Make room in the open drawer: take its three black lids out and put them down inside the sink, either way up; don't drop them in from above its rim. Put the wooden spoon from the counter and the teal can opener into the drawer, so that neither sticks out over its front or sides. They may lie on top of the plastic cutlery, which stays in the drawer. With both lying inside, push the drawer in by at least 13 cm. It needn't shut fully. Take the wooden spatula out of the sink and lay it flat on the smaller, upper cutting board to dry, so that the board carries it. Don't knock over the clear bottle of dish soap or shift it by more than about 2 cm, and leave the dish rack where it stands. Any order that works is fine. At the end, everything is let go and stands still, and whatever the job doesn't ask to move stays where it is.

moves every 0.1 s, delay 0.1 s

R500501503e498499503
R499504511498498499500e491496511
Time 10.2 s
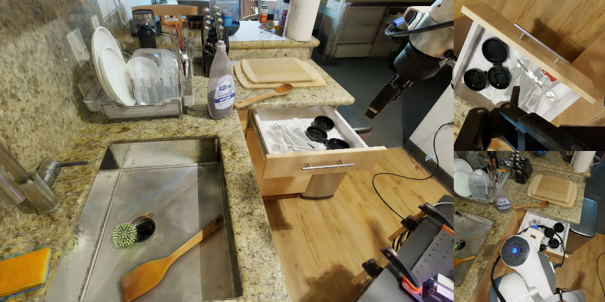C543 R597572371502596529426521436089e676476271

R497509523496496499500e482493524
R497515541493493499500e471490541
R497522559491491499500e461489559
R500533574489489499500e454492576
R505544586488488500500e451498591
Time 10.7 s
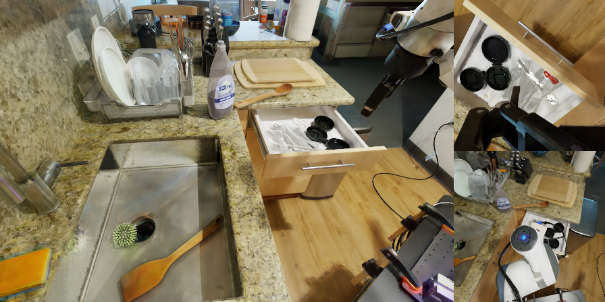C543 R598576380502597524431518430089e671474280

R512556594487487500500e452506602
R521566598488487500500e456516608
R530574598489488500500e463527609
R537579593490488500500e471536606
R542580584491489501500e481543599
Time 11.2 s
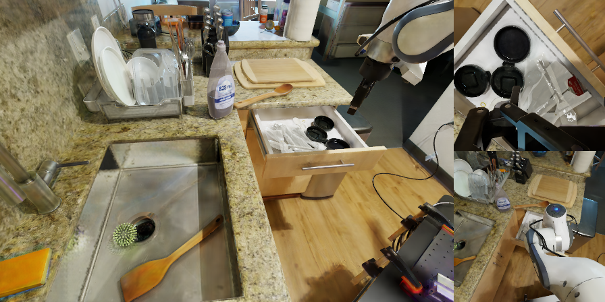C543 R609598411502600509442508419089e657477311

R543577573493490502500e490546588
R539569561495491502500e495544573
R532556548497492502500e498538556
R520537534498494502500e499528538
R508518523500496502500e500517521
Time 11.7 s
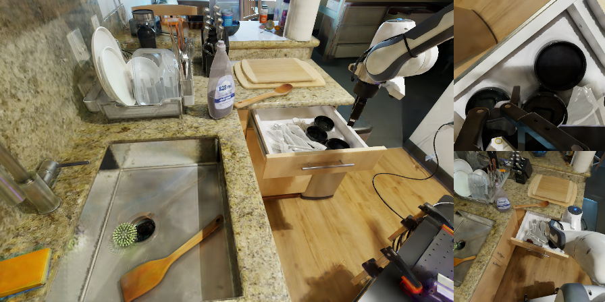C543 R627625432502600500450501413089e652490338

R500504515501497502500
R496497511
R496495508
R497496506
R497497505
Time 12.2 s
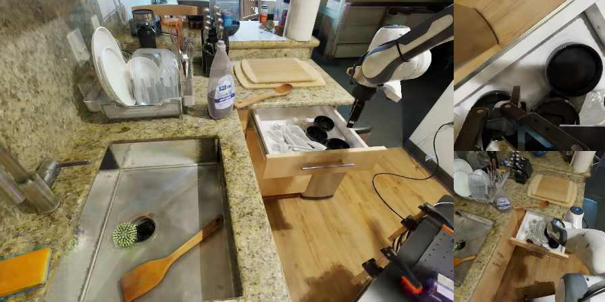C543 R628628435501600499452500412089e652494343

R498498504
R498499503
hold
hold
hold
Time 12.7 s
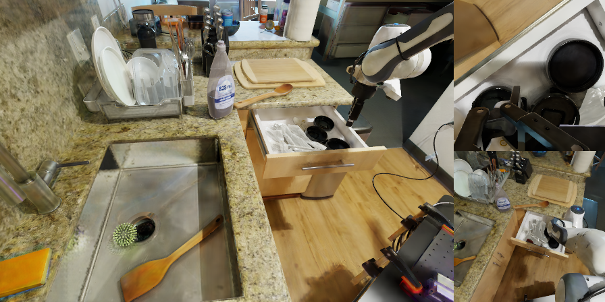C543 R627627436500600500453500412089e652494343

hold
R501511500500500500460
R501520500500500500460
R501529500500500500460
R500533500500500500460
R500534500500500500464
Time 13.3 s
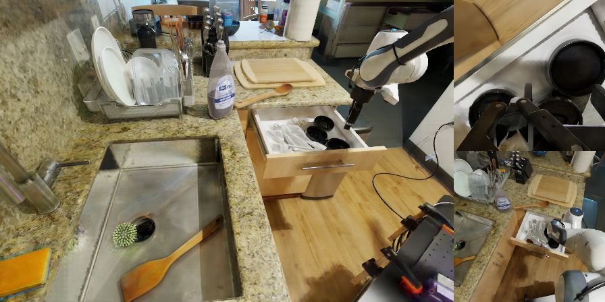C543 R627632437500600500453500412062e652496345

R500533501500500500474
R499532502500500500484
R499532503500500500494
R499530503
R499528503
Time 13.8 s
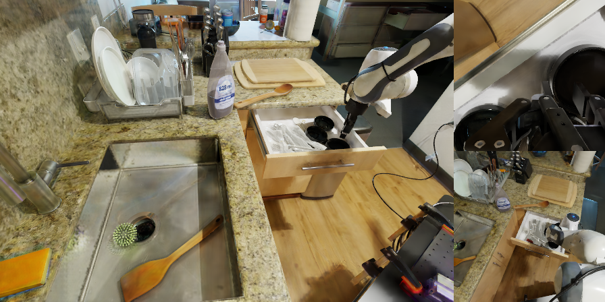C543 R628645436500600500453500412030e650502351

R499525503
R499522502
R499514502
R499508502
R499502502500500500478
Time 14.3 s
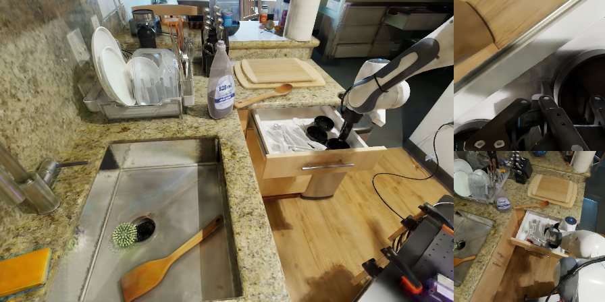C543 R628654436500600500453500412030e649507355

R500500502500500500478
R500499501500500500481
R500499500500500500491
hold
hold
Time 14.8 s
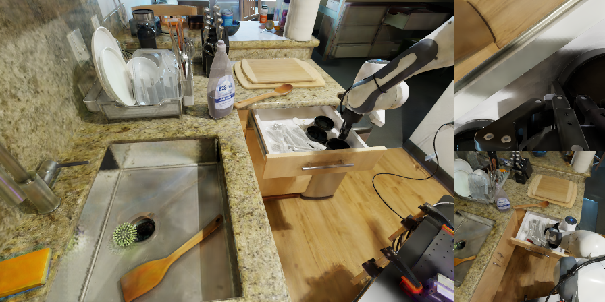C543 R627654437500600500453500412008e649508355

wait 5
R502488498500500499492
R503476497500500499492
R503468497500500499494
R503463494499500499495
R500453492498501499495
R496445491498502499495
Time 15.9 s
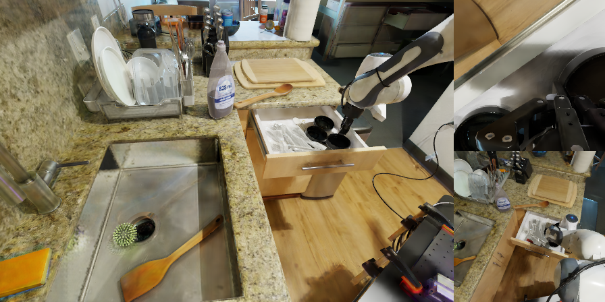C543 R627648439499600502453501412006e650505353

R488436491499504499495
R480430491499506499495
R476430491499508499495
R474433492499509499496
R483453492499507499496
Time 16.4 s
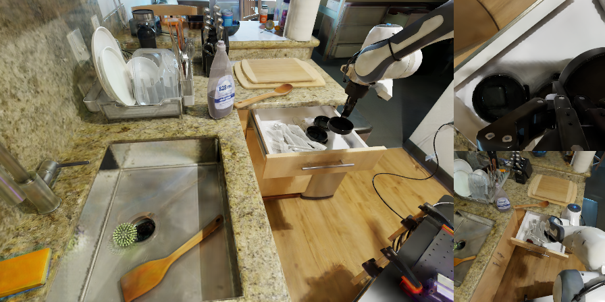C543 R621626440499600502450501413006e651496344

R492473493499505499495
R499490493499504498496
R502498493498504498496
R502500493498504498496
R502500493498503498496
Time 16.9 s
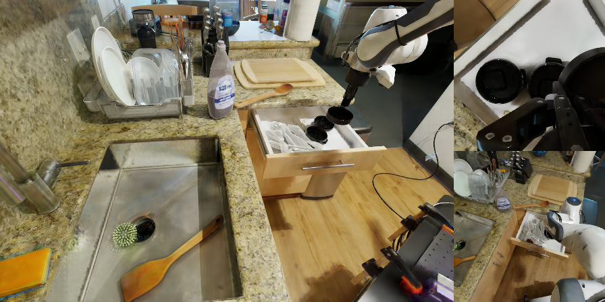C543 R617617439498600502448501415006e650492340

R502499495
R501498497
R501498498
R501498499
R501497500
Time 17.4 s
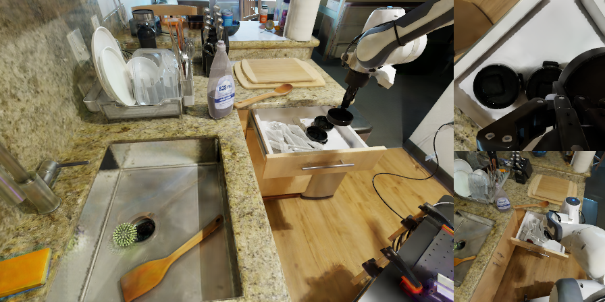C543 R617617438500600501445500416005e650492340

R502497500
R501498500
hold
hold
hold
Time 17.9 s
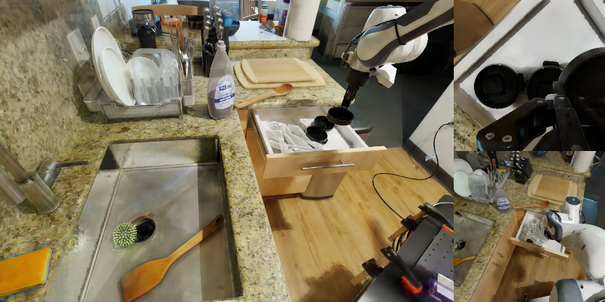C543 R617616438500600501445501416005e650491339

hold
R498500500e500500500
R492500501501502500496e497501500
R482500502501504501496e493503501
R469500503501507501496e488505503
R456499506502509501496e482509504
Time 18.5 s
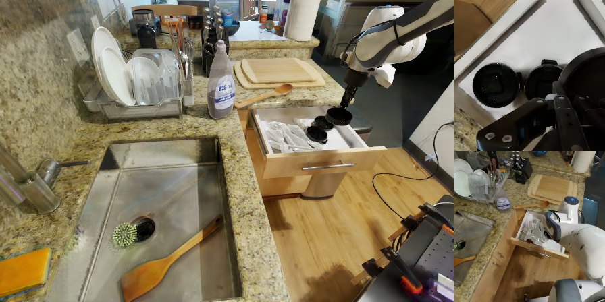C543 R615616437500600501444501417005e649492339

R444500508502511502496e477512506
R433502509502514502496e471517508
R424504507502516503496e466521509
R415506504502517503496e461524509
R407507500501519504496e458527507
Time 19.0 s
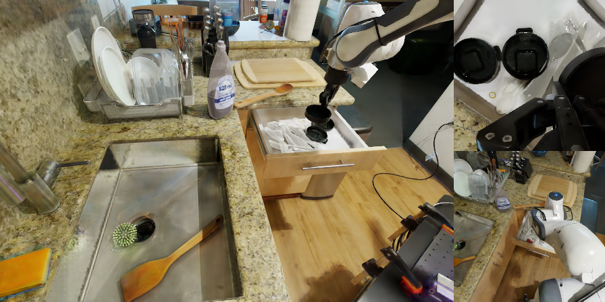C543 R593614436499600505432503427005e641494338

R400507495501520504496e454530505
R395506489501520505496e452532501
R391506482501521505496e450533497
R389507474501521505496e449534493
R388507466501521505496e449536489
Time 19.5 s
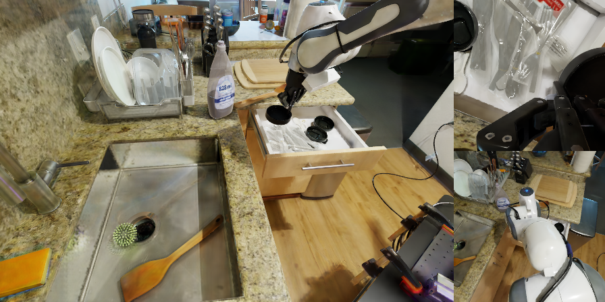C543 R556613428496600508416501445005e625500335

R388507458501520506496e450537485
R390507451501520506496e451537481
R394507444500519507496e454537478
R399507439500519507496e456538476
R406507436499518507496e460537475
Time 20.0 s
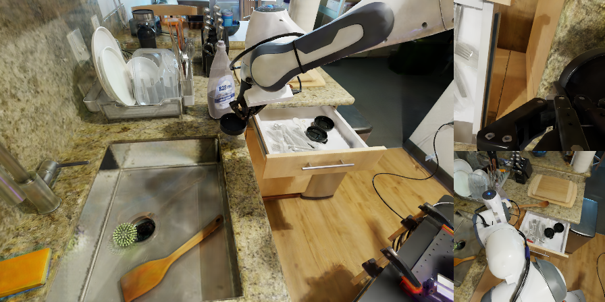C543 R515611405491599512406495467005e609509326

R413507434499516506496e463537474
R421507433498515506496e467536474
R429507435498513506496e470535475
R438508439498512506496e475532477
R448509446498510505496e479530480
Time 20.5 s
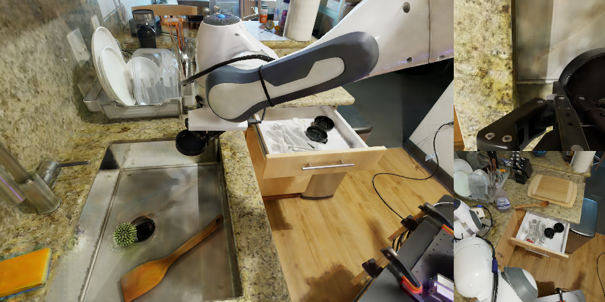C543 R485610375486598514402488486005e598517314

R458509455498509504496e482527484
R468509467498507503496e486524488
R478509480498505503496e489520494
R486509492498503502496e492516499
R492510499
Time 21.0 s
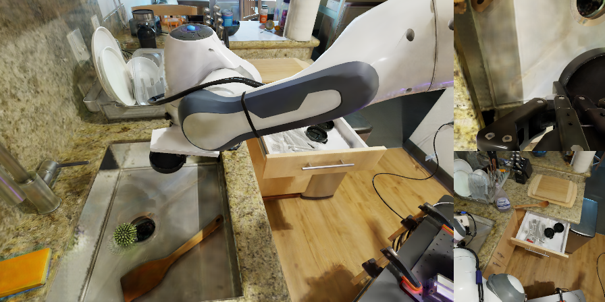C543 R473610358483597515402484494005e594521307

R494510502
R495510502
R495510501
R495510500
R495509501
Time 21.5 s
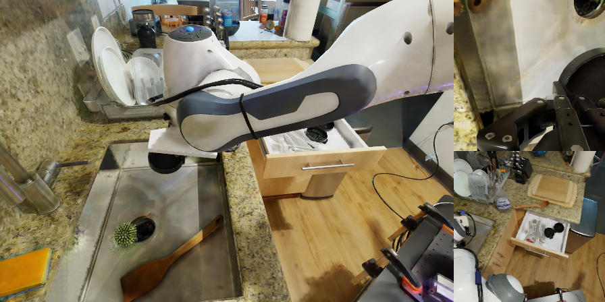C543 R472610358483597515402483496005e593522306

R496506501
R498502501
hold
R500498501
R501498500
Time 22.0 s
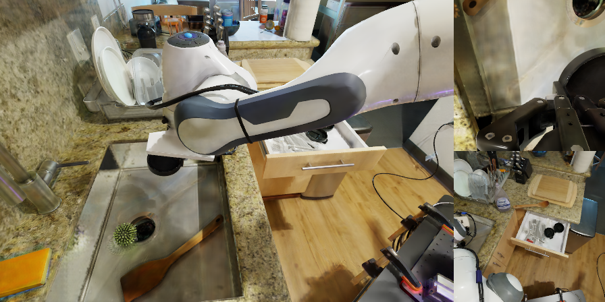C543 R471613359482597514402482497005e592525307

hold
hold
hold
hold
hold
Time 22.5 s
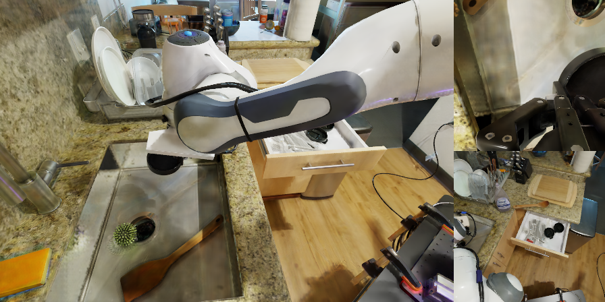C543 R471612359482597514402482496005e592525307

hold
hold
R501515499
R501530499
R501529500
R499537501
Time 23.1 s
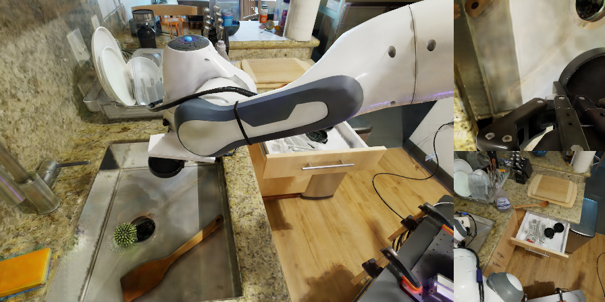C543 R472616358484598513401484496005e592526307

R497540502
R496544502
R495547502
R495549502
R494547503
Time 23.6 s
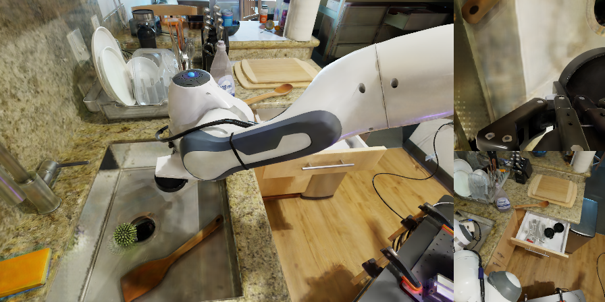C543 R473632358485598513401485496005e590533308

R492546503501500503496
R490546504501500503496
R489545504501500503496
R488545504502500504496
R488545504502500504496
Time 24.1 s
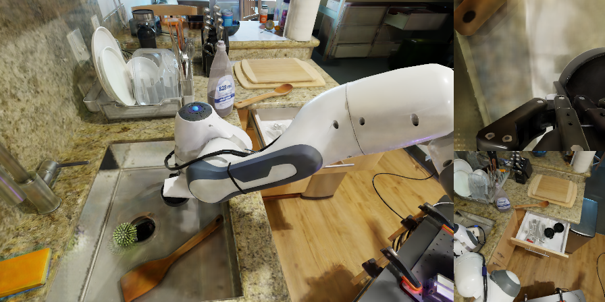C543 R475650358486598512401486496005e588544309

R487537504502500504496
R487529503501500504496
R487516503501501504496
R487507503501501504496
R491507503502501503526
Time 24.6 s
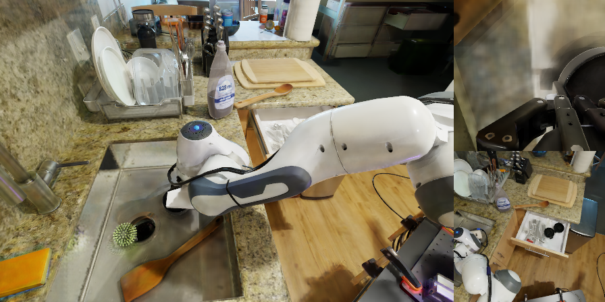C543 R473660358485598512401485495005e588554311

R493508502502501503526
R495508502501501502524
R496508502501501502514
R496508502501501502505
R498509502
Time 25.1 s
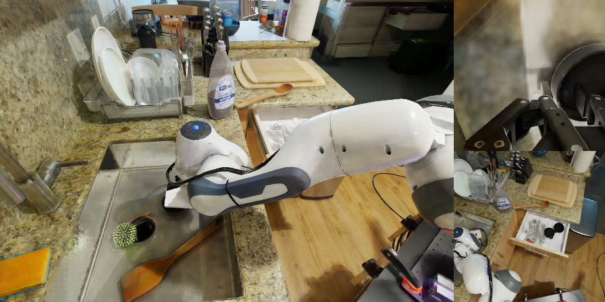C543 R472660358483598512401484495031e588556311

R499508501
R500500500500500500500
R500500500
R500496500
R500495501
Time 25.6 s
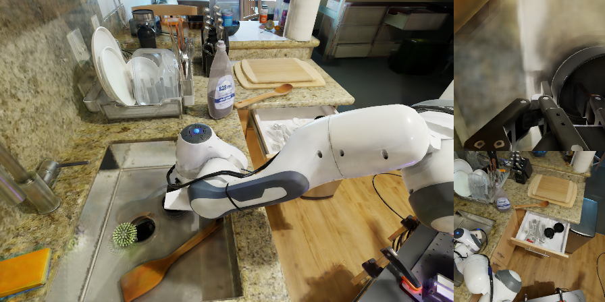C543 R471662358483598513402483495031e588557311

R500494501
R500494501
R500480501
R500466502
R500446502501500500507
R502431502501500499507
R507424500500500498517
R513422497500499496511
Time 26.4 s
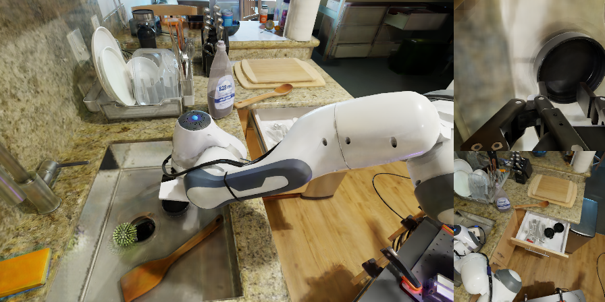C543 R468650360479597514402479496040e588552311

R517423494500499495519
R519425493500499495510
R520436492500499495512
R520447493500499495500
R520466494501499494500
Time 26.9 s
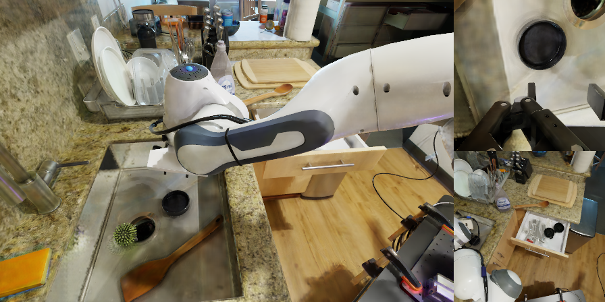C543 R466625360478597513402478497061e590536310

R519481495501499495500
R518491496501499495500
R517495497501499495500
R515494497501499496500
R514492497502498496500
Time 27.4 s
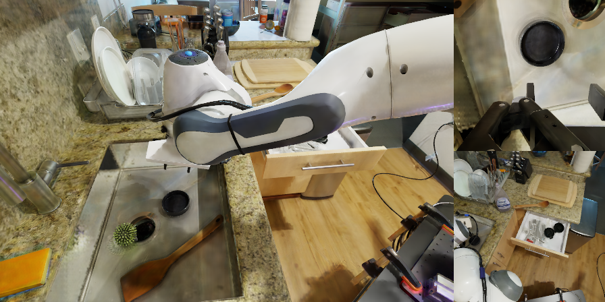C543 R468620360479597513402480497062e591532309

R513492497501499496500
R512495497500499497500
R510500498
R507504500
R504505501
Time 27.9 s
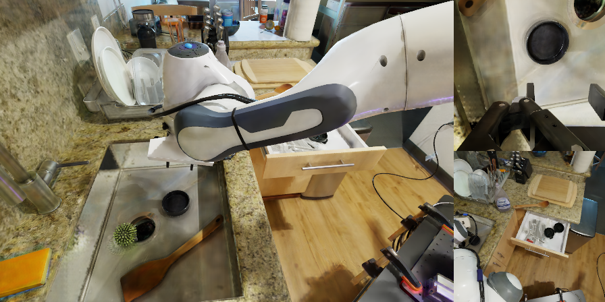C543 R471617359482597513402483495062e592528308

R500504501
R497502501
R496500501
R495499501
R495499501
R495499501
R495499501
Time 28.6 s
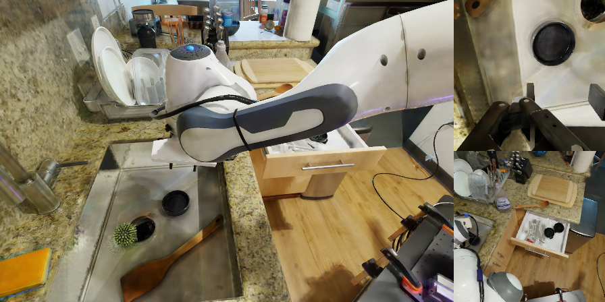C543 R472618359483598513401484495062e592527307

R496500501
R497500500
R497501500
R498501500
R498501500
R498502500
R499502500
R499502500
R499502500
R499502501
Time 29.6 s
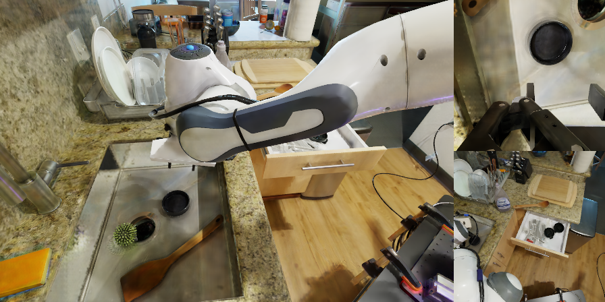C543 R471618359482598513402483495062e592527307

hold
hold
R502502496499503500500e499500498
R507509485496510499500e499497491
R515518470491521498500e498494481
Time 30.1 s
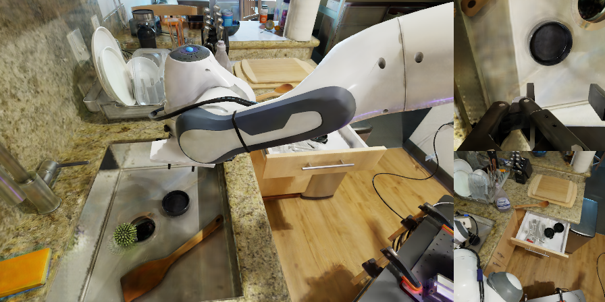C543 R471619358482598513402483496062e591528307

R526527455487532496500e498489469
R536530446484541494500e500483460
R543526444484547494500e503478454
R547519449484550494500e506474453
R547510457485549495500e509471456
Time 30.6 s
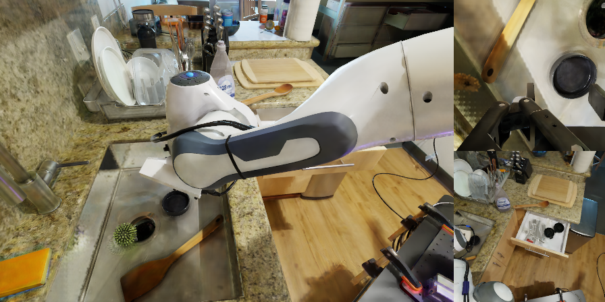C543 R477630342488599503408488538062e590527298

R544501466487544495500e512470463
R538494476489533496500e512472474
R530490485492521497500e511475484
R523489491494513498500
R519490493495508499500
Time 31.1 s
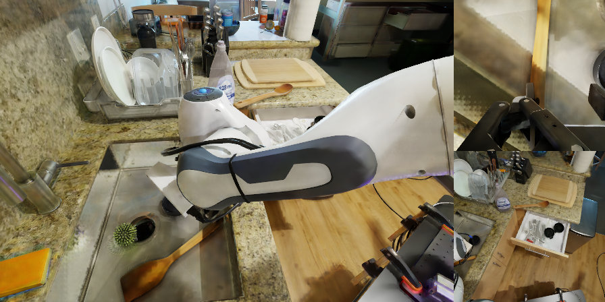C543 R486633333492600497430496572062e591524287

R516491494495506499500
R514492493496505499500
R513492493496505499500
R512493494497504499500
R510495495497502499500
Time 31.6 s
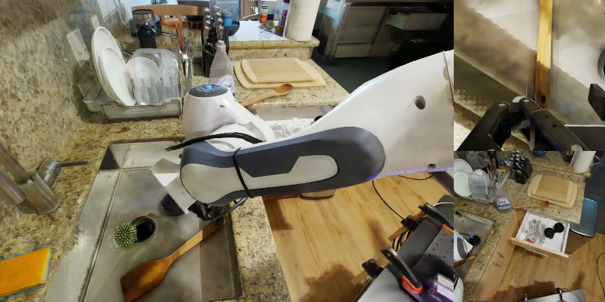C543 R488632332492600495434498575062e592521286

R507498498
R503501500
R500502501
R498502501
R497502501
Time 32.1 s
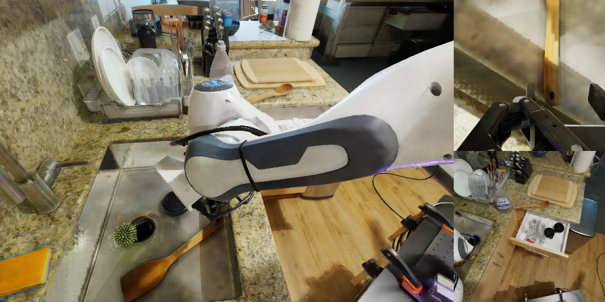C543 R491630331493599493435501576062e593519286

R497502501
R497502501
R497502501
R497502501
R497502501
R497502501
R496516503
R495531505
R495529505
R494537508
R493540509
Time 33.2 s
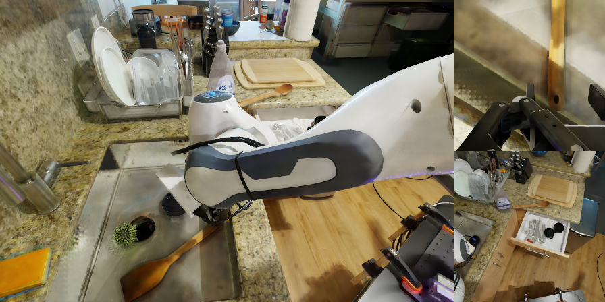C543 R491637331494600492435502576062e592522286

R492542509
R494546509
R495548508502499502500
R495538507502499502500
R494530506501499503500
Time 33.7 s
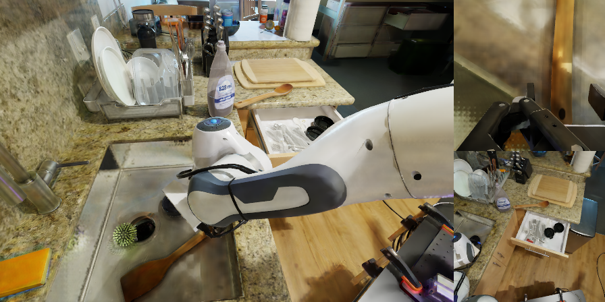C543 R492653332495600492435502576062e589531288

R492523505501500503500
R492519505
R492519505
R492514505
R492509505
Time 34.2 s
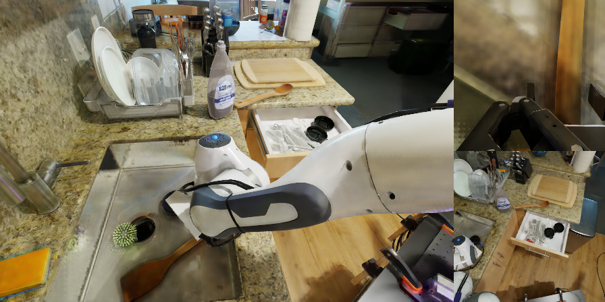C543 R492662332494600493434502575062e587537288

R493504505
R493501505
R493500505501500502460
R495501504500500502460
R497501503500500501460
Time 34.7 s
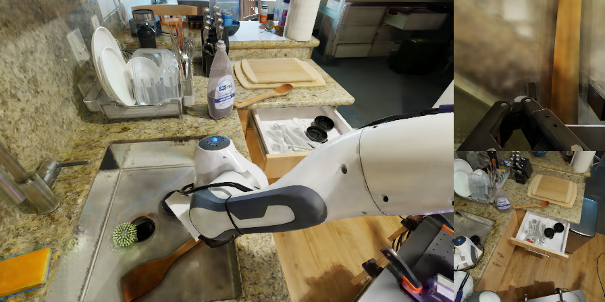C543 R491663333493600493434501576055e587539289

R499502501500500501460
R500501500500500500461
R500500499500500500471
R501500499500500500473
R501500499500500500473
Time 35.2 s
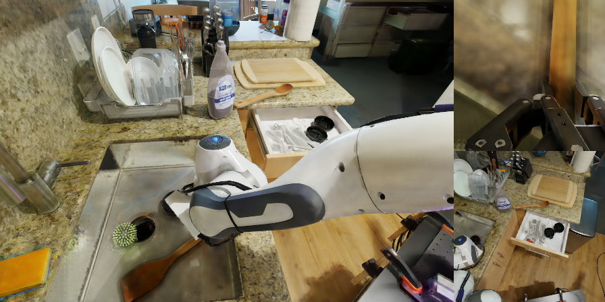C543 R490663333492599493434500576028e587539290

R501500499500500500473
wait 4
R498486499
R495473499
R492451499
R493431498
R498419497
R504413496499501496490
R512414497499502496490
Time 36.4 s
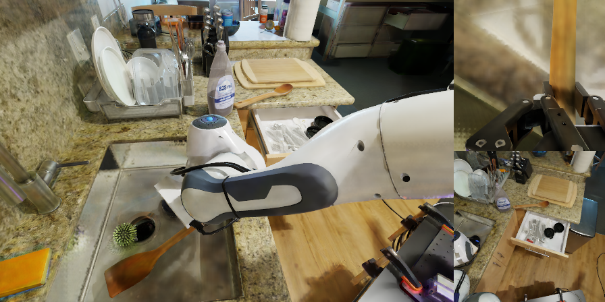C543 R484647334489599493433497574028e588532289

R518417497499503495490
R527421498500504495490
R534423499500505495490
R542425501500506496490
R548427502499506496490
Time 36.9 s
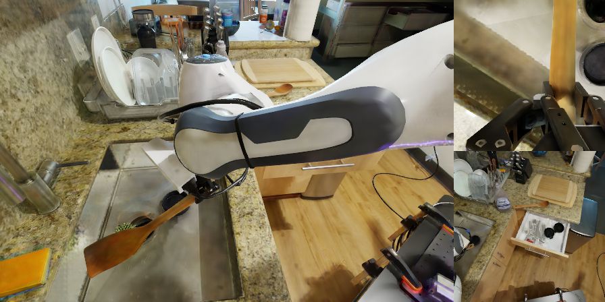C543 R485617335489599495433496574028e595517287

R552428502498507496490
R554429501498507496490
R554429501498507497490
R553430500498508497490
R553431499498508497490
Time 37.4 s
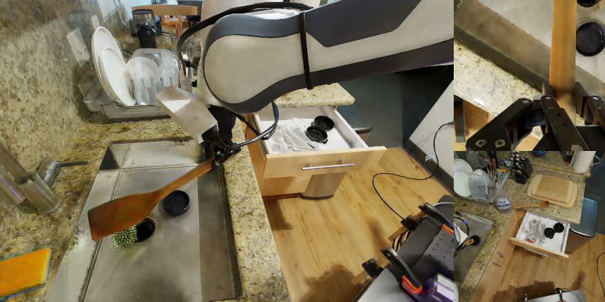C543 R496591340488599497437495577028e607500286

R553431499498508497490
R552432499497507498490
R551432500497507498490
R550435500497507498490
R548437500497507498490
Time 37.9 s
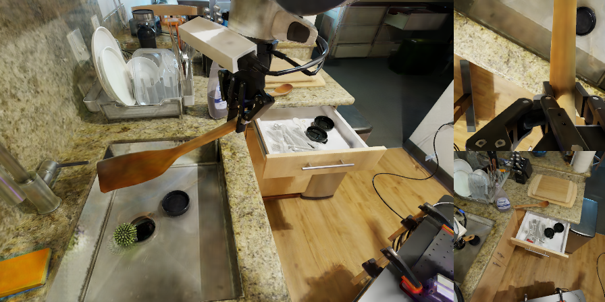C543 R509565343488599498441494581028e622487287

R538458498497506498490
R528477496497505498490
R520494495498504497490
R516502496499504496490
R513503497500504496490
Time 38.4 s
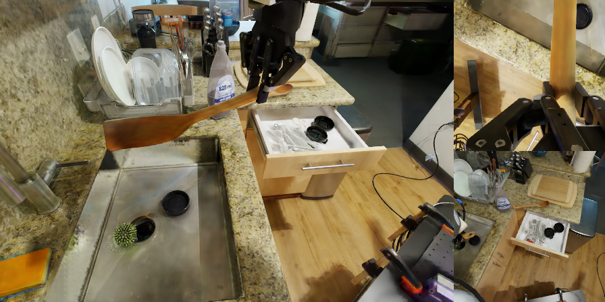C543 R517551344487599496444496582028e632481291

R512501498500504496490
R510498499500503498490
R508497499
R506497499
R503497499
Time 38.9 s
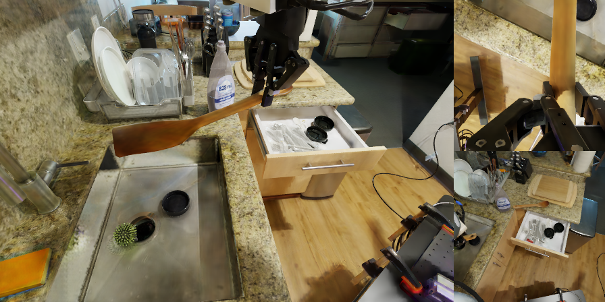C543 R519552343490599497446497584028e633480291

R501499499
hold
hold
R498501500
R498500501
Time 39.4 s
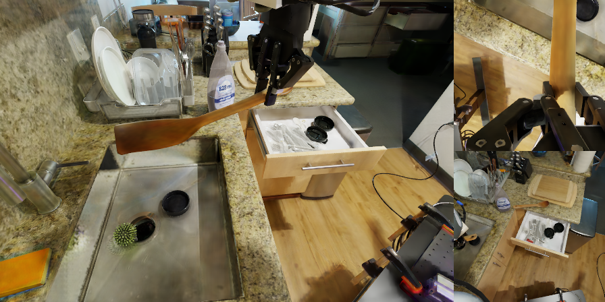C543 R520552343489599496446498584028e634480292

R498500502
R498500502
R498500502
R498500502
R498500502
R498500507501501500490e495502499
R497498521502506501490e490504500
R496496544503513502490e482508501
R494493571505520503490e473513504
R495492597506527505490e462520509
R498492618507533506490e453527516
R504495636509537507490e447534524
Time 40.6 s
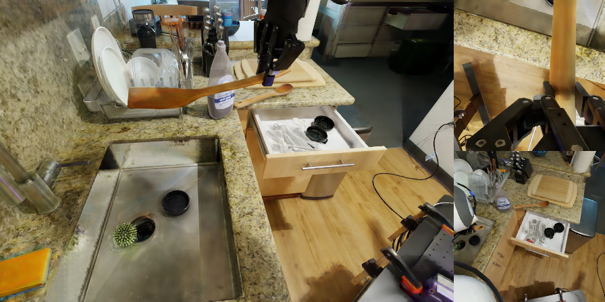C543 R522549363486599502465493594028e630482294

R513499649511540506490e443542535
R507503608509528504490e455536528
R515508614509529503490e456542538
R526513625510533503490e459550550
R519510599508525503490e468542542
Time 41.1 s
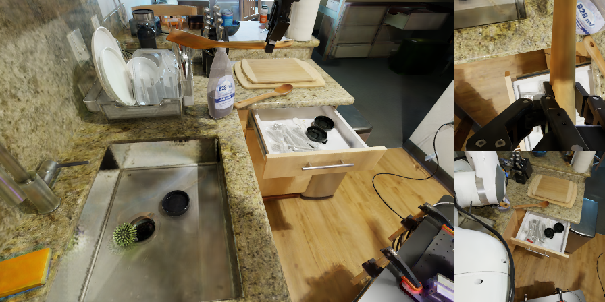C543 R530549410484597519510483598028e617492304

R536519614509527502490e472550555
R551528624509530503490e480557567
R538523597508523502490e486548554
R554535606507525502490e495555566
R567546609507527502490e505562573
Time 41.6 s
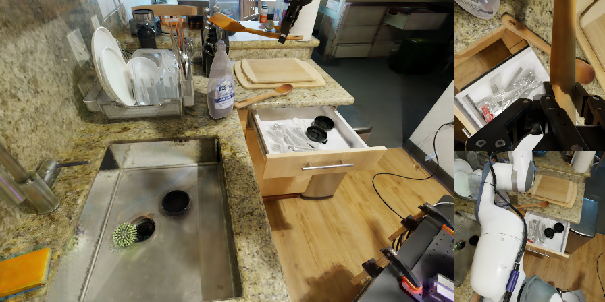C543 R550555451490594532545475586028e610506323

R549537584506520502490e506551558
R565549588505521501490e516557564
R574559585504522502490e527562566
R588569586503523502490e538566568
R565556564503516502490e532553552
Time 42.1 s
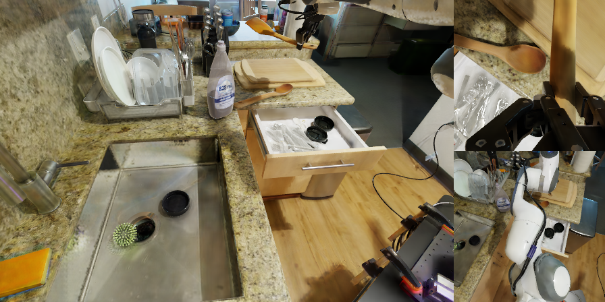C543 R578571483499592538570473567028e614522343

R565559556502515502490e537552548
R559558545501514503490e539549540
R558557539501513503490e540546536
R553552533501511503490e539541531
R537540524501508502490e532532523
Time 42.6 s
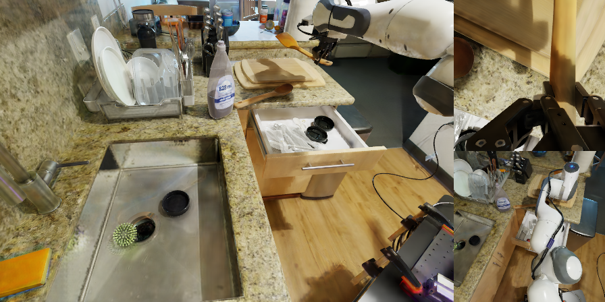C543 R607593501506593537583475550028e625538358

R516524516501504502490e522522515
R500511510
R492505506
R493504505
R496505504
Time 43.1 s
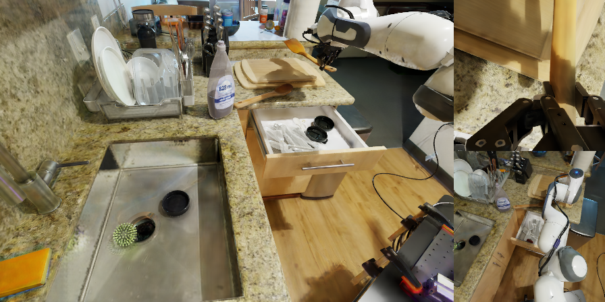C543 R614599505508592538586475545028e631544363

R500506504
R502506503
R502504502
hold
hold
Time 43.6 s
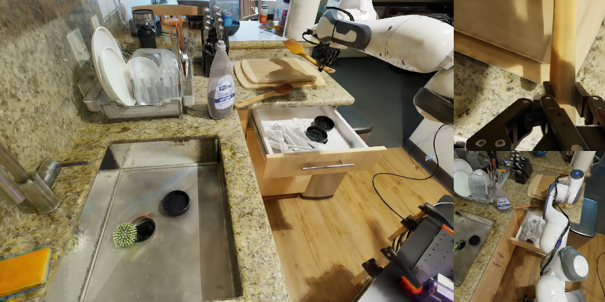C543 R614601507506592538586476545028e632545364

R499498499
R500498499
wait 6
R500512499
R500525499
R500538499
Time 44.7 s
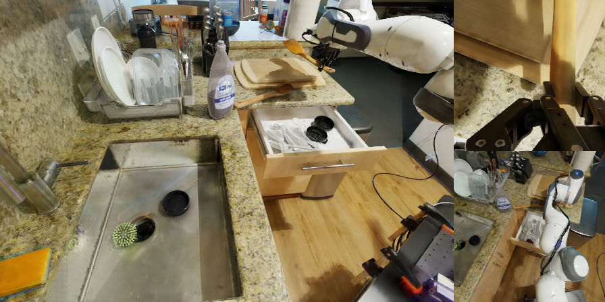C543 R614602507506592538586476545028e633546364

R499547500
R499541501
R500532501
R499521502
R499515502
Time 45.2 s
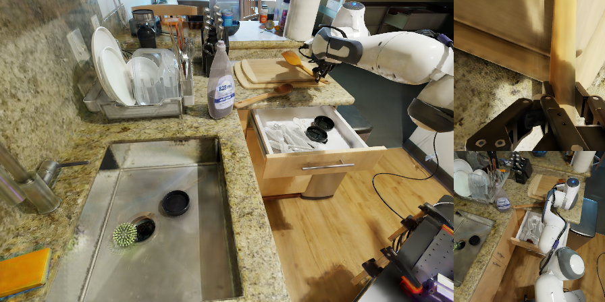C543 R614615506507593537586476545028e632551364

R498509502
R498506502
R498504502501499501525
R498503502501499501525
R498503502501499501525
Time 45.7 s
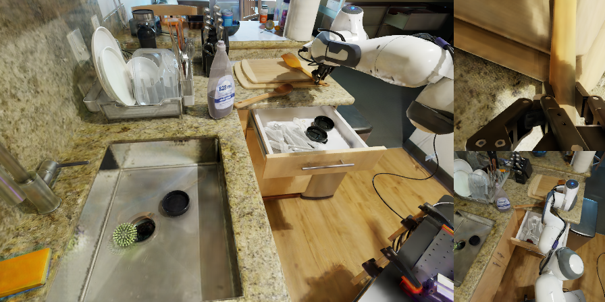C543 R614617506507593537586476545032e632552364

R499504501501499501517
R499504500500499501508
R500503500
hold
hold
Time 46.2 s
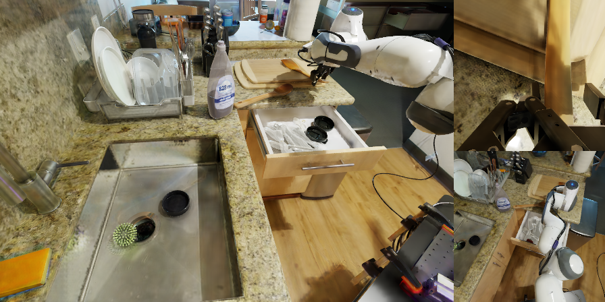C543 R613618506506592538586476545053e631553364

hold
hold
hold
hold
R500483495
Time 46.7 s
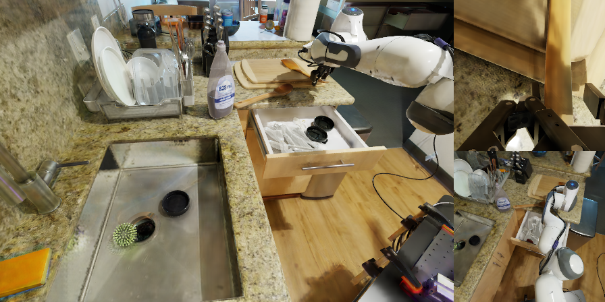C543 R614618506506592538586476545053e631552364

R498467490
R497446486500501500491
R496429482499501500491
R497424482498501500480
R501425482497501500487
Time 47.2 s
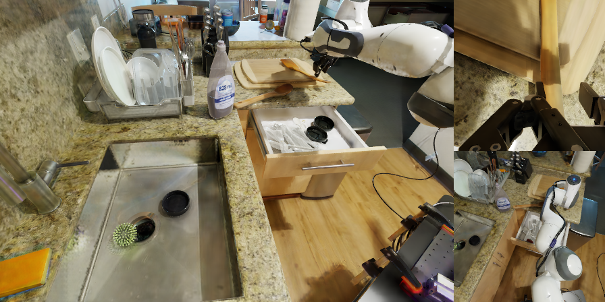C543 R612604506505591541585475546042e628545362

R504449484496502499489
R506473487496502499500
R506492489496502498500
R506501491497502497500
R505502491497502497500
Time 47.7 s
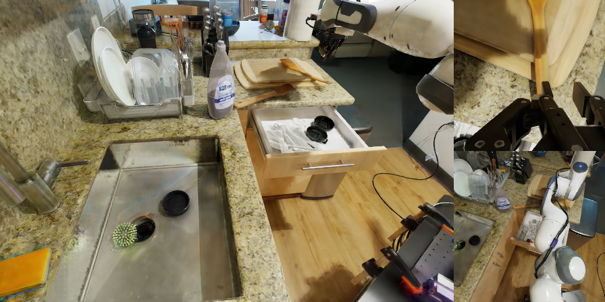C543 R612588504503592540586477546030e627537359

R504501492497501497500
R502500493498501498500
R501498495
R501497497
R501496498
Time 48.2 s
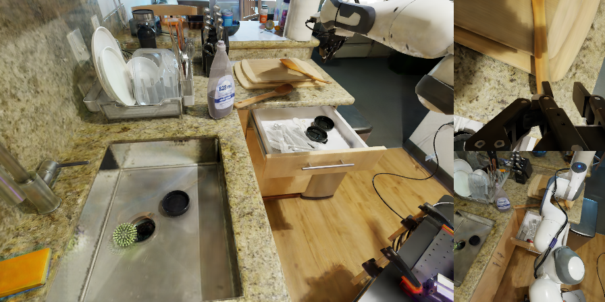C543 R613589503506592538585475546030e626537359

R501497499
R500497499
R500499500
hold
hold
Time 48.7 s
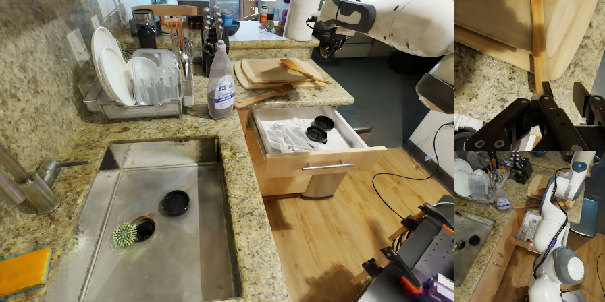C543 R613588502506592538586476546030e626536359

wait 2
R503501500e501499500
R514503499499499499500e502495500
R530507497497497499500e504489499
R544514492495493499500e507481498
R553521487493488499500e510474497
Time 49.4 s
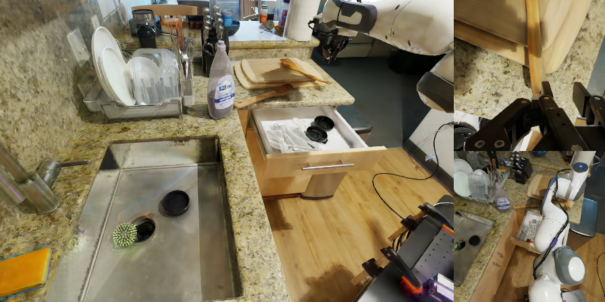C543 R618590501509593535585475546030e626534358

R555530477491483499500e511467494
R546540465489477499500e512460491
R530547451487471499500e512454486
R510551437485464499500e513449482
R489549426485458500500e513445477
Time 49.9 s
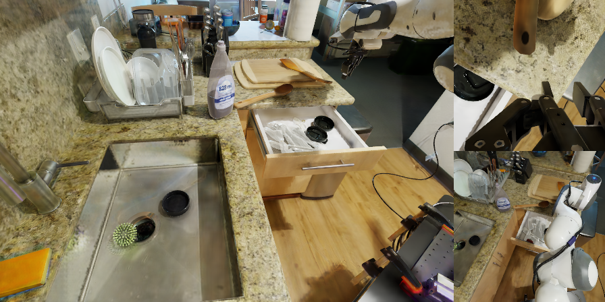C543 R637606490508597521571480567030e630525357

R472543418486452501500e515442473
R459533413488449502500e517441470
R453523412491447502500e519442468
R453512415493447503500e521445467
R458504422496450503500e521451468
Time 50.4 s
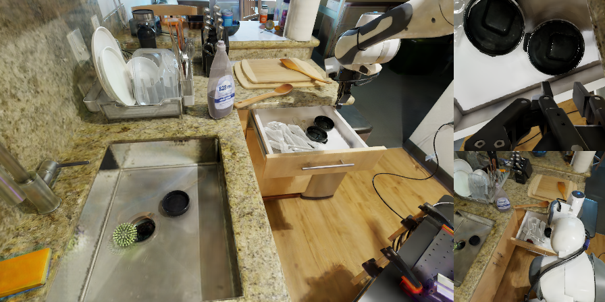C543 R622625459504600503518497598030e632510349

R468498434498456503500e521458471
R481494450500465503500e520466477
R495493469501476503500e518476484
R507493489502487503500e515485491
R515494503503495502500
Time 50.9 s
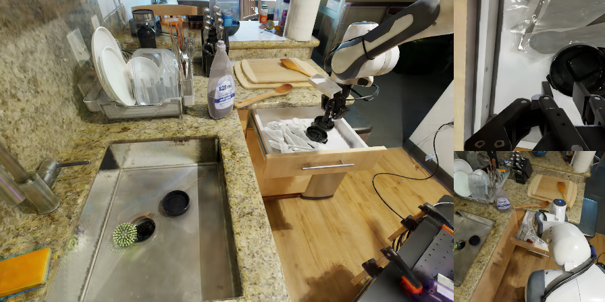C543 R605627433502600497469503595030e636498340

R517496511503499502500
R516497513503500502500
R515498514503500502500
R514498514504501502500
R512498511503501501500
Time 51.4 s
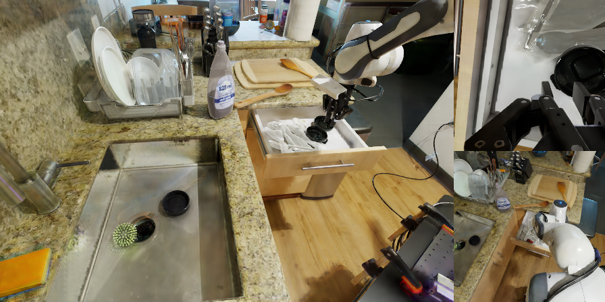C543 R606626433501600498465502594030e637496339

R507498507
R502499503
hold
R498500500
hold
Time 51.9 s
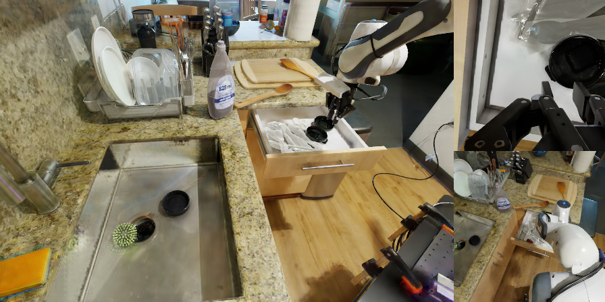C543 R609625435500600500466500594030e638496339

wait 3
R499515500
R498529500
R497543501
R496553502
R496554504
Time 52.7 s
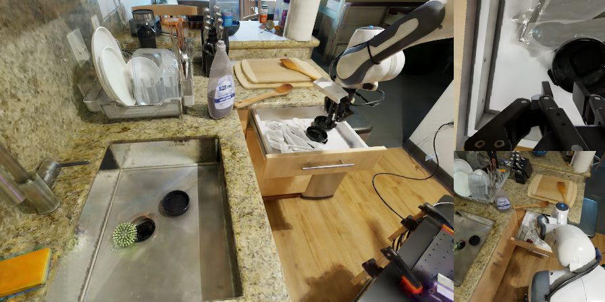C543 R609631434501600500466500594030e637498341

R496552506
R496547508
R495539510
R495532511
R495522511
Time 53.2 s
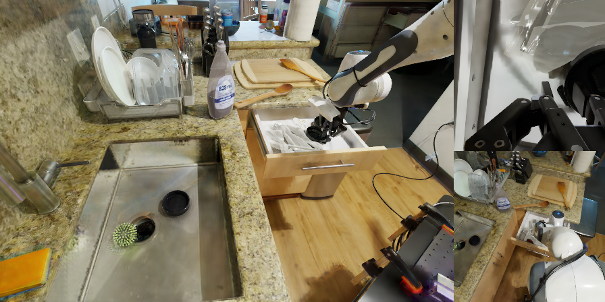C543 R609647433502600500466500594030e634505347

R495514510
R495508509500500502478
R495506509500500502478
R496506508500500502481
R496506507499500501491
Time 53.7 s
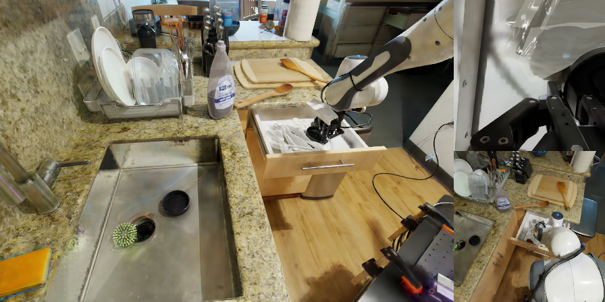C543 R608650433501600500466500594013e633508348

R497506506
R498505504
R499504502
hold
hold
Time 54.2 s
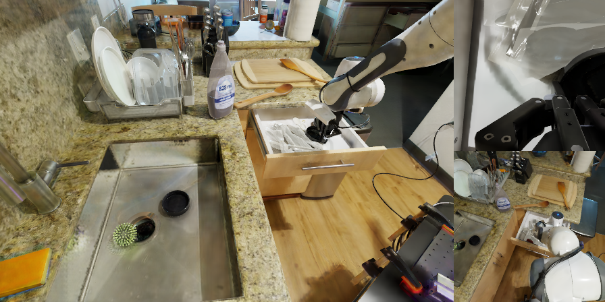C543 R607652436500600501466499594008e633510350

R500498498
R500497498
R501486498500500500492
R501475498500500500492
R501468498500501500494
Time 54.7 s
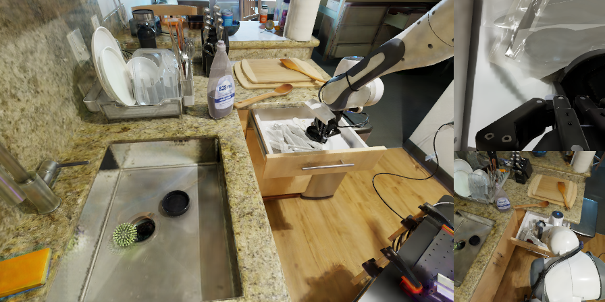C543 R607651436500600500466500594006e633510350

R502463497
R504454496
R505448495
R505438493
R506431491
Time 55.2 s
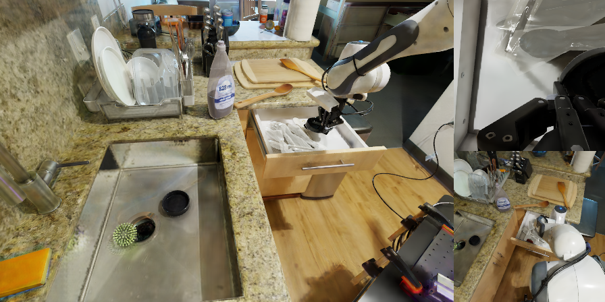C543 R606639437498600499466500594004e635504346

R506429490
R507430488
R507451488501501497497
R507472488501502497497
R508490489501502497497
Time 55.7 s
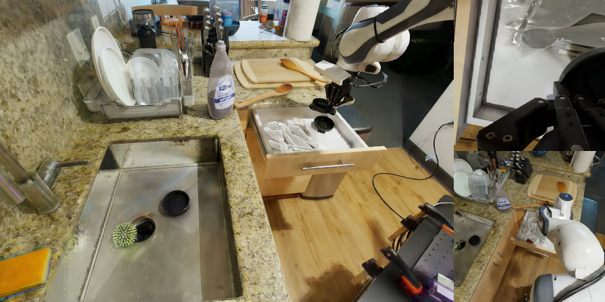C543 R605615438497600499464500593004e640494338

R508500490501502496497
R508501491501502496497
R507500492501502496497
R504498494502502498497
R502496496
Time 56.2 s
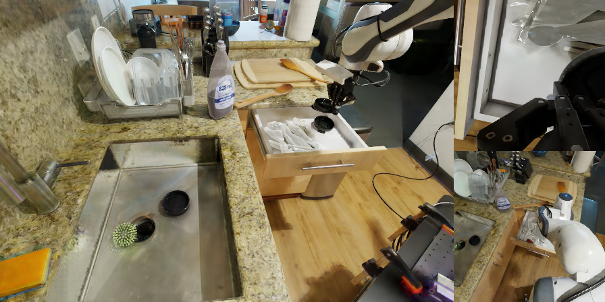C543 R607615436500600498465502594004e640493337

R501496499
R501497501
hold
R500501502
R500502502
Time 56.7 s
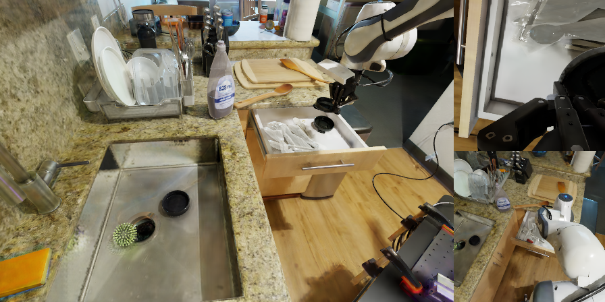C543 R608614435500600500466500594004e641491335

R499502501
R499501501
R499501501
R499501501
R499501501
R499501501
R486501500500497500497e495504502
R451500494500490499497e483508501
R399499480500480499497e466516499
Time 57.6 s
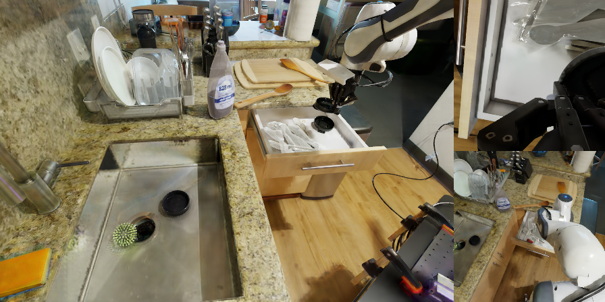C543 R606614434500600500465500594004e639492334

R343499459500469498497e447525495
R372501464499475498497e454524497
R350503441499471497497e444531492
R405505462498481497497e461526497
R374503431498473497497e450533488
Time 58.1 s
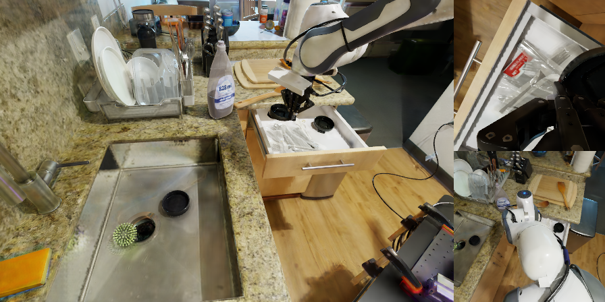C543 R557612416499600502436498577004e625496329

R412503450499481497497e463527493
R379502408499472497497e451534479
R415503432499480497497e463528485
R393502393499473497497e455535473
R427503426499481497497e467529482
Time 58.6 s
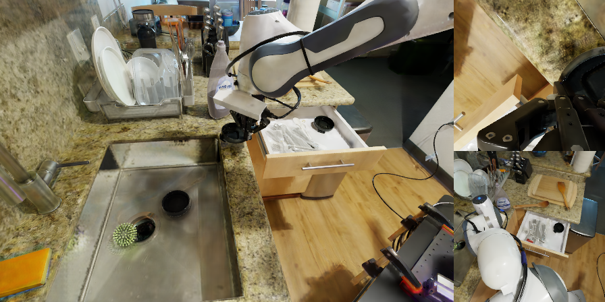C543 R516612384499600502416498554004e611504321

R415502394499476498497e462534471
R417502376498475498497e461537465
R439502405498481498497e470531473
R449503410499483498497e473530473
R467503441499488498497e480526483
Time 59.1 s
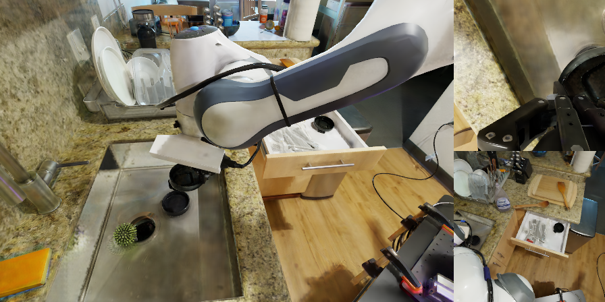C543 R487611339498600501403498526004e600511309

R481503469499493498497e487520493
R491503491499496498497
R497502504
R500502507
R501502505
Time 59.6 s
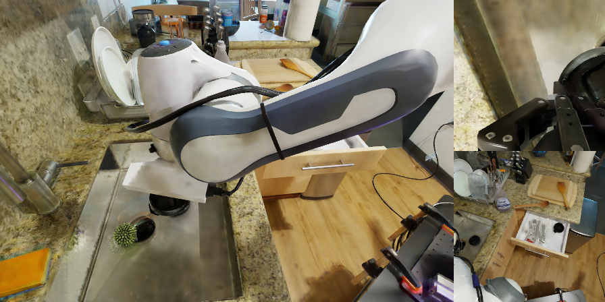C543 R481612327498600501402498518004e596515304

R501502503
R500502502
R499502501
hold
hold
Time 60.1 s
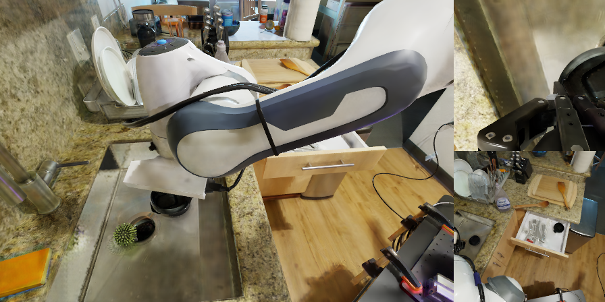C543 R481612328500600500402500518004e596517305

hold
hold
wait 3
R501513500
R501528500
R501542500
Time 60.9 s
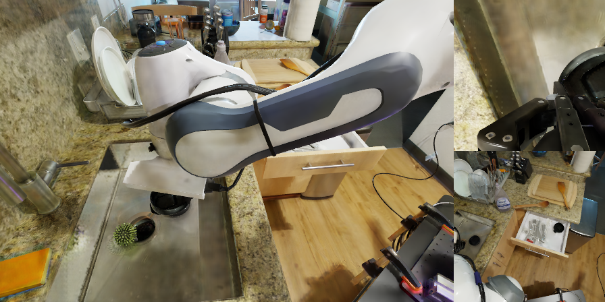C543 R481613328500600500402501517004e595519305

R499551500
R498551500
R497550500
R497548501
R497545501
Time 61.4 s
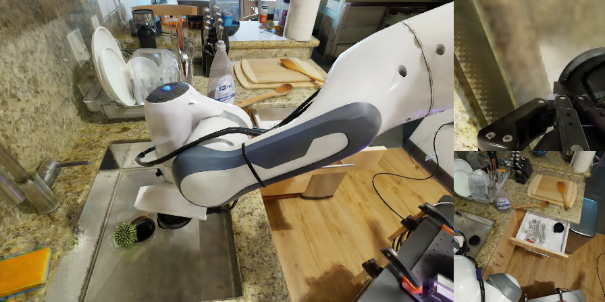C543 R482631327502600499402502517004e592526306

R496545501
R495546501
R494544501
R493543502
R492541502501500503497
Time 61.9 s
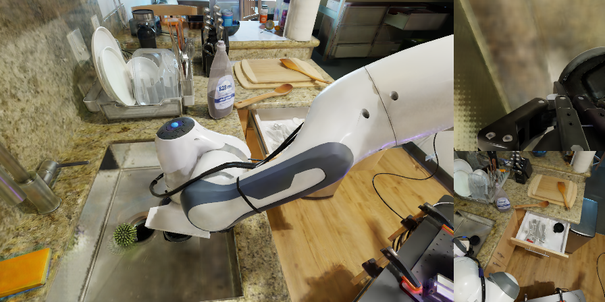C543 R483648327503600499402503517004e589534306

R491534502501500503497
R491528502501500503497
R491517502501500503497
R491508502501500503497
R492503502501500503527
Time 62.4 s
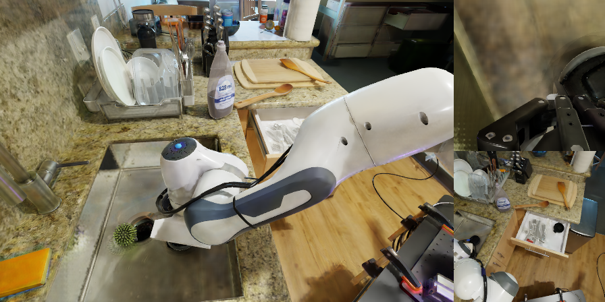C543 R483659327502600499402503517004e588542307

R494503501501500502527
R495503501501500502525
R495503501501500502515
R496503501501500502506
R497502500
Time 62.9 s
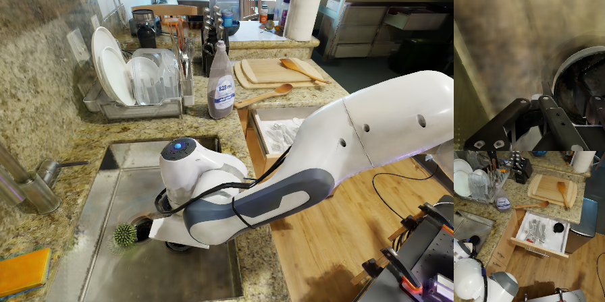C543 R482659328501600499402501517031e588543307

hold
hold
hold
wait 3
R501482501
R501465501
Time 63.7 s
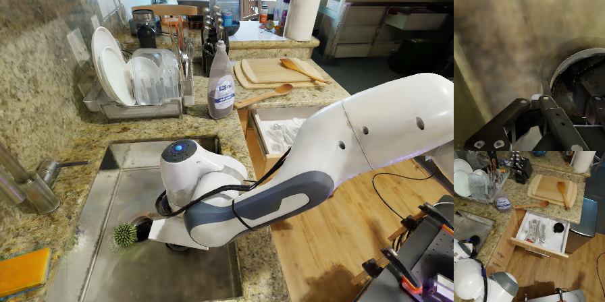C543 R481660327500600500401500517031e588543306

R502442501
R506425500
R512416499500501497500
R517414498499501496500
R520416497499501495500
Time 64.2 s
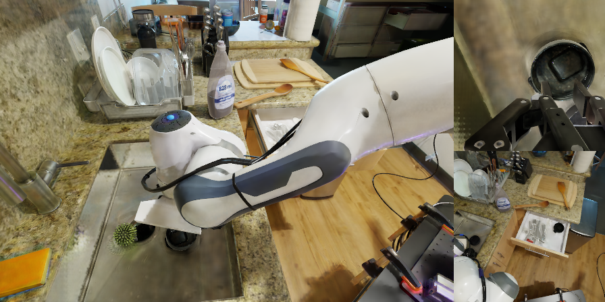C543 R476639328496600501402496517031e590533306

R521419497499501495500
R520423497499501496500
R519427497499501496500
R519450497499501496500
R517473497499501496500
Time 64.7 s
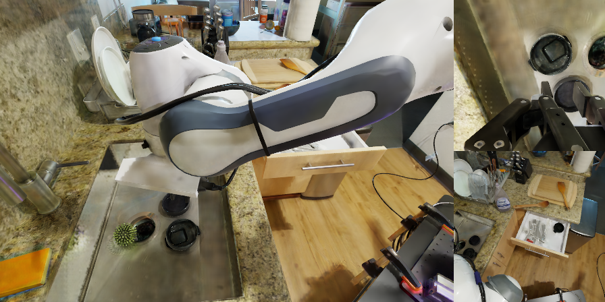C543 R477609328497600501401497517031e594520305

R515491498499501496500
R514501498499501496500
R513502498499501497500
R512501499499501497500
R510499499
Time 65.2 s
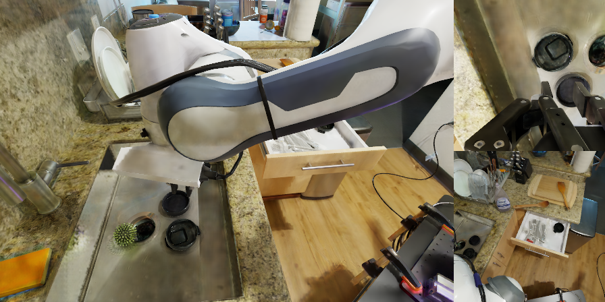C543 R479605328498600500401498517031e596517305

R508496499
R505495498
R503496498
R502498499
hold
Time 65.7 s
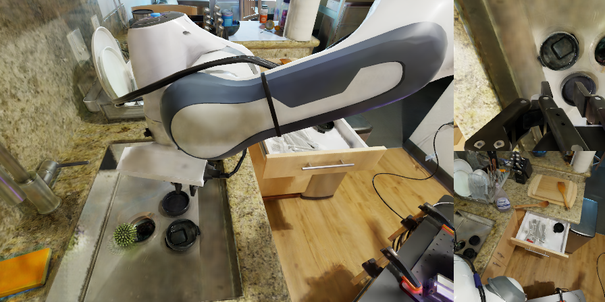C543 R481604328500600500402500517031e597515305

hold
R498501499
R498501500
R497500500
R497500500
R497500500
R497500500
R498500500
R502503515500501500500e500501505
R517510556500506500500e505500518
R543520613499512499500e512498536
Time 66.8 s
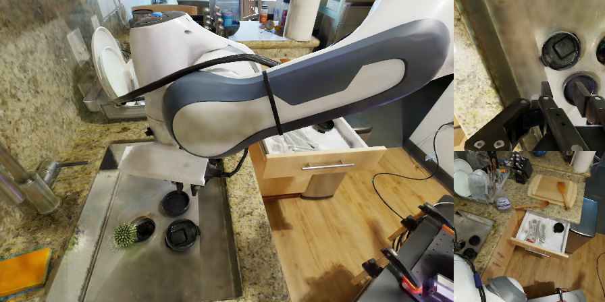C543 R482604330501600500402501519031e597515306

R540520600499510500500e511498533
R569527638498514500500e520496546
R551520592499509501500e515496531
R589525629499515501500e525493542
R567518589499511501500e519493528
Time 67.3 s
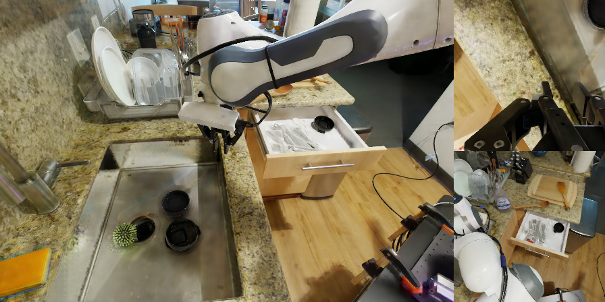C543 R502612375503600499408503538031e602515320

R616522627499518501500e532490541
R587514587500512501500e525490528
R639518615500518501500e539487538
R601512575500512502500e529488524
R649514591501519502500e542486531
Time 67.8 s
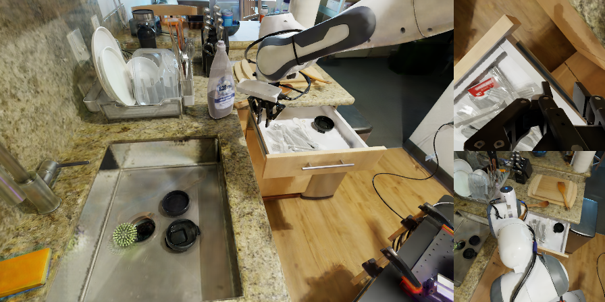C543 R542620421503600497420504559031e612513335

R605509557501513502500e530488519
R645510563502518502500e540486523
R598506537501511502500e528489513
R626506537502514501500e535488515
R627505530502514501500e536488513
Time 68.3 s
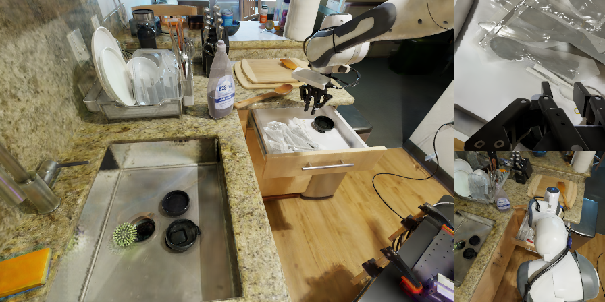C543 R594624450501600498437503578031e626511346

R609504521503512501500e530489510
R566502509502506502500e520491504
R523499500
R495498496502497501500
R487498496502496500500
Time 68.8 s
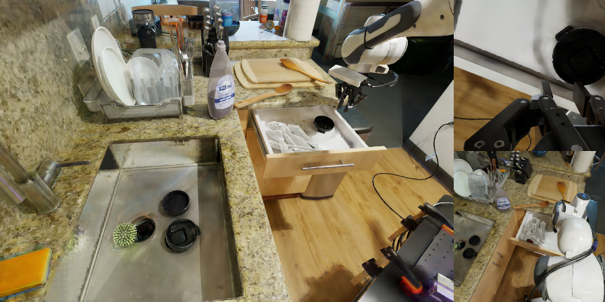C543 R628626458500600498450501587031e636509351

R489499497502496500500
R493499498501497500500
R497499498
hold
hold
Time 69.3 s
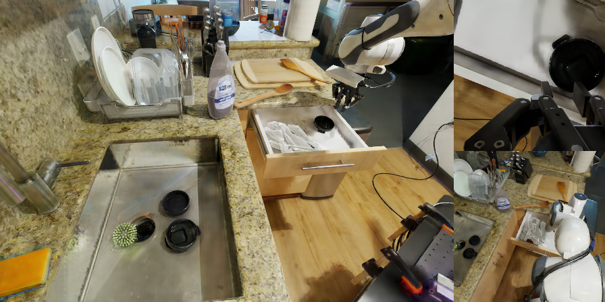C543 R625626457500600500448500586031e634509350

hold
hold
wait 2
R500515501
R500529502
R499543503
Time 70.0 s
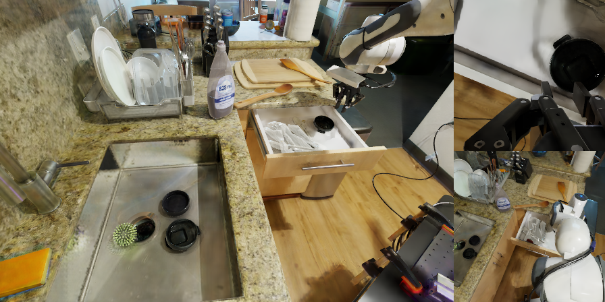C543 R625626456500600500447500585031e634509350

R499553505
R499554507
R500552508
R499547510
R498539512
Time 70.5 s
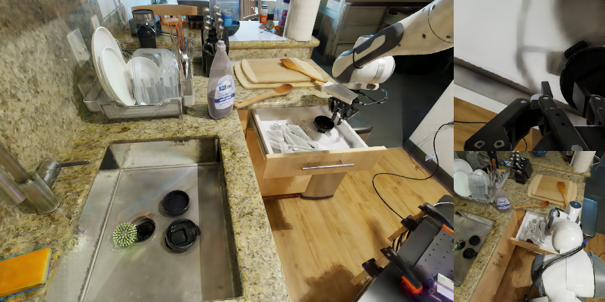C543 R625642455501600499447501585031e632515353

R497532513
R497522513
R497514512
R497509511501500501478
R497506511501500502478
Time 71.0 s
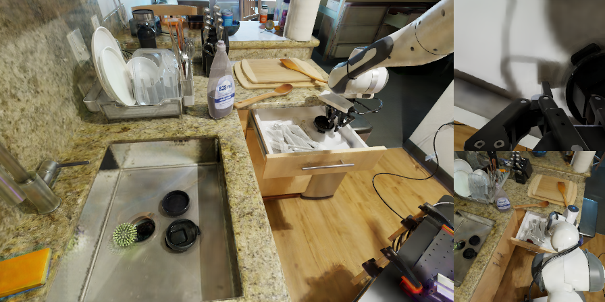C543 R626650455502600499447501585030e632520356

R497506510500500502481
R497507509500500502491
R498507508
R499506504
R499506501
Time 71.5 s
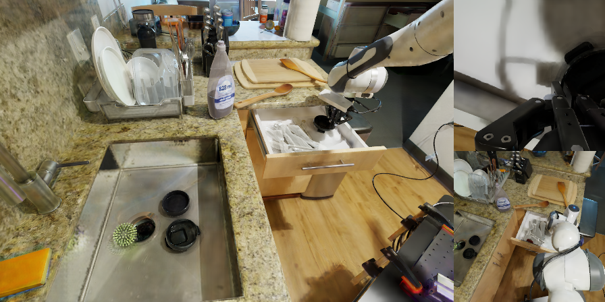C543 R625650458500600501447499585009e632522357

R499506498
R499506496
R500506495
R500506494
R501494486498500499492
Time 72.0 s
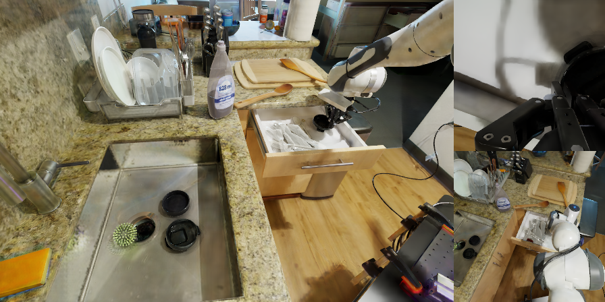C543 R625650459499600502447498585009e633522357

R502481478498500499492
R502473473498500499494
R503464469
R504445469
R505429469
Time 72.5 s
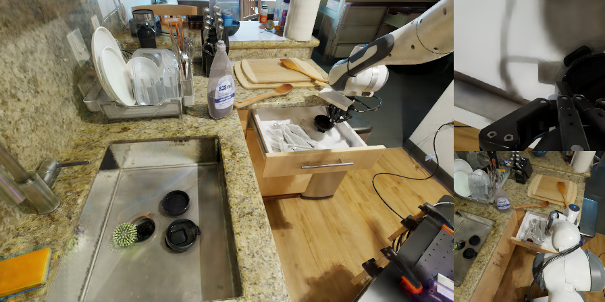C543 R624647457499600501447499585001e632519355

R506415472
R506432474
R506430475
R507431477498502499500
R507426479498503498500
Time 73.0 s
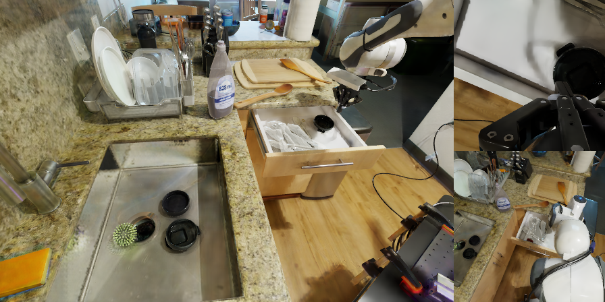C543 R624624455498600501445498584001e634506347

R506442480499503498500
R506461481499503498500
R506481482499503498500
R507492482499503497500
R507495483499503497500
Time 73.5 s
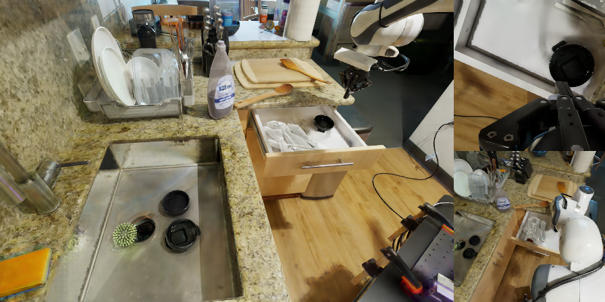C543 R624609454497600501445498584000e637499342

R506494485499503497500
R504493487
R503493490
R503495493
R502498497
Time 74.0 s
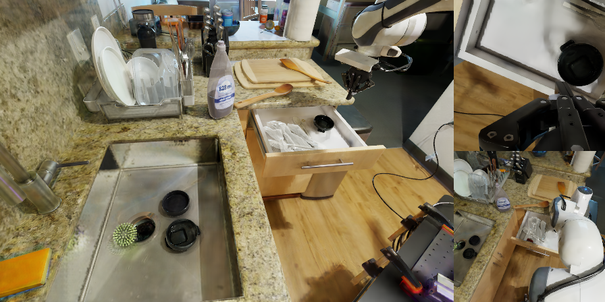C543 R625608450500600500447500585000e637497340

hold
R500502502
R500502503
R499502503
R499502503
R499502503
R499502503
R499502503
R499502503
R499502503
R499501503
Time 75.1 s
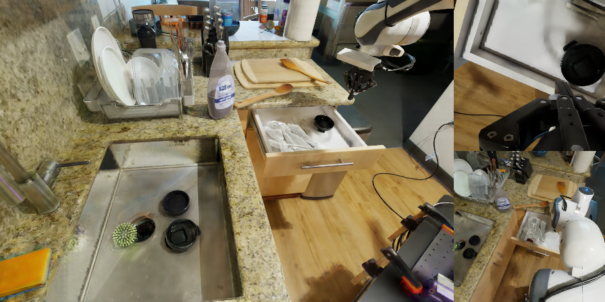C543 R626608449500600500448500585000e638496339

R499500503
R499500504
R500500503
R500500502
hold
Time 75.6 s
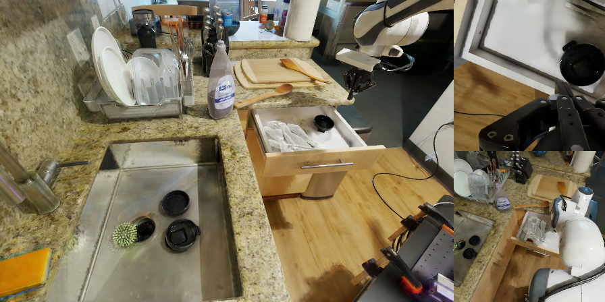C543 R626608449500600500447500585001e638496339

hold
hold
R499502502501494501530
R497504503501489501530
R495508504502481501527
R494511505502476501517
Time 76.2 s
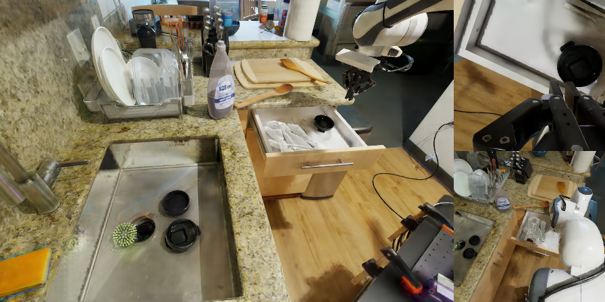C543 R625608450500600501443499582018e637497340

R494512506503473501508
R495513506503472501500
R495512506503471500500
R495512505503471500500
R495511505503470500500
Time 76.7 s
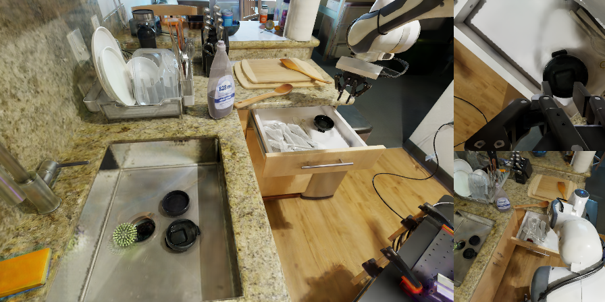C543 R621613453498600505420496559031e638498342

R495511505503470500500
R495511505503470500500
R495512506504471499500
R495512506504471499500
R494512506504471499500
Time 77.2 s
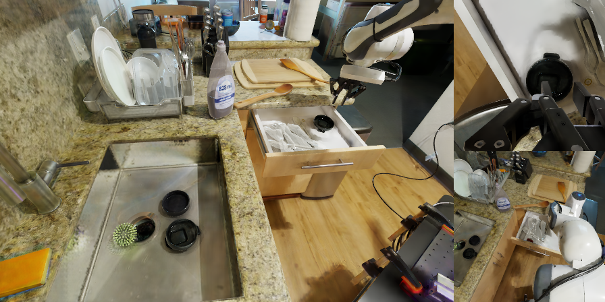C543 R618617455496600508404494527031e638500344

R494512505504470499500
R495511506504470498500
R495511506504471498500
R495510506504473498500
R497508505503479499500
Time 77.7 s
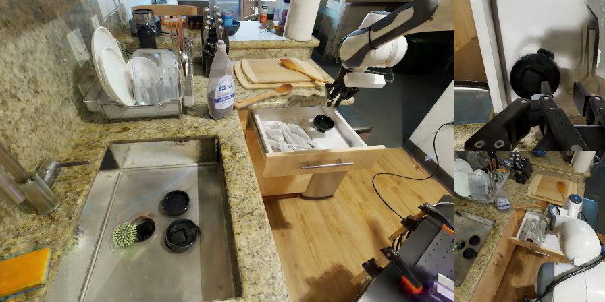C543 R615621457494599512400496491031e639502346

R498507505503481499500
R498506505503481498500
R497507506504481498500
R498505505503485499500
R499505504502487499500
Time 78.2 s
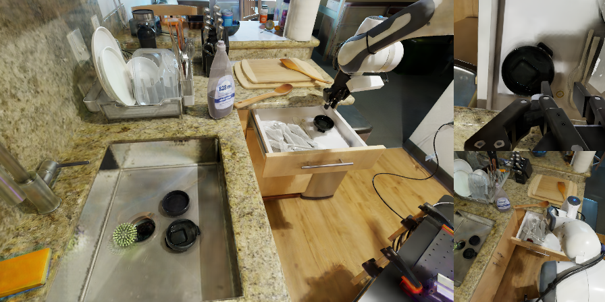C543 R613624459493599514405498469031e640503348

R500505504502487499500
R500503504502490499500
R501502503501493499500
R501501502501495499500
R501500502501497499500
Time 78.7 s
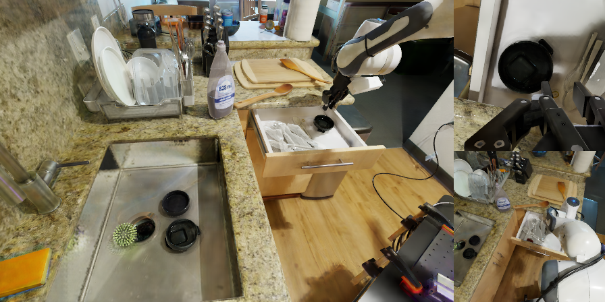C543 R612625459493599515409499459031e640504349

R501500501
R502500501
hold
hold
hold
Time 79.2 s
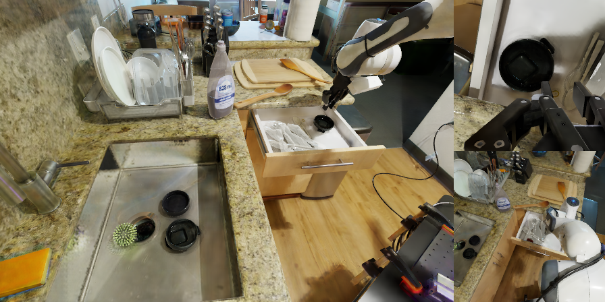C543 R612625460493599516410500457031e640504349

hold
hold
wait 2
R498514502
R496528504
R495542506
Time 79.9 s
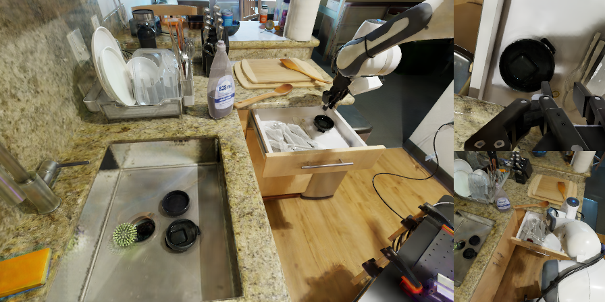C543 R612627460493598516410500457031e640505350

R493549509
R493548511
R492544512
R492540513
R493531512
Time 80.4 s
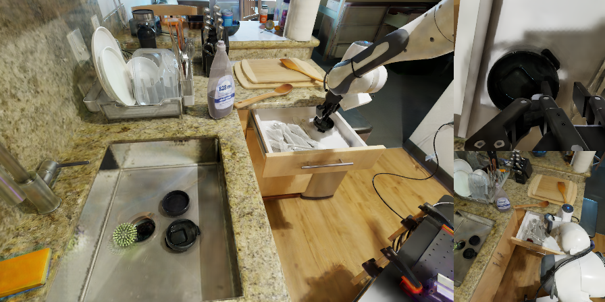C543 R611644460494599515410501456031e638514355

R494525511
R495514509
R495506507
R495501506500501502478
R496499504500501502478
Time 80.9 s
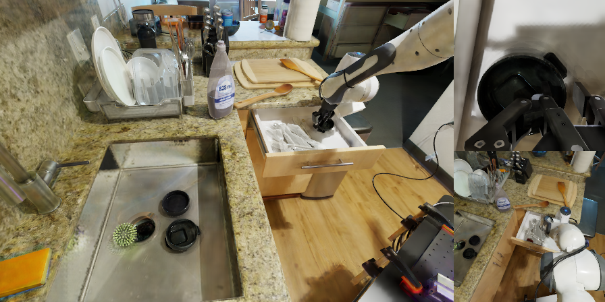C543 R610652463494599516410502456029e637521359

R497499502499501502481
R499500500499500501491
hold
R500501498
R500501498
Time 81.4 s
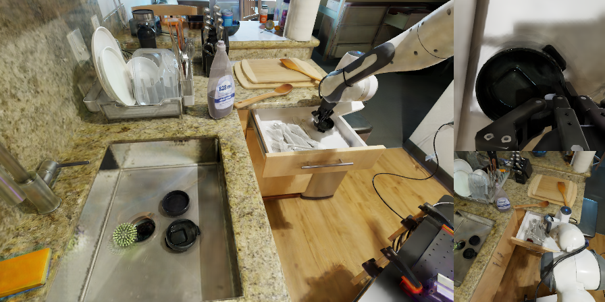C543 R609651464493598516410500457008e637522359

R500500498
hold
hold
hold
R501490492500501500493
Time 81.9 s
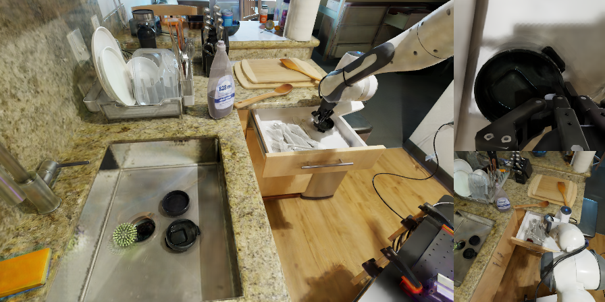C543 R609652464493599515410500456008e637522359

R502480485500501500493
R503472479500501500494
R504465474
R501458470500500500500
R499452468500499499500
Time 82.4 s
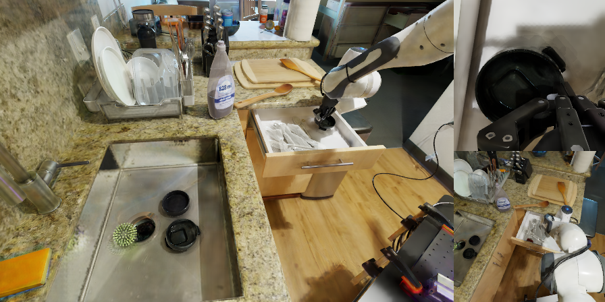C543 R609646462492598516410499456004e638518357

R492443469499497499497
R487435470499496498497
R484430473499495498497
R483428476499494497497
R484431478499495497497
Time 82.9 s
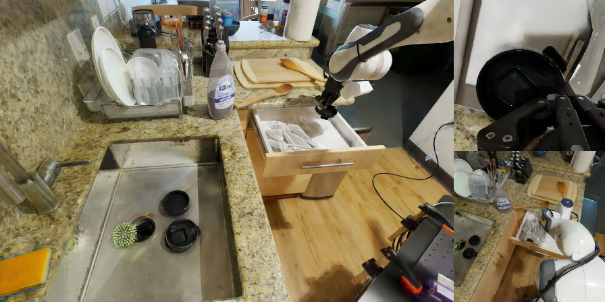C543 R602627456489598514412497452004e639505349

R486436480499495497497
R494457484500498497497
R501476489500500496497
R506491492500501496497
R508499494501502496497
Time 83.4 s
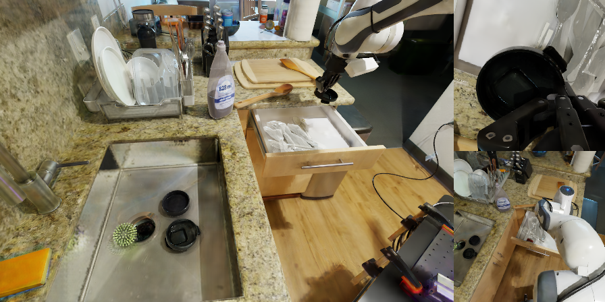C543 R596608452488599512416496446004e640497341

R508500495501502496497
R507500495501502497497
R505499495501502498497
R503498496
R502497497
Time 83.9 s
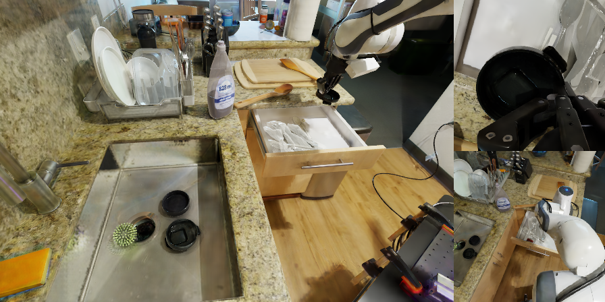C543 R597609452491599512415499447004e640496341

R501497499
R500497500
hold
hold
hold
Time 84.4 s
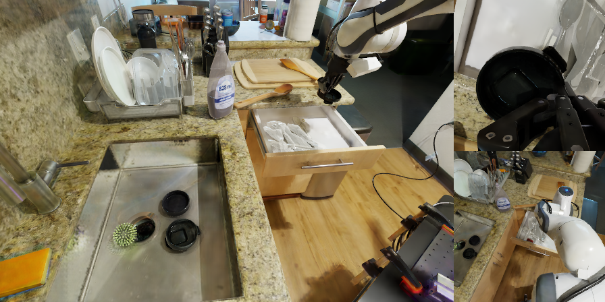C543 R598607451491599513415499447004e640495340

R499502501
hold
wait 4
R482502495499496499497e494503501
R434504477498485497497e479509499
R370507446496469495497e458518495
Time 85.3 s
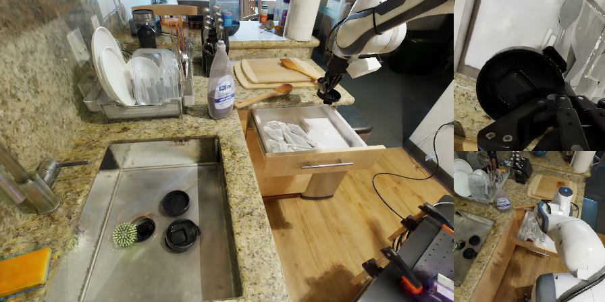C543 R596608450491599513416500446004e639495339

R384506452496472496497e462518496
R348509421495462494497e446527491
R401508446496472494497e462523497
R369510408495461492497e448532488
R410508435496471494497e462527493
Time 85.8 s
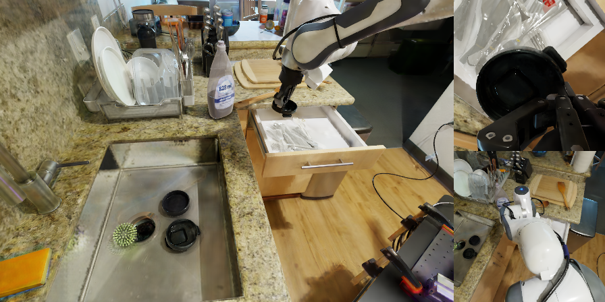C543 R547609421493600506444501417004e625499333

R380508389496460492497e448534480
R417507421497471494497e462528486
R400506381497462492497e453535474
R434505419497473494497e466529483
R428504392497468493497e461533474
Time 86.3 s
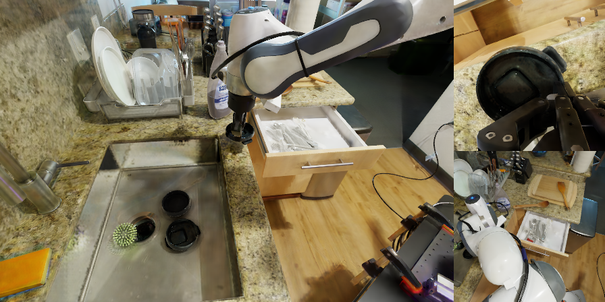C543 R509611379498600502484501401004e610506324

R436504387497468493497e463534470
R449504403498472494497e468531474
R468503442499482496497e478525484
R486503482499490497497
R497502508498496497497
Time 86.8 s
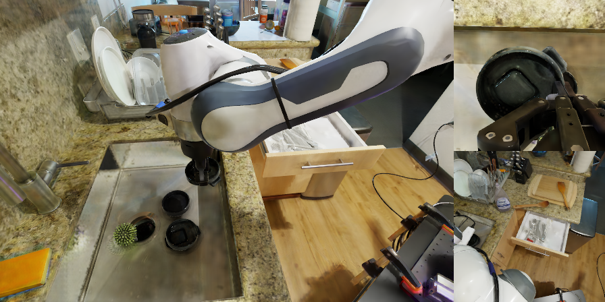C543 R489612339503600501516501401004e600513312

R501501515498498498497
R501501512498498498497
R501501507498498498497
R499500503
hold
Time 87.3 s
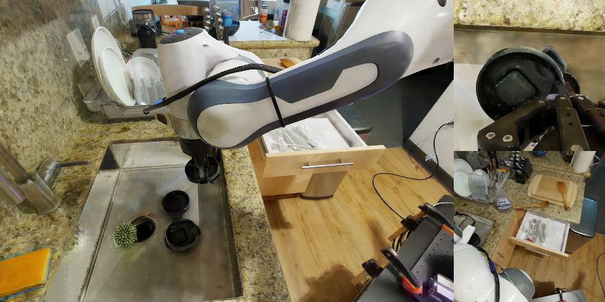C543 R489612342505600501518500402004e599515313

R498500499
hold
hold
hold
hold
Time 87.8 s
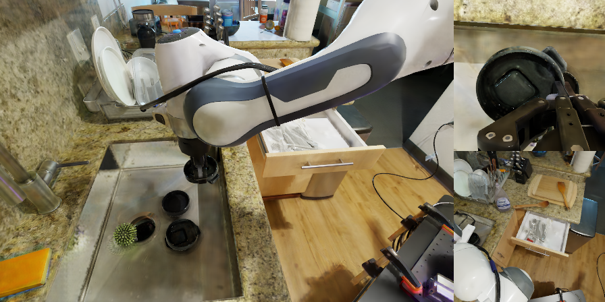C543 R488613342506600500519499402004e598517314

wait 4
R501515499
R501530499
R501534499
R499542500
R498546501
R498549501
R498539502
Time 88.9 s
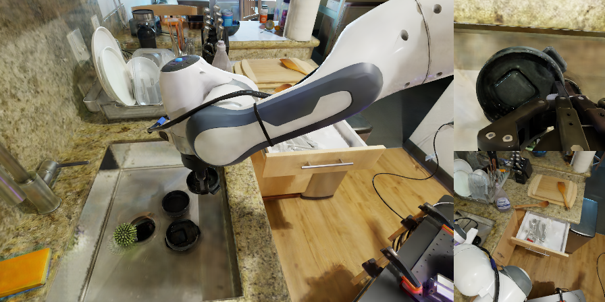C543 R489625342507600499519497402004e596522314

R498540503
R497541504
R497545504
R497537505502500502497
R496540505503500502497
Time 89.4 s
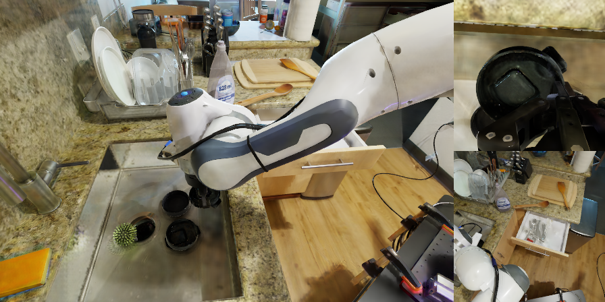C543 R490640341507600497519496402004e593529315

R494541506503500502497
R493535506503500502497
R492531507503500502497
R492526507503500502497
R492517507504499503497
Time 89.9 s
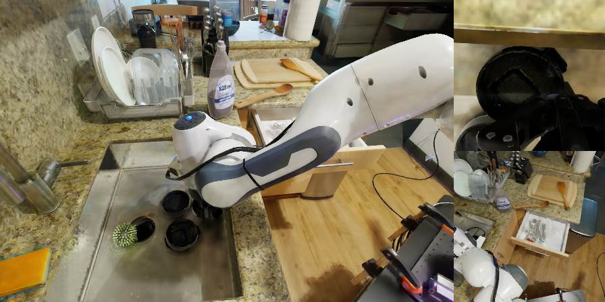C543 R491653340508600496518495402004e591536316

R492510507504499503497
R493505506504499502527
R494502506504499502527
R494502506504499502525
R495503505503499501515
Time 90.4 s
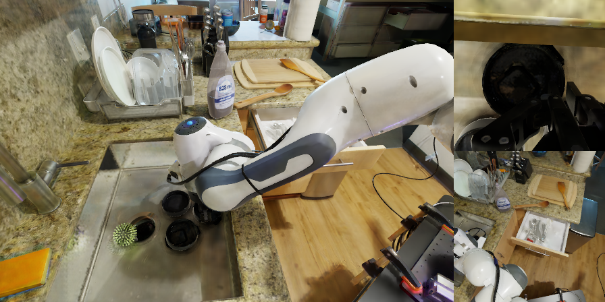C543 R490656341506600497518496402020e591539316

R496504503503500501506
R497503502
R498503501
hold
hold
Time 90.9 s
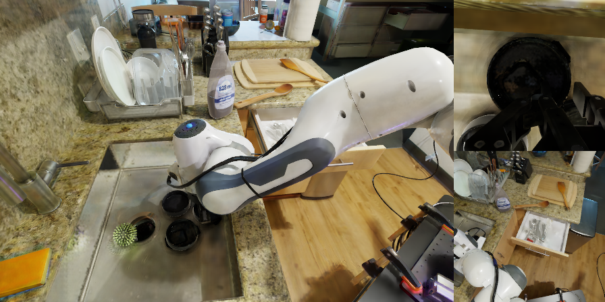C543 R489657342505600500519499402031e591540316

hold
hold
hold
R501482499
R501465499
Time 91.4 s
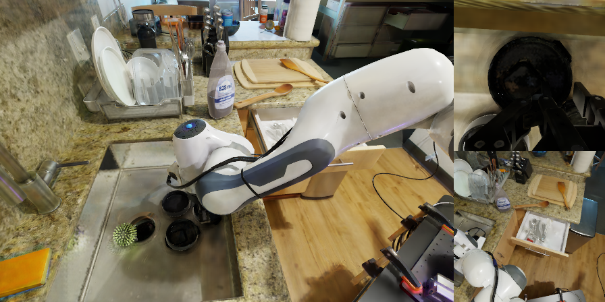C543 R489657342505600500519499402031e591539316

R502442499500500499516
R505425498499500499516
R511415494499498498536
R516413490499496498527
R525429480501489498532
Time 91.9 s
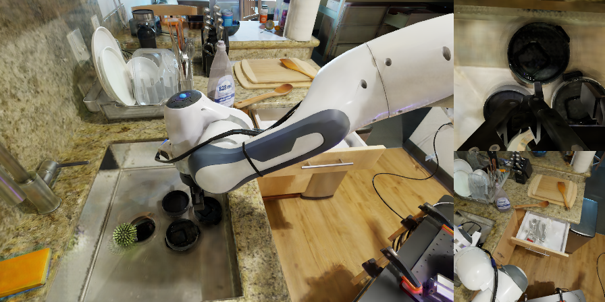C543 R484637344502600502518502402050e593530315

R533445473504482499526
R539465468506476500519
R540478465507474501509
R541487465508473501500
R542491467509472501500
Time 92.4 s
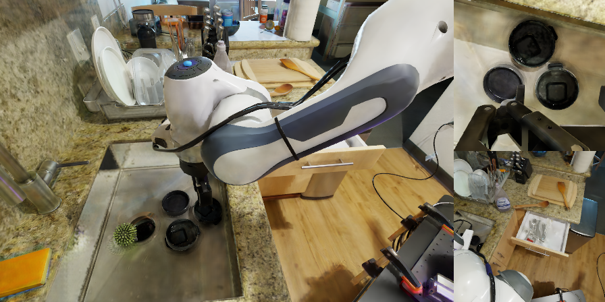C543 R487619337497599510538510408081e600512310

R542491468510472501500
R541491469510472501500
R541490469510473500500
R540489470511473499500
R539489471512473499500
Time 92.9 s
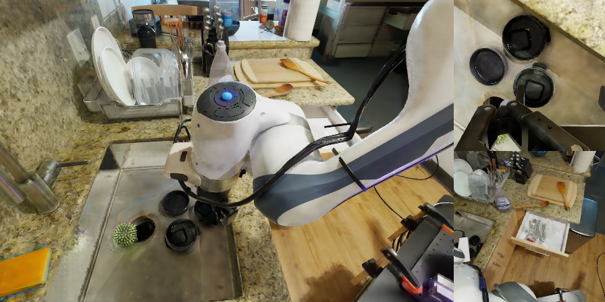C543 R495618326489597522564523427081e607501304

R538489473512474498500
R533490481508481498500
R531490484508483498500
R527490487508484498500
R526491487508484498500
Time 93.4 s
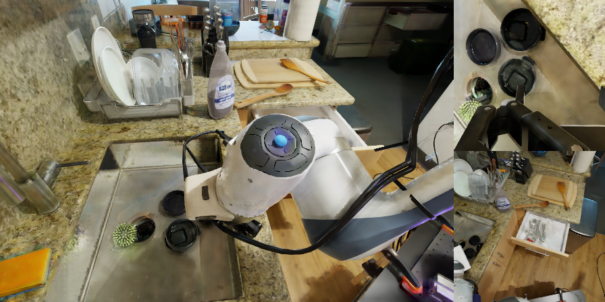C543 R502617318483593531580532449081e613494299

R523493489506487498500
R522493490505489498500
R520493492504491498500
R519493493504491498500
R519493492504491498500
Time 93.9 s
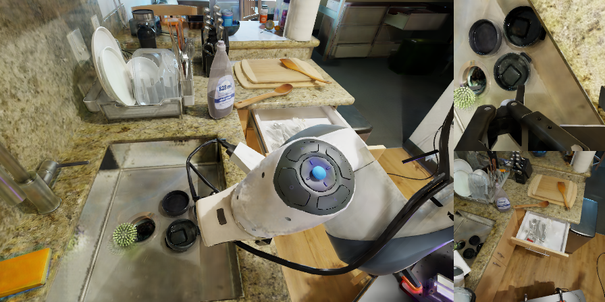C543 R505616314480591536586534463081e616491296

R519493492505491498500
R518494493504492498500
R517494495503494499500
R515494498501496499500
R514495500
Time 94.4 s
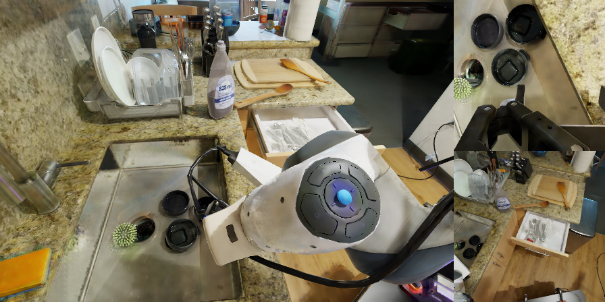C543 R507615311478590539589535472081e617490295

R513495500
R512495500
R511495500
R508496500
R505497500
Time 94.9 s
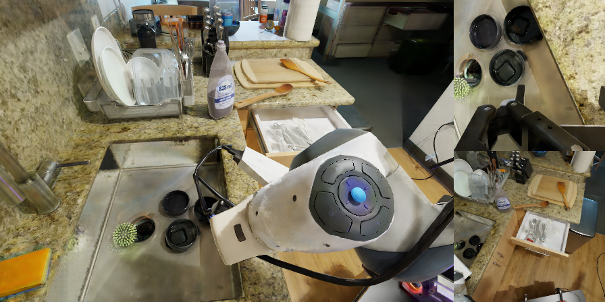C543 R510614311477590538590534473081e619488295

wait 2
R498502500
R498502500
R497502500
R497502500
R498502500
R497502500
R497502500
R497502500
R496501496501497500500e497502499
R490499486503488500500e497502496
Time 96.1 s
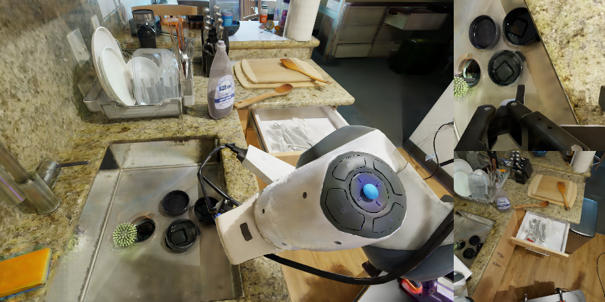C543 R511614311477590538590534474081e621487294

R483496471506474499500e498501492
R478492452511459498500e499500487
R477490435515447497500e500500483
R480489420519437496500e501499480
R487490409522431496500e503498479
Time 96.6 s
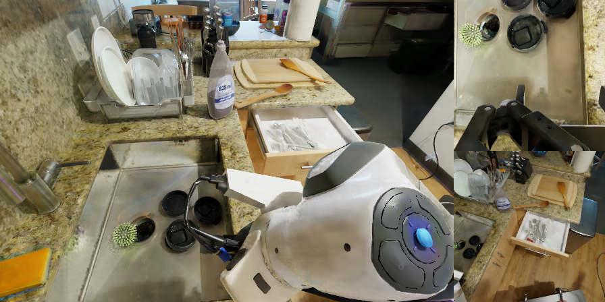C543 R504611295462586533592533519081e620488291

R497492404524428496500e504498479
R507494404524429497500e506497480
R515495411524433498500e507497482
R521496423522441499500e507496485
R522497440518452500500e508496488
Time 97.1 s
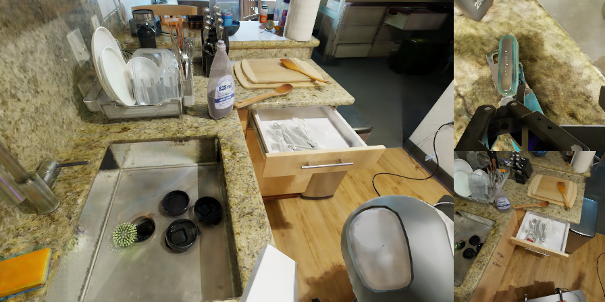C543 R503609257443581512538514591081e621488283

R518497461513467500500e507496492
R512496482508481500500e507496496
R508496495504491500500
R506496501502496500500
R505496502
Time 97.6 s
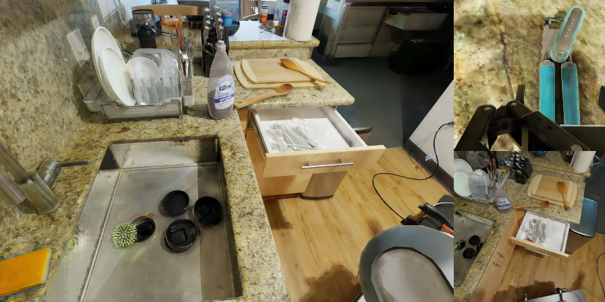C543 R507609244440580501504501600081e621488280

R505496502
R506496501
R505496501
R504496501
R503497501
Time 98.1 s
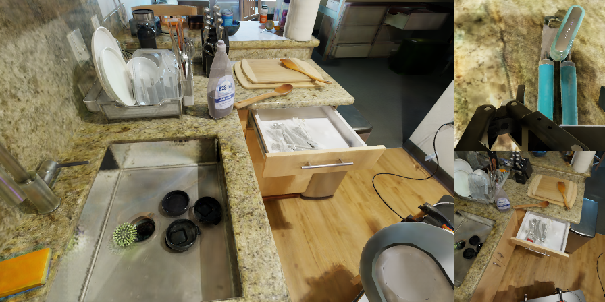C543 R508609244441580501503500600081e622487280

R502498501
hold
hold
hold
hold
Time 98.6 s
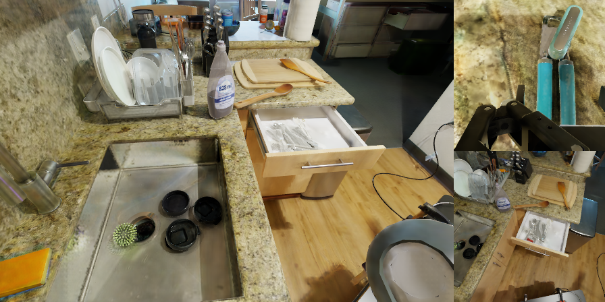C543 R509608245440580501502500600081e623486280

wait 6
R512506500
R525511500500502501500
R533522501
R536528502500503500500
R528523503500504500500
R510523503500503500500
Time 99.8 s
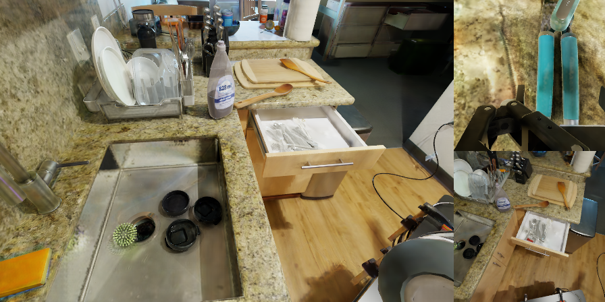C543 R518615245440580501502500600081e623487279

R493523503
R485523502
R480523500
R482518499
R485512498
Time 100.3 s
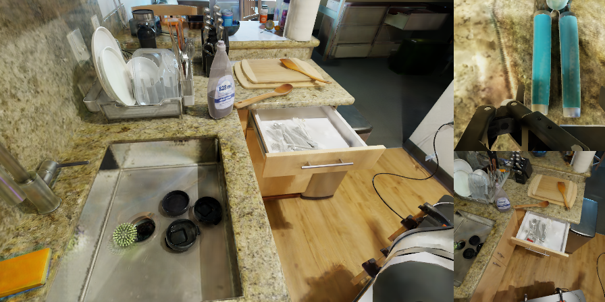C543 R519622246441580503503499600081e620489278

R488507499499502501460
R490504499499502501460
R492503499499501501460
R492503499499501501460
R494503499499501501460
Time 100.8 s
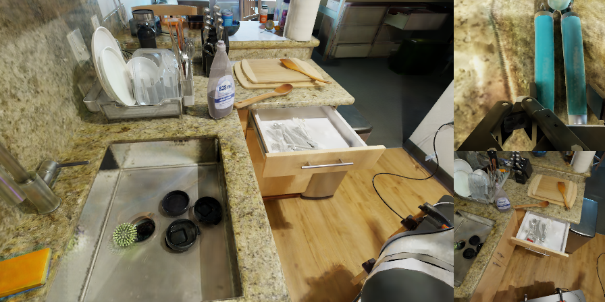C543 R517624246440580503504499600053e618490278

R495503499499501500460
R497503499500500500460
R499503499500500500460
R501502499500500500460
R502502500
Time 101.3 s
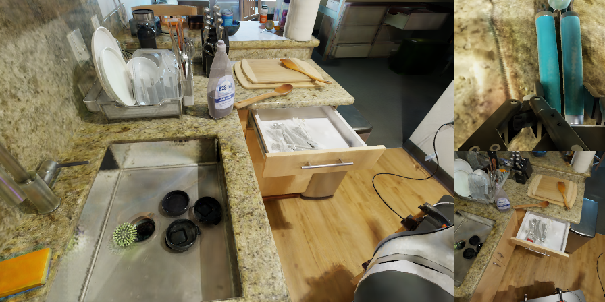C543 R515624246440580503505500600045e617491278

R502502500
R502502500
R502502500
R505491500
R509479500
R518460502
R526441505
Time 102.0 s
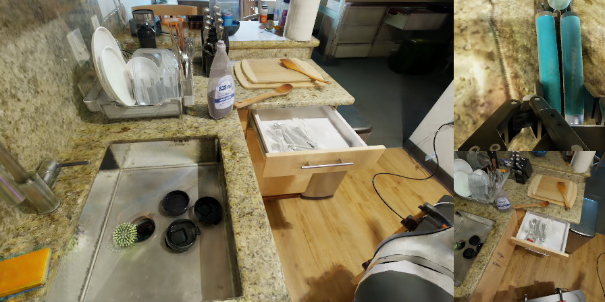C543 R516624246440580503506500600045e618490278

R535424508
R530432509
R536430511
R539433512
R543431513
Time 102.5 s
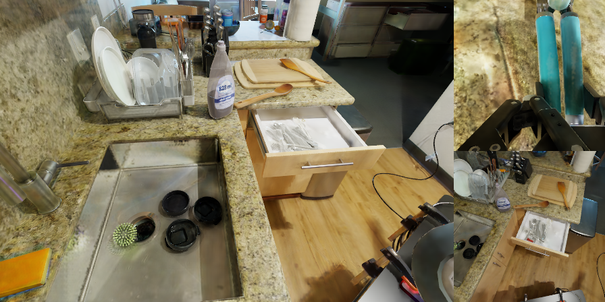C543 R522607247441580503506500600045e631482282

R535444511
R527459509
R518474507
R511483506
R507485505
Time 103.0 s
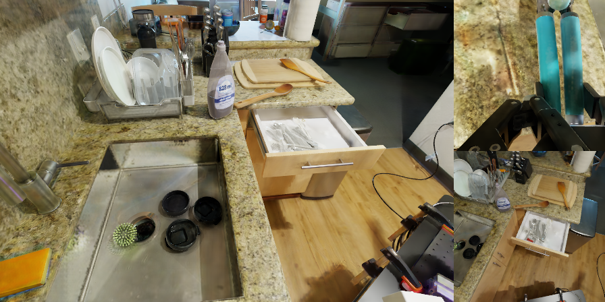C543 R531596249441580503505501600045e646476286

R504485504
R504484503
R503487501
R503492501
R502497500
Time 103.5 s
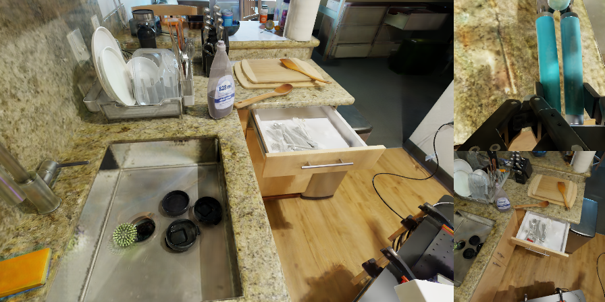C543 R532592250440580503505500600045e650475287

hold
R499503500
R498503499
R497502499
R497502499
R497502499
R497502499
R497502499
R497501499
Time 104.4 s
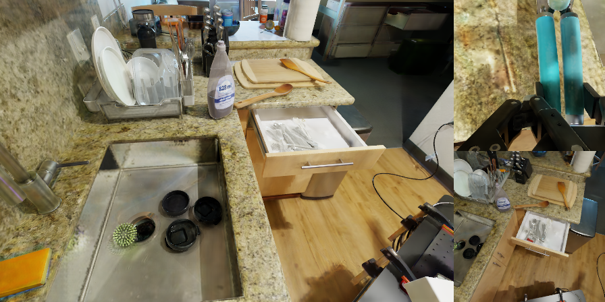C543 R533592250440580503505500600045e651474287

R497500499
R497499499
R497499499
R498500499
R498500501499501500490e499500500
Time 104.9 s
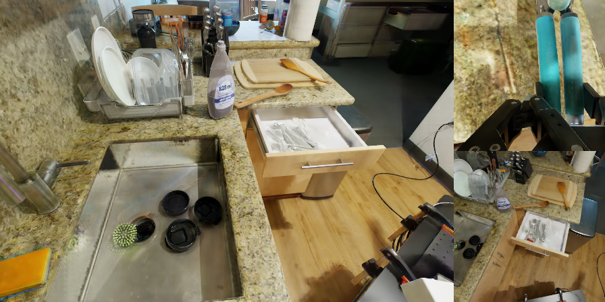C543 R532592250440580503505500600045e651475287

R497501506498504499490e498500500
R494501514496509499490e497501501
R490502524494515499490e496501501
R486503535492521499490e494501502
R484504544489528500490e492502503
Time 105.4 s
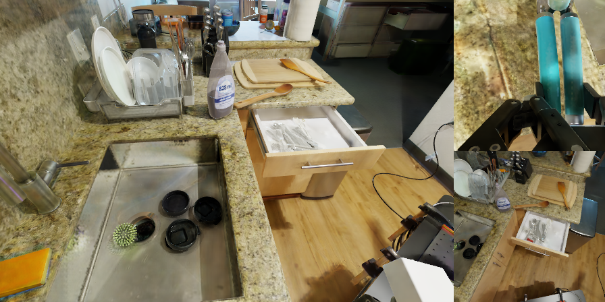C543 R530592254441581505514504599045e649475287

R482505553486534500490e490502503
R482507561484540501490e488503505
R483508569482545501490e486503506
R485510576480549502490e485504508
R488511582479553502490e484505511
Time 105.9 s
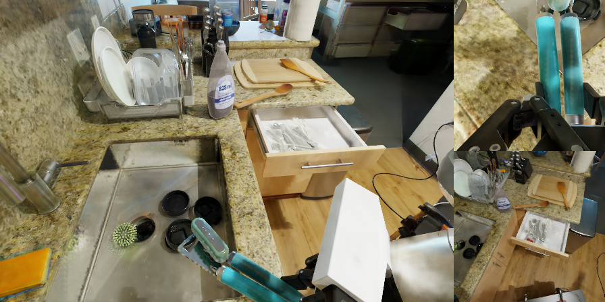C543 R523594276447583517557520580045e646476289

R492513588478557503490e483505514
R497515592477562504490e483506517
R503516595476565506490e483507521
R509518597476568507490e484507524
R515519597475571507490e485508526
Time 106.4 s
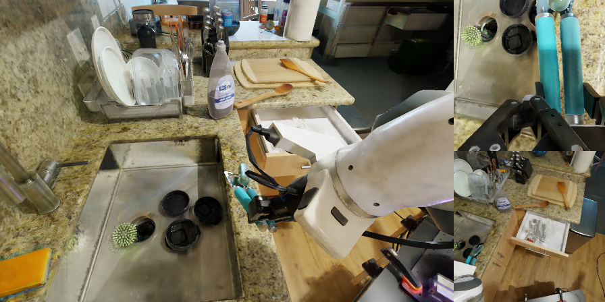C543 R521599312461588527592537510045e640478295

R522520597475573508490e487508529
R528521594475576508490e489509531
R534522591475577508490e492509534
R540522587475579509490e495510536
R544522583476580509490e499510538
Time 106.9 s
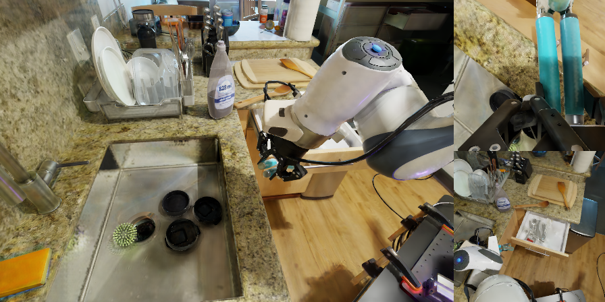C543 R531606351479595525552532421045e636480306

R548522578476580508490e503511540
R550521572475580508490e507511541
R551520567475580508490e511512541
R551518562474580508490e515512541
R551516556474579508490e519512540
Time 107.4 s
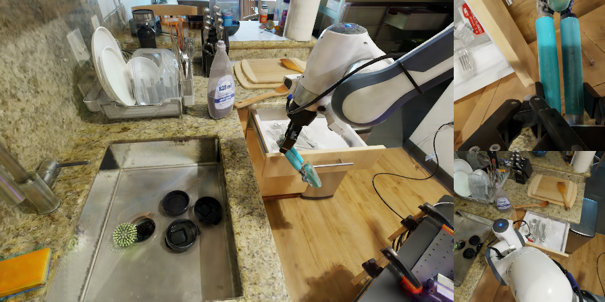C543 R551614382487599510453503412045e638484320

R550514552473577508490e523512538
R548511547472575507490e526512536
R546508544472572508490e529512534
R543504540471569508490e531512531
R540502538471566509490e533511528
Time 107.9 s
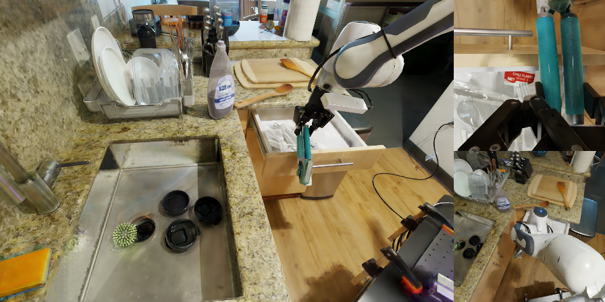C543 R571619404477597493403476493045e647488333

R538499535471562509490e534511525
R535496533472559509490e534511522
R533494531472554510490e534510519
R530492528473550510490e533509515
R527491526474545510490e532509513
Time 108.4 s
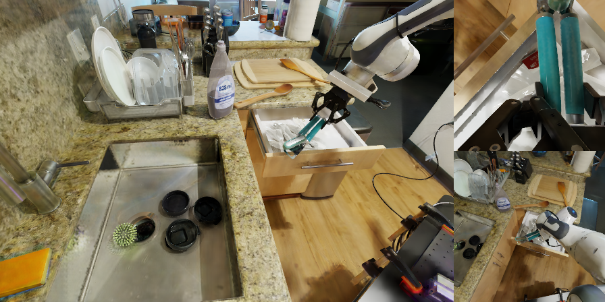C543 R588619420457589488431476569045e659492342

R524490523476540510490e530508510
R521489520478535510490e527507508
R518489517481530509490e524506506
R514490513483524508490e520505504
R509491508486518507490e516504503
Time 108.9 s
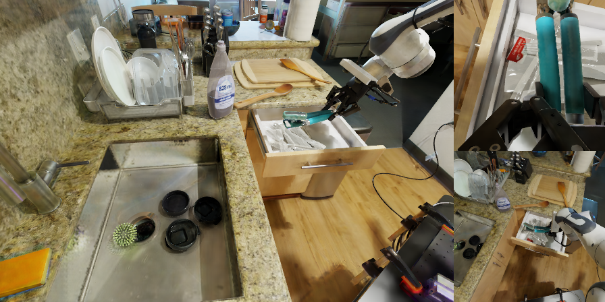C543 R599616431442581492473490596045e668495346

R504492503489512505490e512503502
R499494499492508504490e508501501
R497495496494505503490
R496496495495503502490
R497496494495502502490
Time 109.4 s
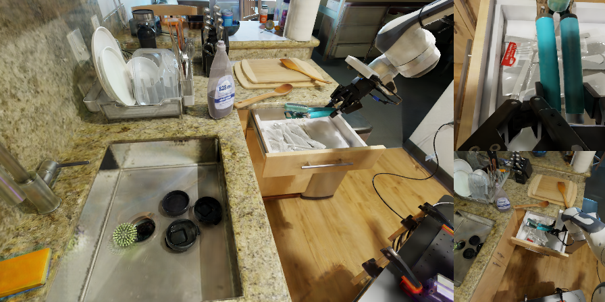C543 R601615434437578493485496599045e671496347

R498496495496502501490
R499497496497502501490
R500498497
R501499497
R501500497
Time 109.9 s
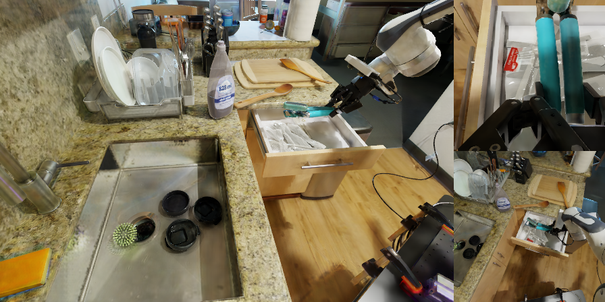C543 R600614433436577492487500599045e672495346

R501501498
R500501498
R500501498
R500501498
hold
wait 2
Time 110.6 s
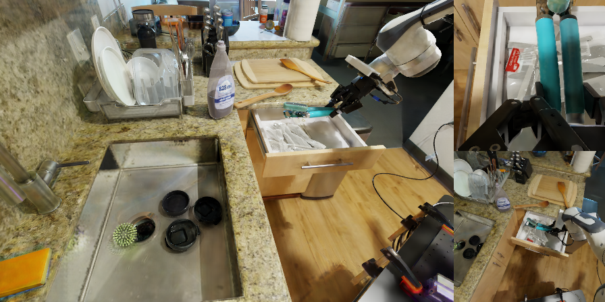C543 R600614432436576491487500599045e672496347

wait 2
R501515500
R501530500
R501531501
R501540503
R500546505
R500551506
R499540507
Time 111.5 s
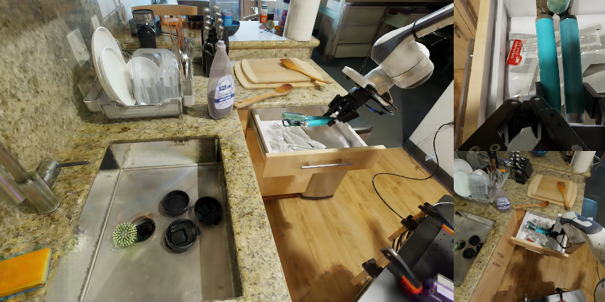C543 R601625431436576491488502599045e673500351

R498542508502498500490
R498543510502498500490
R498548511503498499490
R499548511503498499490
R498546510503498499490
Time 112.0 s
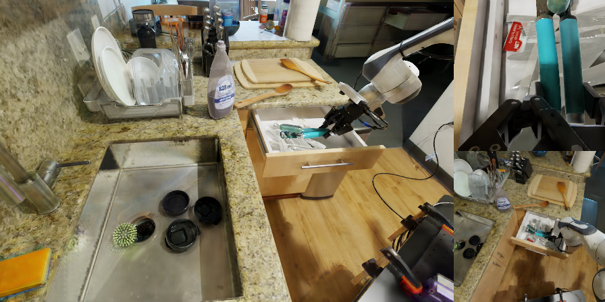C543 R601639430436576491489503599045e674508357

R498538510503497499490
R499531510503497499490
R499521509503497499490
R500514509503498499490
R500510508503498498528
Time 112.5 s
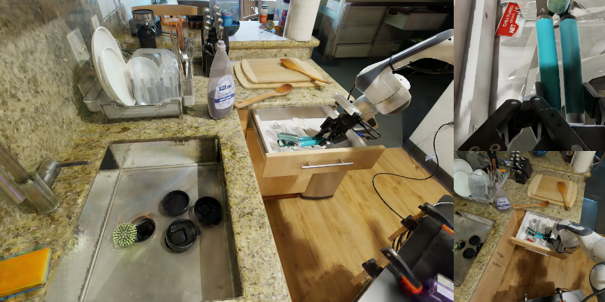C543 R600650431435575491489503599045e675516362

R500508507503498498528
R500508506503497498528
R500509505502497498520
R501510503502498498511
R501509501
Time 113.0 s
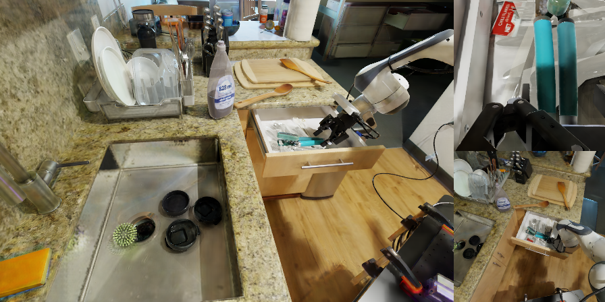C543 R600650432436576491487501599072e674517362

R501507501
R502504501
R502501501
hold
hold
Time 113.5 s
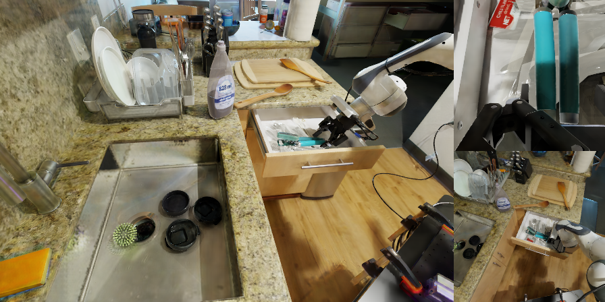C543 R600652433437577491487500599073e674518363

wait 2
R508486500500500500495
R517473501500500500495
R523456501500500500468
R525442498499499500472
R518440493498499500460
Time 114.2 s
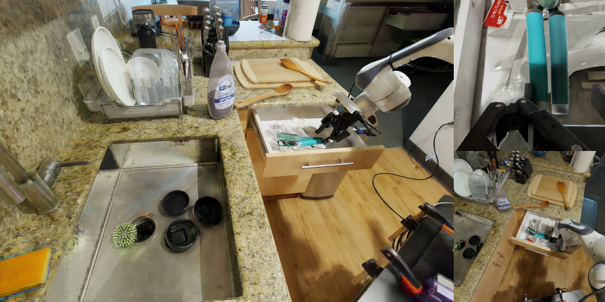C543 R604647436436577493487498599062e674515361

R509445489498499499462
R490445494501499497460
R475444501504498496465
R461444510508497494474
R454447518511497492484
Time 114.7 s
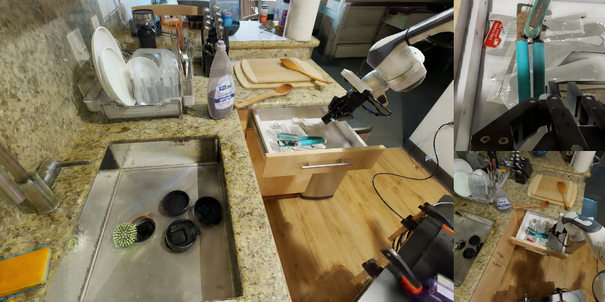C543 R602627440437578496484492598012e673505355

R455456522511497492493
R460465524511498493500
R468473525510499493500
R481483520507500495500
R482486522507500495500
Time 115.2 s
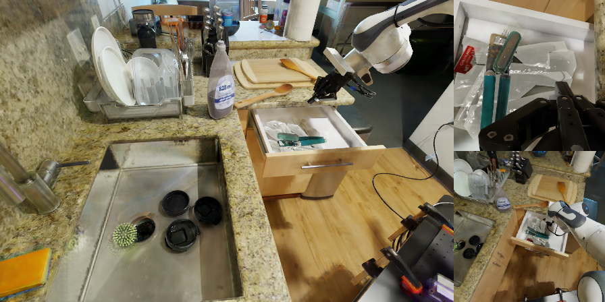C543 R585612449444582506477477595001e663500351

R480486526508499494500
R474485531510499493500
R476489526507499495500
R474492528508499495500
R474493532509499494500
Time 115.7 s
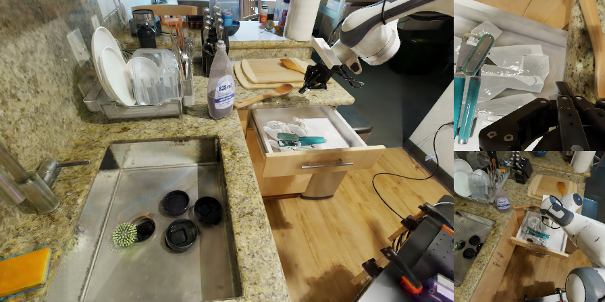C543 R576605457449585514471467590001e656502352

R472493537511499493500
R476495531508500495500
R474495531508499495500
R476495533508499494500
R477494534509499494500
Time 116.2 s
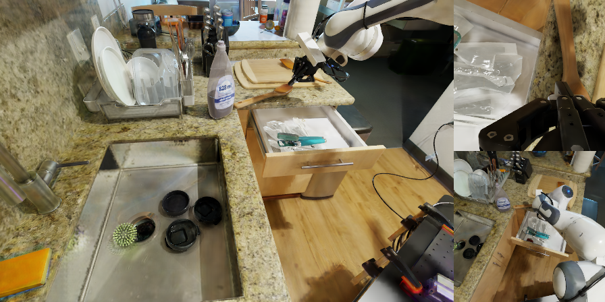C543 R567602467456586524464458583001e648507354

R478495531508500495500
R483498523505500497500
R487499520504501497500
R490500518503501497500
R492500517502501497500
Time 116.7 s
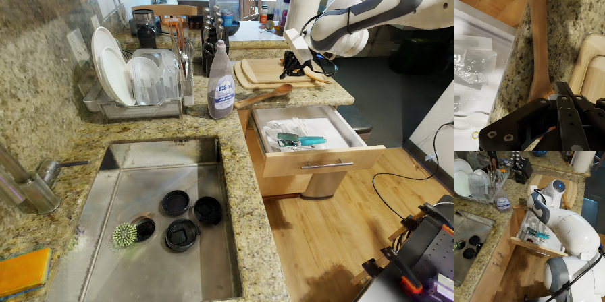C543 R559599475460586532459452577001e641513355

R493500514501501498500
R494501512501501498500
R495501510
R496501509500502498500
R496501508500502497500
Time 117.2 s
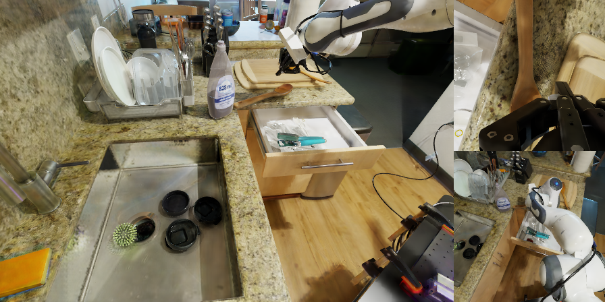C543 R556597479461585536456449574001e638516357

R498502506499502498500
R499503504498502498500
R502504502497502499500
R503504502497502499500
R504504501497502499500
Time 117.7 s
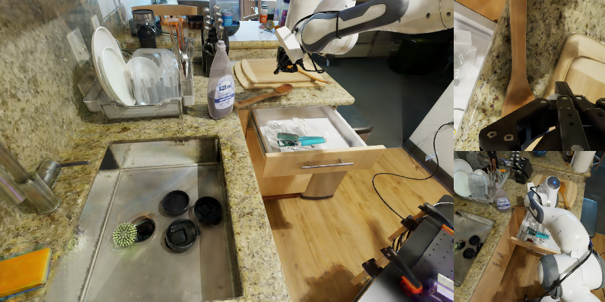C543 R554597481462585537455448573001e636518357

R503504501497502499500
R503504501
R501502500
hold
hold
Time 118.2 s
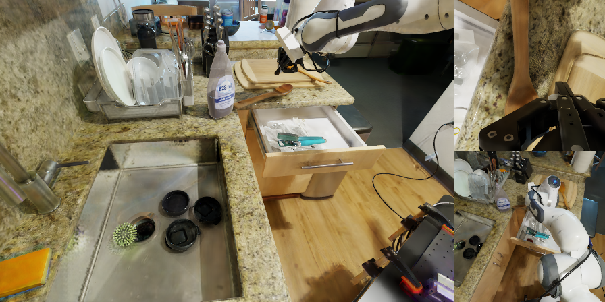C543 R555598481463586536456450575001e636519357

hold
hold
hold
hold
R498509496499501496540
R494518493497502491540
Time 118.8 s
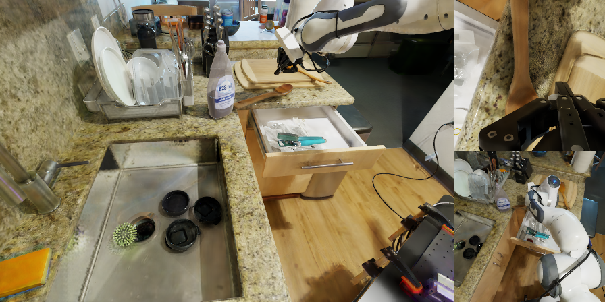C543 R555598481464586536456451575002e635520357

R490526491496502488540
R487530492496503488532
R487533497498502490522
R490535502499502493513
R493536507500501496500
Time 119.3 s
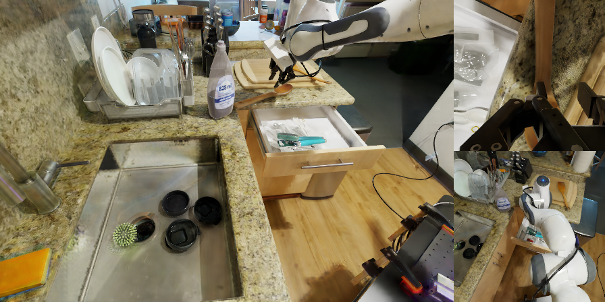C543 R552608476478592532452461579043e629526357

R496537511
R497532512
R497528512
R495522511
R494518511
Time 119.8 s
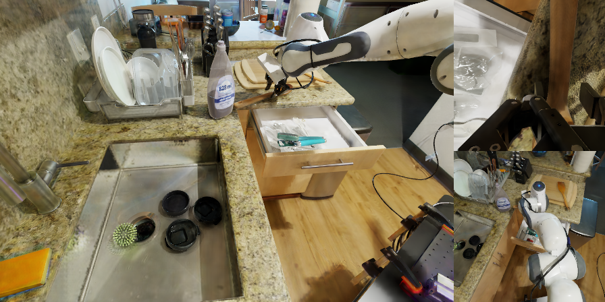C543 R551620478481593532451463579045e626537359

R495511508
R497506507
R499506504500500500460
R500506502499500500460
R500506501500500500460
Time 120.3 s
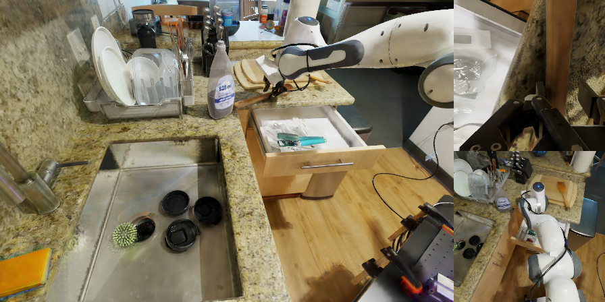C543 R549623480481593532451463579037e625543360

R500505502500500501469
R501505501500500501473
R501505501500500501473
R501505501500500500473
R501505501
R501505500
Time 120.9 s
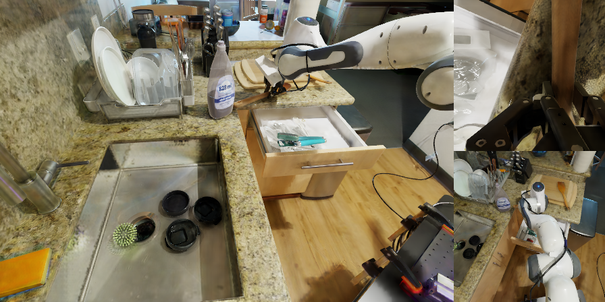C543 R549623480481593532452463579028e625544360

R501505500
R501505500
R502490498
R503476497
R508457490
R513438484
R520427472499501500490
R528425462
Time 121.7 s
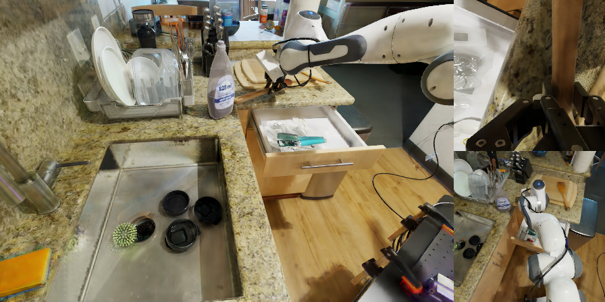C543 R550616481481592533452461579028e625539359

R526445463
R529452457497501500490
R530456453498502501490
R524466460
R518475467
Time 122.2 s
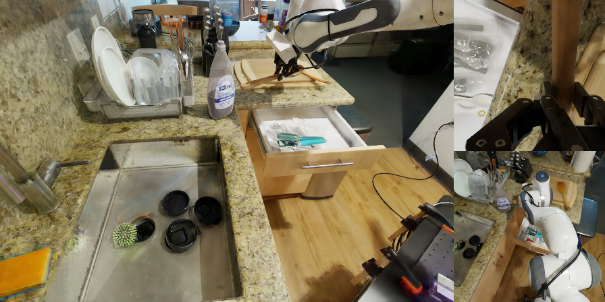C543 R557598474482593533453462580028e630517353

R511483474
R507489480
R504490484
R503489487
R503490487
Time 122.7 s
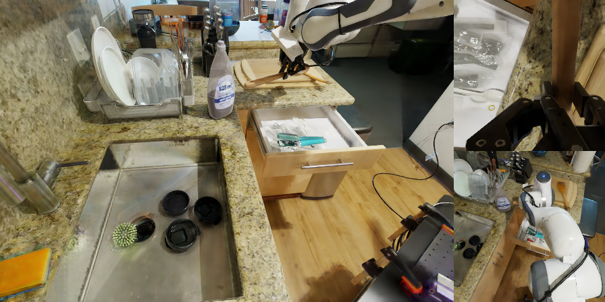C543 R559594470482593533454462580028e633509349

R503494488
R503500489
R502505493
R501507497
R500505500
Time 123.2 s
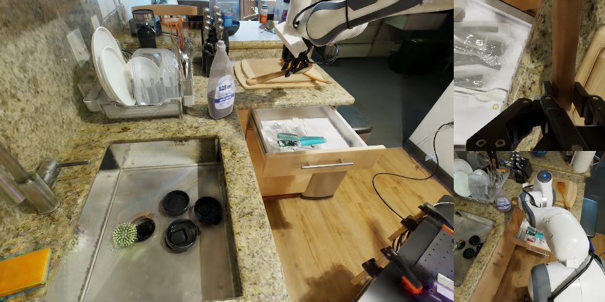C543 R560591466481593533454462580028e634505347

R499503502
R498500503
R498499503
R498499503
R498500503
R498500503
R498500503
R498500503
R498500503
R499501503
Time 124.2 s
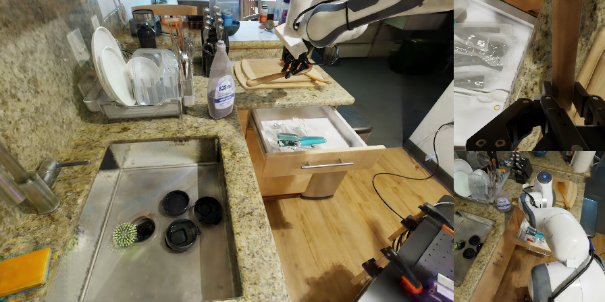C543 R561592466481593533454462581028e634505347

R499502502
R499502502
R500502501
hold
hold
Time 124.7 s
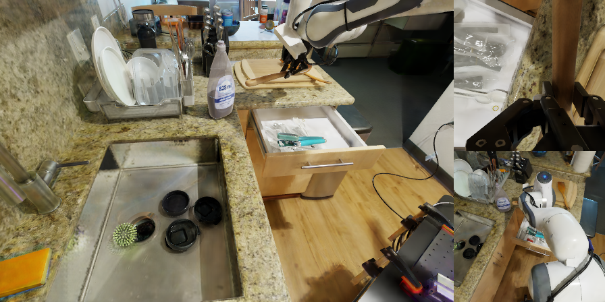C543 R560592467481592533454462580028e634506347

hold
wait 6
R505504499499501500490e502499500
R517517498499505501490e505497500
R535536496498511503490e510494500
R555554491498517505490e515490499
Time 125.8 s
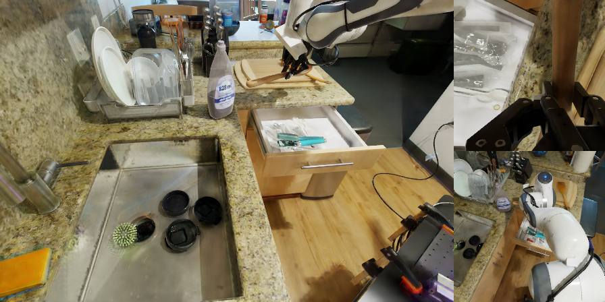C543 R562594467481593532455463581028e635506348

R571566484499522506490e519486497
R580568474499525506490e520483494
R580560465500525506490e520480491
R570545460500523505490e518478488
R551524463500517504490e514478486
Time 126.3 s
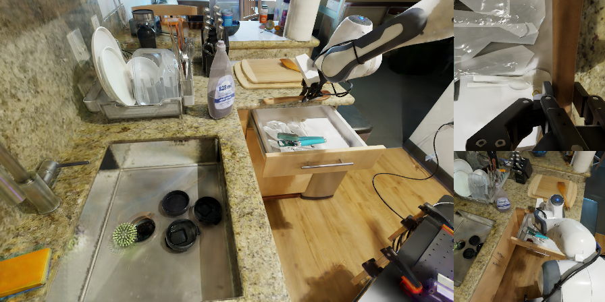C543 R588620464484593533479464591028e640506350

R530506471501511503490e509479485
R514494479501507503490
R505489485501505502490
R503490489501504502490
R502492490501503502490
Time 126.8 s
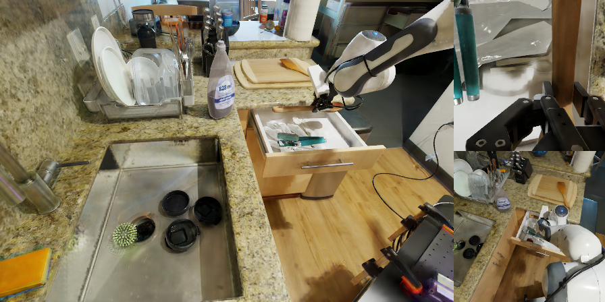C543 R597626459486593534488464593027e643503349

R502494490501503501490
R502495491
R501497493
R501498496
hold
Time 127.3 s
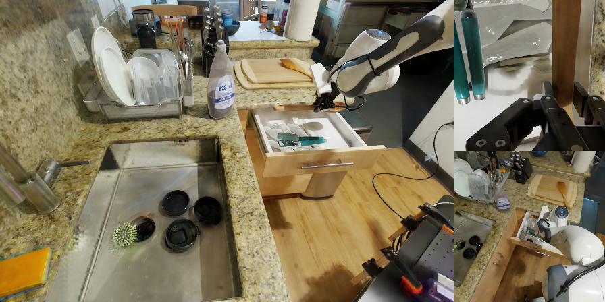C543 R598624456485593535491464593027e644500347

hold
R501501503
R500501503
R499501503
R499501503
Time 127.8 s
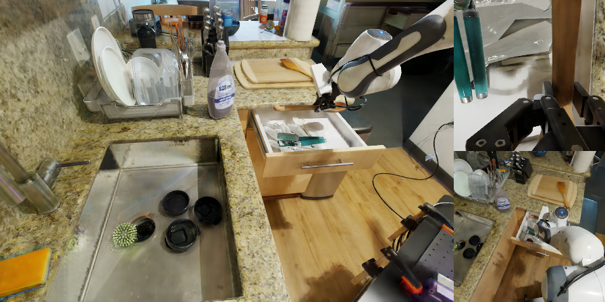C543 R598624456486592535492463593027e643500346

R499501503
R499501503
R499501503
R499501503
R499516503
R499531503
R499534503
R499542504
R498546505
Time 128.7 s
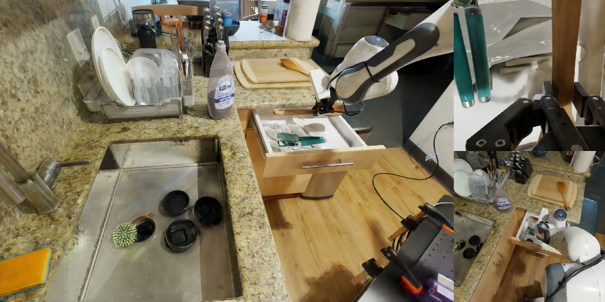C543 R598630455486593535491464593027e642503349

R498549506
R498537506
R498534506
R498531506
R498527506
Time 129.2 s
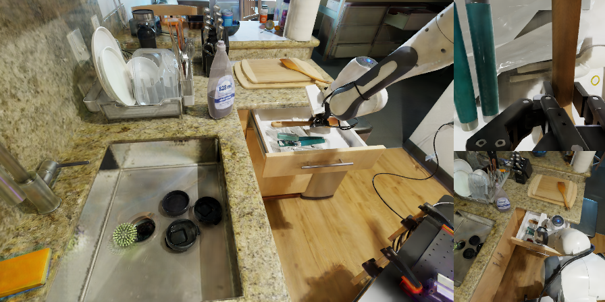C543 R598645455486593535491464593027e640511354

R498524506
R498517506
R498510505
R498505505501500501523
R498502504501500501523
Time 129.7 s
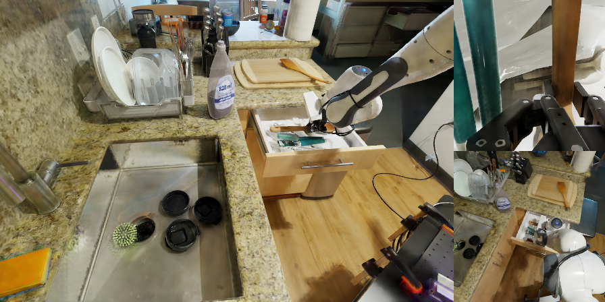C543 R598651455486593535491464593027e639516357

R499502503501500501524
R499503502500500500515
R499504501500500500506
R500503501
R500502500
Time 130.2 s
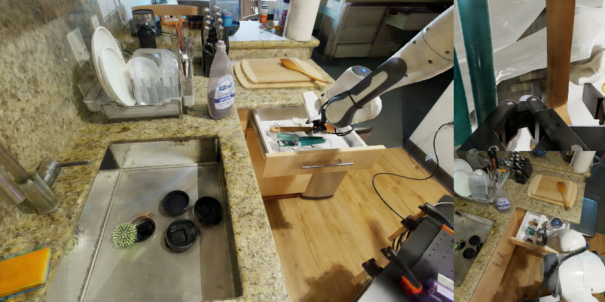C543 R598651456486592536491463592051e639517357

hold
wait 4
R502486495
R504473489
R506456482500500500487
R508442474499500500487
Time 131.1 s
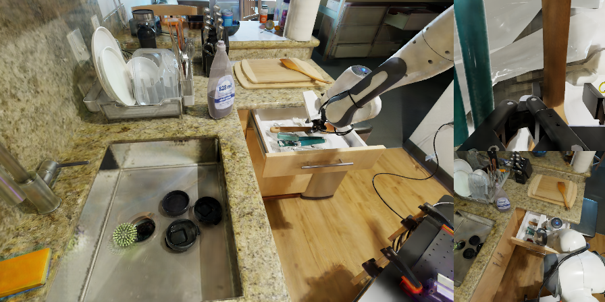C543 R597649457485592537491462592050e639516356

R509444469498499499481
R509451465497498498491
R508461456497491494485
R507469449497485491493
R507478445498479489493
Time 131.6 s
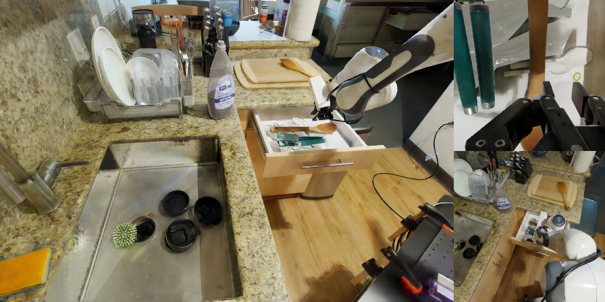C543 R598632452485591539487460591025e642503349

R508483444498476487500
R509488446498475487500
R510491448499474486500
R510492450499474486500
R510493452499474487500
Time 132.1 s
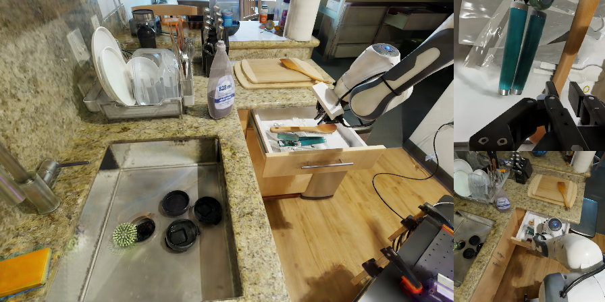C543 R597629438486593535457462582021e644495341

R509492453499474487500
R509492454499474487500
R509492454499474487500
R510492454499473487500
R510492455499473487500
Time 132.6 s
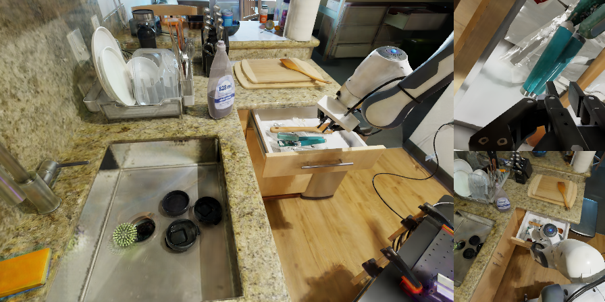C543 R597629424488594533430469564021e644490335

R511492455499473487500
R511492456499474487500
R510492456499474487500
R510492456499473487500
R511491456499473487500
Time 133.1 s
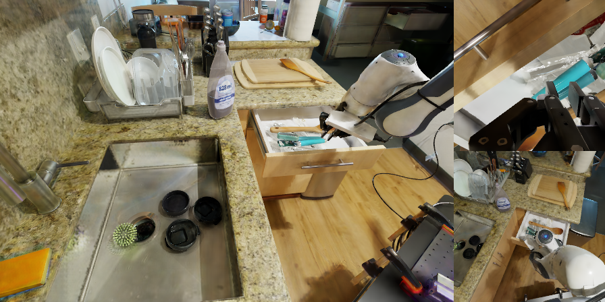C543 R597629412491595530410479538021e646486330

R511491457499473487500
R511491459499475488500
R510491467499481491500
R510492471499483492500
R510493474499484492500
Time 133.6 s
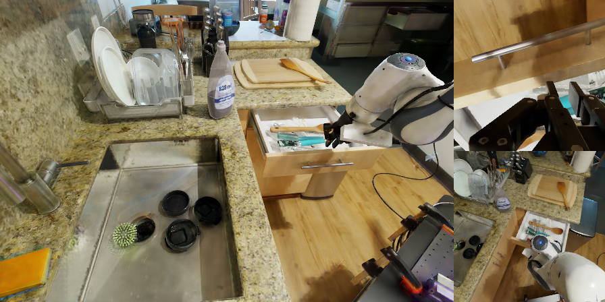C543 R597628400493596528401489511021e647483324

R510493476499485492500
R510493478499487493500
R509493481500489494500
R510493482500490494500
R510494482500490494500
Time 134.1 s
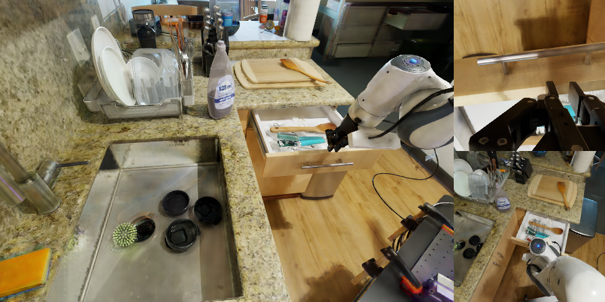C543 R597628395493596526400494496021e648481322

R509494482499490494500
R509493485499492494500
R509493488499494495500
R509493491500496496500
R510494492500497497500
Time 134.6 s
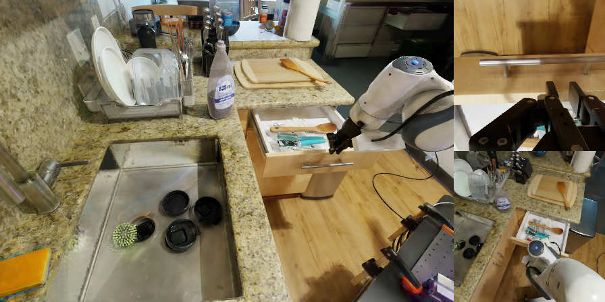C543 R597628392494596526401497489021e649481320

R510494492500498497500
R509494492500498497500
R508494494500498497500
R505495496
R503497497
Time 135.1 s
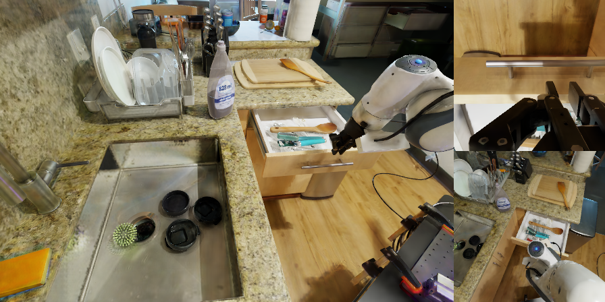C543 R599627390496596526401500487021e650480318

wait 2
R499502501
R498502501
R498502502
R498502502
R499502502
R499502502
R499502502
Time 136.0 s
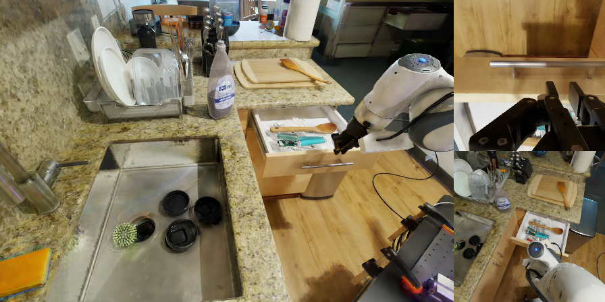C543 R600626389497596526401500486021e651479317

R498502501
R498517503
R498532504
R498531505
R495538511
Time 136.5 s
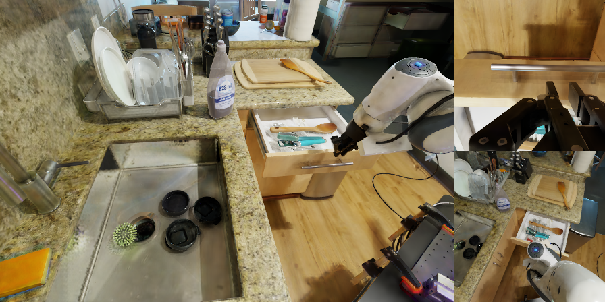C543 R601629389498597526401502486021e649481319

R493541517
R492533517
R491525520
R490515523
R490507529501501503500
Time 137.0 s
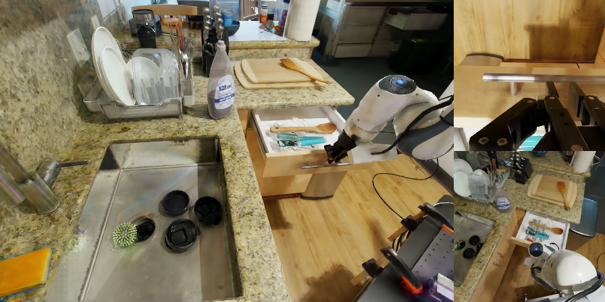C543 R600641394499597525401503486021e642487329

R491503534501501503500
R493502537
R494502541
R494502543
R494502544
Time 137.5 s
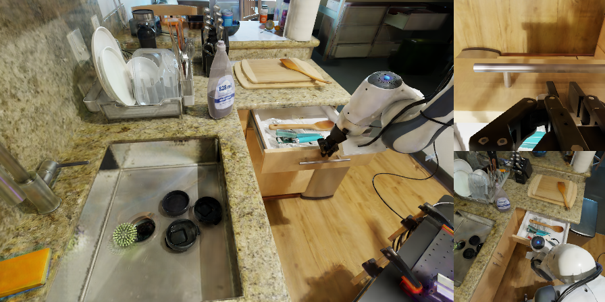C543 R598642404498597526401501487021e642491335

R494502543
R494502542
R494502542
R494502542
R494502542
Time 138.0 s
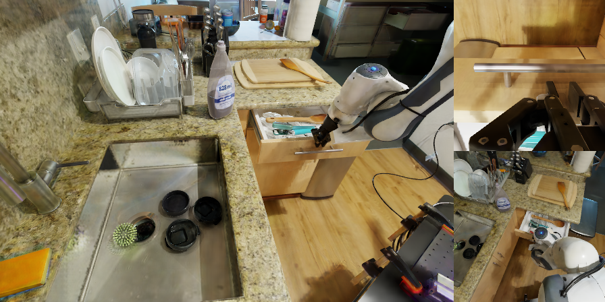C543 R596641418498597526401501487021e643495342

R494502543
R494502541
R494502540
R495502530
R496502520
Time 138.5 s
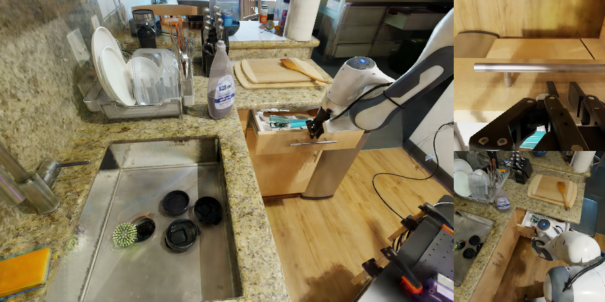C543 R594641430498597526401501486021e645500347

R499493498500500501506
R502483480499500501506
R504461473499500501528
R508440470500501501523
R512423471500501500540
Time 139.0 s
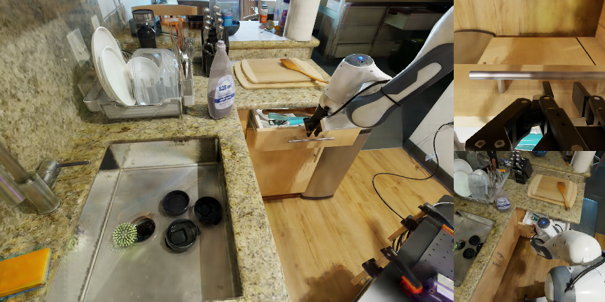C543 R591638430496597525401499486034e646499346

R515416472500500499536
R516424473500500498540
R517436475501500498532
R516460480501500499522
R514480485501500499513
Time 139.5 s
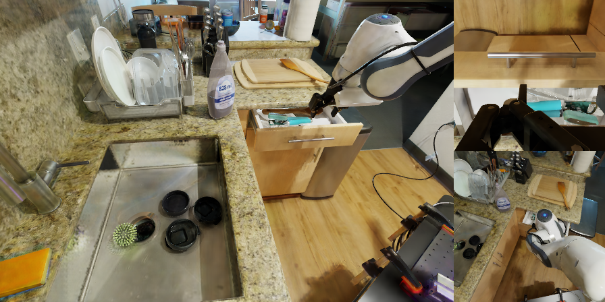C543 R592612424496597525401499486081e652485331

R513493490
R511499494
R509499496
R508497498
R506496499
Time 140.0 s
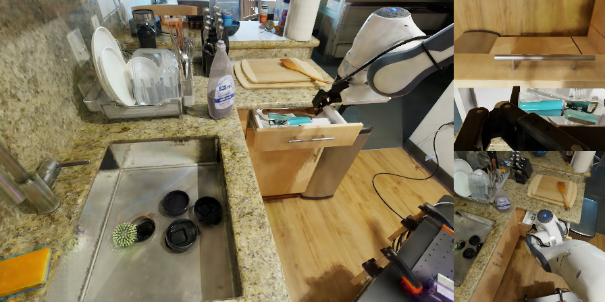C543 R594610421497597525401500486090e653482326

R504496499
R501497499
hold
hold
hold
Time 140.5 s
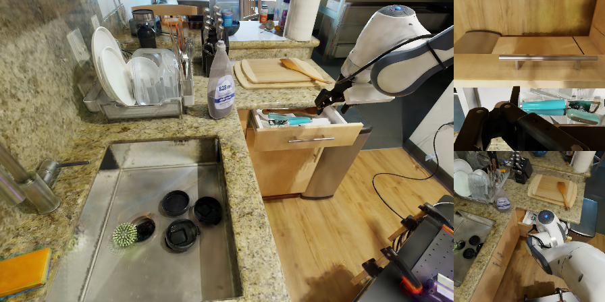C543 R595609420497597526401500486090e654482325

R499501502
R499501502
hold
hold
hold
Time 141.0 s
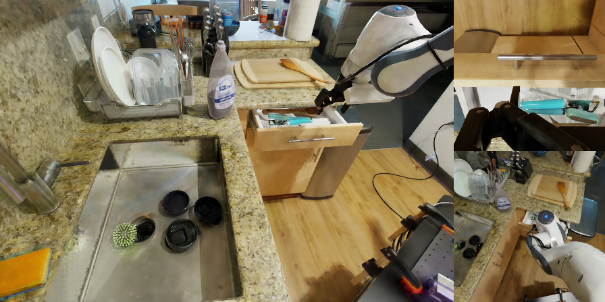C543 R595609420496597526401500486090e654482325

hold
hold
hold
hold
hold
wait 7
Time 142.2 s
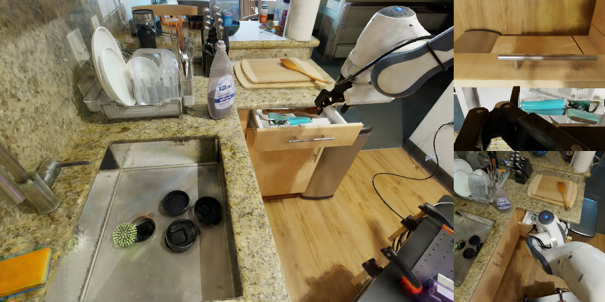C543 R595609420496597526401500486090e654482325

done
